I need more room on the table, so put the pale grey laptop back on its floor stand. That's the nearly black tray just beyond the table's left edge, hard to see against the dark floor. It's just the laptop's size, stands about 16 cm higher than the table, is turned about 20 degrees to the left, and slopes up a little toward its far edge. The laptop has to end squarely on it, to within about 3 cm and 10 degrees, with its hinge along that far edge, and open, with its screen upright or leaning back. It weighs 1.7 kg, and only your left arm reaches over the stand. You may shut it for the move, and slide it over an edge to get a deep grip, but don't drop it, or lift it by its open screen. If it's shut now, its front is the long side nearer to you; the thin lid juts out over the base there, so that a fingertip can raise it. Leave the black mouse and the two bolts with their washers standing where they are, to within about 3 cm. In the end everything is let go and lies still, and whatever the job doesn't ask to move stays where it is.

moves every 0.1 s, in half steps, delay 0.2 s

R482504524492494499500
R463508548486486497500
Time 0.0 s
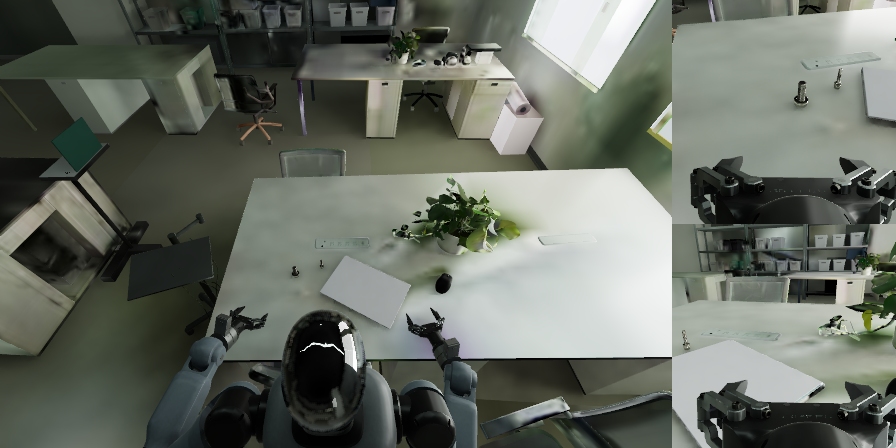C547 R580778391478529593597502523103e569757236 L417777391525557578595500470104e378731245

R454500563485482495500
R472502539490488497500e555504546
R472502539490488497500e558500550
R463514548483486496500
R454502563483484496500
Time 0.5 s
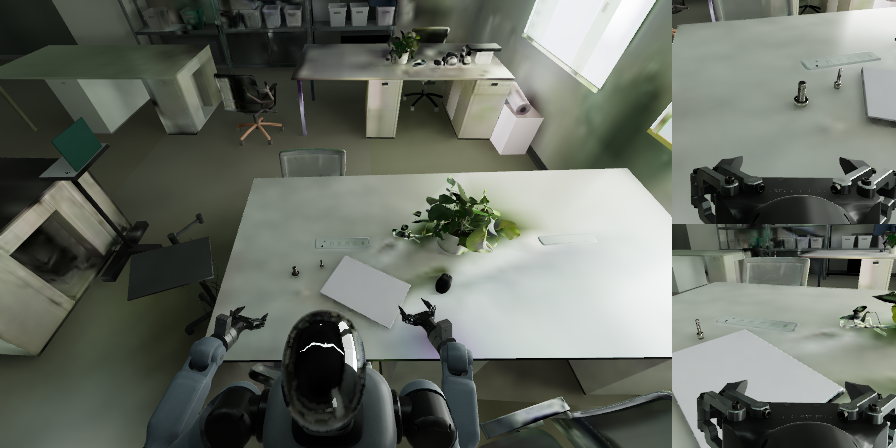C547 R573780401469540586595503532103e580759248 L417777391525557578595500470104e378731245

R472502541490490499500
R472502541490488499500e551488563
R463514548484486498500e563482586
R460506560483484494500
R472506539490488497500
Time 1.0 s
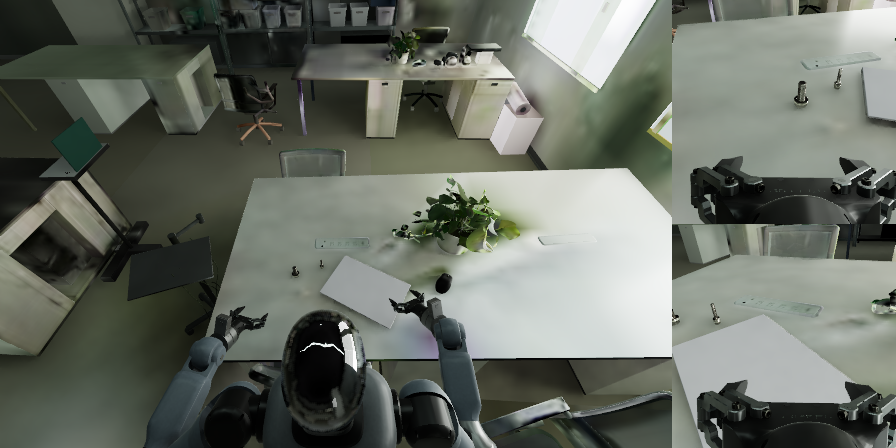C547 R563782412460552576590506543103e594758266 L417777391525557578595500470104e378731245

R480508540489488495500
R463514548483486496500
R466508560483484492500e582396628
R482506540487490495500e547428588
R484508542489490495500
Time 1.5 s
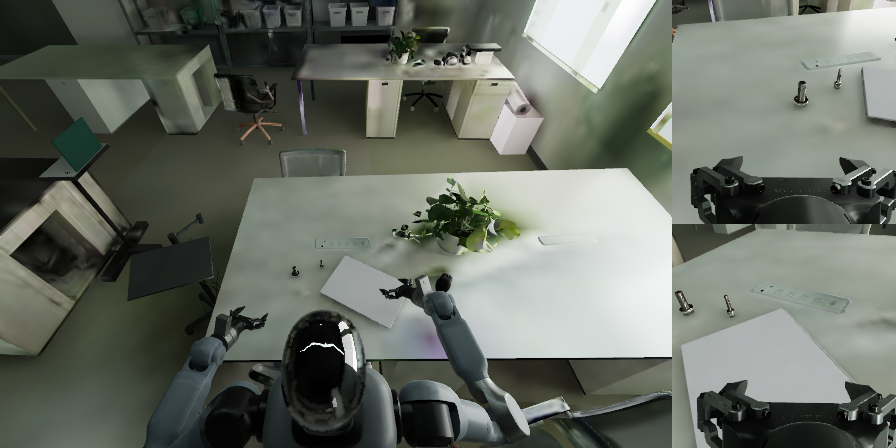C547 R553783425452562563584510553103e612744290 L417777391525557578595500470104e378731245

R467514550485486495500
R462508562483486496500e503422624
R485504548489492495500e501438586
R487508548489492495500
R469518551486488497500
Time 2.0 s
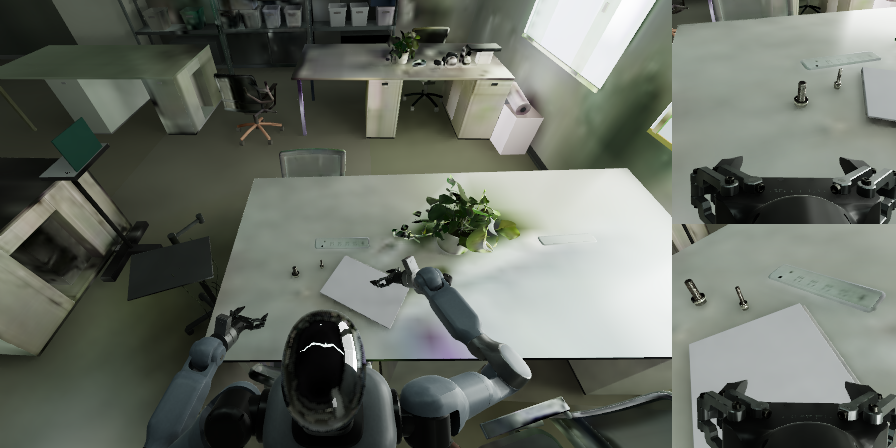C547 R544785436448570548577515561103e617728316 L417777391525557578595500470104e378731245

R462516562485488495500
R485510548489494495500e466458574
R485514546492494497500
R475524553490490497500
R468526556488490497500
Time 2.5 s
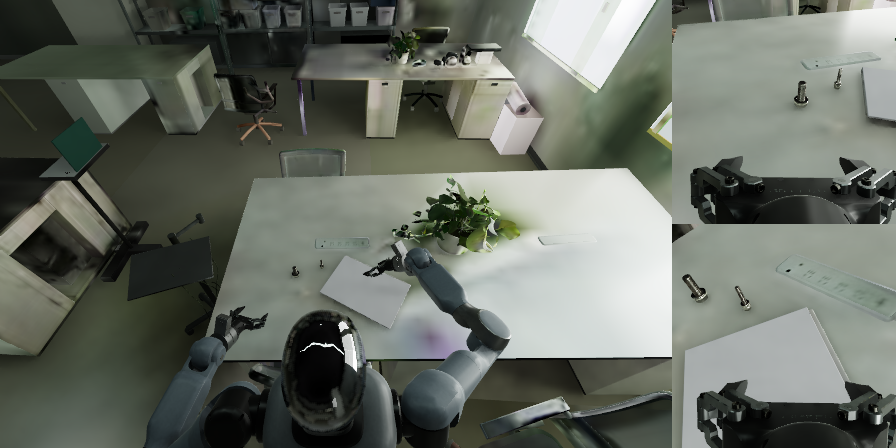C547 R536789447446576535572520567103e609718337 L417777391525557578595500470104e378731245

R485516546492494497500
R500522536494498497500e451474547
R499528526496498496500e456478539
R498526520
R498520516498500498500
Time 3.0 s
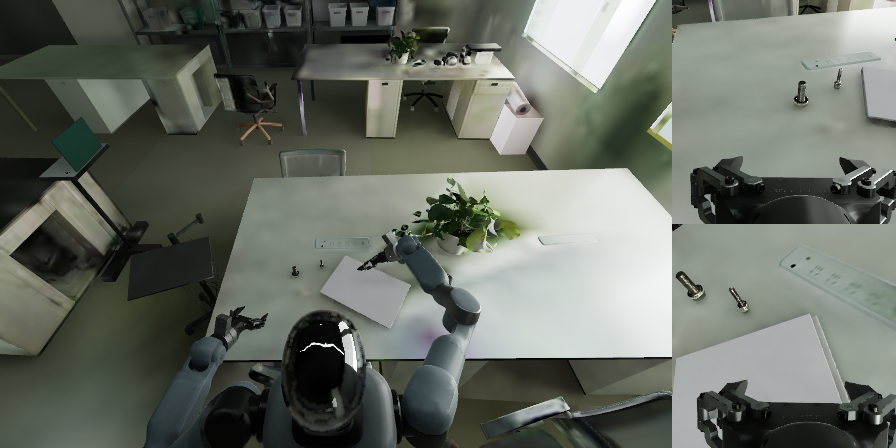C547 R529795457444580524566525570103e593714353 L417777391525557578595500470104e378731245

R497516514496498498500
R499512512
R501510514
R501512510498500498500
R497512508e468490519
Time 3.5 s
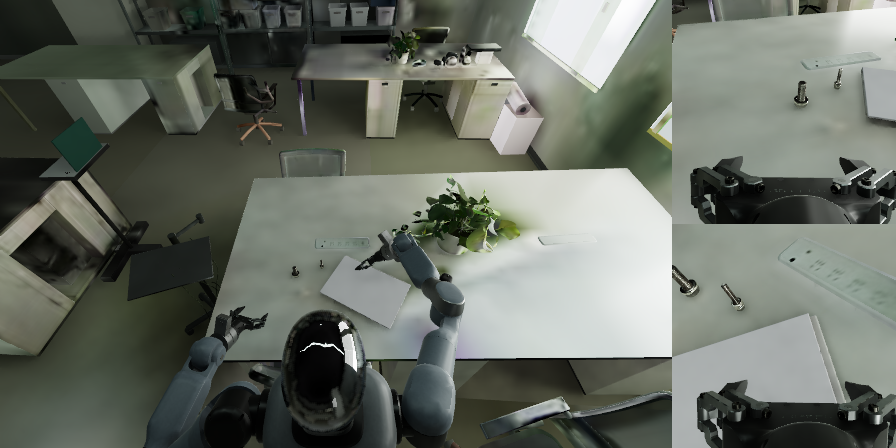C547 R527799460445581521565526571103e584714358 L417777391525557578595500470104e378731245

R497508510e470488517
R507504509
R507500505
hold
hold
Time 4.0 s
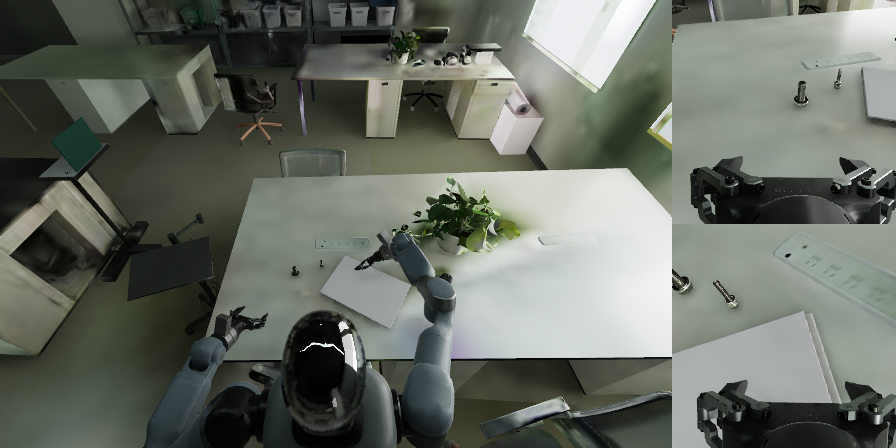C547 R527802461445581520566526571103e579713361 L417777391525557578595500470104e378731245

hold
R500518500
R498540500500498500500
R495548492e466522506
R497544486
R495524486
R486514481
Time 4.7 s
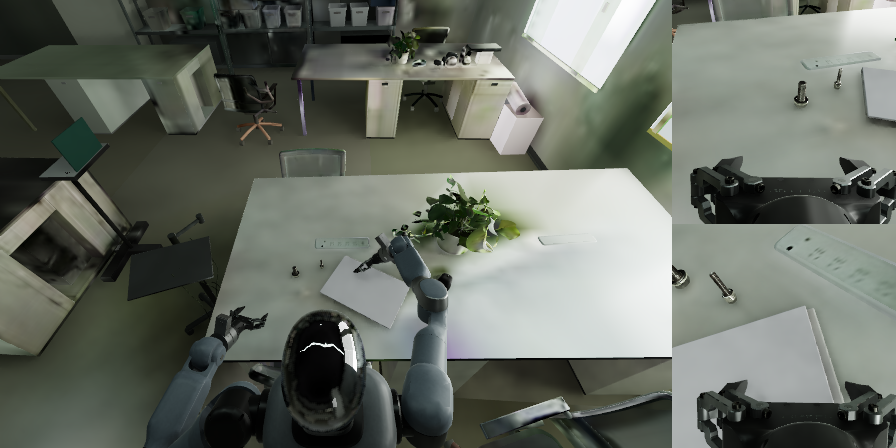C547 R526807461445581520565526572103e576715361 L417777391525557578595500470104e378731245

R477508476498498502500
R471508473
R460510462494494503500
R449510451492490503500
R438512442490488505500
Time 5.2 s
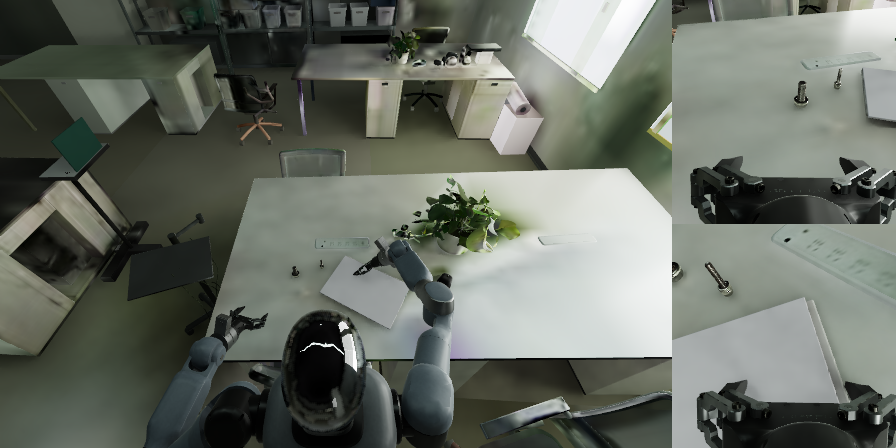C547 R525810459447582522566524571104e580716359 L417777391525557578595500470104e378731245

R431512435490488505500
R430512431488488505500
R430514427488488505500
R425518415486488505500
R422514412485486506500e508494499
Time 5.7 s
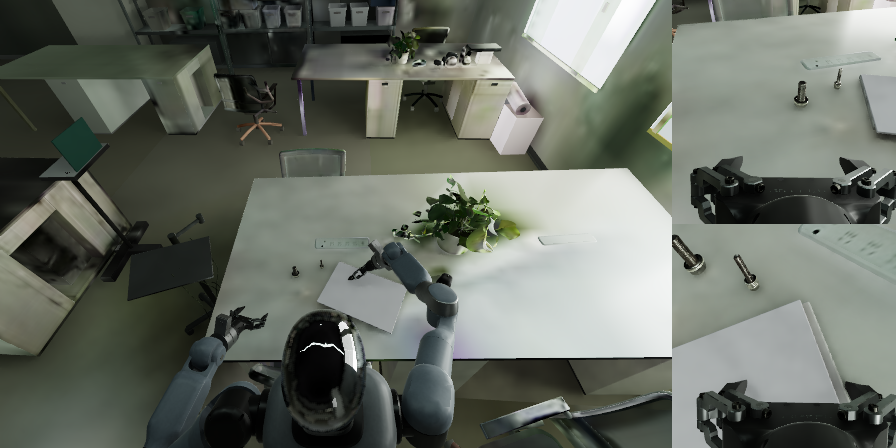C547 R518810453446583517563526573104e583716358 L417777391525557578595500470104e378731245

R435512416486488505500e508486501
R439512402484486502500
R445510397486482499500
R451506413488486503500
R462508426488490503500
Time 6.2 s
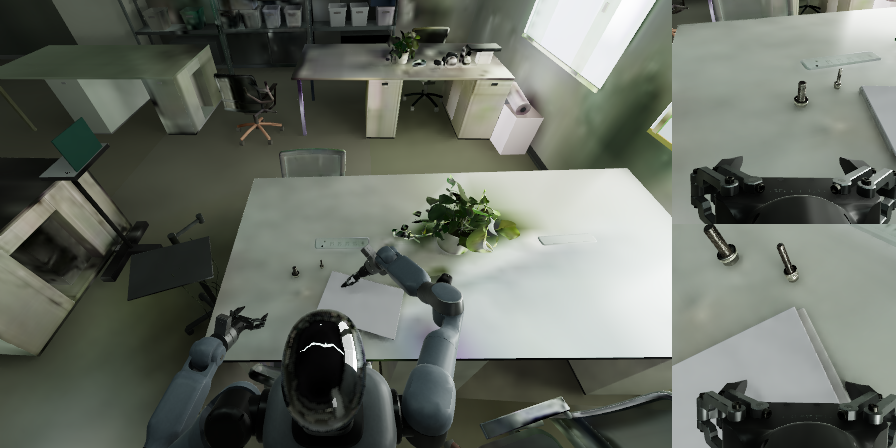C547 R508809440445583509558531575104e586713357 L417777391525557578595500470104e378731245

R463510434488492501500e504484504
R463512439490494501500e499480508
R470514447492492501500
R476508448492492503500
R478508448490492503500
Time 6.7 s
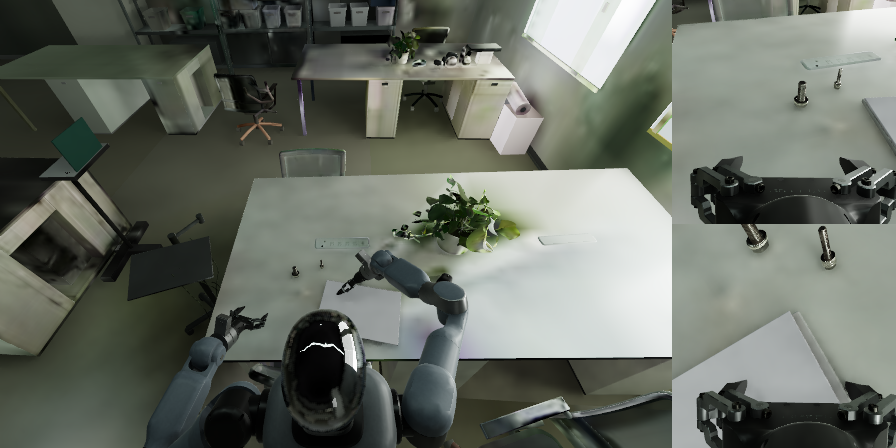C547 R503809432445583505556533576104e588710357 L417777391525557578595500470104e378731245

R474510448490492501500e493478511
R477512452492494501500e491470513
R479510452494492501500
R479508450492492501500
R483504452490494501500
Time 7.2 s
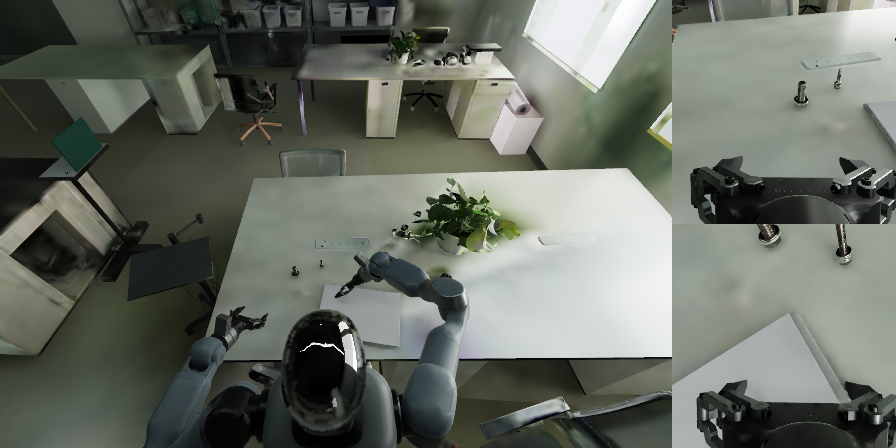C547 R501809428444583502554534577104e588706359 L417777391525557578595500470104e378731245

R486506459492496501500e497484506
R487510467494496501500e495484507
R487512473494496501500
R487512473494496501500
R500500500500500500500
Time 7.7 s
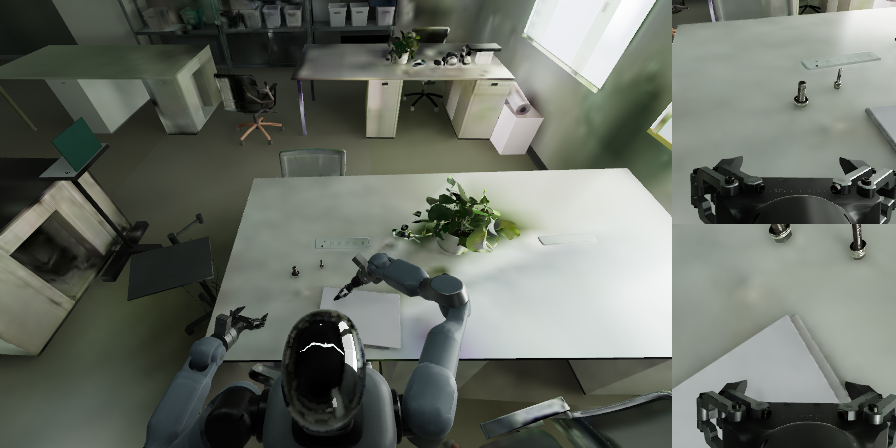C547 R500809425444583500553535577104e588703359 L417777391525557578595500470104e378731245

hold
R498502496
R498502496
R498502496
R497502494
R497502494
R498502496
R500502496
R500502496
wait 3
R510474503500506500500 L505506510494498505500
R521446508500512498500 L510512519491494507500
R517452506498508500500 L512502519496498504500e466480542
R524458503502514500500e533456487 L512502517494498505500e456466545
R546458493502526498500e555448470 L508514515491496509500
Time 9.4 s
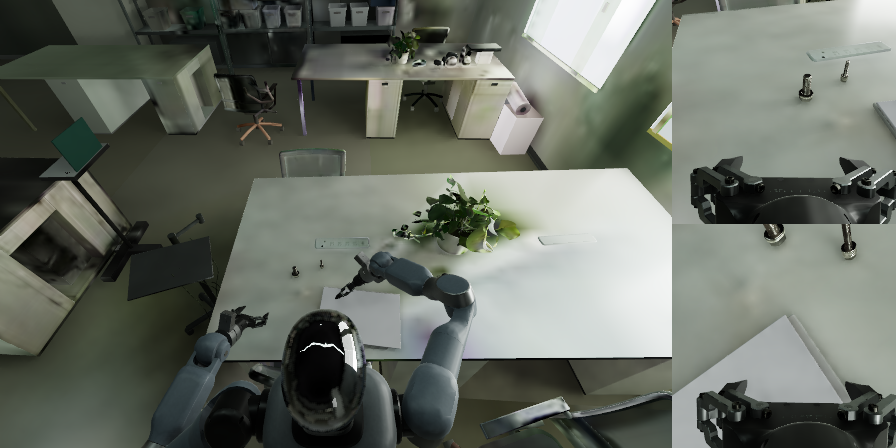C547 R502804424445583502557536574104e592700357 L417778393521561576596501472104e376733250

R548462493502522498500 L512510515493498507500
R544478483500522498500 L512508519493496507500e464470560
R556488476500530498500e556474456 L508510523491494509500e456456579
R543490483502520498500e535466472 L506508515495498507500
R543494483502520498500 L506508517495498507500
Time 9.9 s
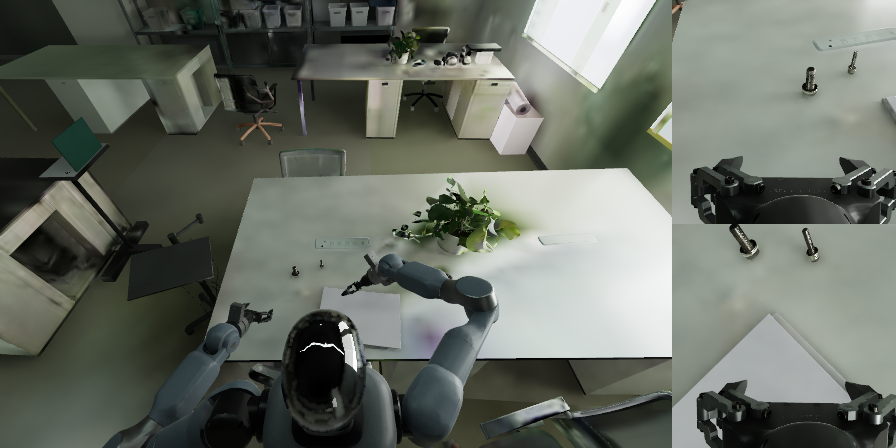C547 R513797422448584513572535560104e603692350 L420781397514568572597505476104e367727263

R554492482502530498500 L508514521491494509500e480478577
R547494487500522498500 L506504519495496507500e477466565
R539492484500520500500e525480471 L504504518493498507500
R555492484502528498500e534478458 L508512521489494509500
R549496485502520496500 L506504521495496507500
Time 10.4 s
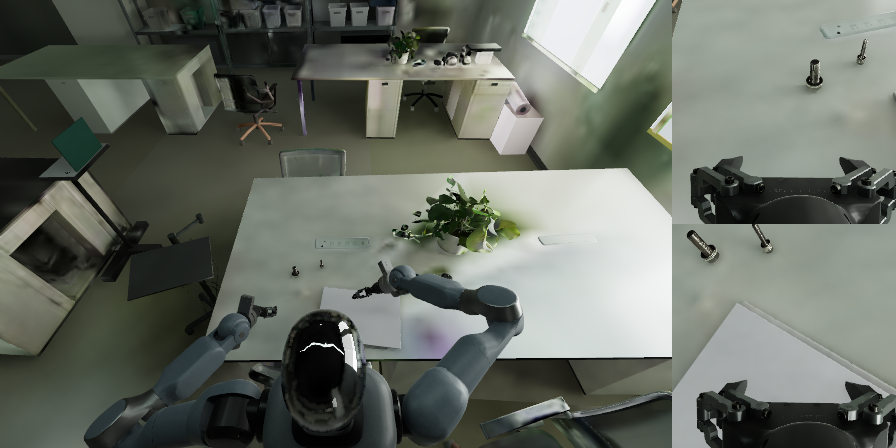C547 R525797417453585523584534543104e614688340 L422783401508573568597509479104e362721279

R541496484500520498500 L506504519495498507500
R557492484502530498500 L504512522491494509500e499482570
R547494489502522498500 L504506520495496507500
R541494484500522498500 L504502522495496507500
R557492484502530498500 L508512521491494509500
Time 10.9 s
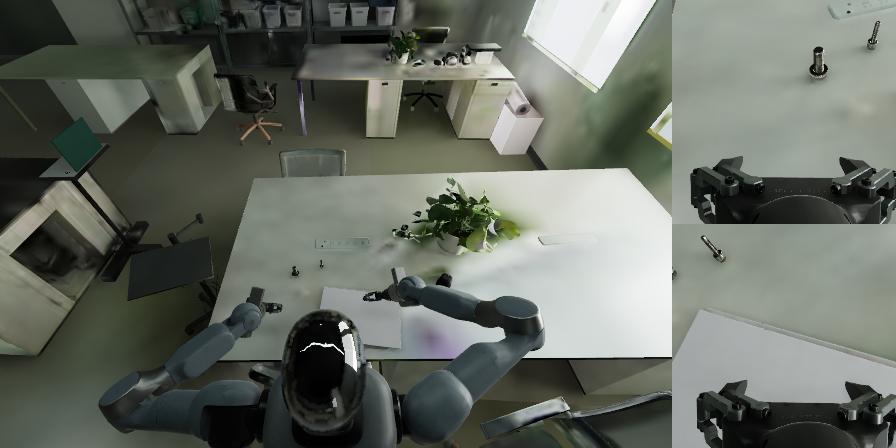C547 R539797412462586533592531523104e621686331 L424786405500579562597514482104e362719295

R545494487502522498500 L508506521495498507500
R539496486500520498500 L499498512
R545494487502522498500 L496498502
R547494489502522498500 Le493470513
R523496494500512500500 Le492464515
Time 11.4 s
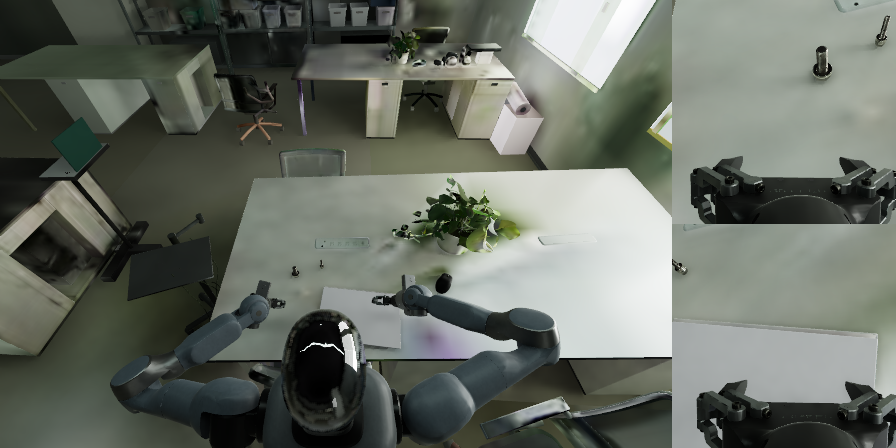C547 R550796407472587540596529503104e626686322 L425787409495581558597518483104e363718305

R516506498502508500500 L496498502
R520514500502508500500
R519520494500508498500
R518516498500508498500 Le493470513
R514512501 Le494466515
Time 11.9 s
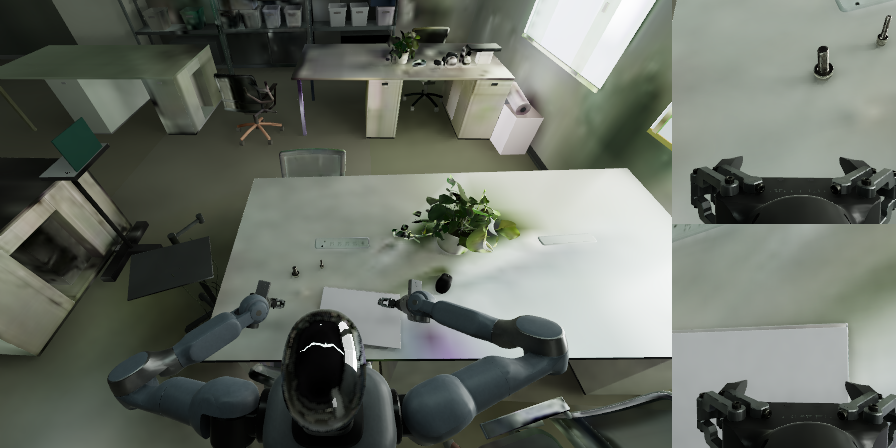C547 R555798405476587543595529494104e628686318 L425787409495581558597518483104e363715306

R514512501500506500500 L494496503
R516510502502506498500
R518512500502506498500
R514508503
R510504501 Le497478508
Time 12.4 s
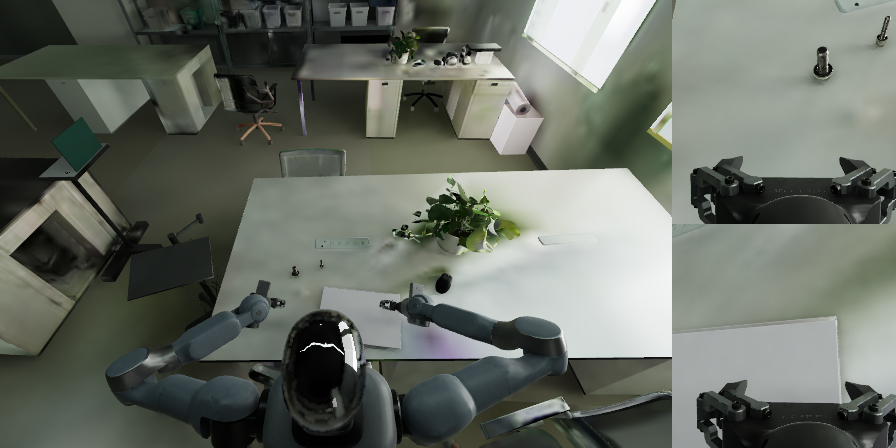C547 R557801404479587544595529489104e628687317 L425787409495581558597518483104e362711308

R509500505 Le497480508
R509500505
R509500505
R509500505
R507500505
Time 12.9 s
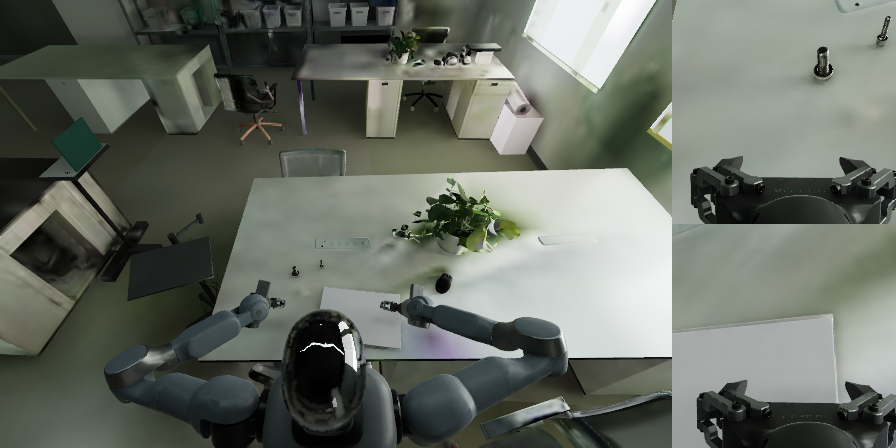C547 R558802403479587544595529489104e628688317 L425787409495581558597518483104e362709309

R504498504
hold
hold
hold
hold
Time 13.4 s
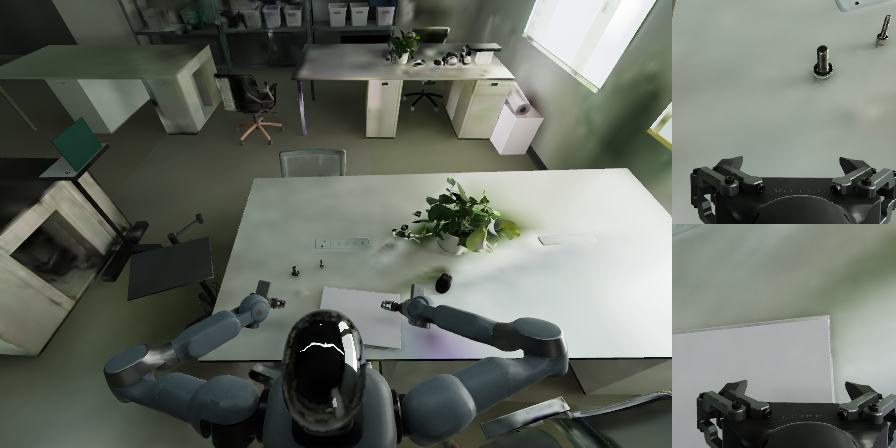C547 R559802403480587544595528488104e628688317 L425787409495581558597518483104e362709309

R499520506
R497544512
R489542511
R486530505498502500500
R479516506
R476512504
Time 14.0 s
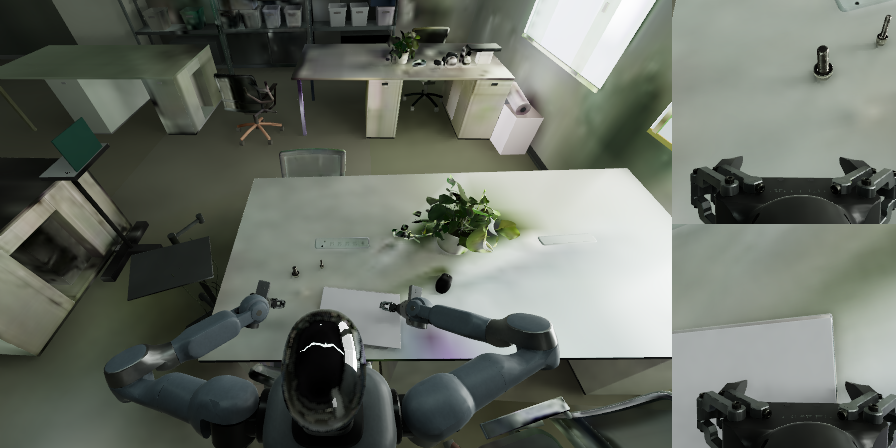C547 R557808406480587545595528488104e626690322 L425787409495581558597518483104e362709309

R471506509
R459502508498498502500
R434496505499494506500e483516528
R424494508499492506500e481520528
R422496504497494508500
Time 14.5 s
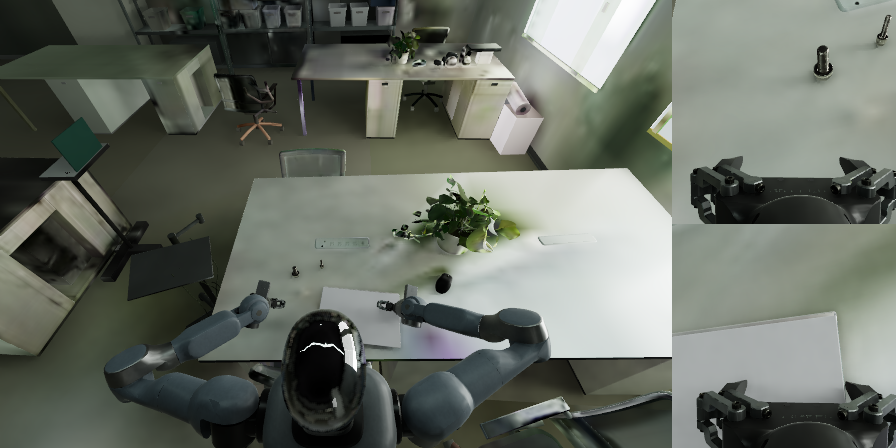C547 R554810408482587545595527486104e623691327 L425787409495581558597518483104e362709309

R412494505497494510500
R414492501497492510500
R418494503499492510500
R418494503499494510500
R412496501497494510500
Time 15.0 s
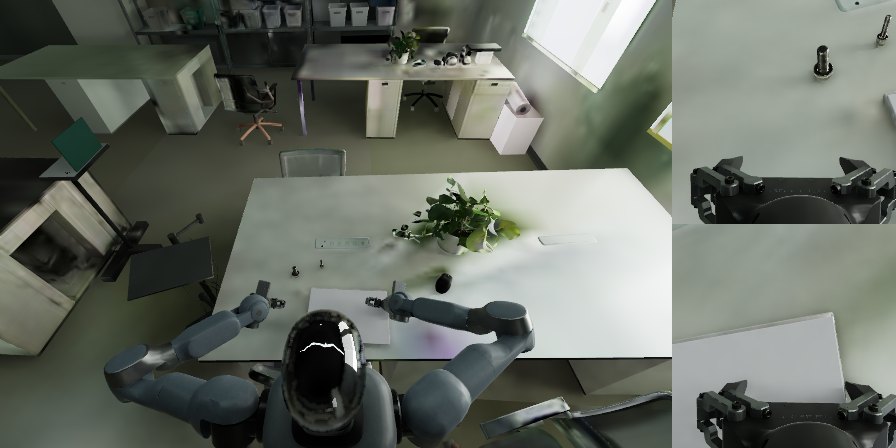C547 R542810412478587543595530488104e618695334 L425787409495581558597518483104e362709309

R386500504495492513500e462530542
R388496502497490514500e466532536
R396500491495490515500e469530529
R399502497497492510500
R366508492494488515500e450536545
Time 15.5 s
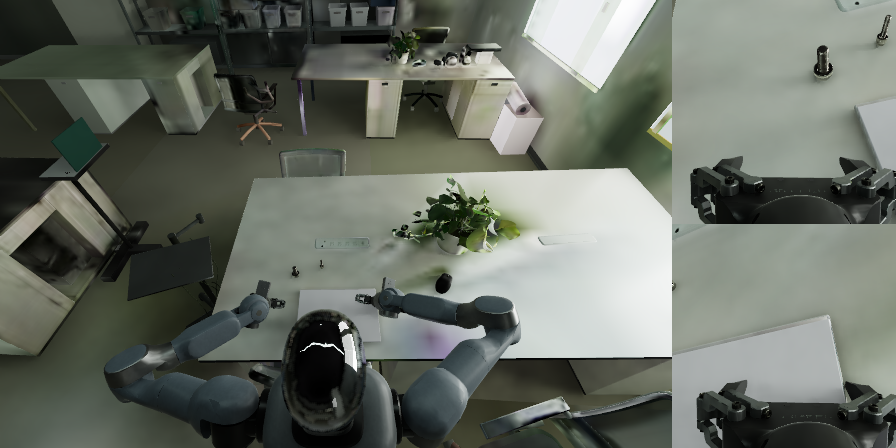C547 R531809415475587543594533489104e614698339 L425787409495581558597518483104e362709309

R376502491495488515500e456534537
R353508481492486517500e446542542
R375498477495486511500
R326510468492480517500e435544551
R371502473495484513500e453536533
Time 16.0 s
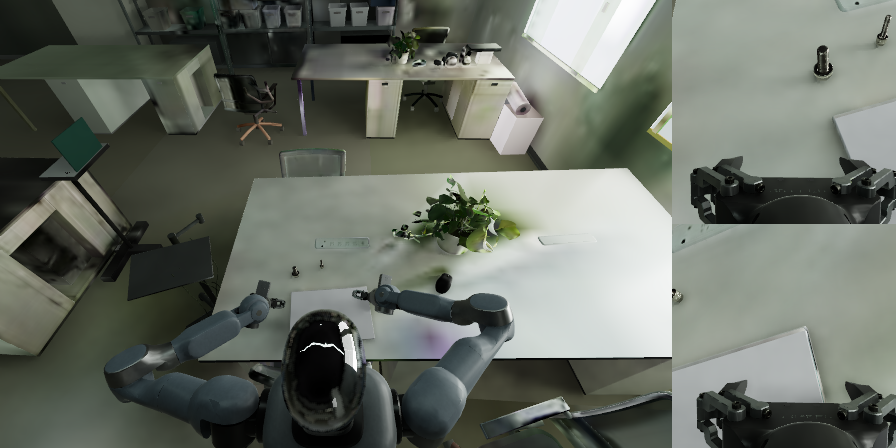C547 R525808420475586544593533488104e611699342 L425787409495581558597518483104e362709309

R500500500500500500500
R500500500500500500500
R506496495
R503498494
R504500496
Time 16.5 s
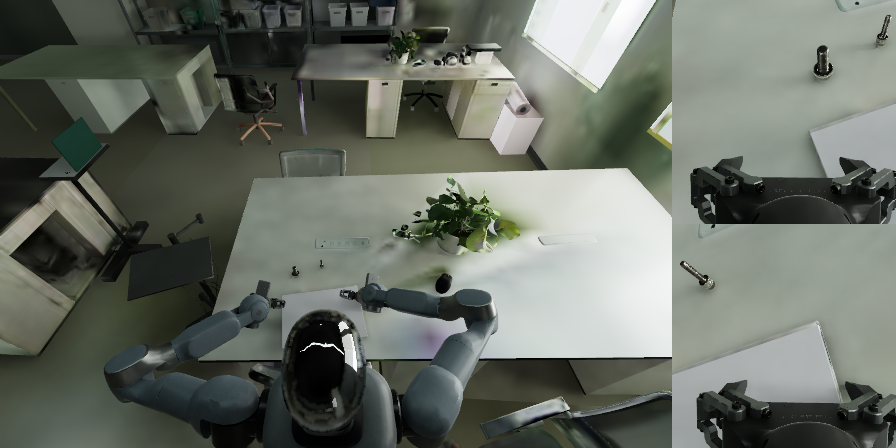C547 R513809420471586543593536492104e604703348 L425787409495581558597518483104e362709309

R496500496
R496500496
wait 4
R524492501
R549484503
R556462500 L530504501498498500500
R543446491 L558508500
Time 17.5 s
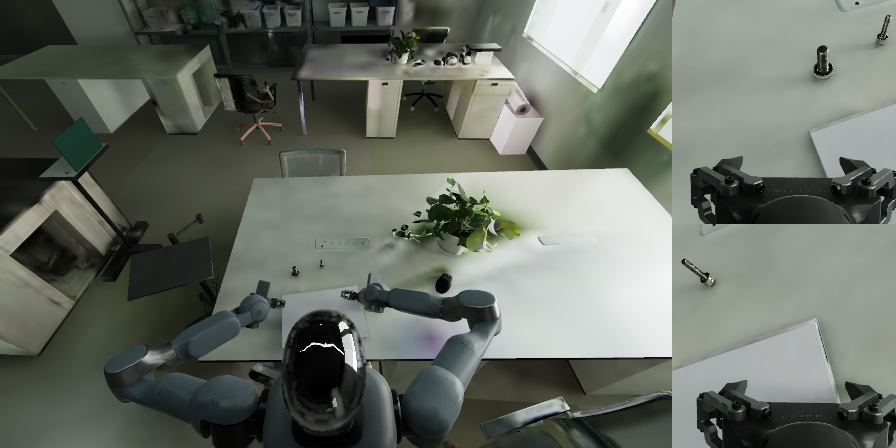C547 R516808419470586542593537492104e607702346 L425787409495581558597518483104e362709310

R535436488 L579508502496500500500e533524569
R523454494e529490469 L550504501e524504554
R527458491e530494463 L551500507498500502500
R538456482 L557506504
R550448481 L579508502496500500500
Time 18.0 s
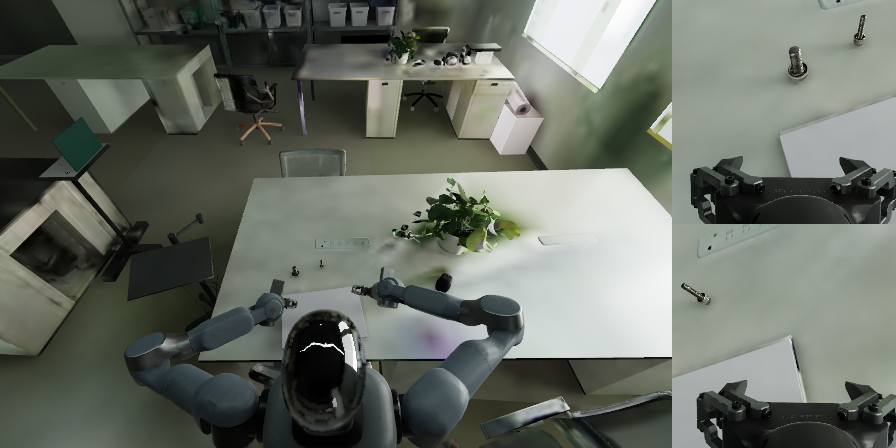C547 R527796418470586542593536492104e616695337 L438789409493583556597518485104e368713321

R529458491 L547504503e532494555
R533470485 L549504505498498500500e534484557
R550472475 L557504506496498502500
R564468473 L577506504494500503500
R540478482 L547504505
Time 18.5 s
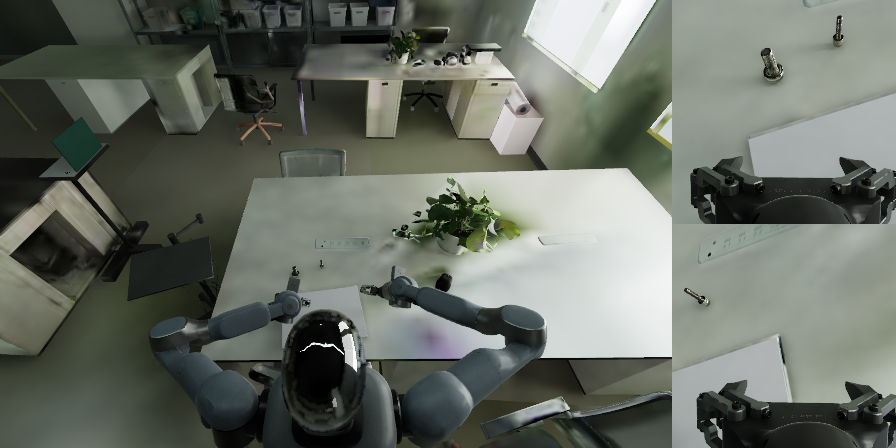C547 R537787412470586542593536492104e623691326 L452791409492585553597518486104e377715334

R540482480 L547506503e539480548
R551480472e525500435 L555508502496498502500e552474559
R565478471e526500423 L573504506496500502500
R540486480 L545502509
R542486478 L545506503496498502500e549480541
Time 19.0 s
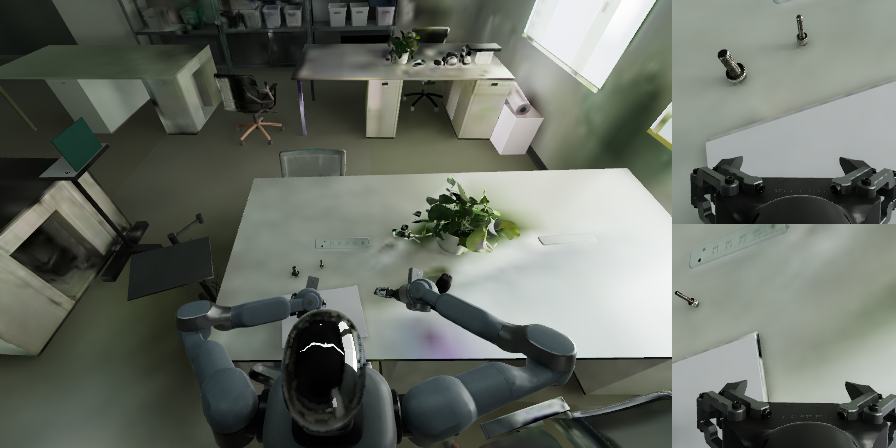C547 R550781406470586542593536492104e630689311 L469793409491586549597519486104e390715348

R553482470 L557508502496496502500e564472552
R565476471 L573502508498500502500
R543480483 L543504506
R518490496 L545504505498498502500
R502496502 L559506504496496502500e570470539
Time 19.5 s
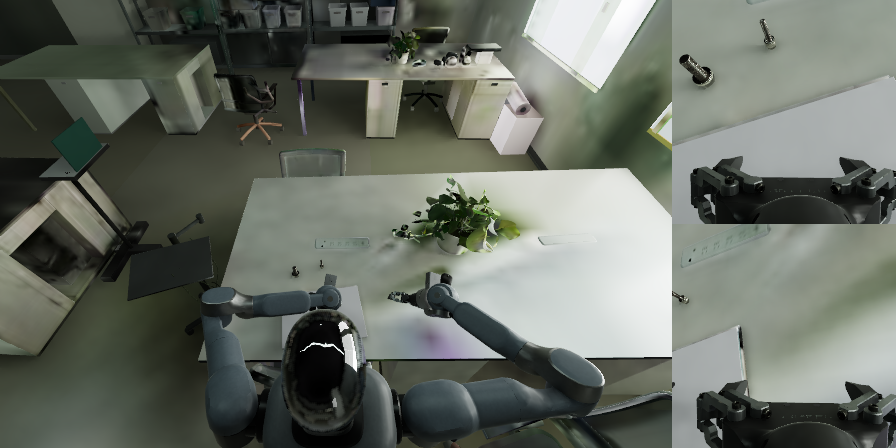C547 R563777399470586542593536492104e634688296 L483794410489588547597519486104e405712359

R502498504 L579506502496498500500e585462543
R502498504 L543500512
L543504508498498502500
L557508502e571476523
L568506501496500500500e579468522
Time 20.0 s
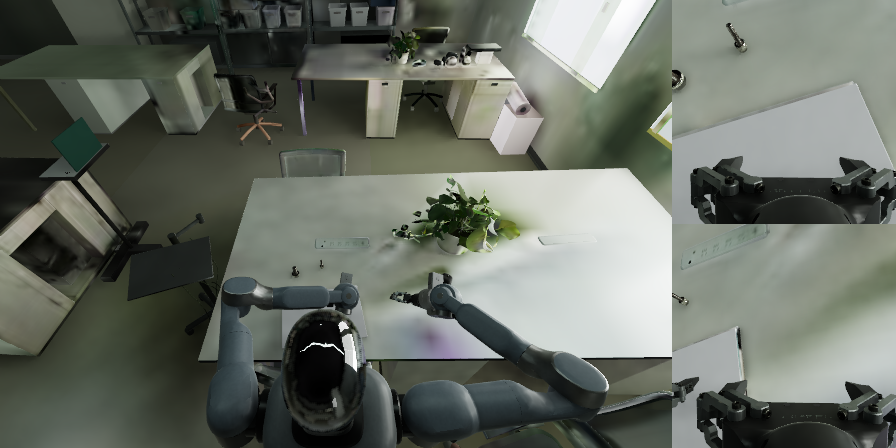C547 R564776398470586542593536492104e634687294 L497795411487589544597520488104e420708366

L543500510
L529512509
L524522501498498502500e541486506
L522524498e539482506
L515512506
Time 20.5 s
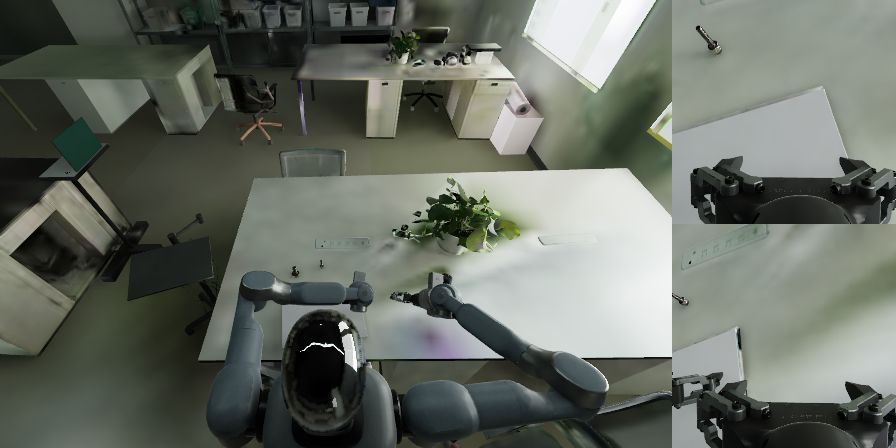C547 R564776398470586542593536492104e634687294 L509798411486590541597520488104e434705369

L513512505
L514512501
L514514499
L512512499e518492502
L512512497e520492502
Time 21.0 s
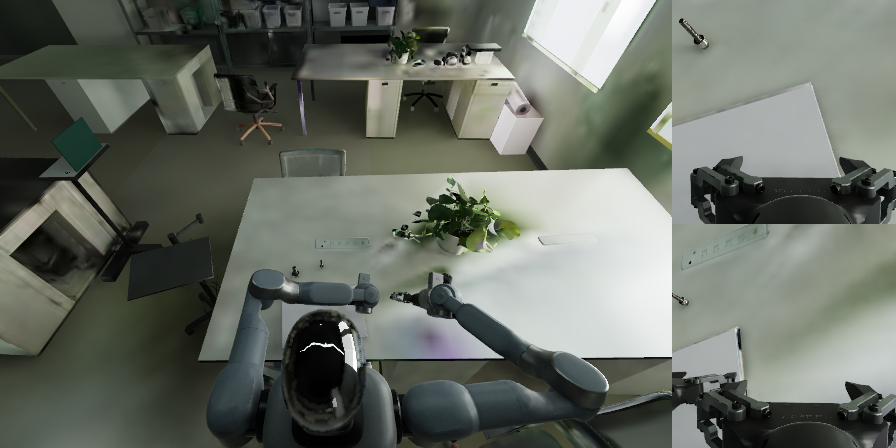C547 R564776398470586542593536492104e634687294 L513801411485590541597521489104e440704370

L508506501
L504502502
L504502500
L504502498
L504500498
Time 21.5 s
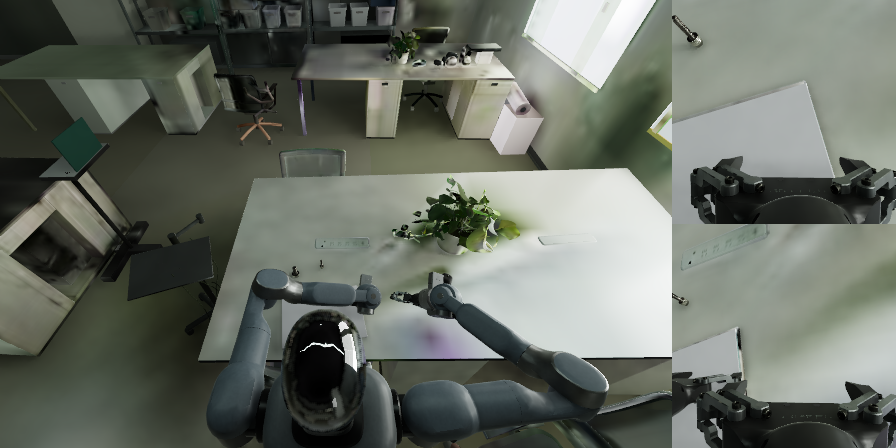C547 R564776398470586542593536492104e634687294 L514803411485590541597521489104e442703370

L504502498
L504502498
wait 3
L500522498498500500500
L500542498496502500500
L488536497
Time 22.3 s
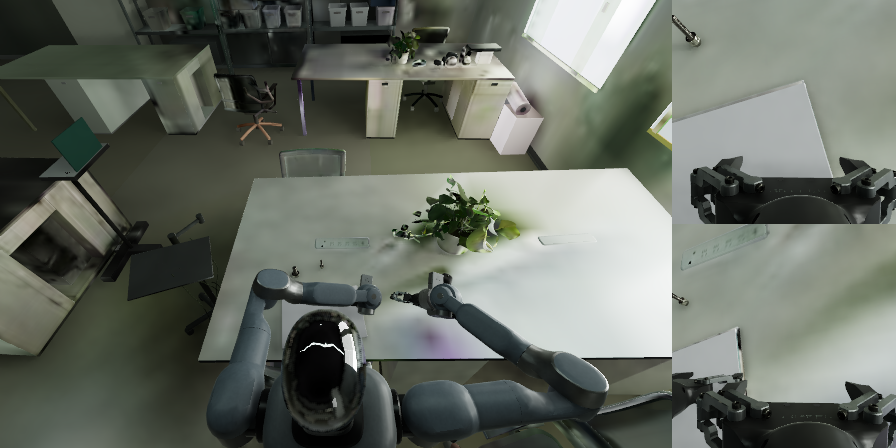C547 R564776398470586542593536492104e634687294 L515804411486590541597521489104e443704370

L480518500
L478506500
L477502496
L471498495
L459498496502498502500
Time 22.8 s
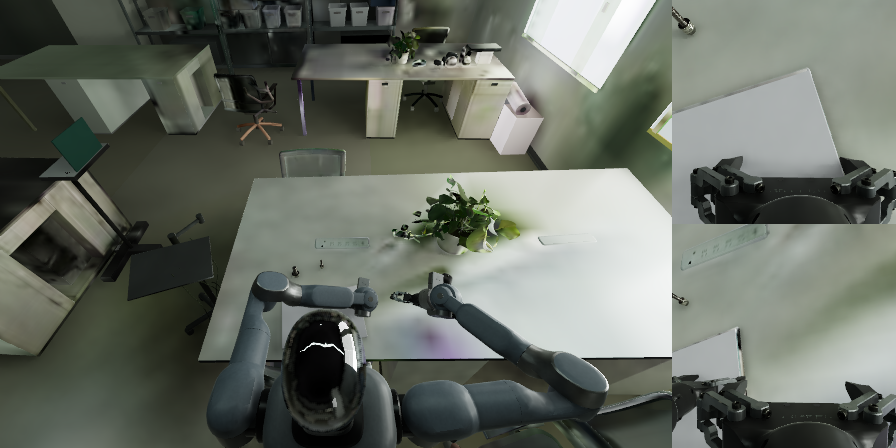C547 R564776398470586542593536492104e634687294 L512810411486591540597520488104e441706369

L444498500504496504500
L434500503506496503500
L426500504506496503500
L426498502507494505500
L428498500507494505500
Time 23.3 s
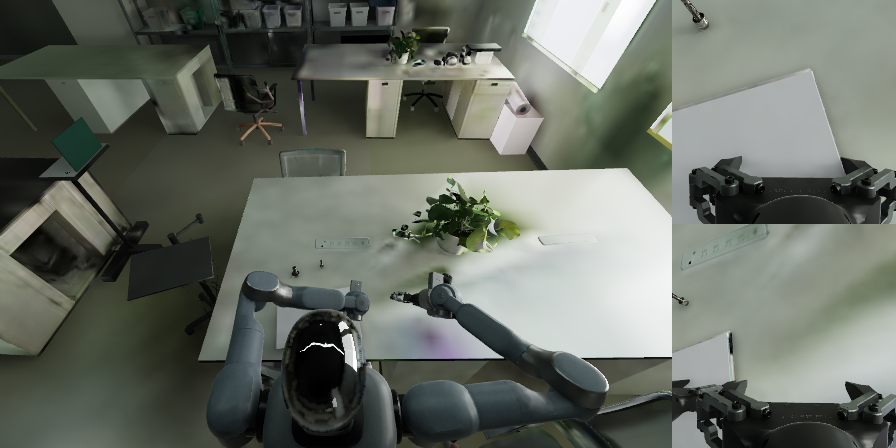C547 R564776398470586542593536492104e634687294 L505810409488590542598518488105e433705369

L428498500507496505500
L426500500507494505500
L426500500506494503500
L428500500504494504500
L425500498505494506500e463474494
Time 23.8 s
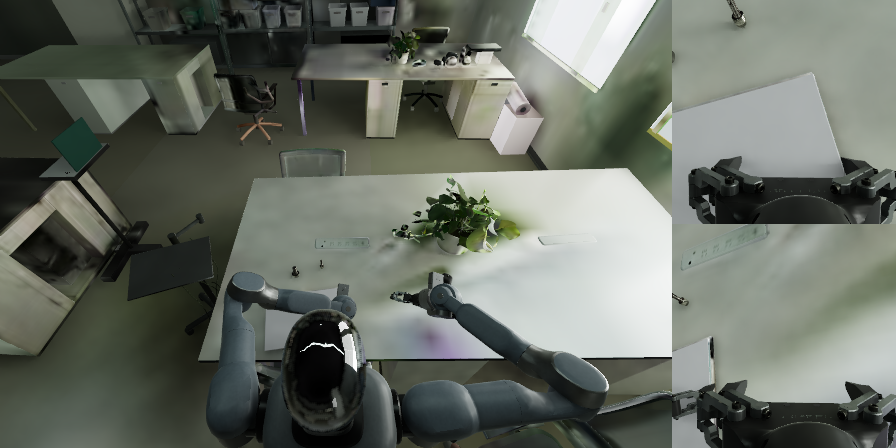C547 R564776398470586542593536492104e634687294 L493809409487587547598519492106e422703367

L430498499507494505500e467472493
L426500500505494506500
L430500499502496504500
L438500499500496504500
L445500498500496504500
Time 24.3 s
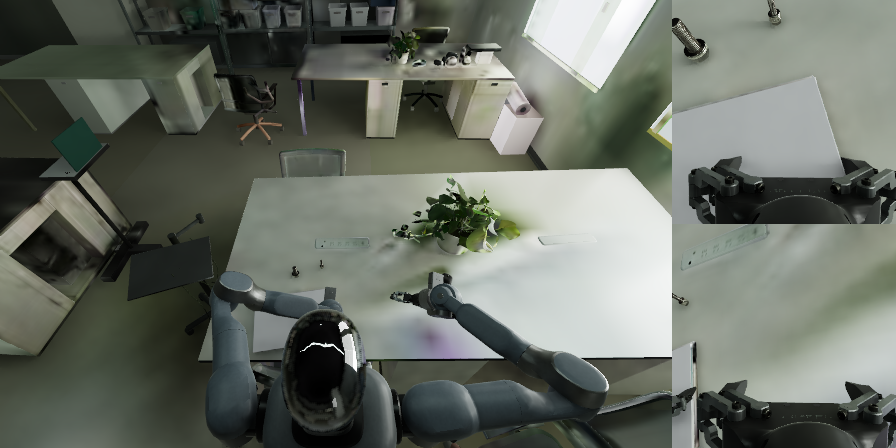C547 R564776398470586542593536492104e634687294 L480809409486585551598519495106e413700365

L462500500500496504500e492480499
L464500500500496504500e496478500
L462500502501496506500
L460500500501496506500
L460500500498496504500
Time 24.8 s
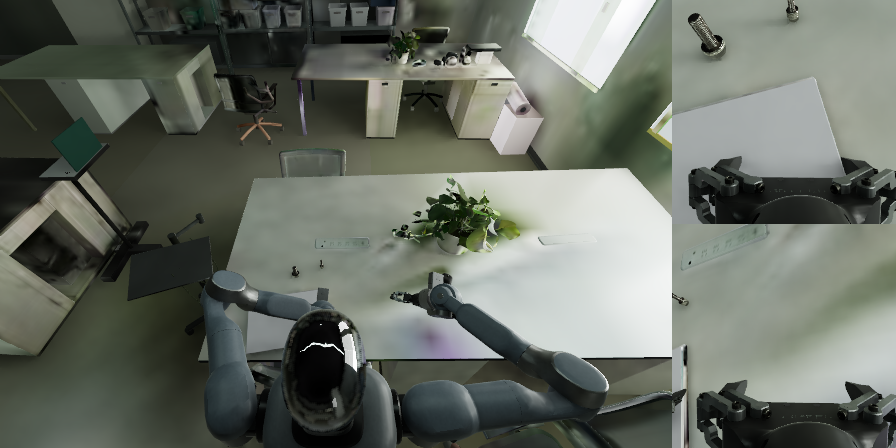C547 R564776398470586542593536492104e634687294 L474809408486585551598519495106e409696364

L458500500498496504500
L460500500501496506500
L466500502500496504500
L470500501500496504500
L472500501500496504500e500488500
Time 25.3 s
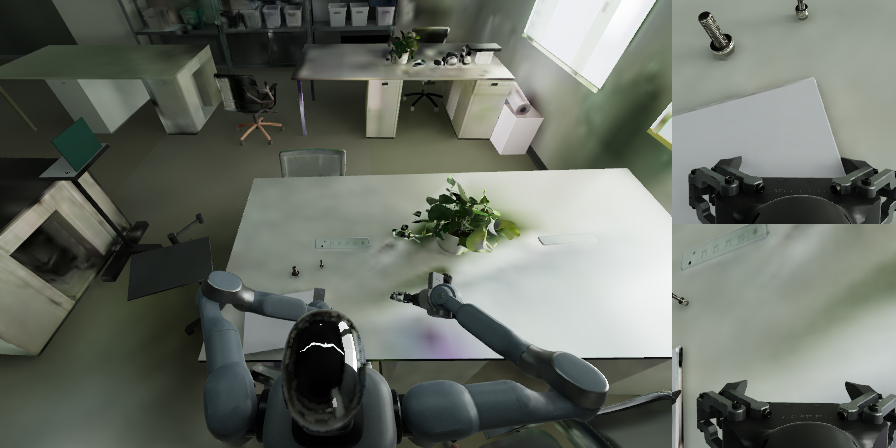C547 R564776398470586542593536492104e634687294 L470809408486585551598519495106e406695363

L474502501501496506500e502488502
L476502501499496506500
L478502500498496504500
L476502501
L476502501
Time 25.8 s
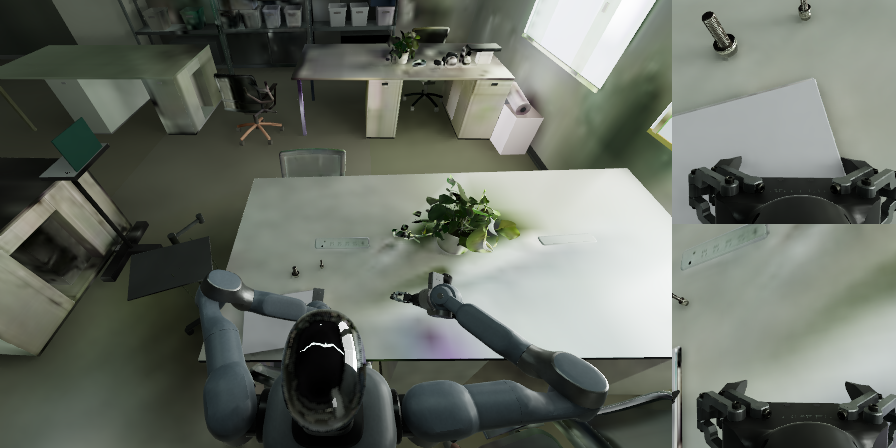C547 R564776398470586542593536492104e634687294 L470809408486585551598519496106e407694363

L478502500500496504500
L496504500500496504500
L514504501498494504500
L507504531
L497500563
L485498566
L482496536
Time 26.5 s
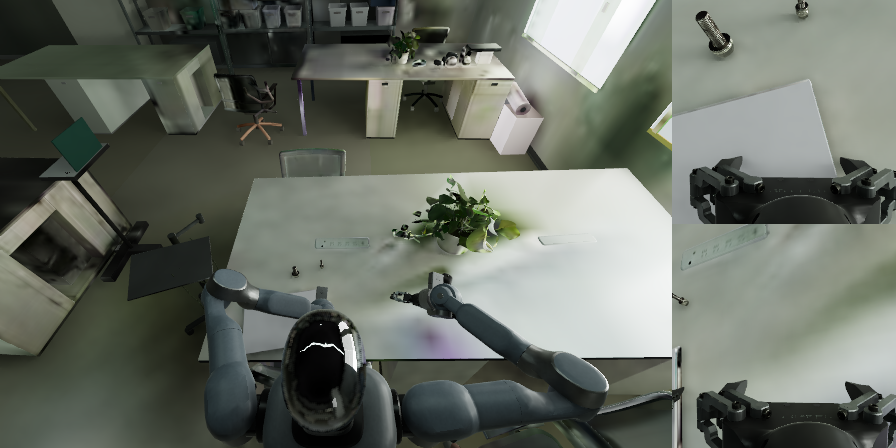C547 R564776398470586542593536492104e634687294 L471810411483585550598521497104e410695365

L479496510
L472498503
L466498502500496502500
L448496505500492504500
L435496509500488504500
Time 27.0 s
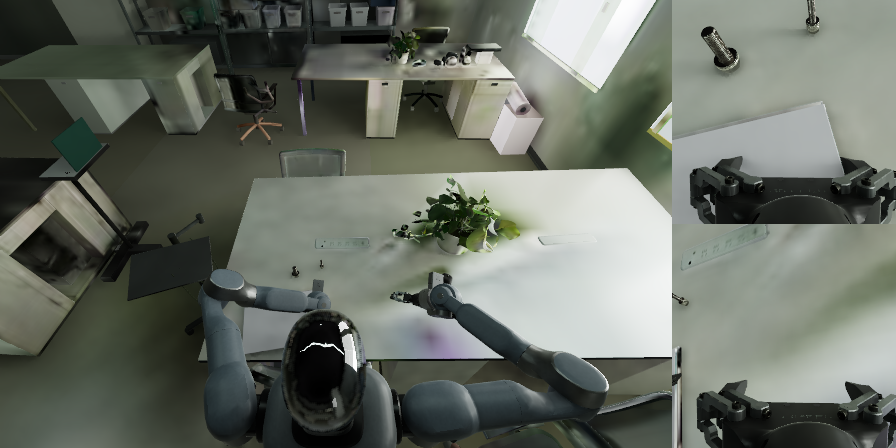C547 R564776398470586542593536492104e634687294 L468810417484585550598520497105e407694364

L425498510500486504500e458504478
L424498508500488504500e457506476
L424500504500488504500
L424502502498486504500
L420502500498486504500
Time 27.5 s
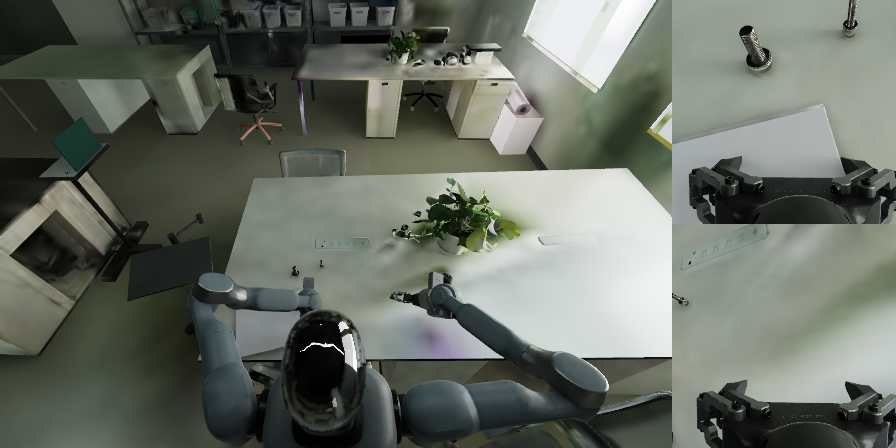C547 R564776398470586542593536492104e634687294 L457809419481585550598519504105e400694360

L418502501498486504500
L415502497499486506500
L419502496499488506500
L419502494500488504500e461506470
L417502493500486504500e458508466
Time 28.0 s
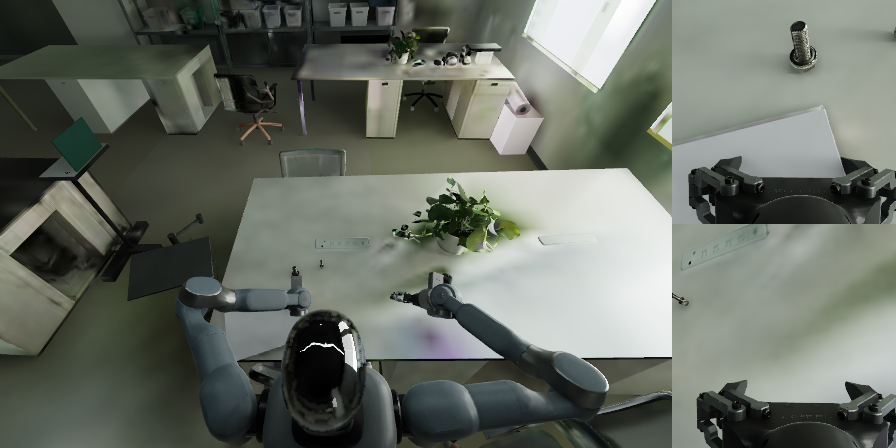C547 R564776398470586542593536492104e634687294 L444809420478585548597519512106e393693355

L422502488498486504500
L428502487498488504500
L422502484498488504500
L418502482496488504500
L420504480496486504500
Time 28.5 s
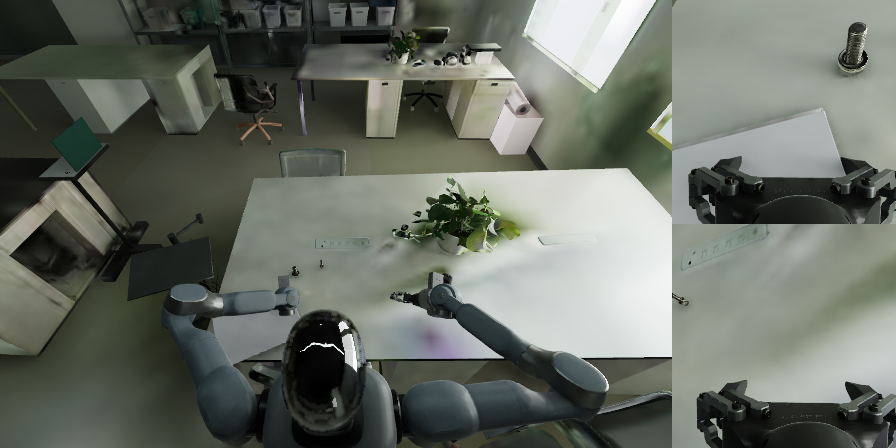C547 R564776398470586542593536492104e634687294 L430809419474584547596518520106e385693349

L421504478498486504500e466506465
L444504482499490506500e477508474
L448506479497492506500
L452506481496492502500
L443506478496490502500
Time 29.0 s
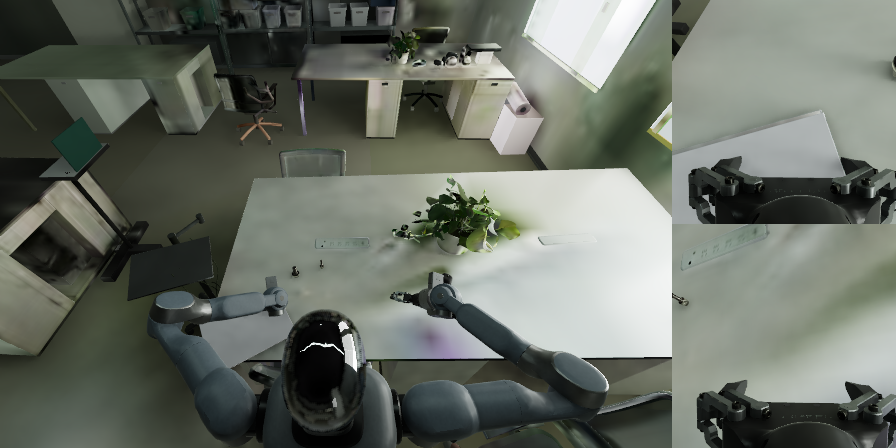C547 R564776398470586542593536492104e634687294 L418808418470584545594519527106e379693343

L454506481496492504500
L460506480496494504500
L456506479496494504500
L454506479497492506500
L460506480497492506500
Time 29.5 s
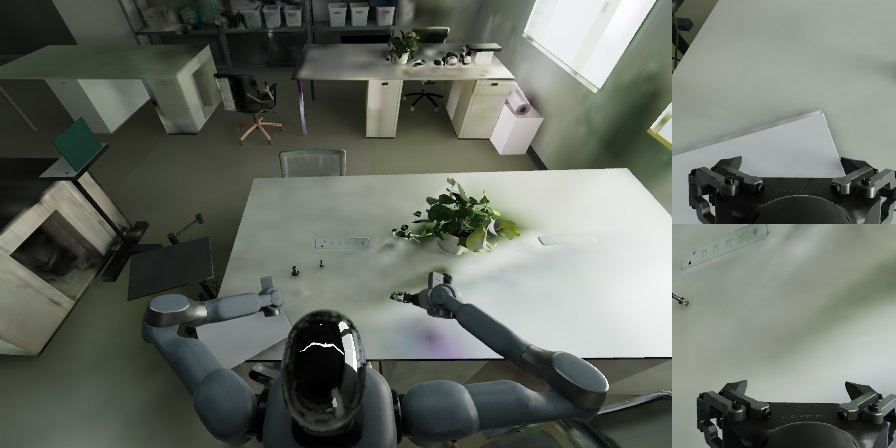C547 R564776398470586542593536492104e634687294 L413808416470584544594518529106e376693340

L458508478496494504500
L456508479496492504500
L458508478496492504500
L466508479494494505500
L466508481495494507500
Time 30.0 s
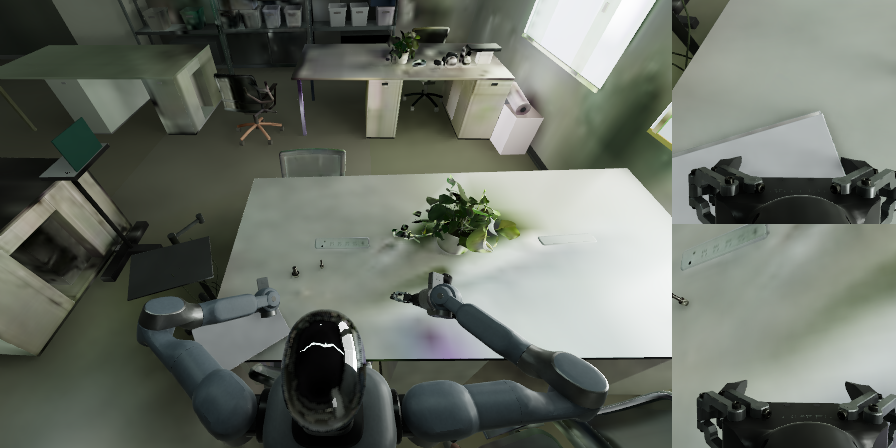C547 R564776398470586542593536492104e634687294 L410808415469584544593518531106e374693338

L468508483497496506500
L470508483497496506500e493508489
L470508481496494504500
L470508481494494505500
L470508483494496505500
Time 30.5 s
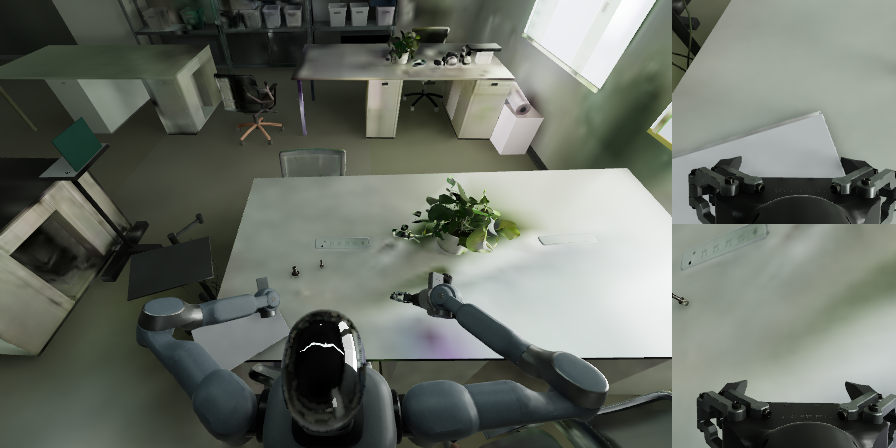C547 R564776398470586542593536492104e634687294 L409808415469584544593518531106e374693338

L472508483496496504500
L472508483496494504500
L472508483496494504500
L472510483496496504500
L472510483496496504500
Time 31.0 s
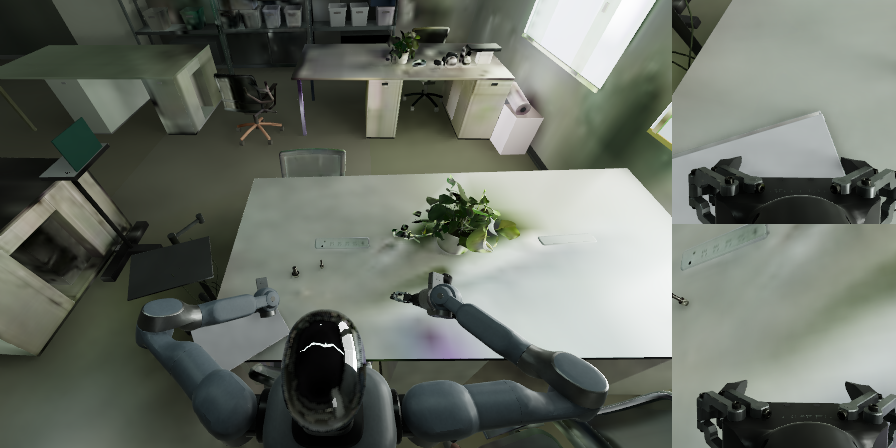C547 R564776398470586542593536492104e634687294 L409808415469584544593518532106e374694337

L489510489496492504500
L504512498496488504500
L524510483496488504500
L541504470498492502500
L536502460
L517500456
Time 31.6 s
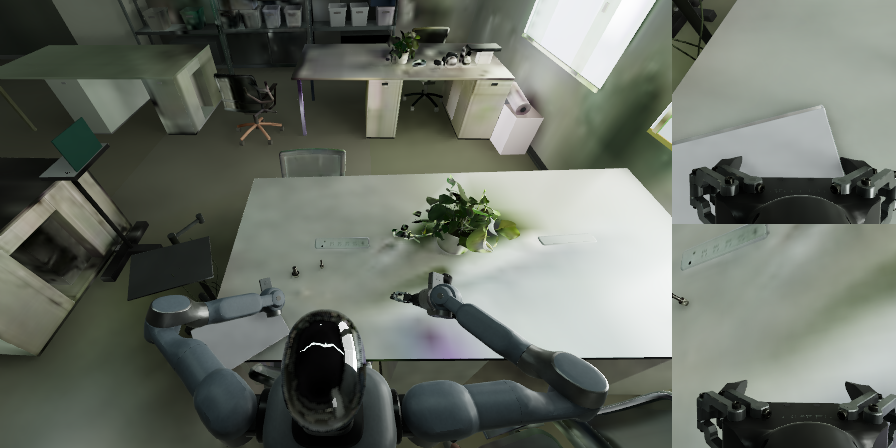C547 R564776398470586542593536492104e634687294 L411809413463584540590522538105e377695341

L494500466
L486502477
L474500481
L459498474498496500500
L444500466498494502500
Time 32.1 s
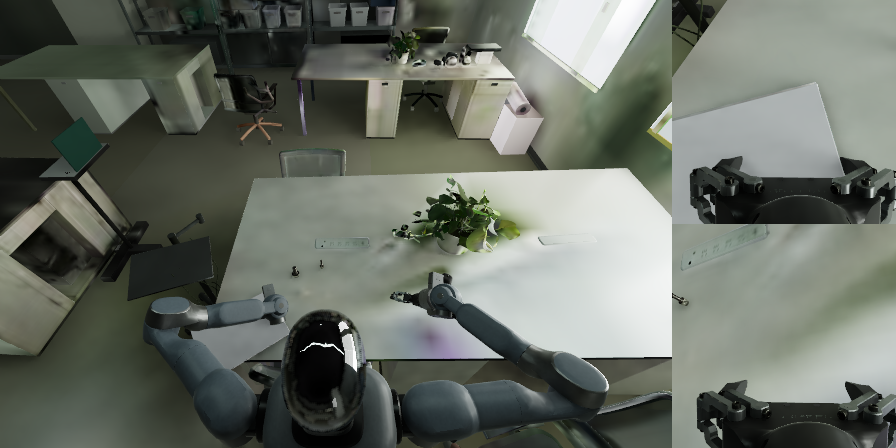C547 R564776398470586542593536492104e634687294 L414810406465584540591520537104e376695339

L438500462498494504500
L435502459496492504500
L435502457496492502500
L435502457498494504500e468500445
L437502456496494504500
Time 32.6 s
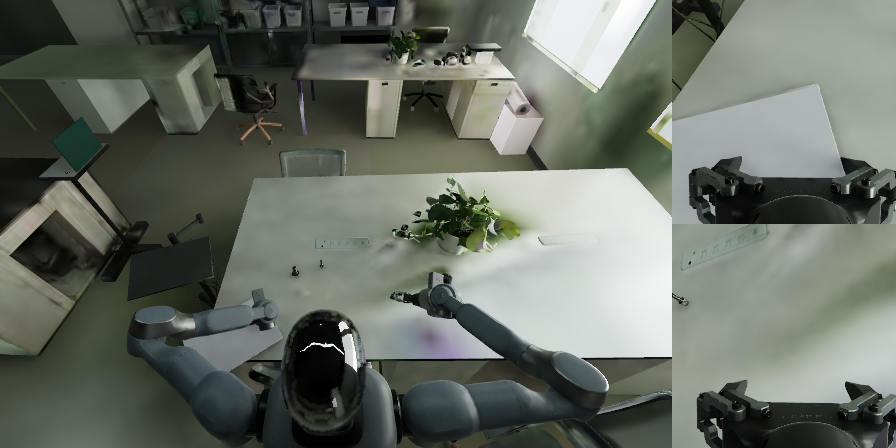C547 R564776398470586542593536492104e634687294 L405809400464584540590519539106e369694331

L443504456496494502500
L441502458498494502500
L441502458498492502500
L448502463496494502500
L456502466496494504500
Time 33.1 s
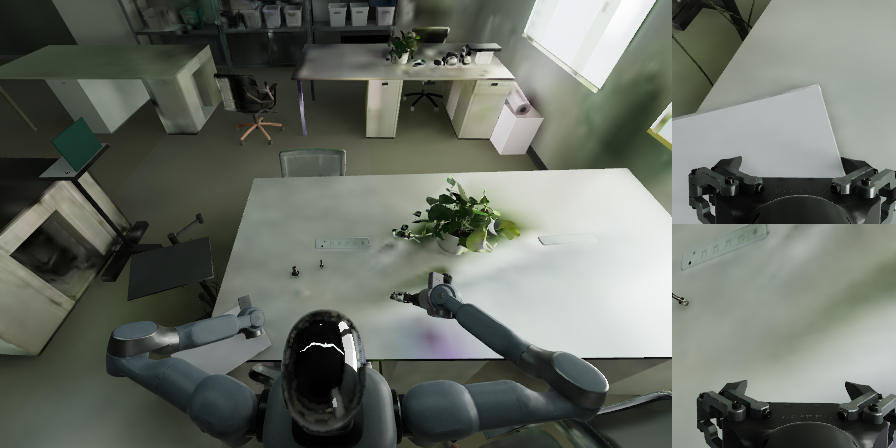C547 R564776398470586542593536492104e634687294 L393809393463584539589519542106e363693319

L467502475498494504500
L471502477e491504475
L469502477
L467502475496496502500
L469502477496496502500
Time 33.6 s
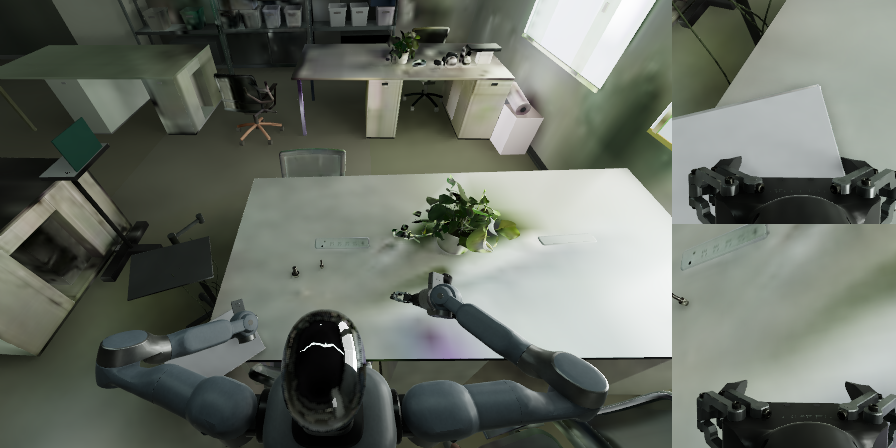C547 R564776398470586542593536492104e634687294 L388809389463584539588519543106e360692313

L470502479496494502500
L470502479498494504500
L470502479498494504500
L474504479496496502500
L478504480496496502500
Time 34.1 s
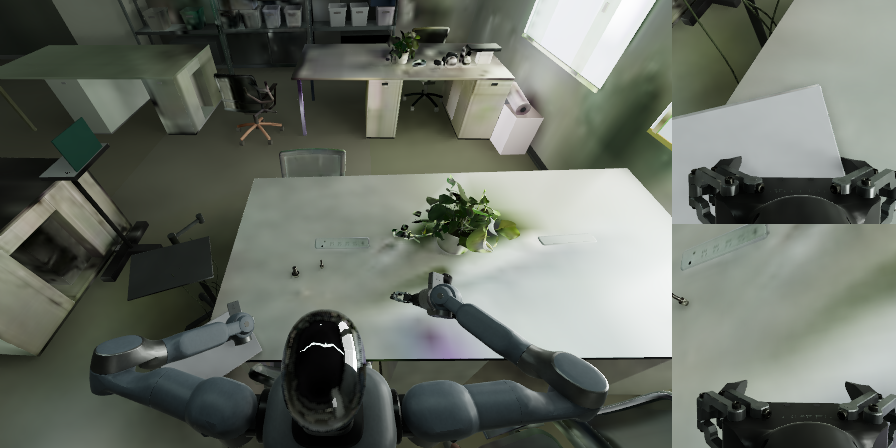C547 R564776398470586542593536492104e634687294 L385808387463584539588519544106e359692309

L480502484496496504500
L482502486496496504500
L482502486496496504500
L482504486
L482504486
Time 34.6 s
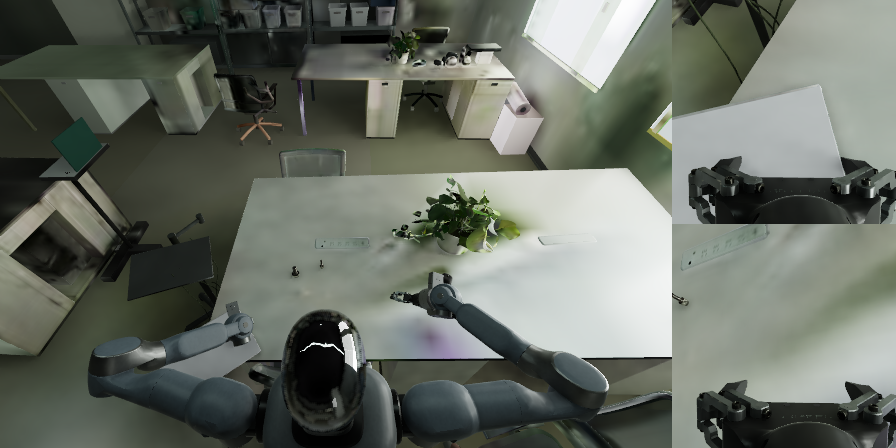C547 R564776398470586542593536492104e634687294 L384809386462584538588519544106e359692308

L482502486
L496496496
L509492507
L506450497506494499500
L501410488514494495500
L503428468521490488494
L510462459528486483494
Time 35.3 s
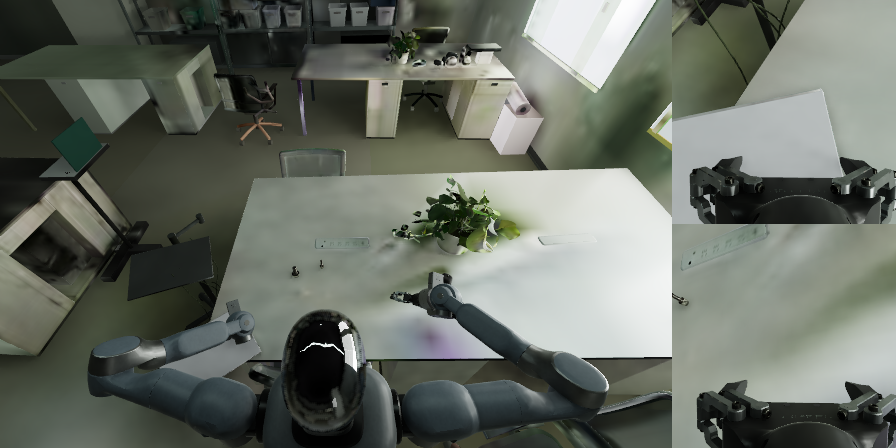C547 R564776398470586542593536492104e634687294 L384803385460584537586520547104e359691306

L508484445530484483492
L510490443528486483495
L512492440526486481493
L508490443528486483495
L508492443528484483493
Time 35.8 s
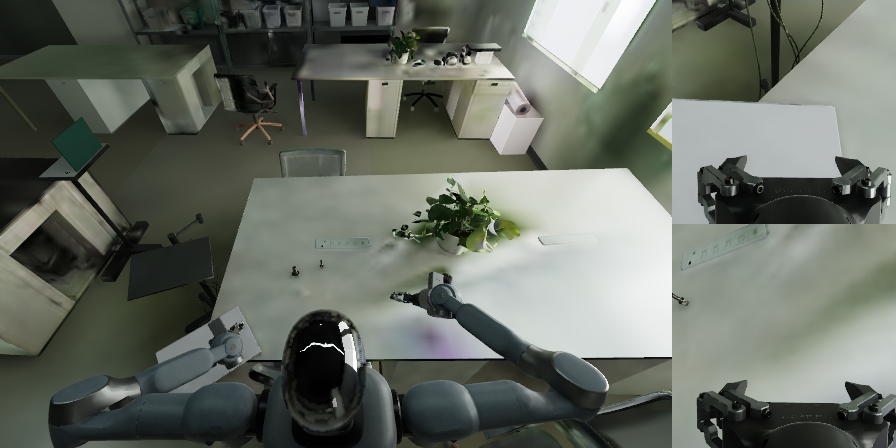C547 R564776398470586542593536492104e634687294 L385794375465576554580494560095e356688281

L508494441528484483500e507472453
L506490445528484483494e508472463
L504492441526486483500
L502492441528484483494
L500492444528482483495e557556337
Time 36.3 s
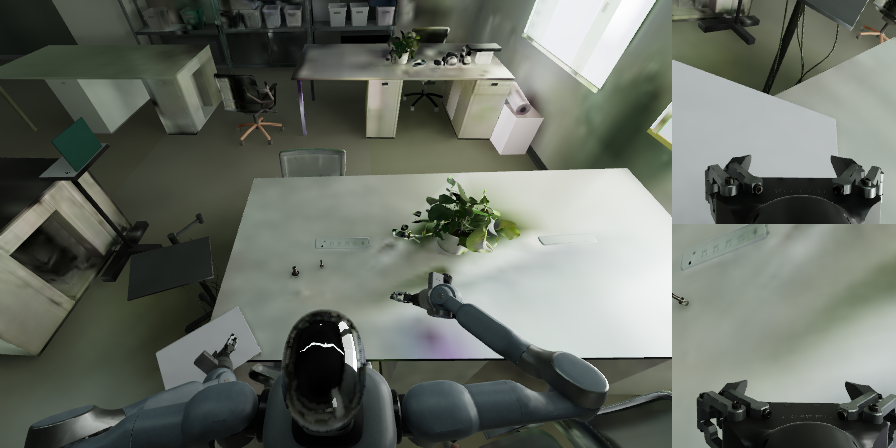C547 R564776398470586542593536492104e634687294 L386791362468564570568464564086e359683264

L505492453532482481493e577562335
L501492456532482483495
L495498454529482485493
L495504454529482485495e599546391
L496510458530482483493e616556395
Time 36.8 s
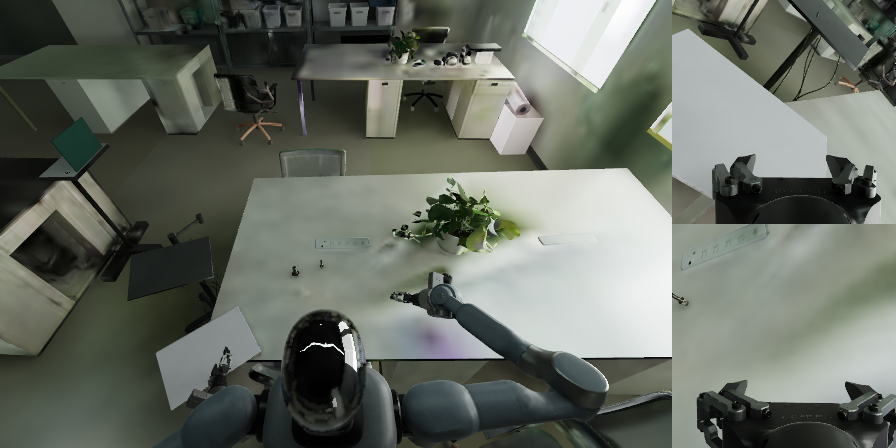C547 R564776398470586542593536492104e634687294 L387788349466547581552437558077e374693232

L494516460528482483495
L492520465529482485492
L495526468529482485494e628568440
L495534470528482483492e641576449
L491534471530480483494
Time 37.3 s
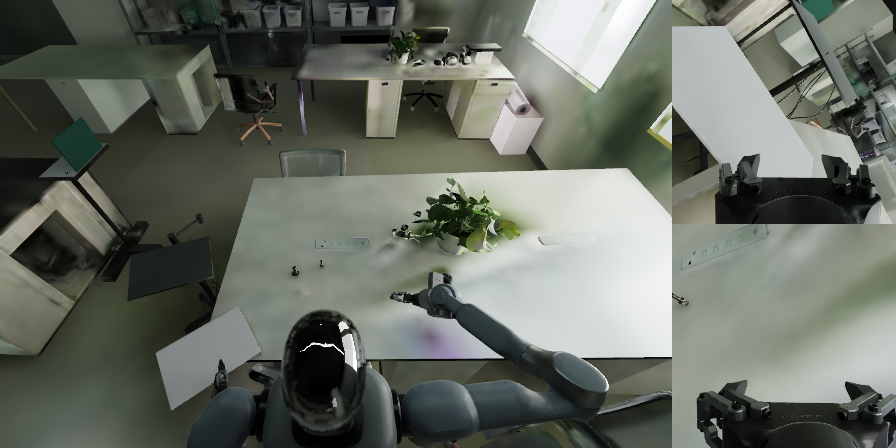C547 R564776398470586542593536492104e634687294 L387790340460529587533416544067e399705211

L491538475531482485492
L495544474529484485494
L496546476528484483491
L496542478525484485494
L497530486515490490500e502534518
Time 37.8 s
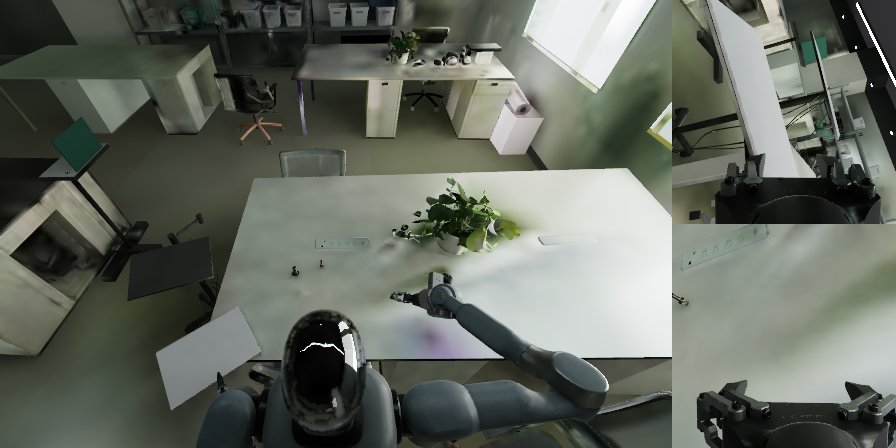C547 R564776398470586542593536492104e634687294 L387798333450511586514403521056e423722206

L497526494511492493494e480526518
L496522502510496495495
L500522502508496495500
L496518498508494497500
L498516500508494495500e492522515
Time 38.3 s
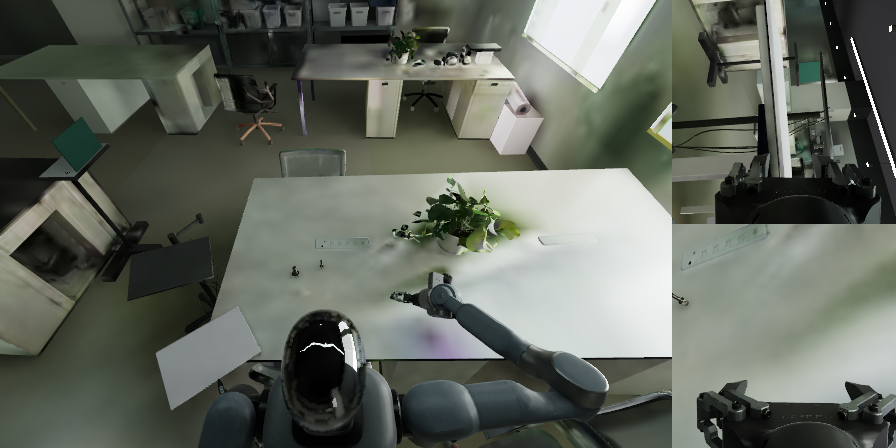C547 R564776398470586542593536492104e634687294 L386804331444504583505400508047e427732210

L498518500508496495500e484518516
L500516502508498497500
L498514500506496497500
L498508500
Le492500503
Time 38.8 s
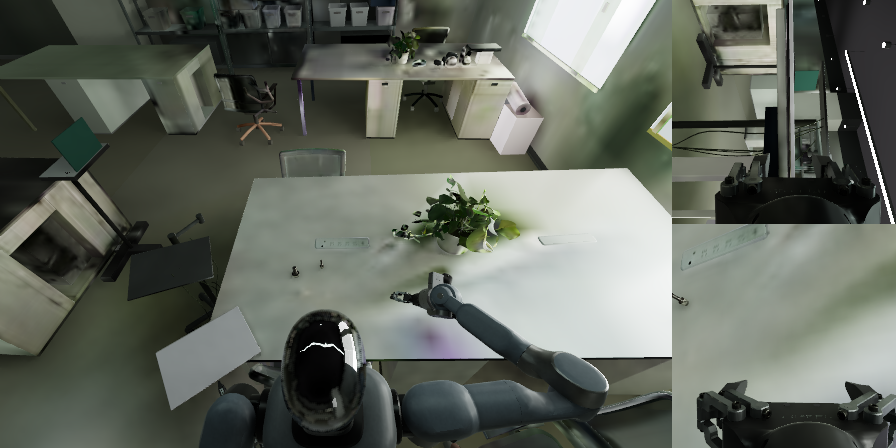C547 R564776398470586542593536492104e634687294 L386808331441500581502400501047e426737213

Le490498501
hold
hold
hold
hold
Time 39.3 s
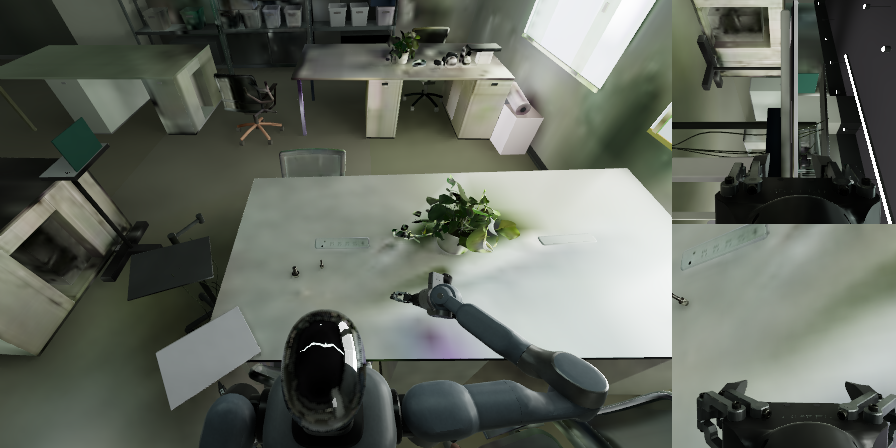C547 R564776398470586542593536492104e634687294 L385809331440500580501400501047e426738214

hold
L488502521500502498500
L474504541
L464498556
L464498556
L470498541
L475500531
L479502528
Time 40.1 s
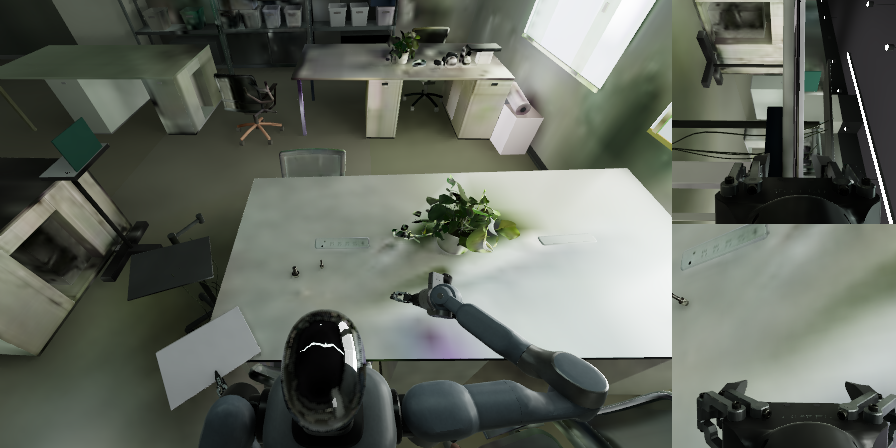C547 R564776398470586542593536492104e634687294 L379809342441500581500400500047e421742219

L481498528
L482498522
L486500516
L489500513
L491500513500502500494
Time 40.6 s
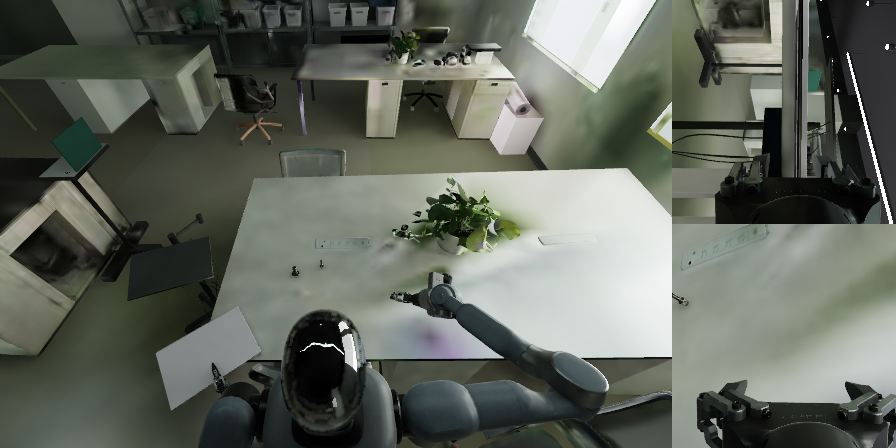C547 R564776398470586542593536492104e634687294 L374809348441500581500400500047e418745222

L489500513500500500494
L489500513
L491500513
L493500507500500500460
L496500500500500500460
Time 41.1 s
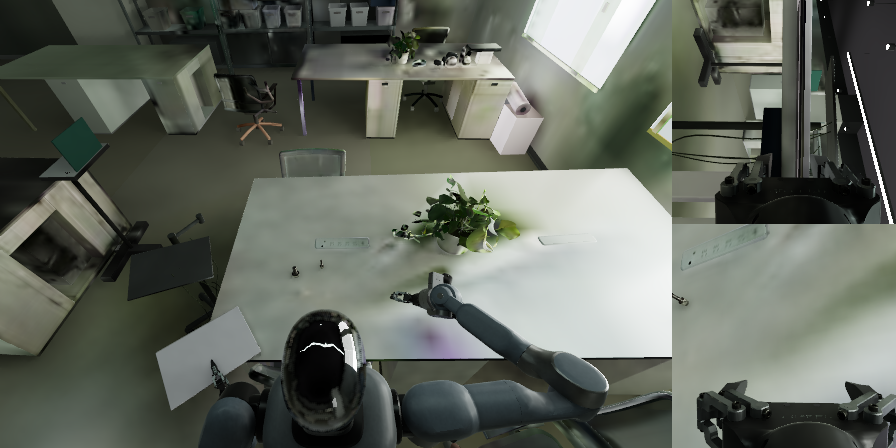C547 R564776398470586542593536492104e634687294 L372809351441500581500400500042e417746224

L498502500500500500470
L498500500500502500480
L498500500500502500480
L498500500498500500480
hold
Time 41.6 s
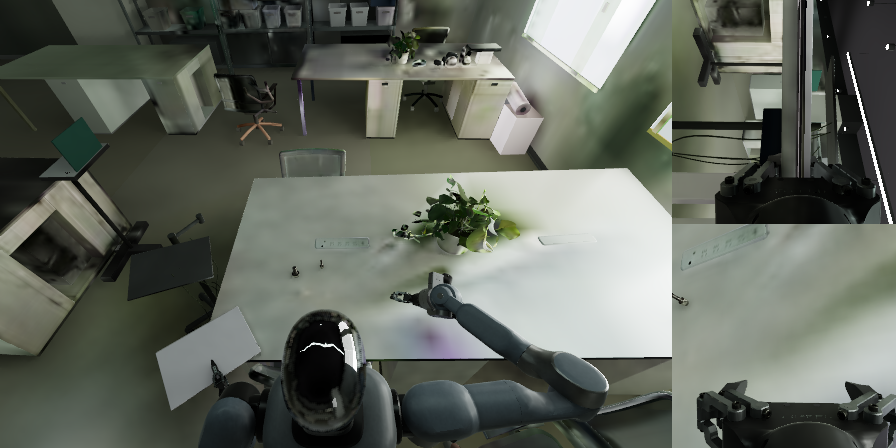C547 R564776398470586542593536492104e634687294 L371809352441500581500400500021e417747225

hold
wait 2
L498486500
L500472500
L492430503504506502490
L484390504509512505490
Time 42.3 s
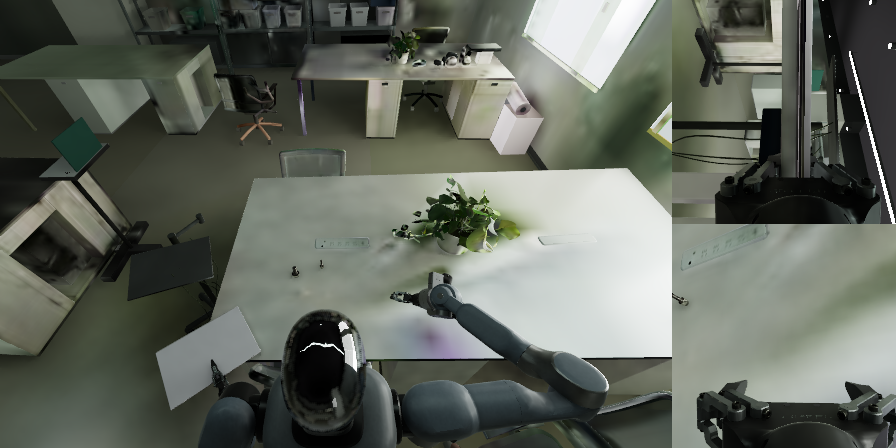C547 R564776398470586542593536492104e634687294 L371809352441502581499400502021e415744223

L479356512513516509490
L481332526519518510490e468430467
L476332541519518510490e471442477
L469346546517516508490
L462378556515512508490
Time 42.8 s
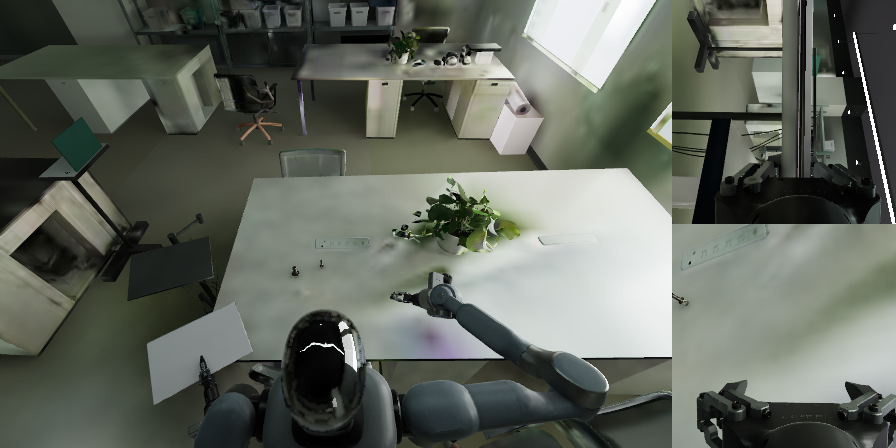C547 R564776398470586542593536492104e634687294 L367790351450502587499400502021e407730216

L462404562515510508490
L464422564515510506490
L474434543513506507490
L469442546513502507490
L462450560513504505490
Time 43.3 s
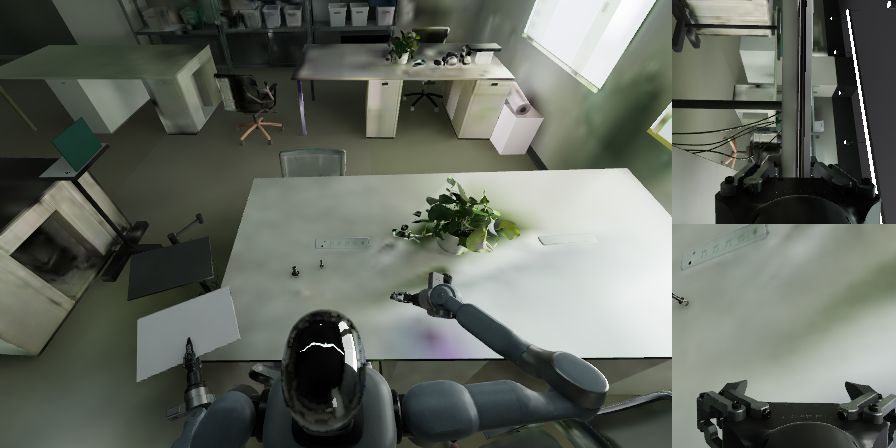C547 R564776398470586542593536492104e634687294 L358774362458499591500400499021e398725219

L455446571513506507490
L467440552513502509490
L465444550513502507490
L460450559513504505490
L453444569513504507490
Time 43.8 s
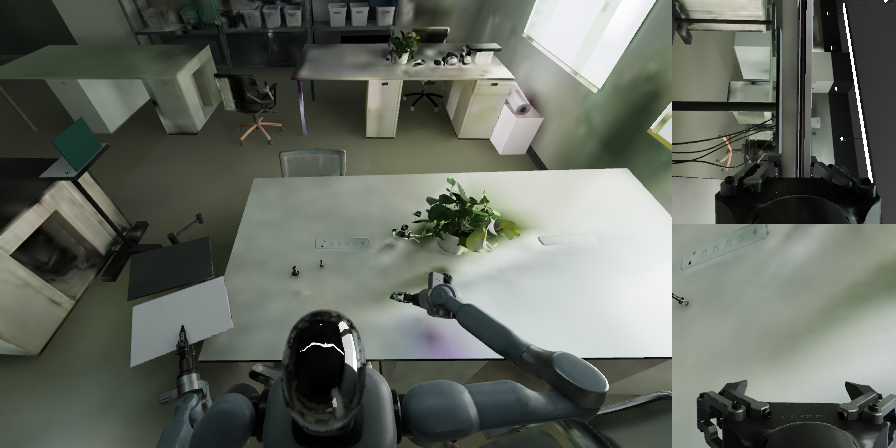C547 R564776398470586542593536492104e634687294 L349772372460498591501400498021e391728226

L467442550513502509490
L467444550513504507490
L458446561513504507490e483526544
L451442571513504507490e480530554
L467440550513502507490
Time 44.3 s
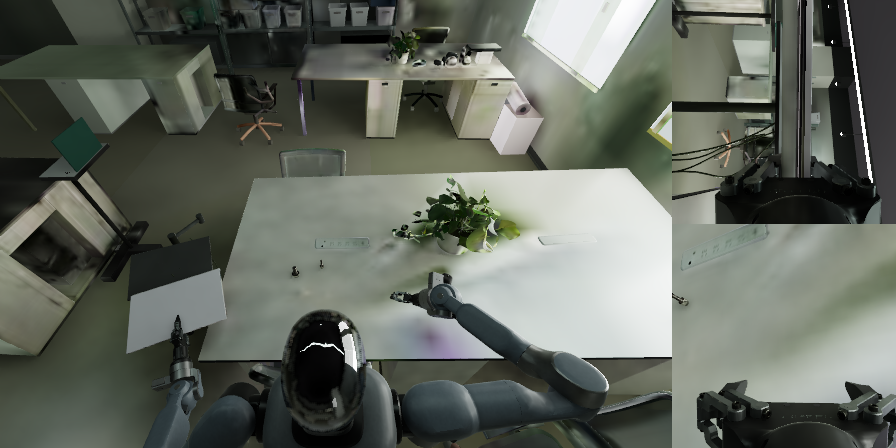C547 R564776398470586542593536492104e634687294 L340772384462497593501400497021e385732235

L465442550513502507490
L460446559513504505490
L451440569513504505490
L465438550515502506490e490520543
L467448550513502507490e495524547
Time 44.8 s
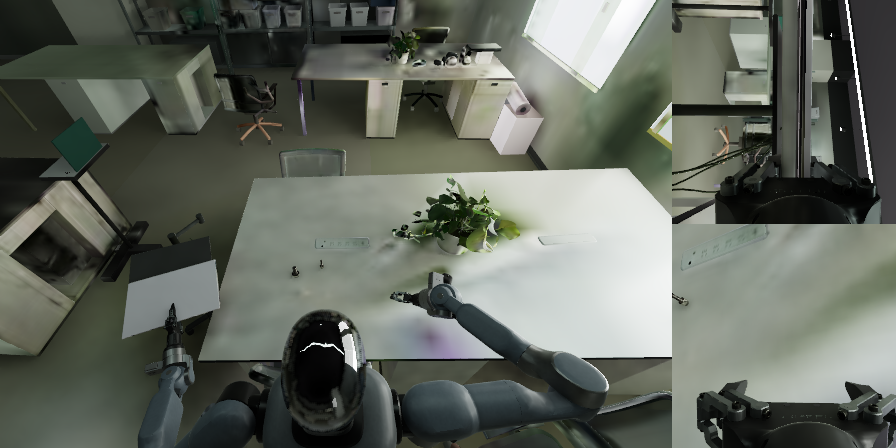C547 R564776398470586542593536492104e634687294 L331771396465496594501400496021e381736246

L462460556512502503490
L456456559513502505490
L470450539513500505490
L483466526511500505490
L491476525511500505490
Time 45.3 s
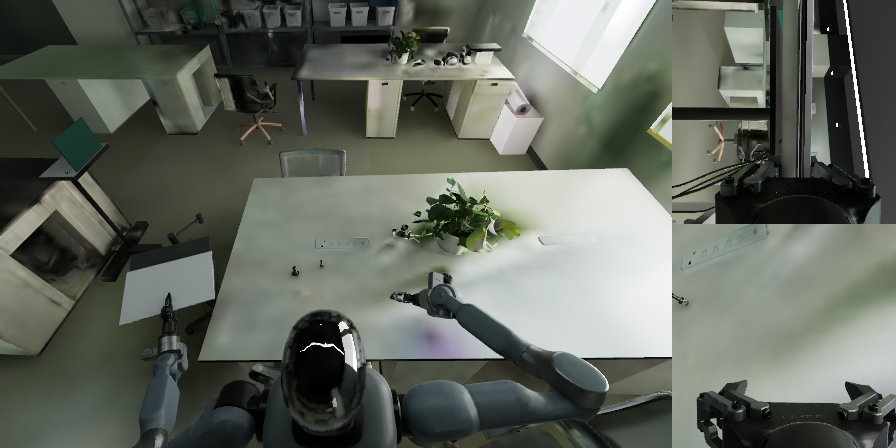C547 R564776398470586542593536492104e634687294 L323771407467494594502400495021e378741258

L491482525510500503490
L492486521508500501490
L494486515506500501490
L497490510
L499494508
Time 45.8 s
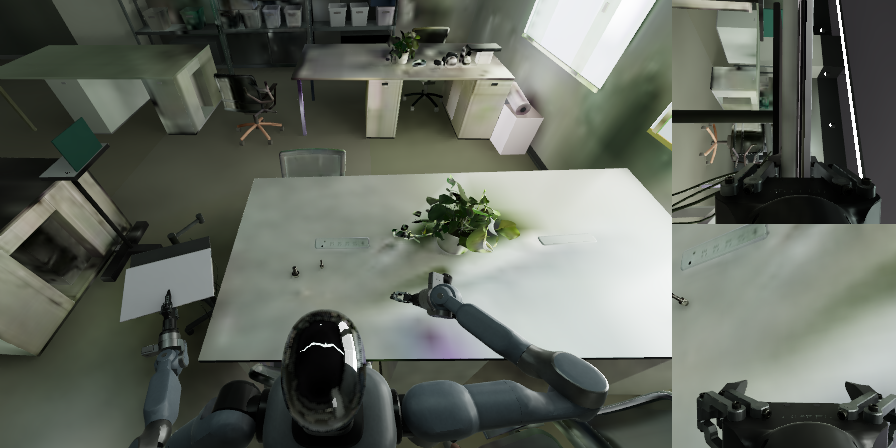C547 R564776398470586542593536492104e634687294 L321772411467491594503400491021e378743264

L499496508
L499500506
L499504506
L499504506498500500490
L500500500500500500490
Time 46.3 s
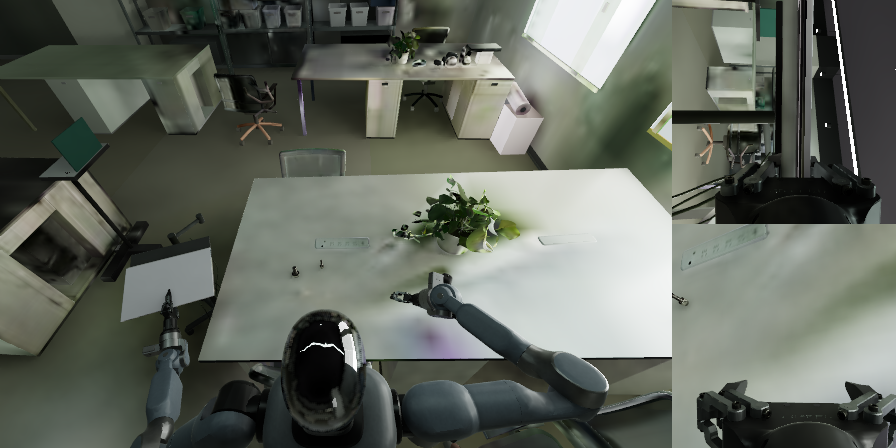C547 R564776398470586542593536492104e634687294 L320773412467489594504401489021e379745265

hold
L500500500
hold
L500500500500500500521
L500500500498500500521
L509504473498500500518
L519504452500500500506
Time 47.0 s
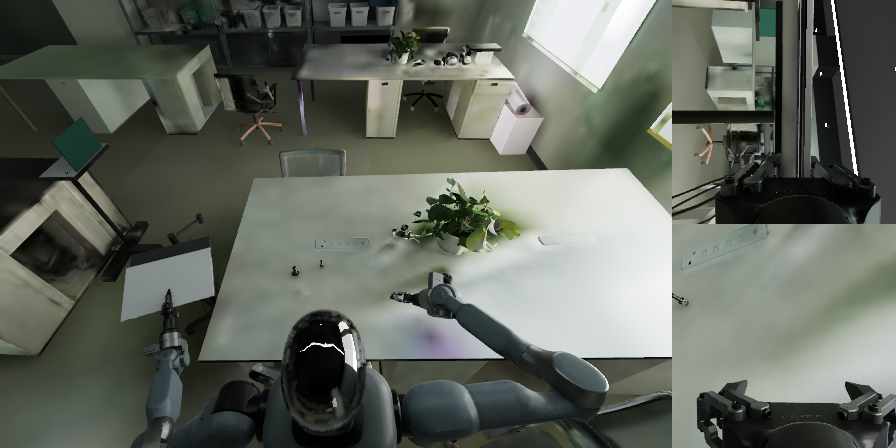C547 R564776398470586542593536492104e634687294 L320773412467489594504401490029e379744265

L518508462
L517504470
L513498470
L511504469
L511504475
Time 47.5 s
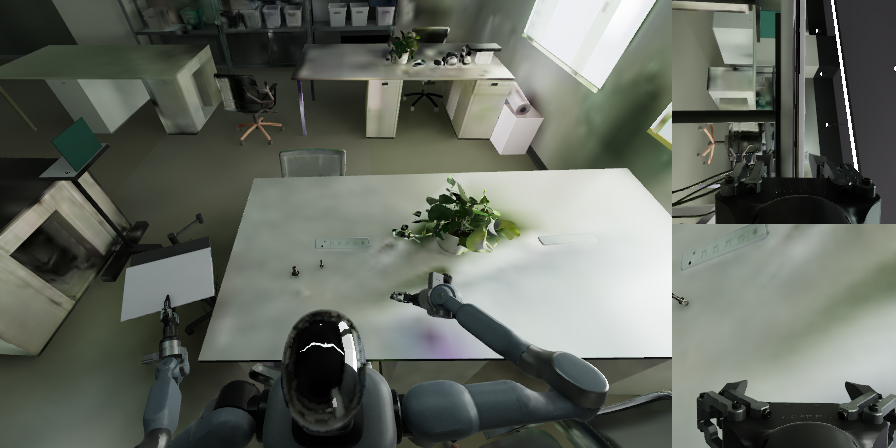C547 R564776398470586542593536492104e634687294 L323774404467489594505401490040e380743258

L508502481
L508498485500500500490
L506496485500500500490
L507494487500500500493
L506494485
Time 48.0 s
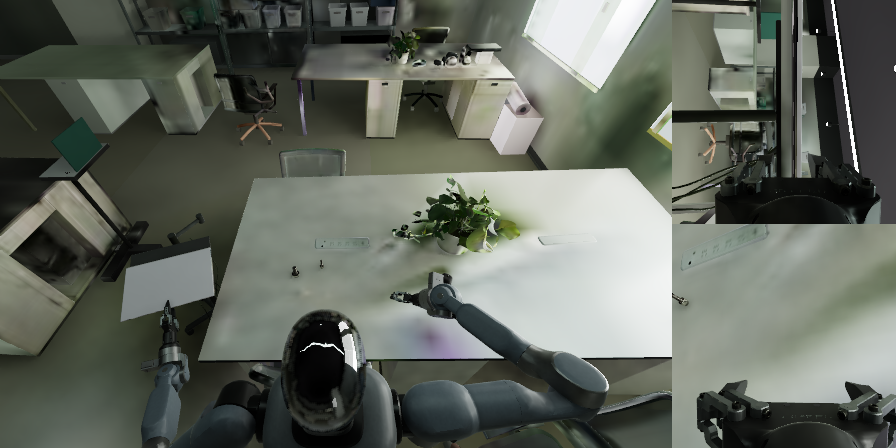C547 R564776398470586542593536492104e634687294 L325774399467489594505401490036e381741253

L507494487e510502485
L505498493500500498469e509506491
L504500498500500498468
L502500500500500500480
L502500498500500500495
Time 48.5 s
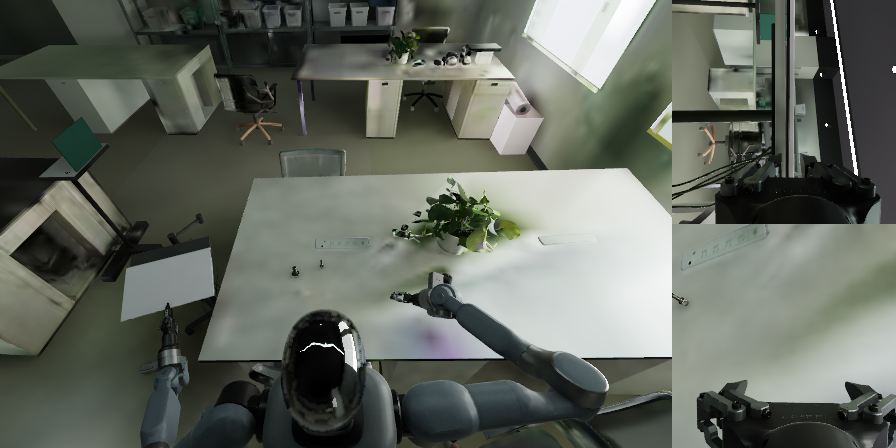C547 R564776398470586542593536492104e634687294 L326773396467489594504401490013e382741250

L502500498500500500495
L502500500500500500495
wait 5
L501498506
L499498510
L495498515
L496496517
L496496517
L496494519
L494494521
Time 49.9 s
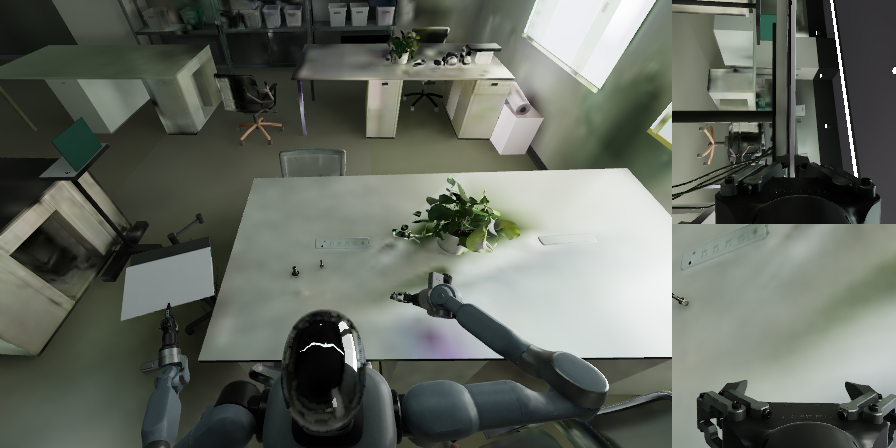C547 R564776398470586542593536492104e634687294 L325773397466489594504401490006e382742251

L495494525
L493492529
L493492529
L491492533e493506527
L490490541e491508533
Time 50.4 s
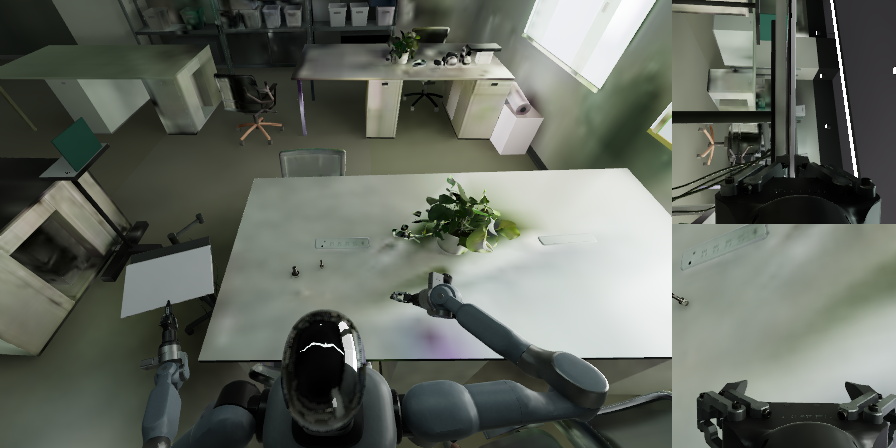C547 R564776398470586542593536492104e634687294 L324772400466489594504401490006e381742254

L489490547e490508537
L483488564e487512552
L482488558
L500500500500500500494
L500500500
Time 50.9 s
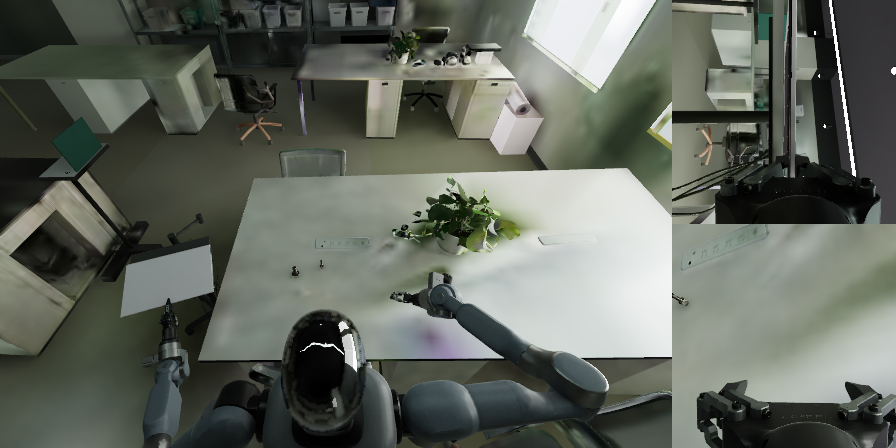C547 R564776398470586542593536492104e634687294 L324772402466488593504401489006e381743255

L499498506
L498496502
L500496502
L500496500
L500496500
L500496500
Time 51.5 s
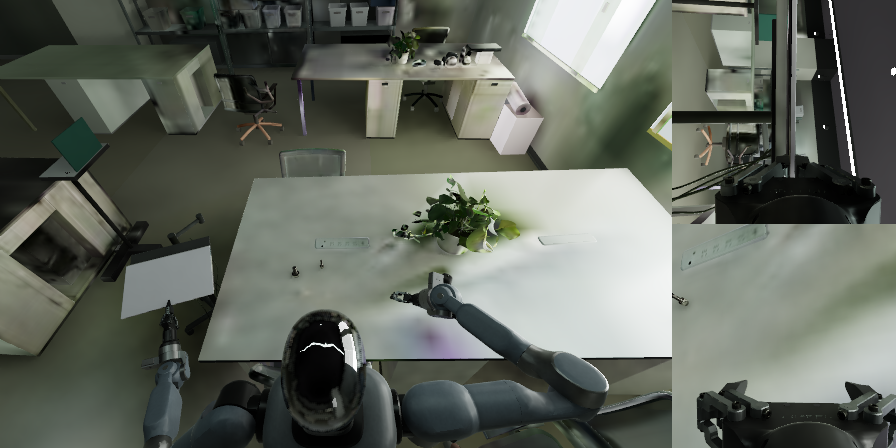C547 R564776398470586542593536492104e634687294 L324773400466488593504401489006e382743254

L500494502
L499494508
L497494512498502500495
L497492514
L494492521
L494492523
L493490529
L493490525
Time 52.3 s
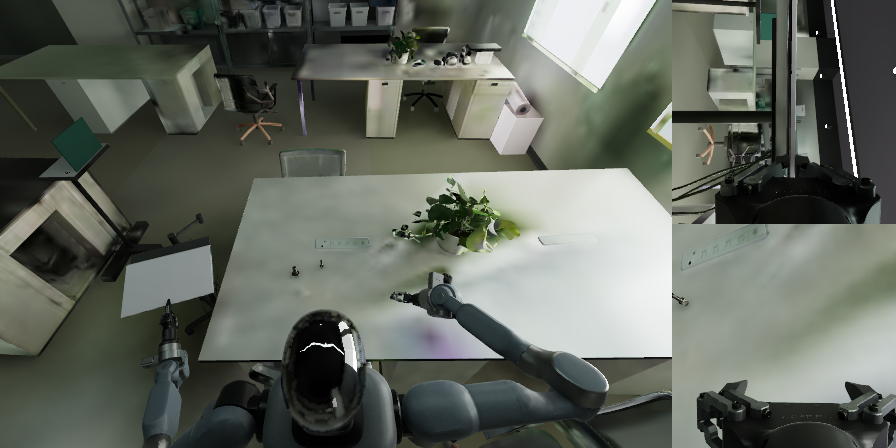C547 R564776398470586542593536492104e634687294 L324772402466489594504401490006e381743255

L493488527
L490488539e493508533
L488486539
L482484560e491512551
L482484560e489512551
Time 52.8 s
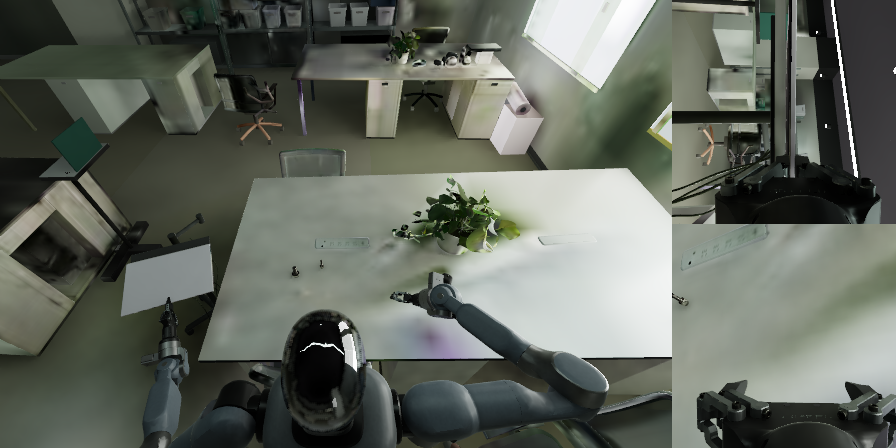C547 R564776398470586542593536492104e634687294 L323772403466489594504401490006e380743257

L475482585e486516574
L480484562
L494494519
L494492521
L491488529e497504526
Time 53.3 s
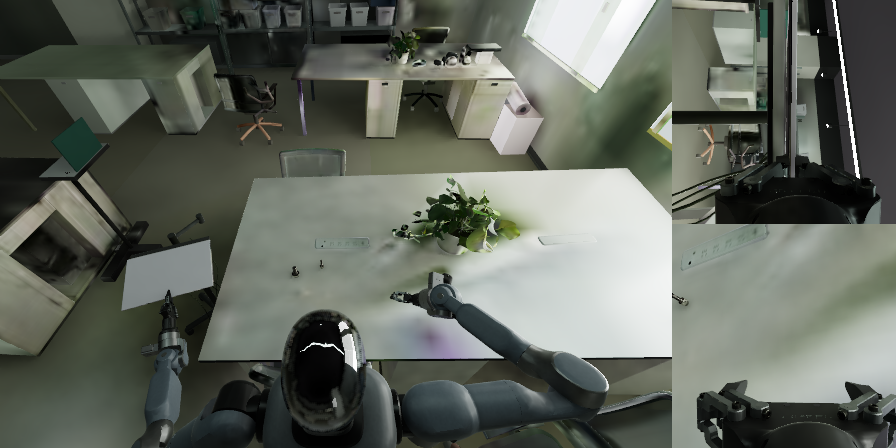C547 R564776398470586542593536492104e634687294 L321771411467489594504401490006e379745264

L489488529
L494490517
L494490519e496500517
L494488517e496500517
L494490515
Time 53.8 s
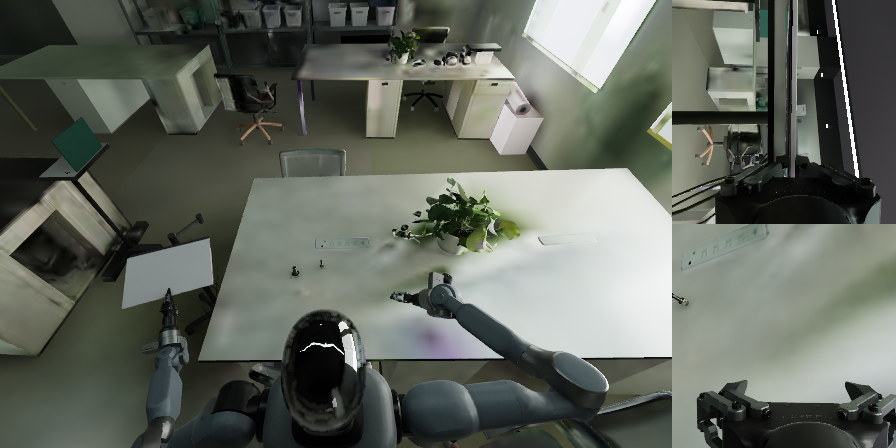C547 R564776398470586542593536492104e634687294 L320771413467489594504401490006e379745266

L497492510
L500500500
L500500500
hold
hold
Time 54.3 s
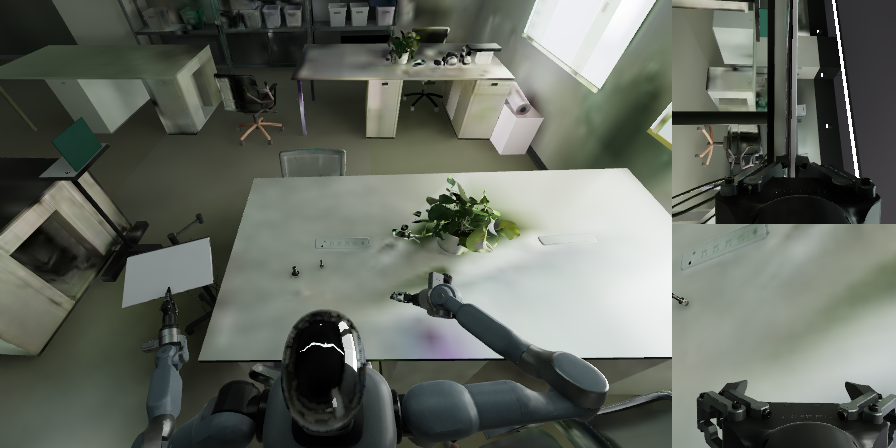C547 R564776398470586542593536492104e634687294 L320771415467489594504401490006e379745266

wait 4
L502486496500500500519
L505474491500500500519
L509456491500500500537
L511446491502500500526
L515426492502500500525
L517412494502500500513
L519388508506502501508
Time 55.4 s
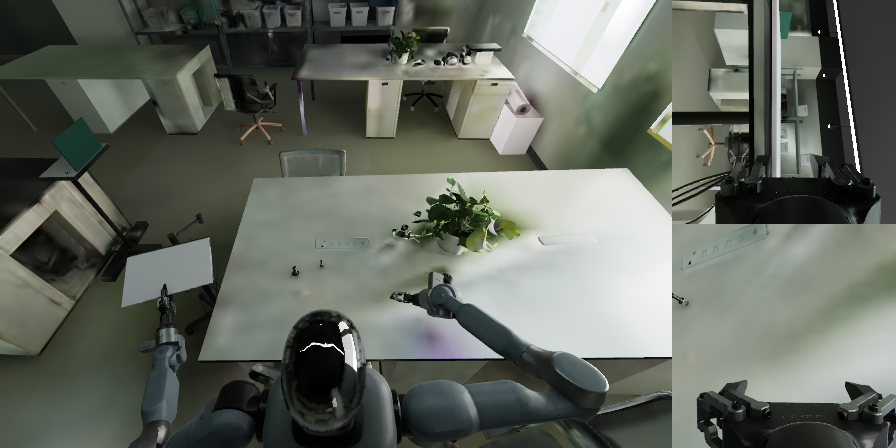C547 R564776398470586542593536492104e634687294 L321764412466491594503400492045e378742262

L520378520506504501500e493486491
L520374534e491490507
L519368544506502501500
L516374557
L513376567506504501500
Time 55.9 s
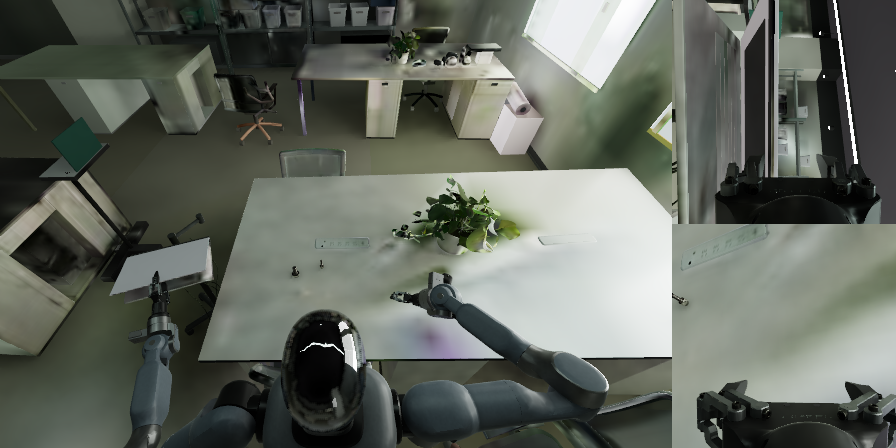C547 R564776398470586542593536492104e634687294 L322742415465492593503400493058e375737259

L506390576504504502500
L502402580e478492579
L496426573e490504577
L495442567
L493452565
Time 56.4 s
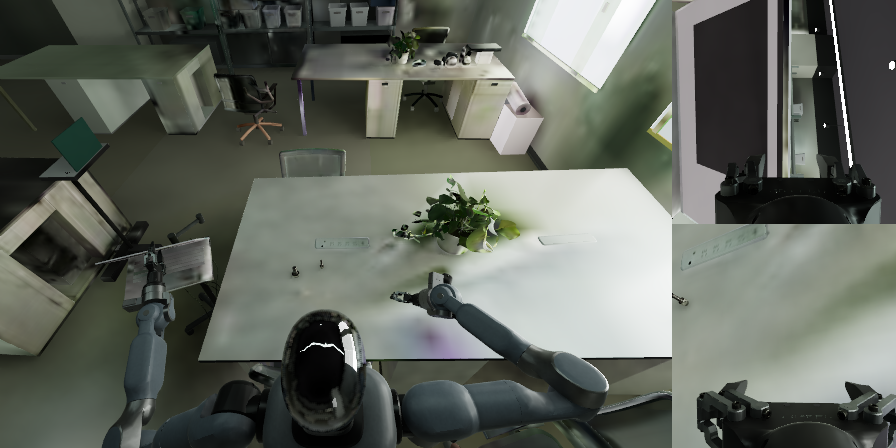C547 R564776398470586542593536492104e634687294 L323718432466491594503400492058e369733273

L496470539
L494478541e507510548
L492480557e511514569
L491478569
L487492570
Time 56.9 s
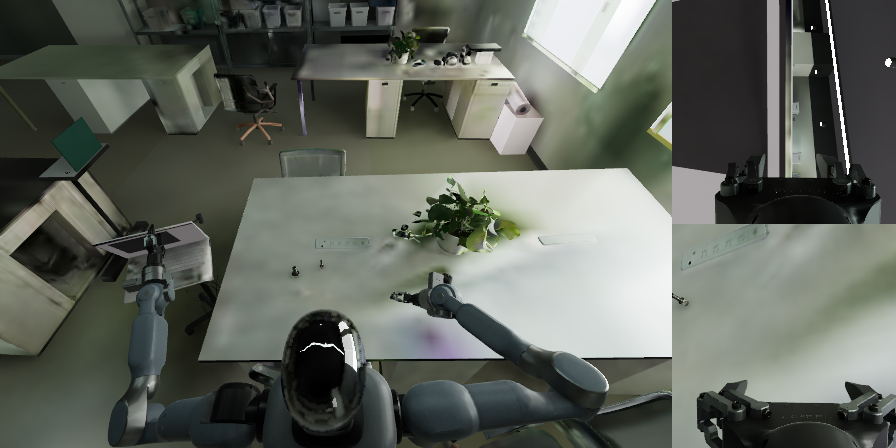C547 R564776398470586542593536492104e634687294 L321709446467490594504401491058e368732288

L485502570
L487510568
L488522562e543526582
L487528552e548530573
L490534541
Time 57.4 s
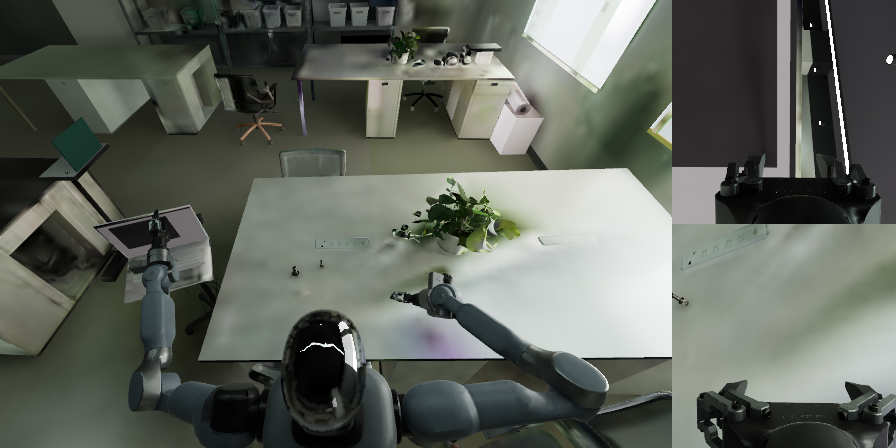C547 R564776398470586542593536492104e634687294 L319708463468489594505401490057e371732307

L489522527
L492522523
L496524521e530514535
L500524518e532518533
L499522514
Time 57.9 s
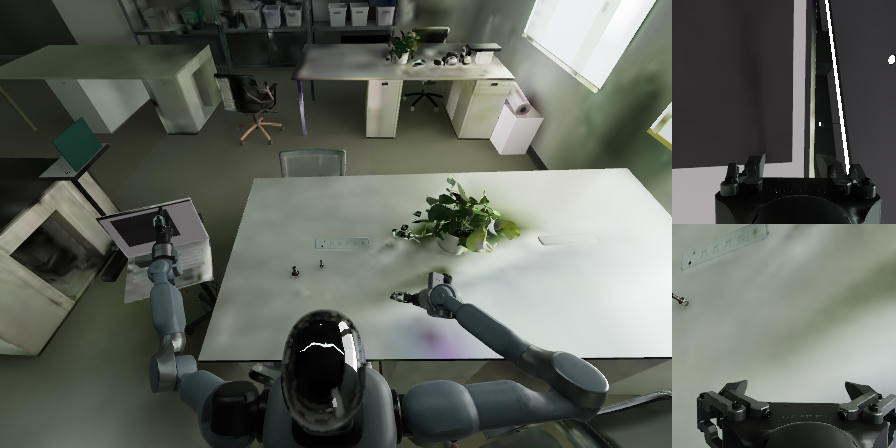C547 R564776398470586542593536492104e634687294 L317712472467489594505401490057e378735319

L497516512
L497516512
L499518512
L501520512e518506518
L503516508e518508514
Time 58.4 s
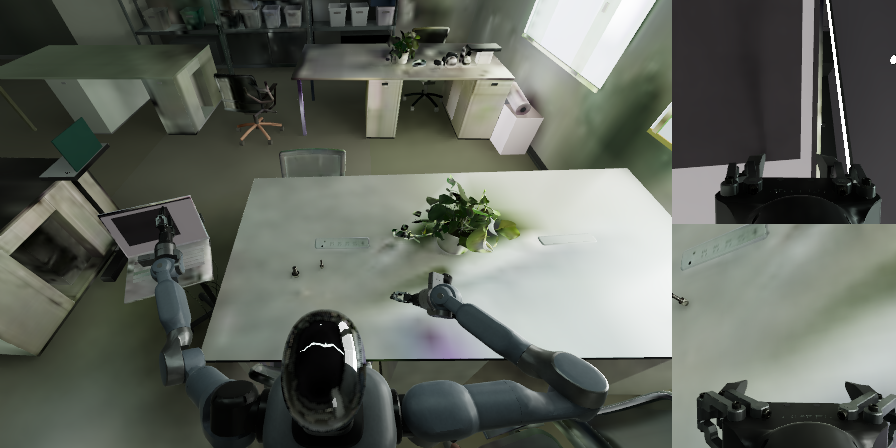C547 R564776398470586542593536492104e634687294 L316715475467489594504401489057e382736325

L502510504
L500506502
L500506502
L502506502
L502504502
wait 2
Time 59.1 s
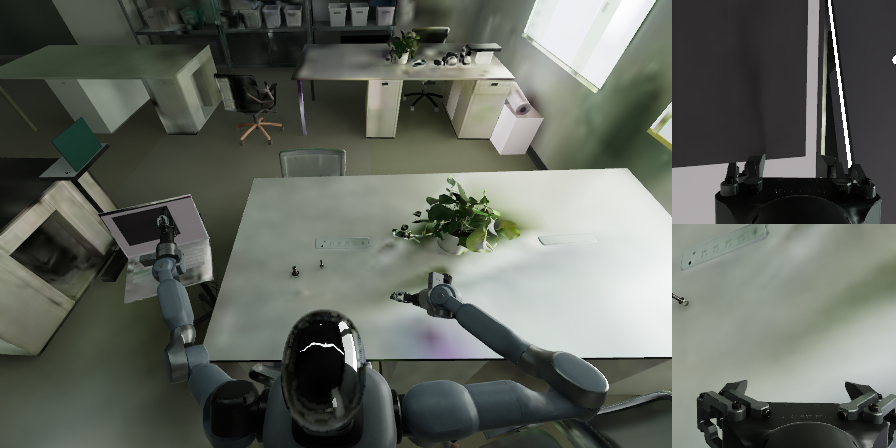C547 R564776398470586542593536492104e634687294 L317717476467489594504401490057e384737326

hold
L511498473
L520494444
L522486439
L522476437
L524480437
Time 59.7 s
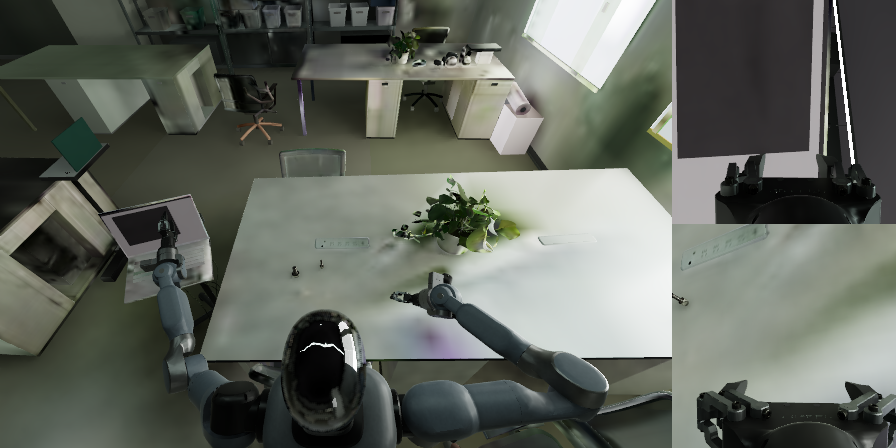C547 R564776398470586542593536492104e634687294 L319719470467491594502400491057e384742319

L522482443
L517484466e505518471
L513486472e508516477
L513490470
L511492471
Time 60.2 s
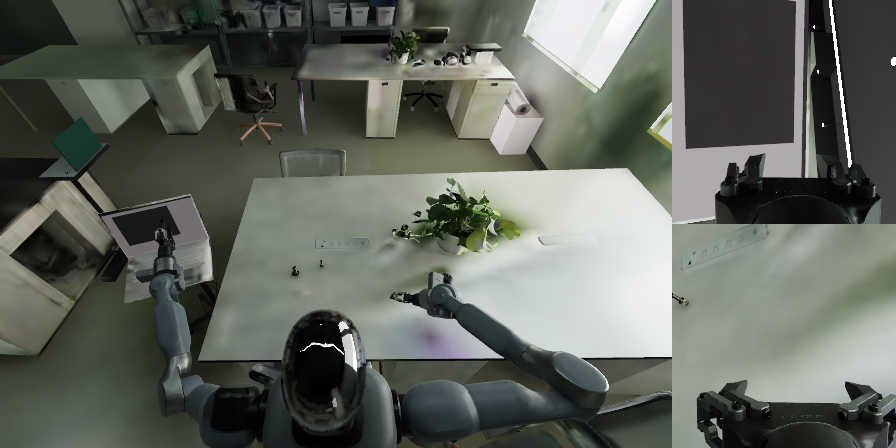C547 R564776398470586542593536492104e634687294 L323716457467490594503400491057e383748307

L510490477
L508492481
L508494483
L506494485
L506494485
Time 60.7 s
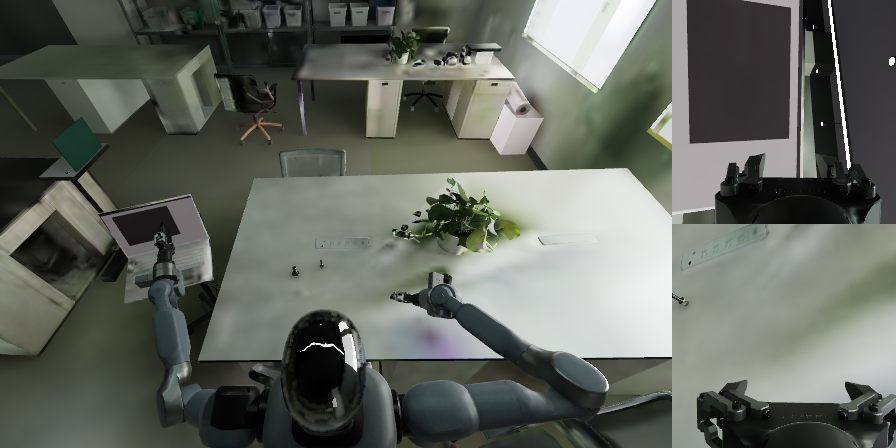C547 R564776398470586542593536492104e634687294 L325716452467490594503401490057e384750301

L506492485
L505494489
L504494496
L502496498
L502496498
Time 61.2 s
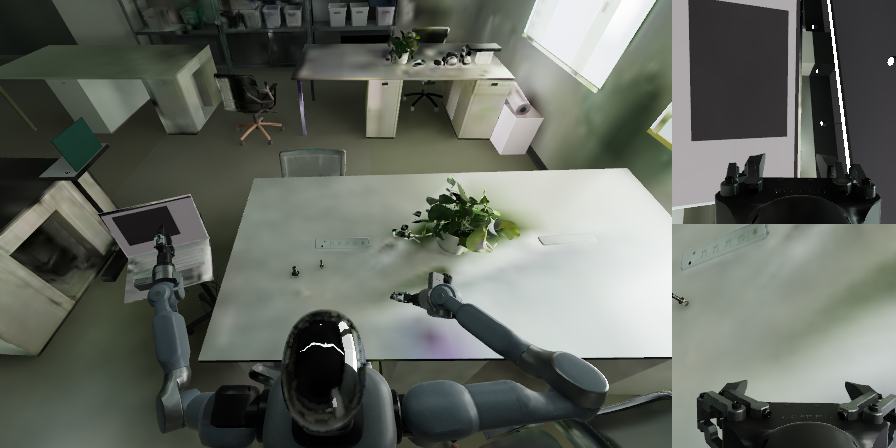C547 R564776398470586542593536492104e634687294 L326715449467490594503401490057e384751298

hold
hold
hold
hold
hold
hold
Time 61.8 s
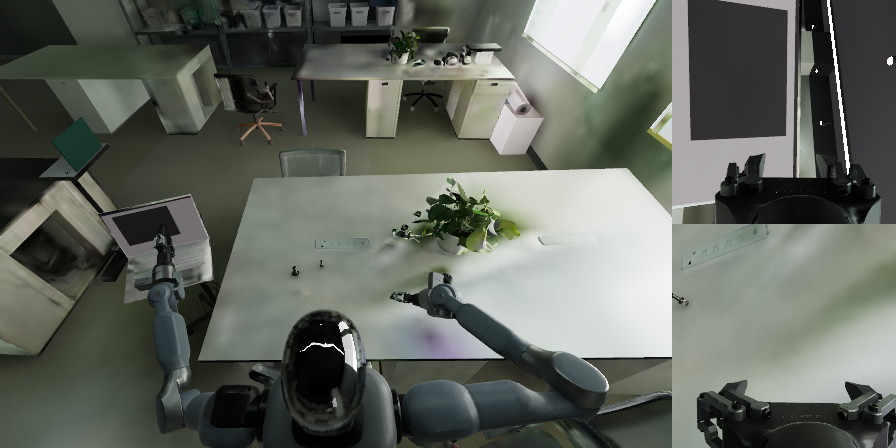C547 R564776398470586542593536492104e634687294 L326715448467490594503401490057e384751298

hold
hold
hold
hold
hold
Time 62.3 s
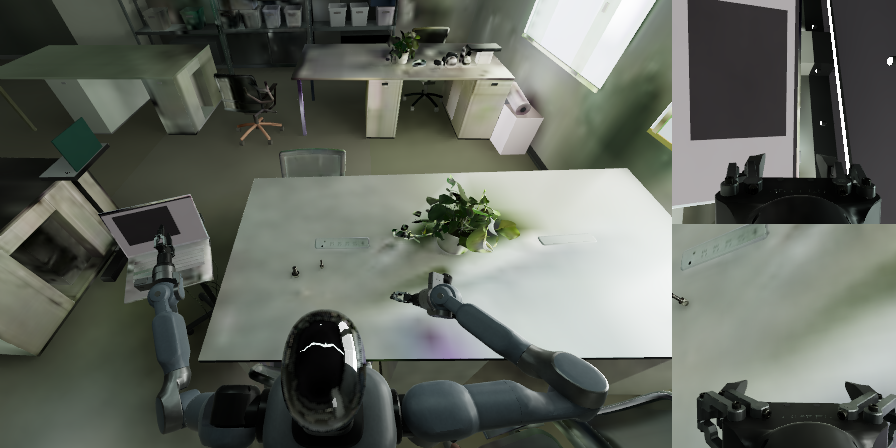C547 R564776398470586542593536492104e634687294 L326715448467490594503401490057e384751298

hold
hold
hold
hold
hold
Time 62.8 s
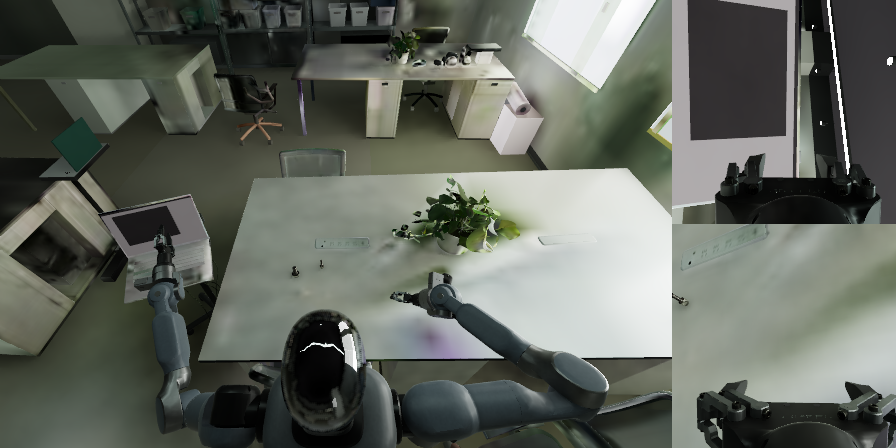C547 R564776398470586542593536492104e634687294 L326715448467490594503401490057e384751298

done
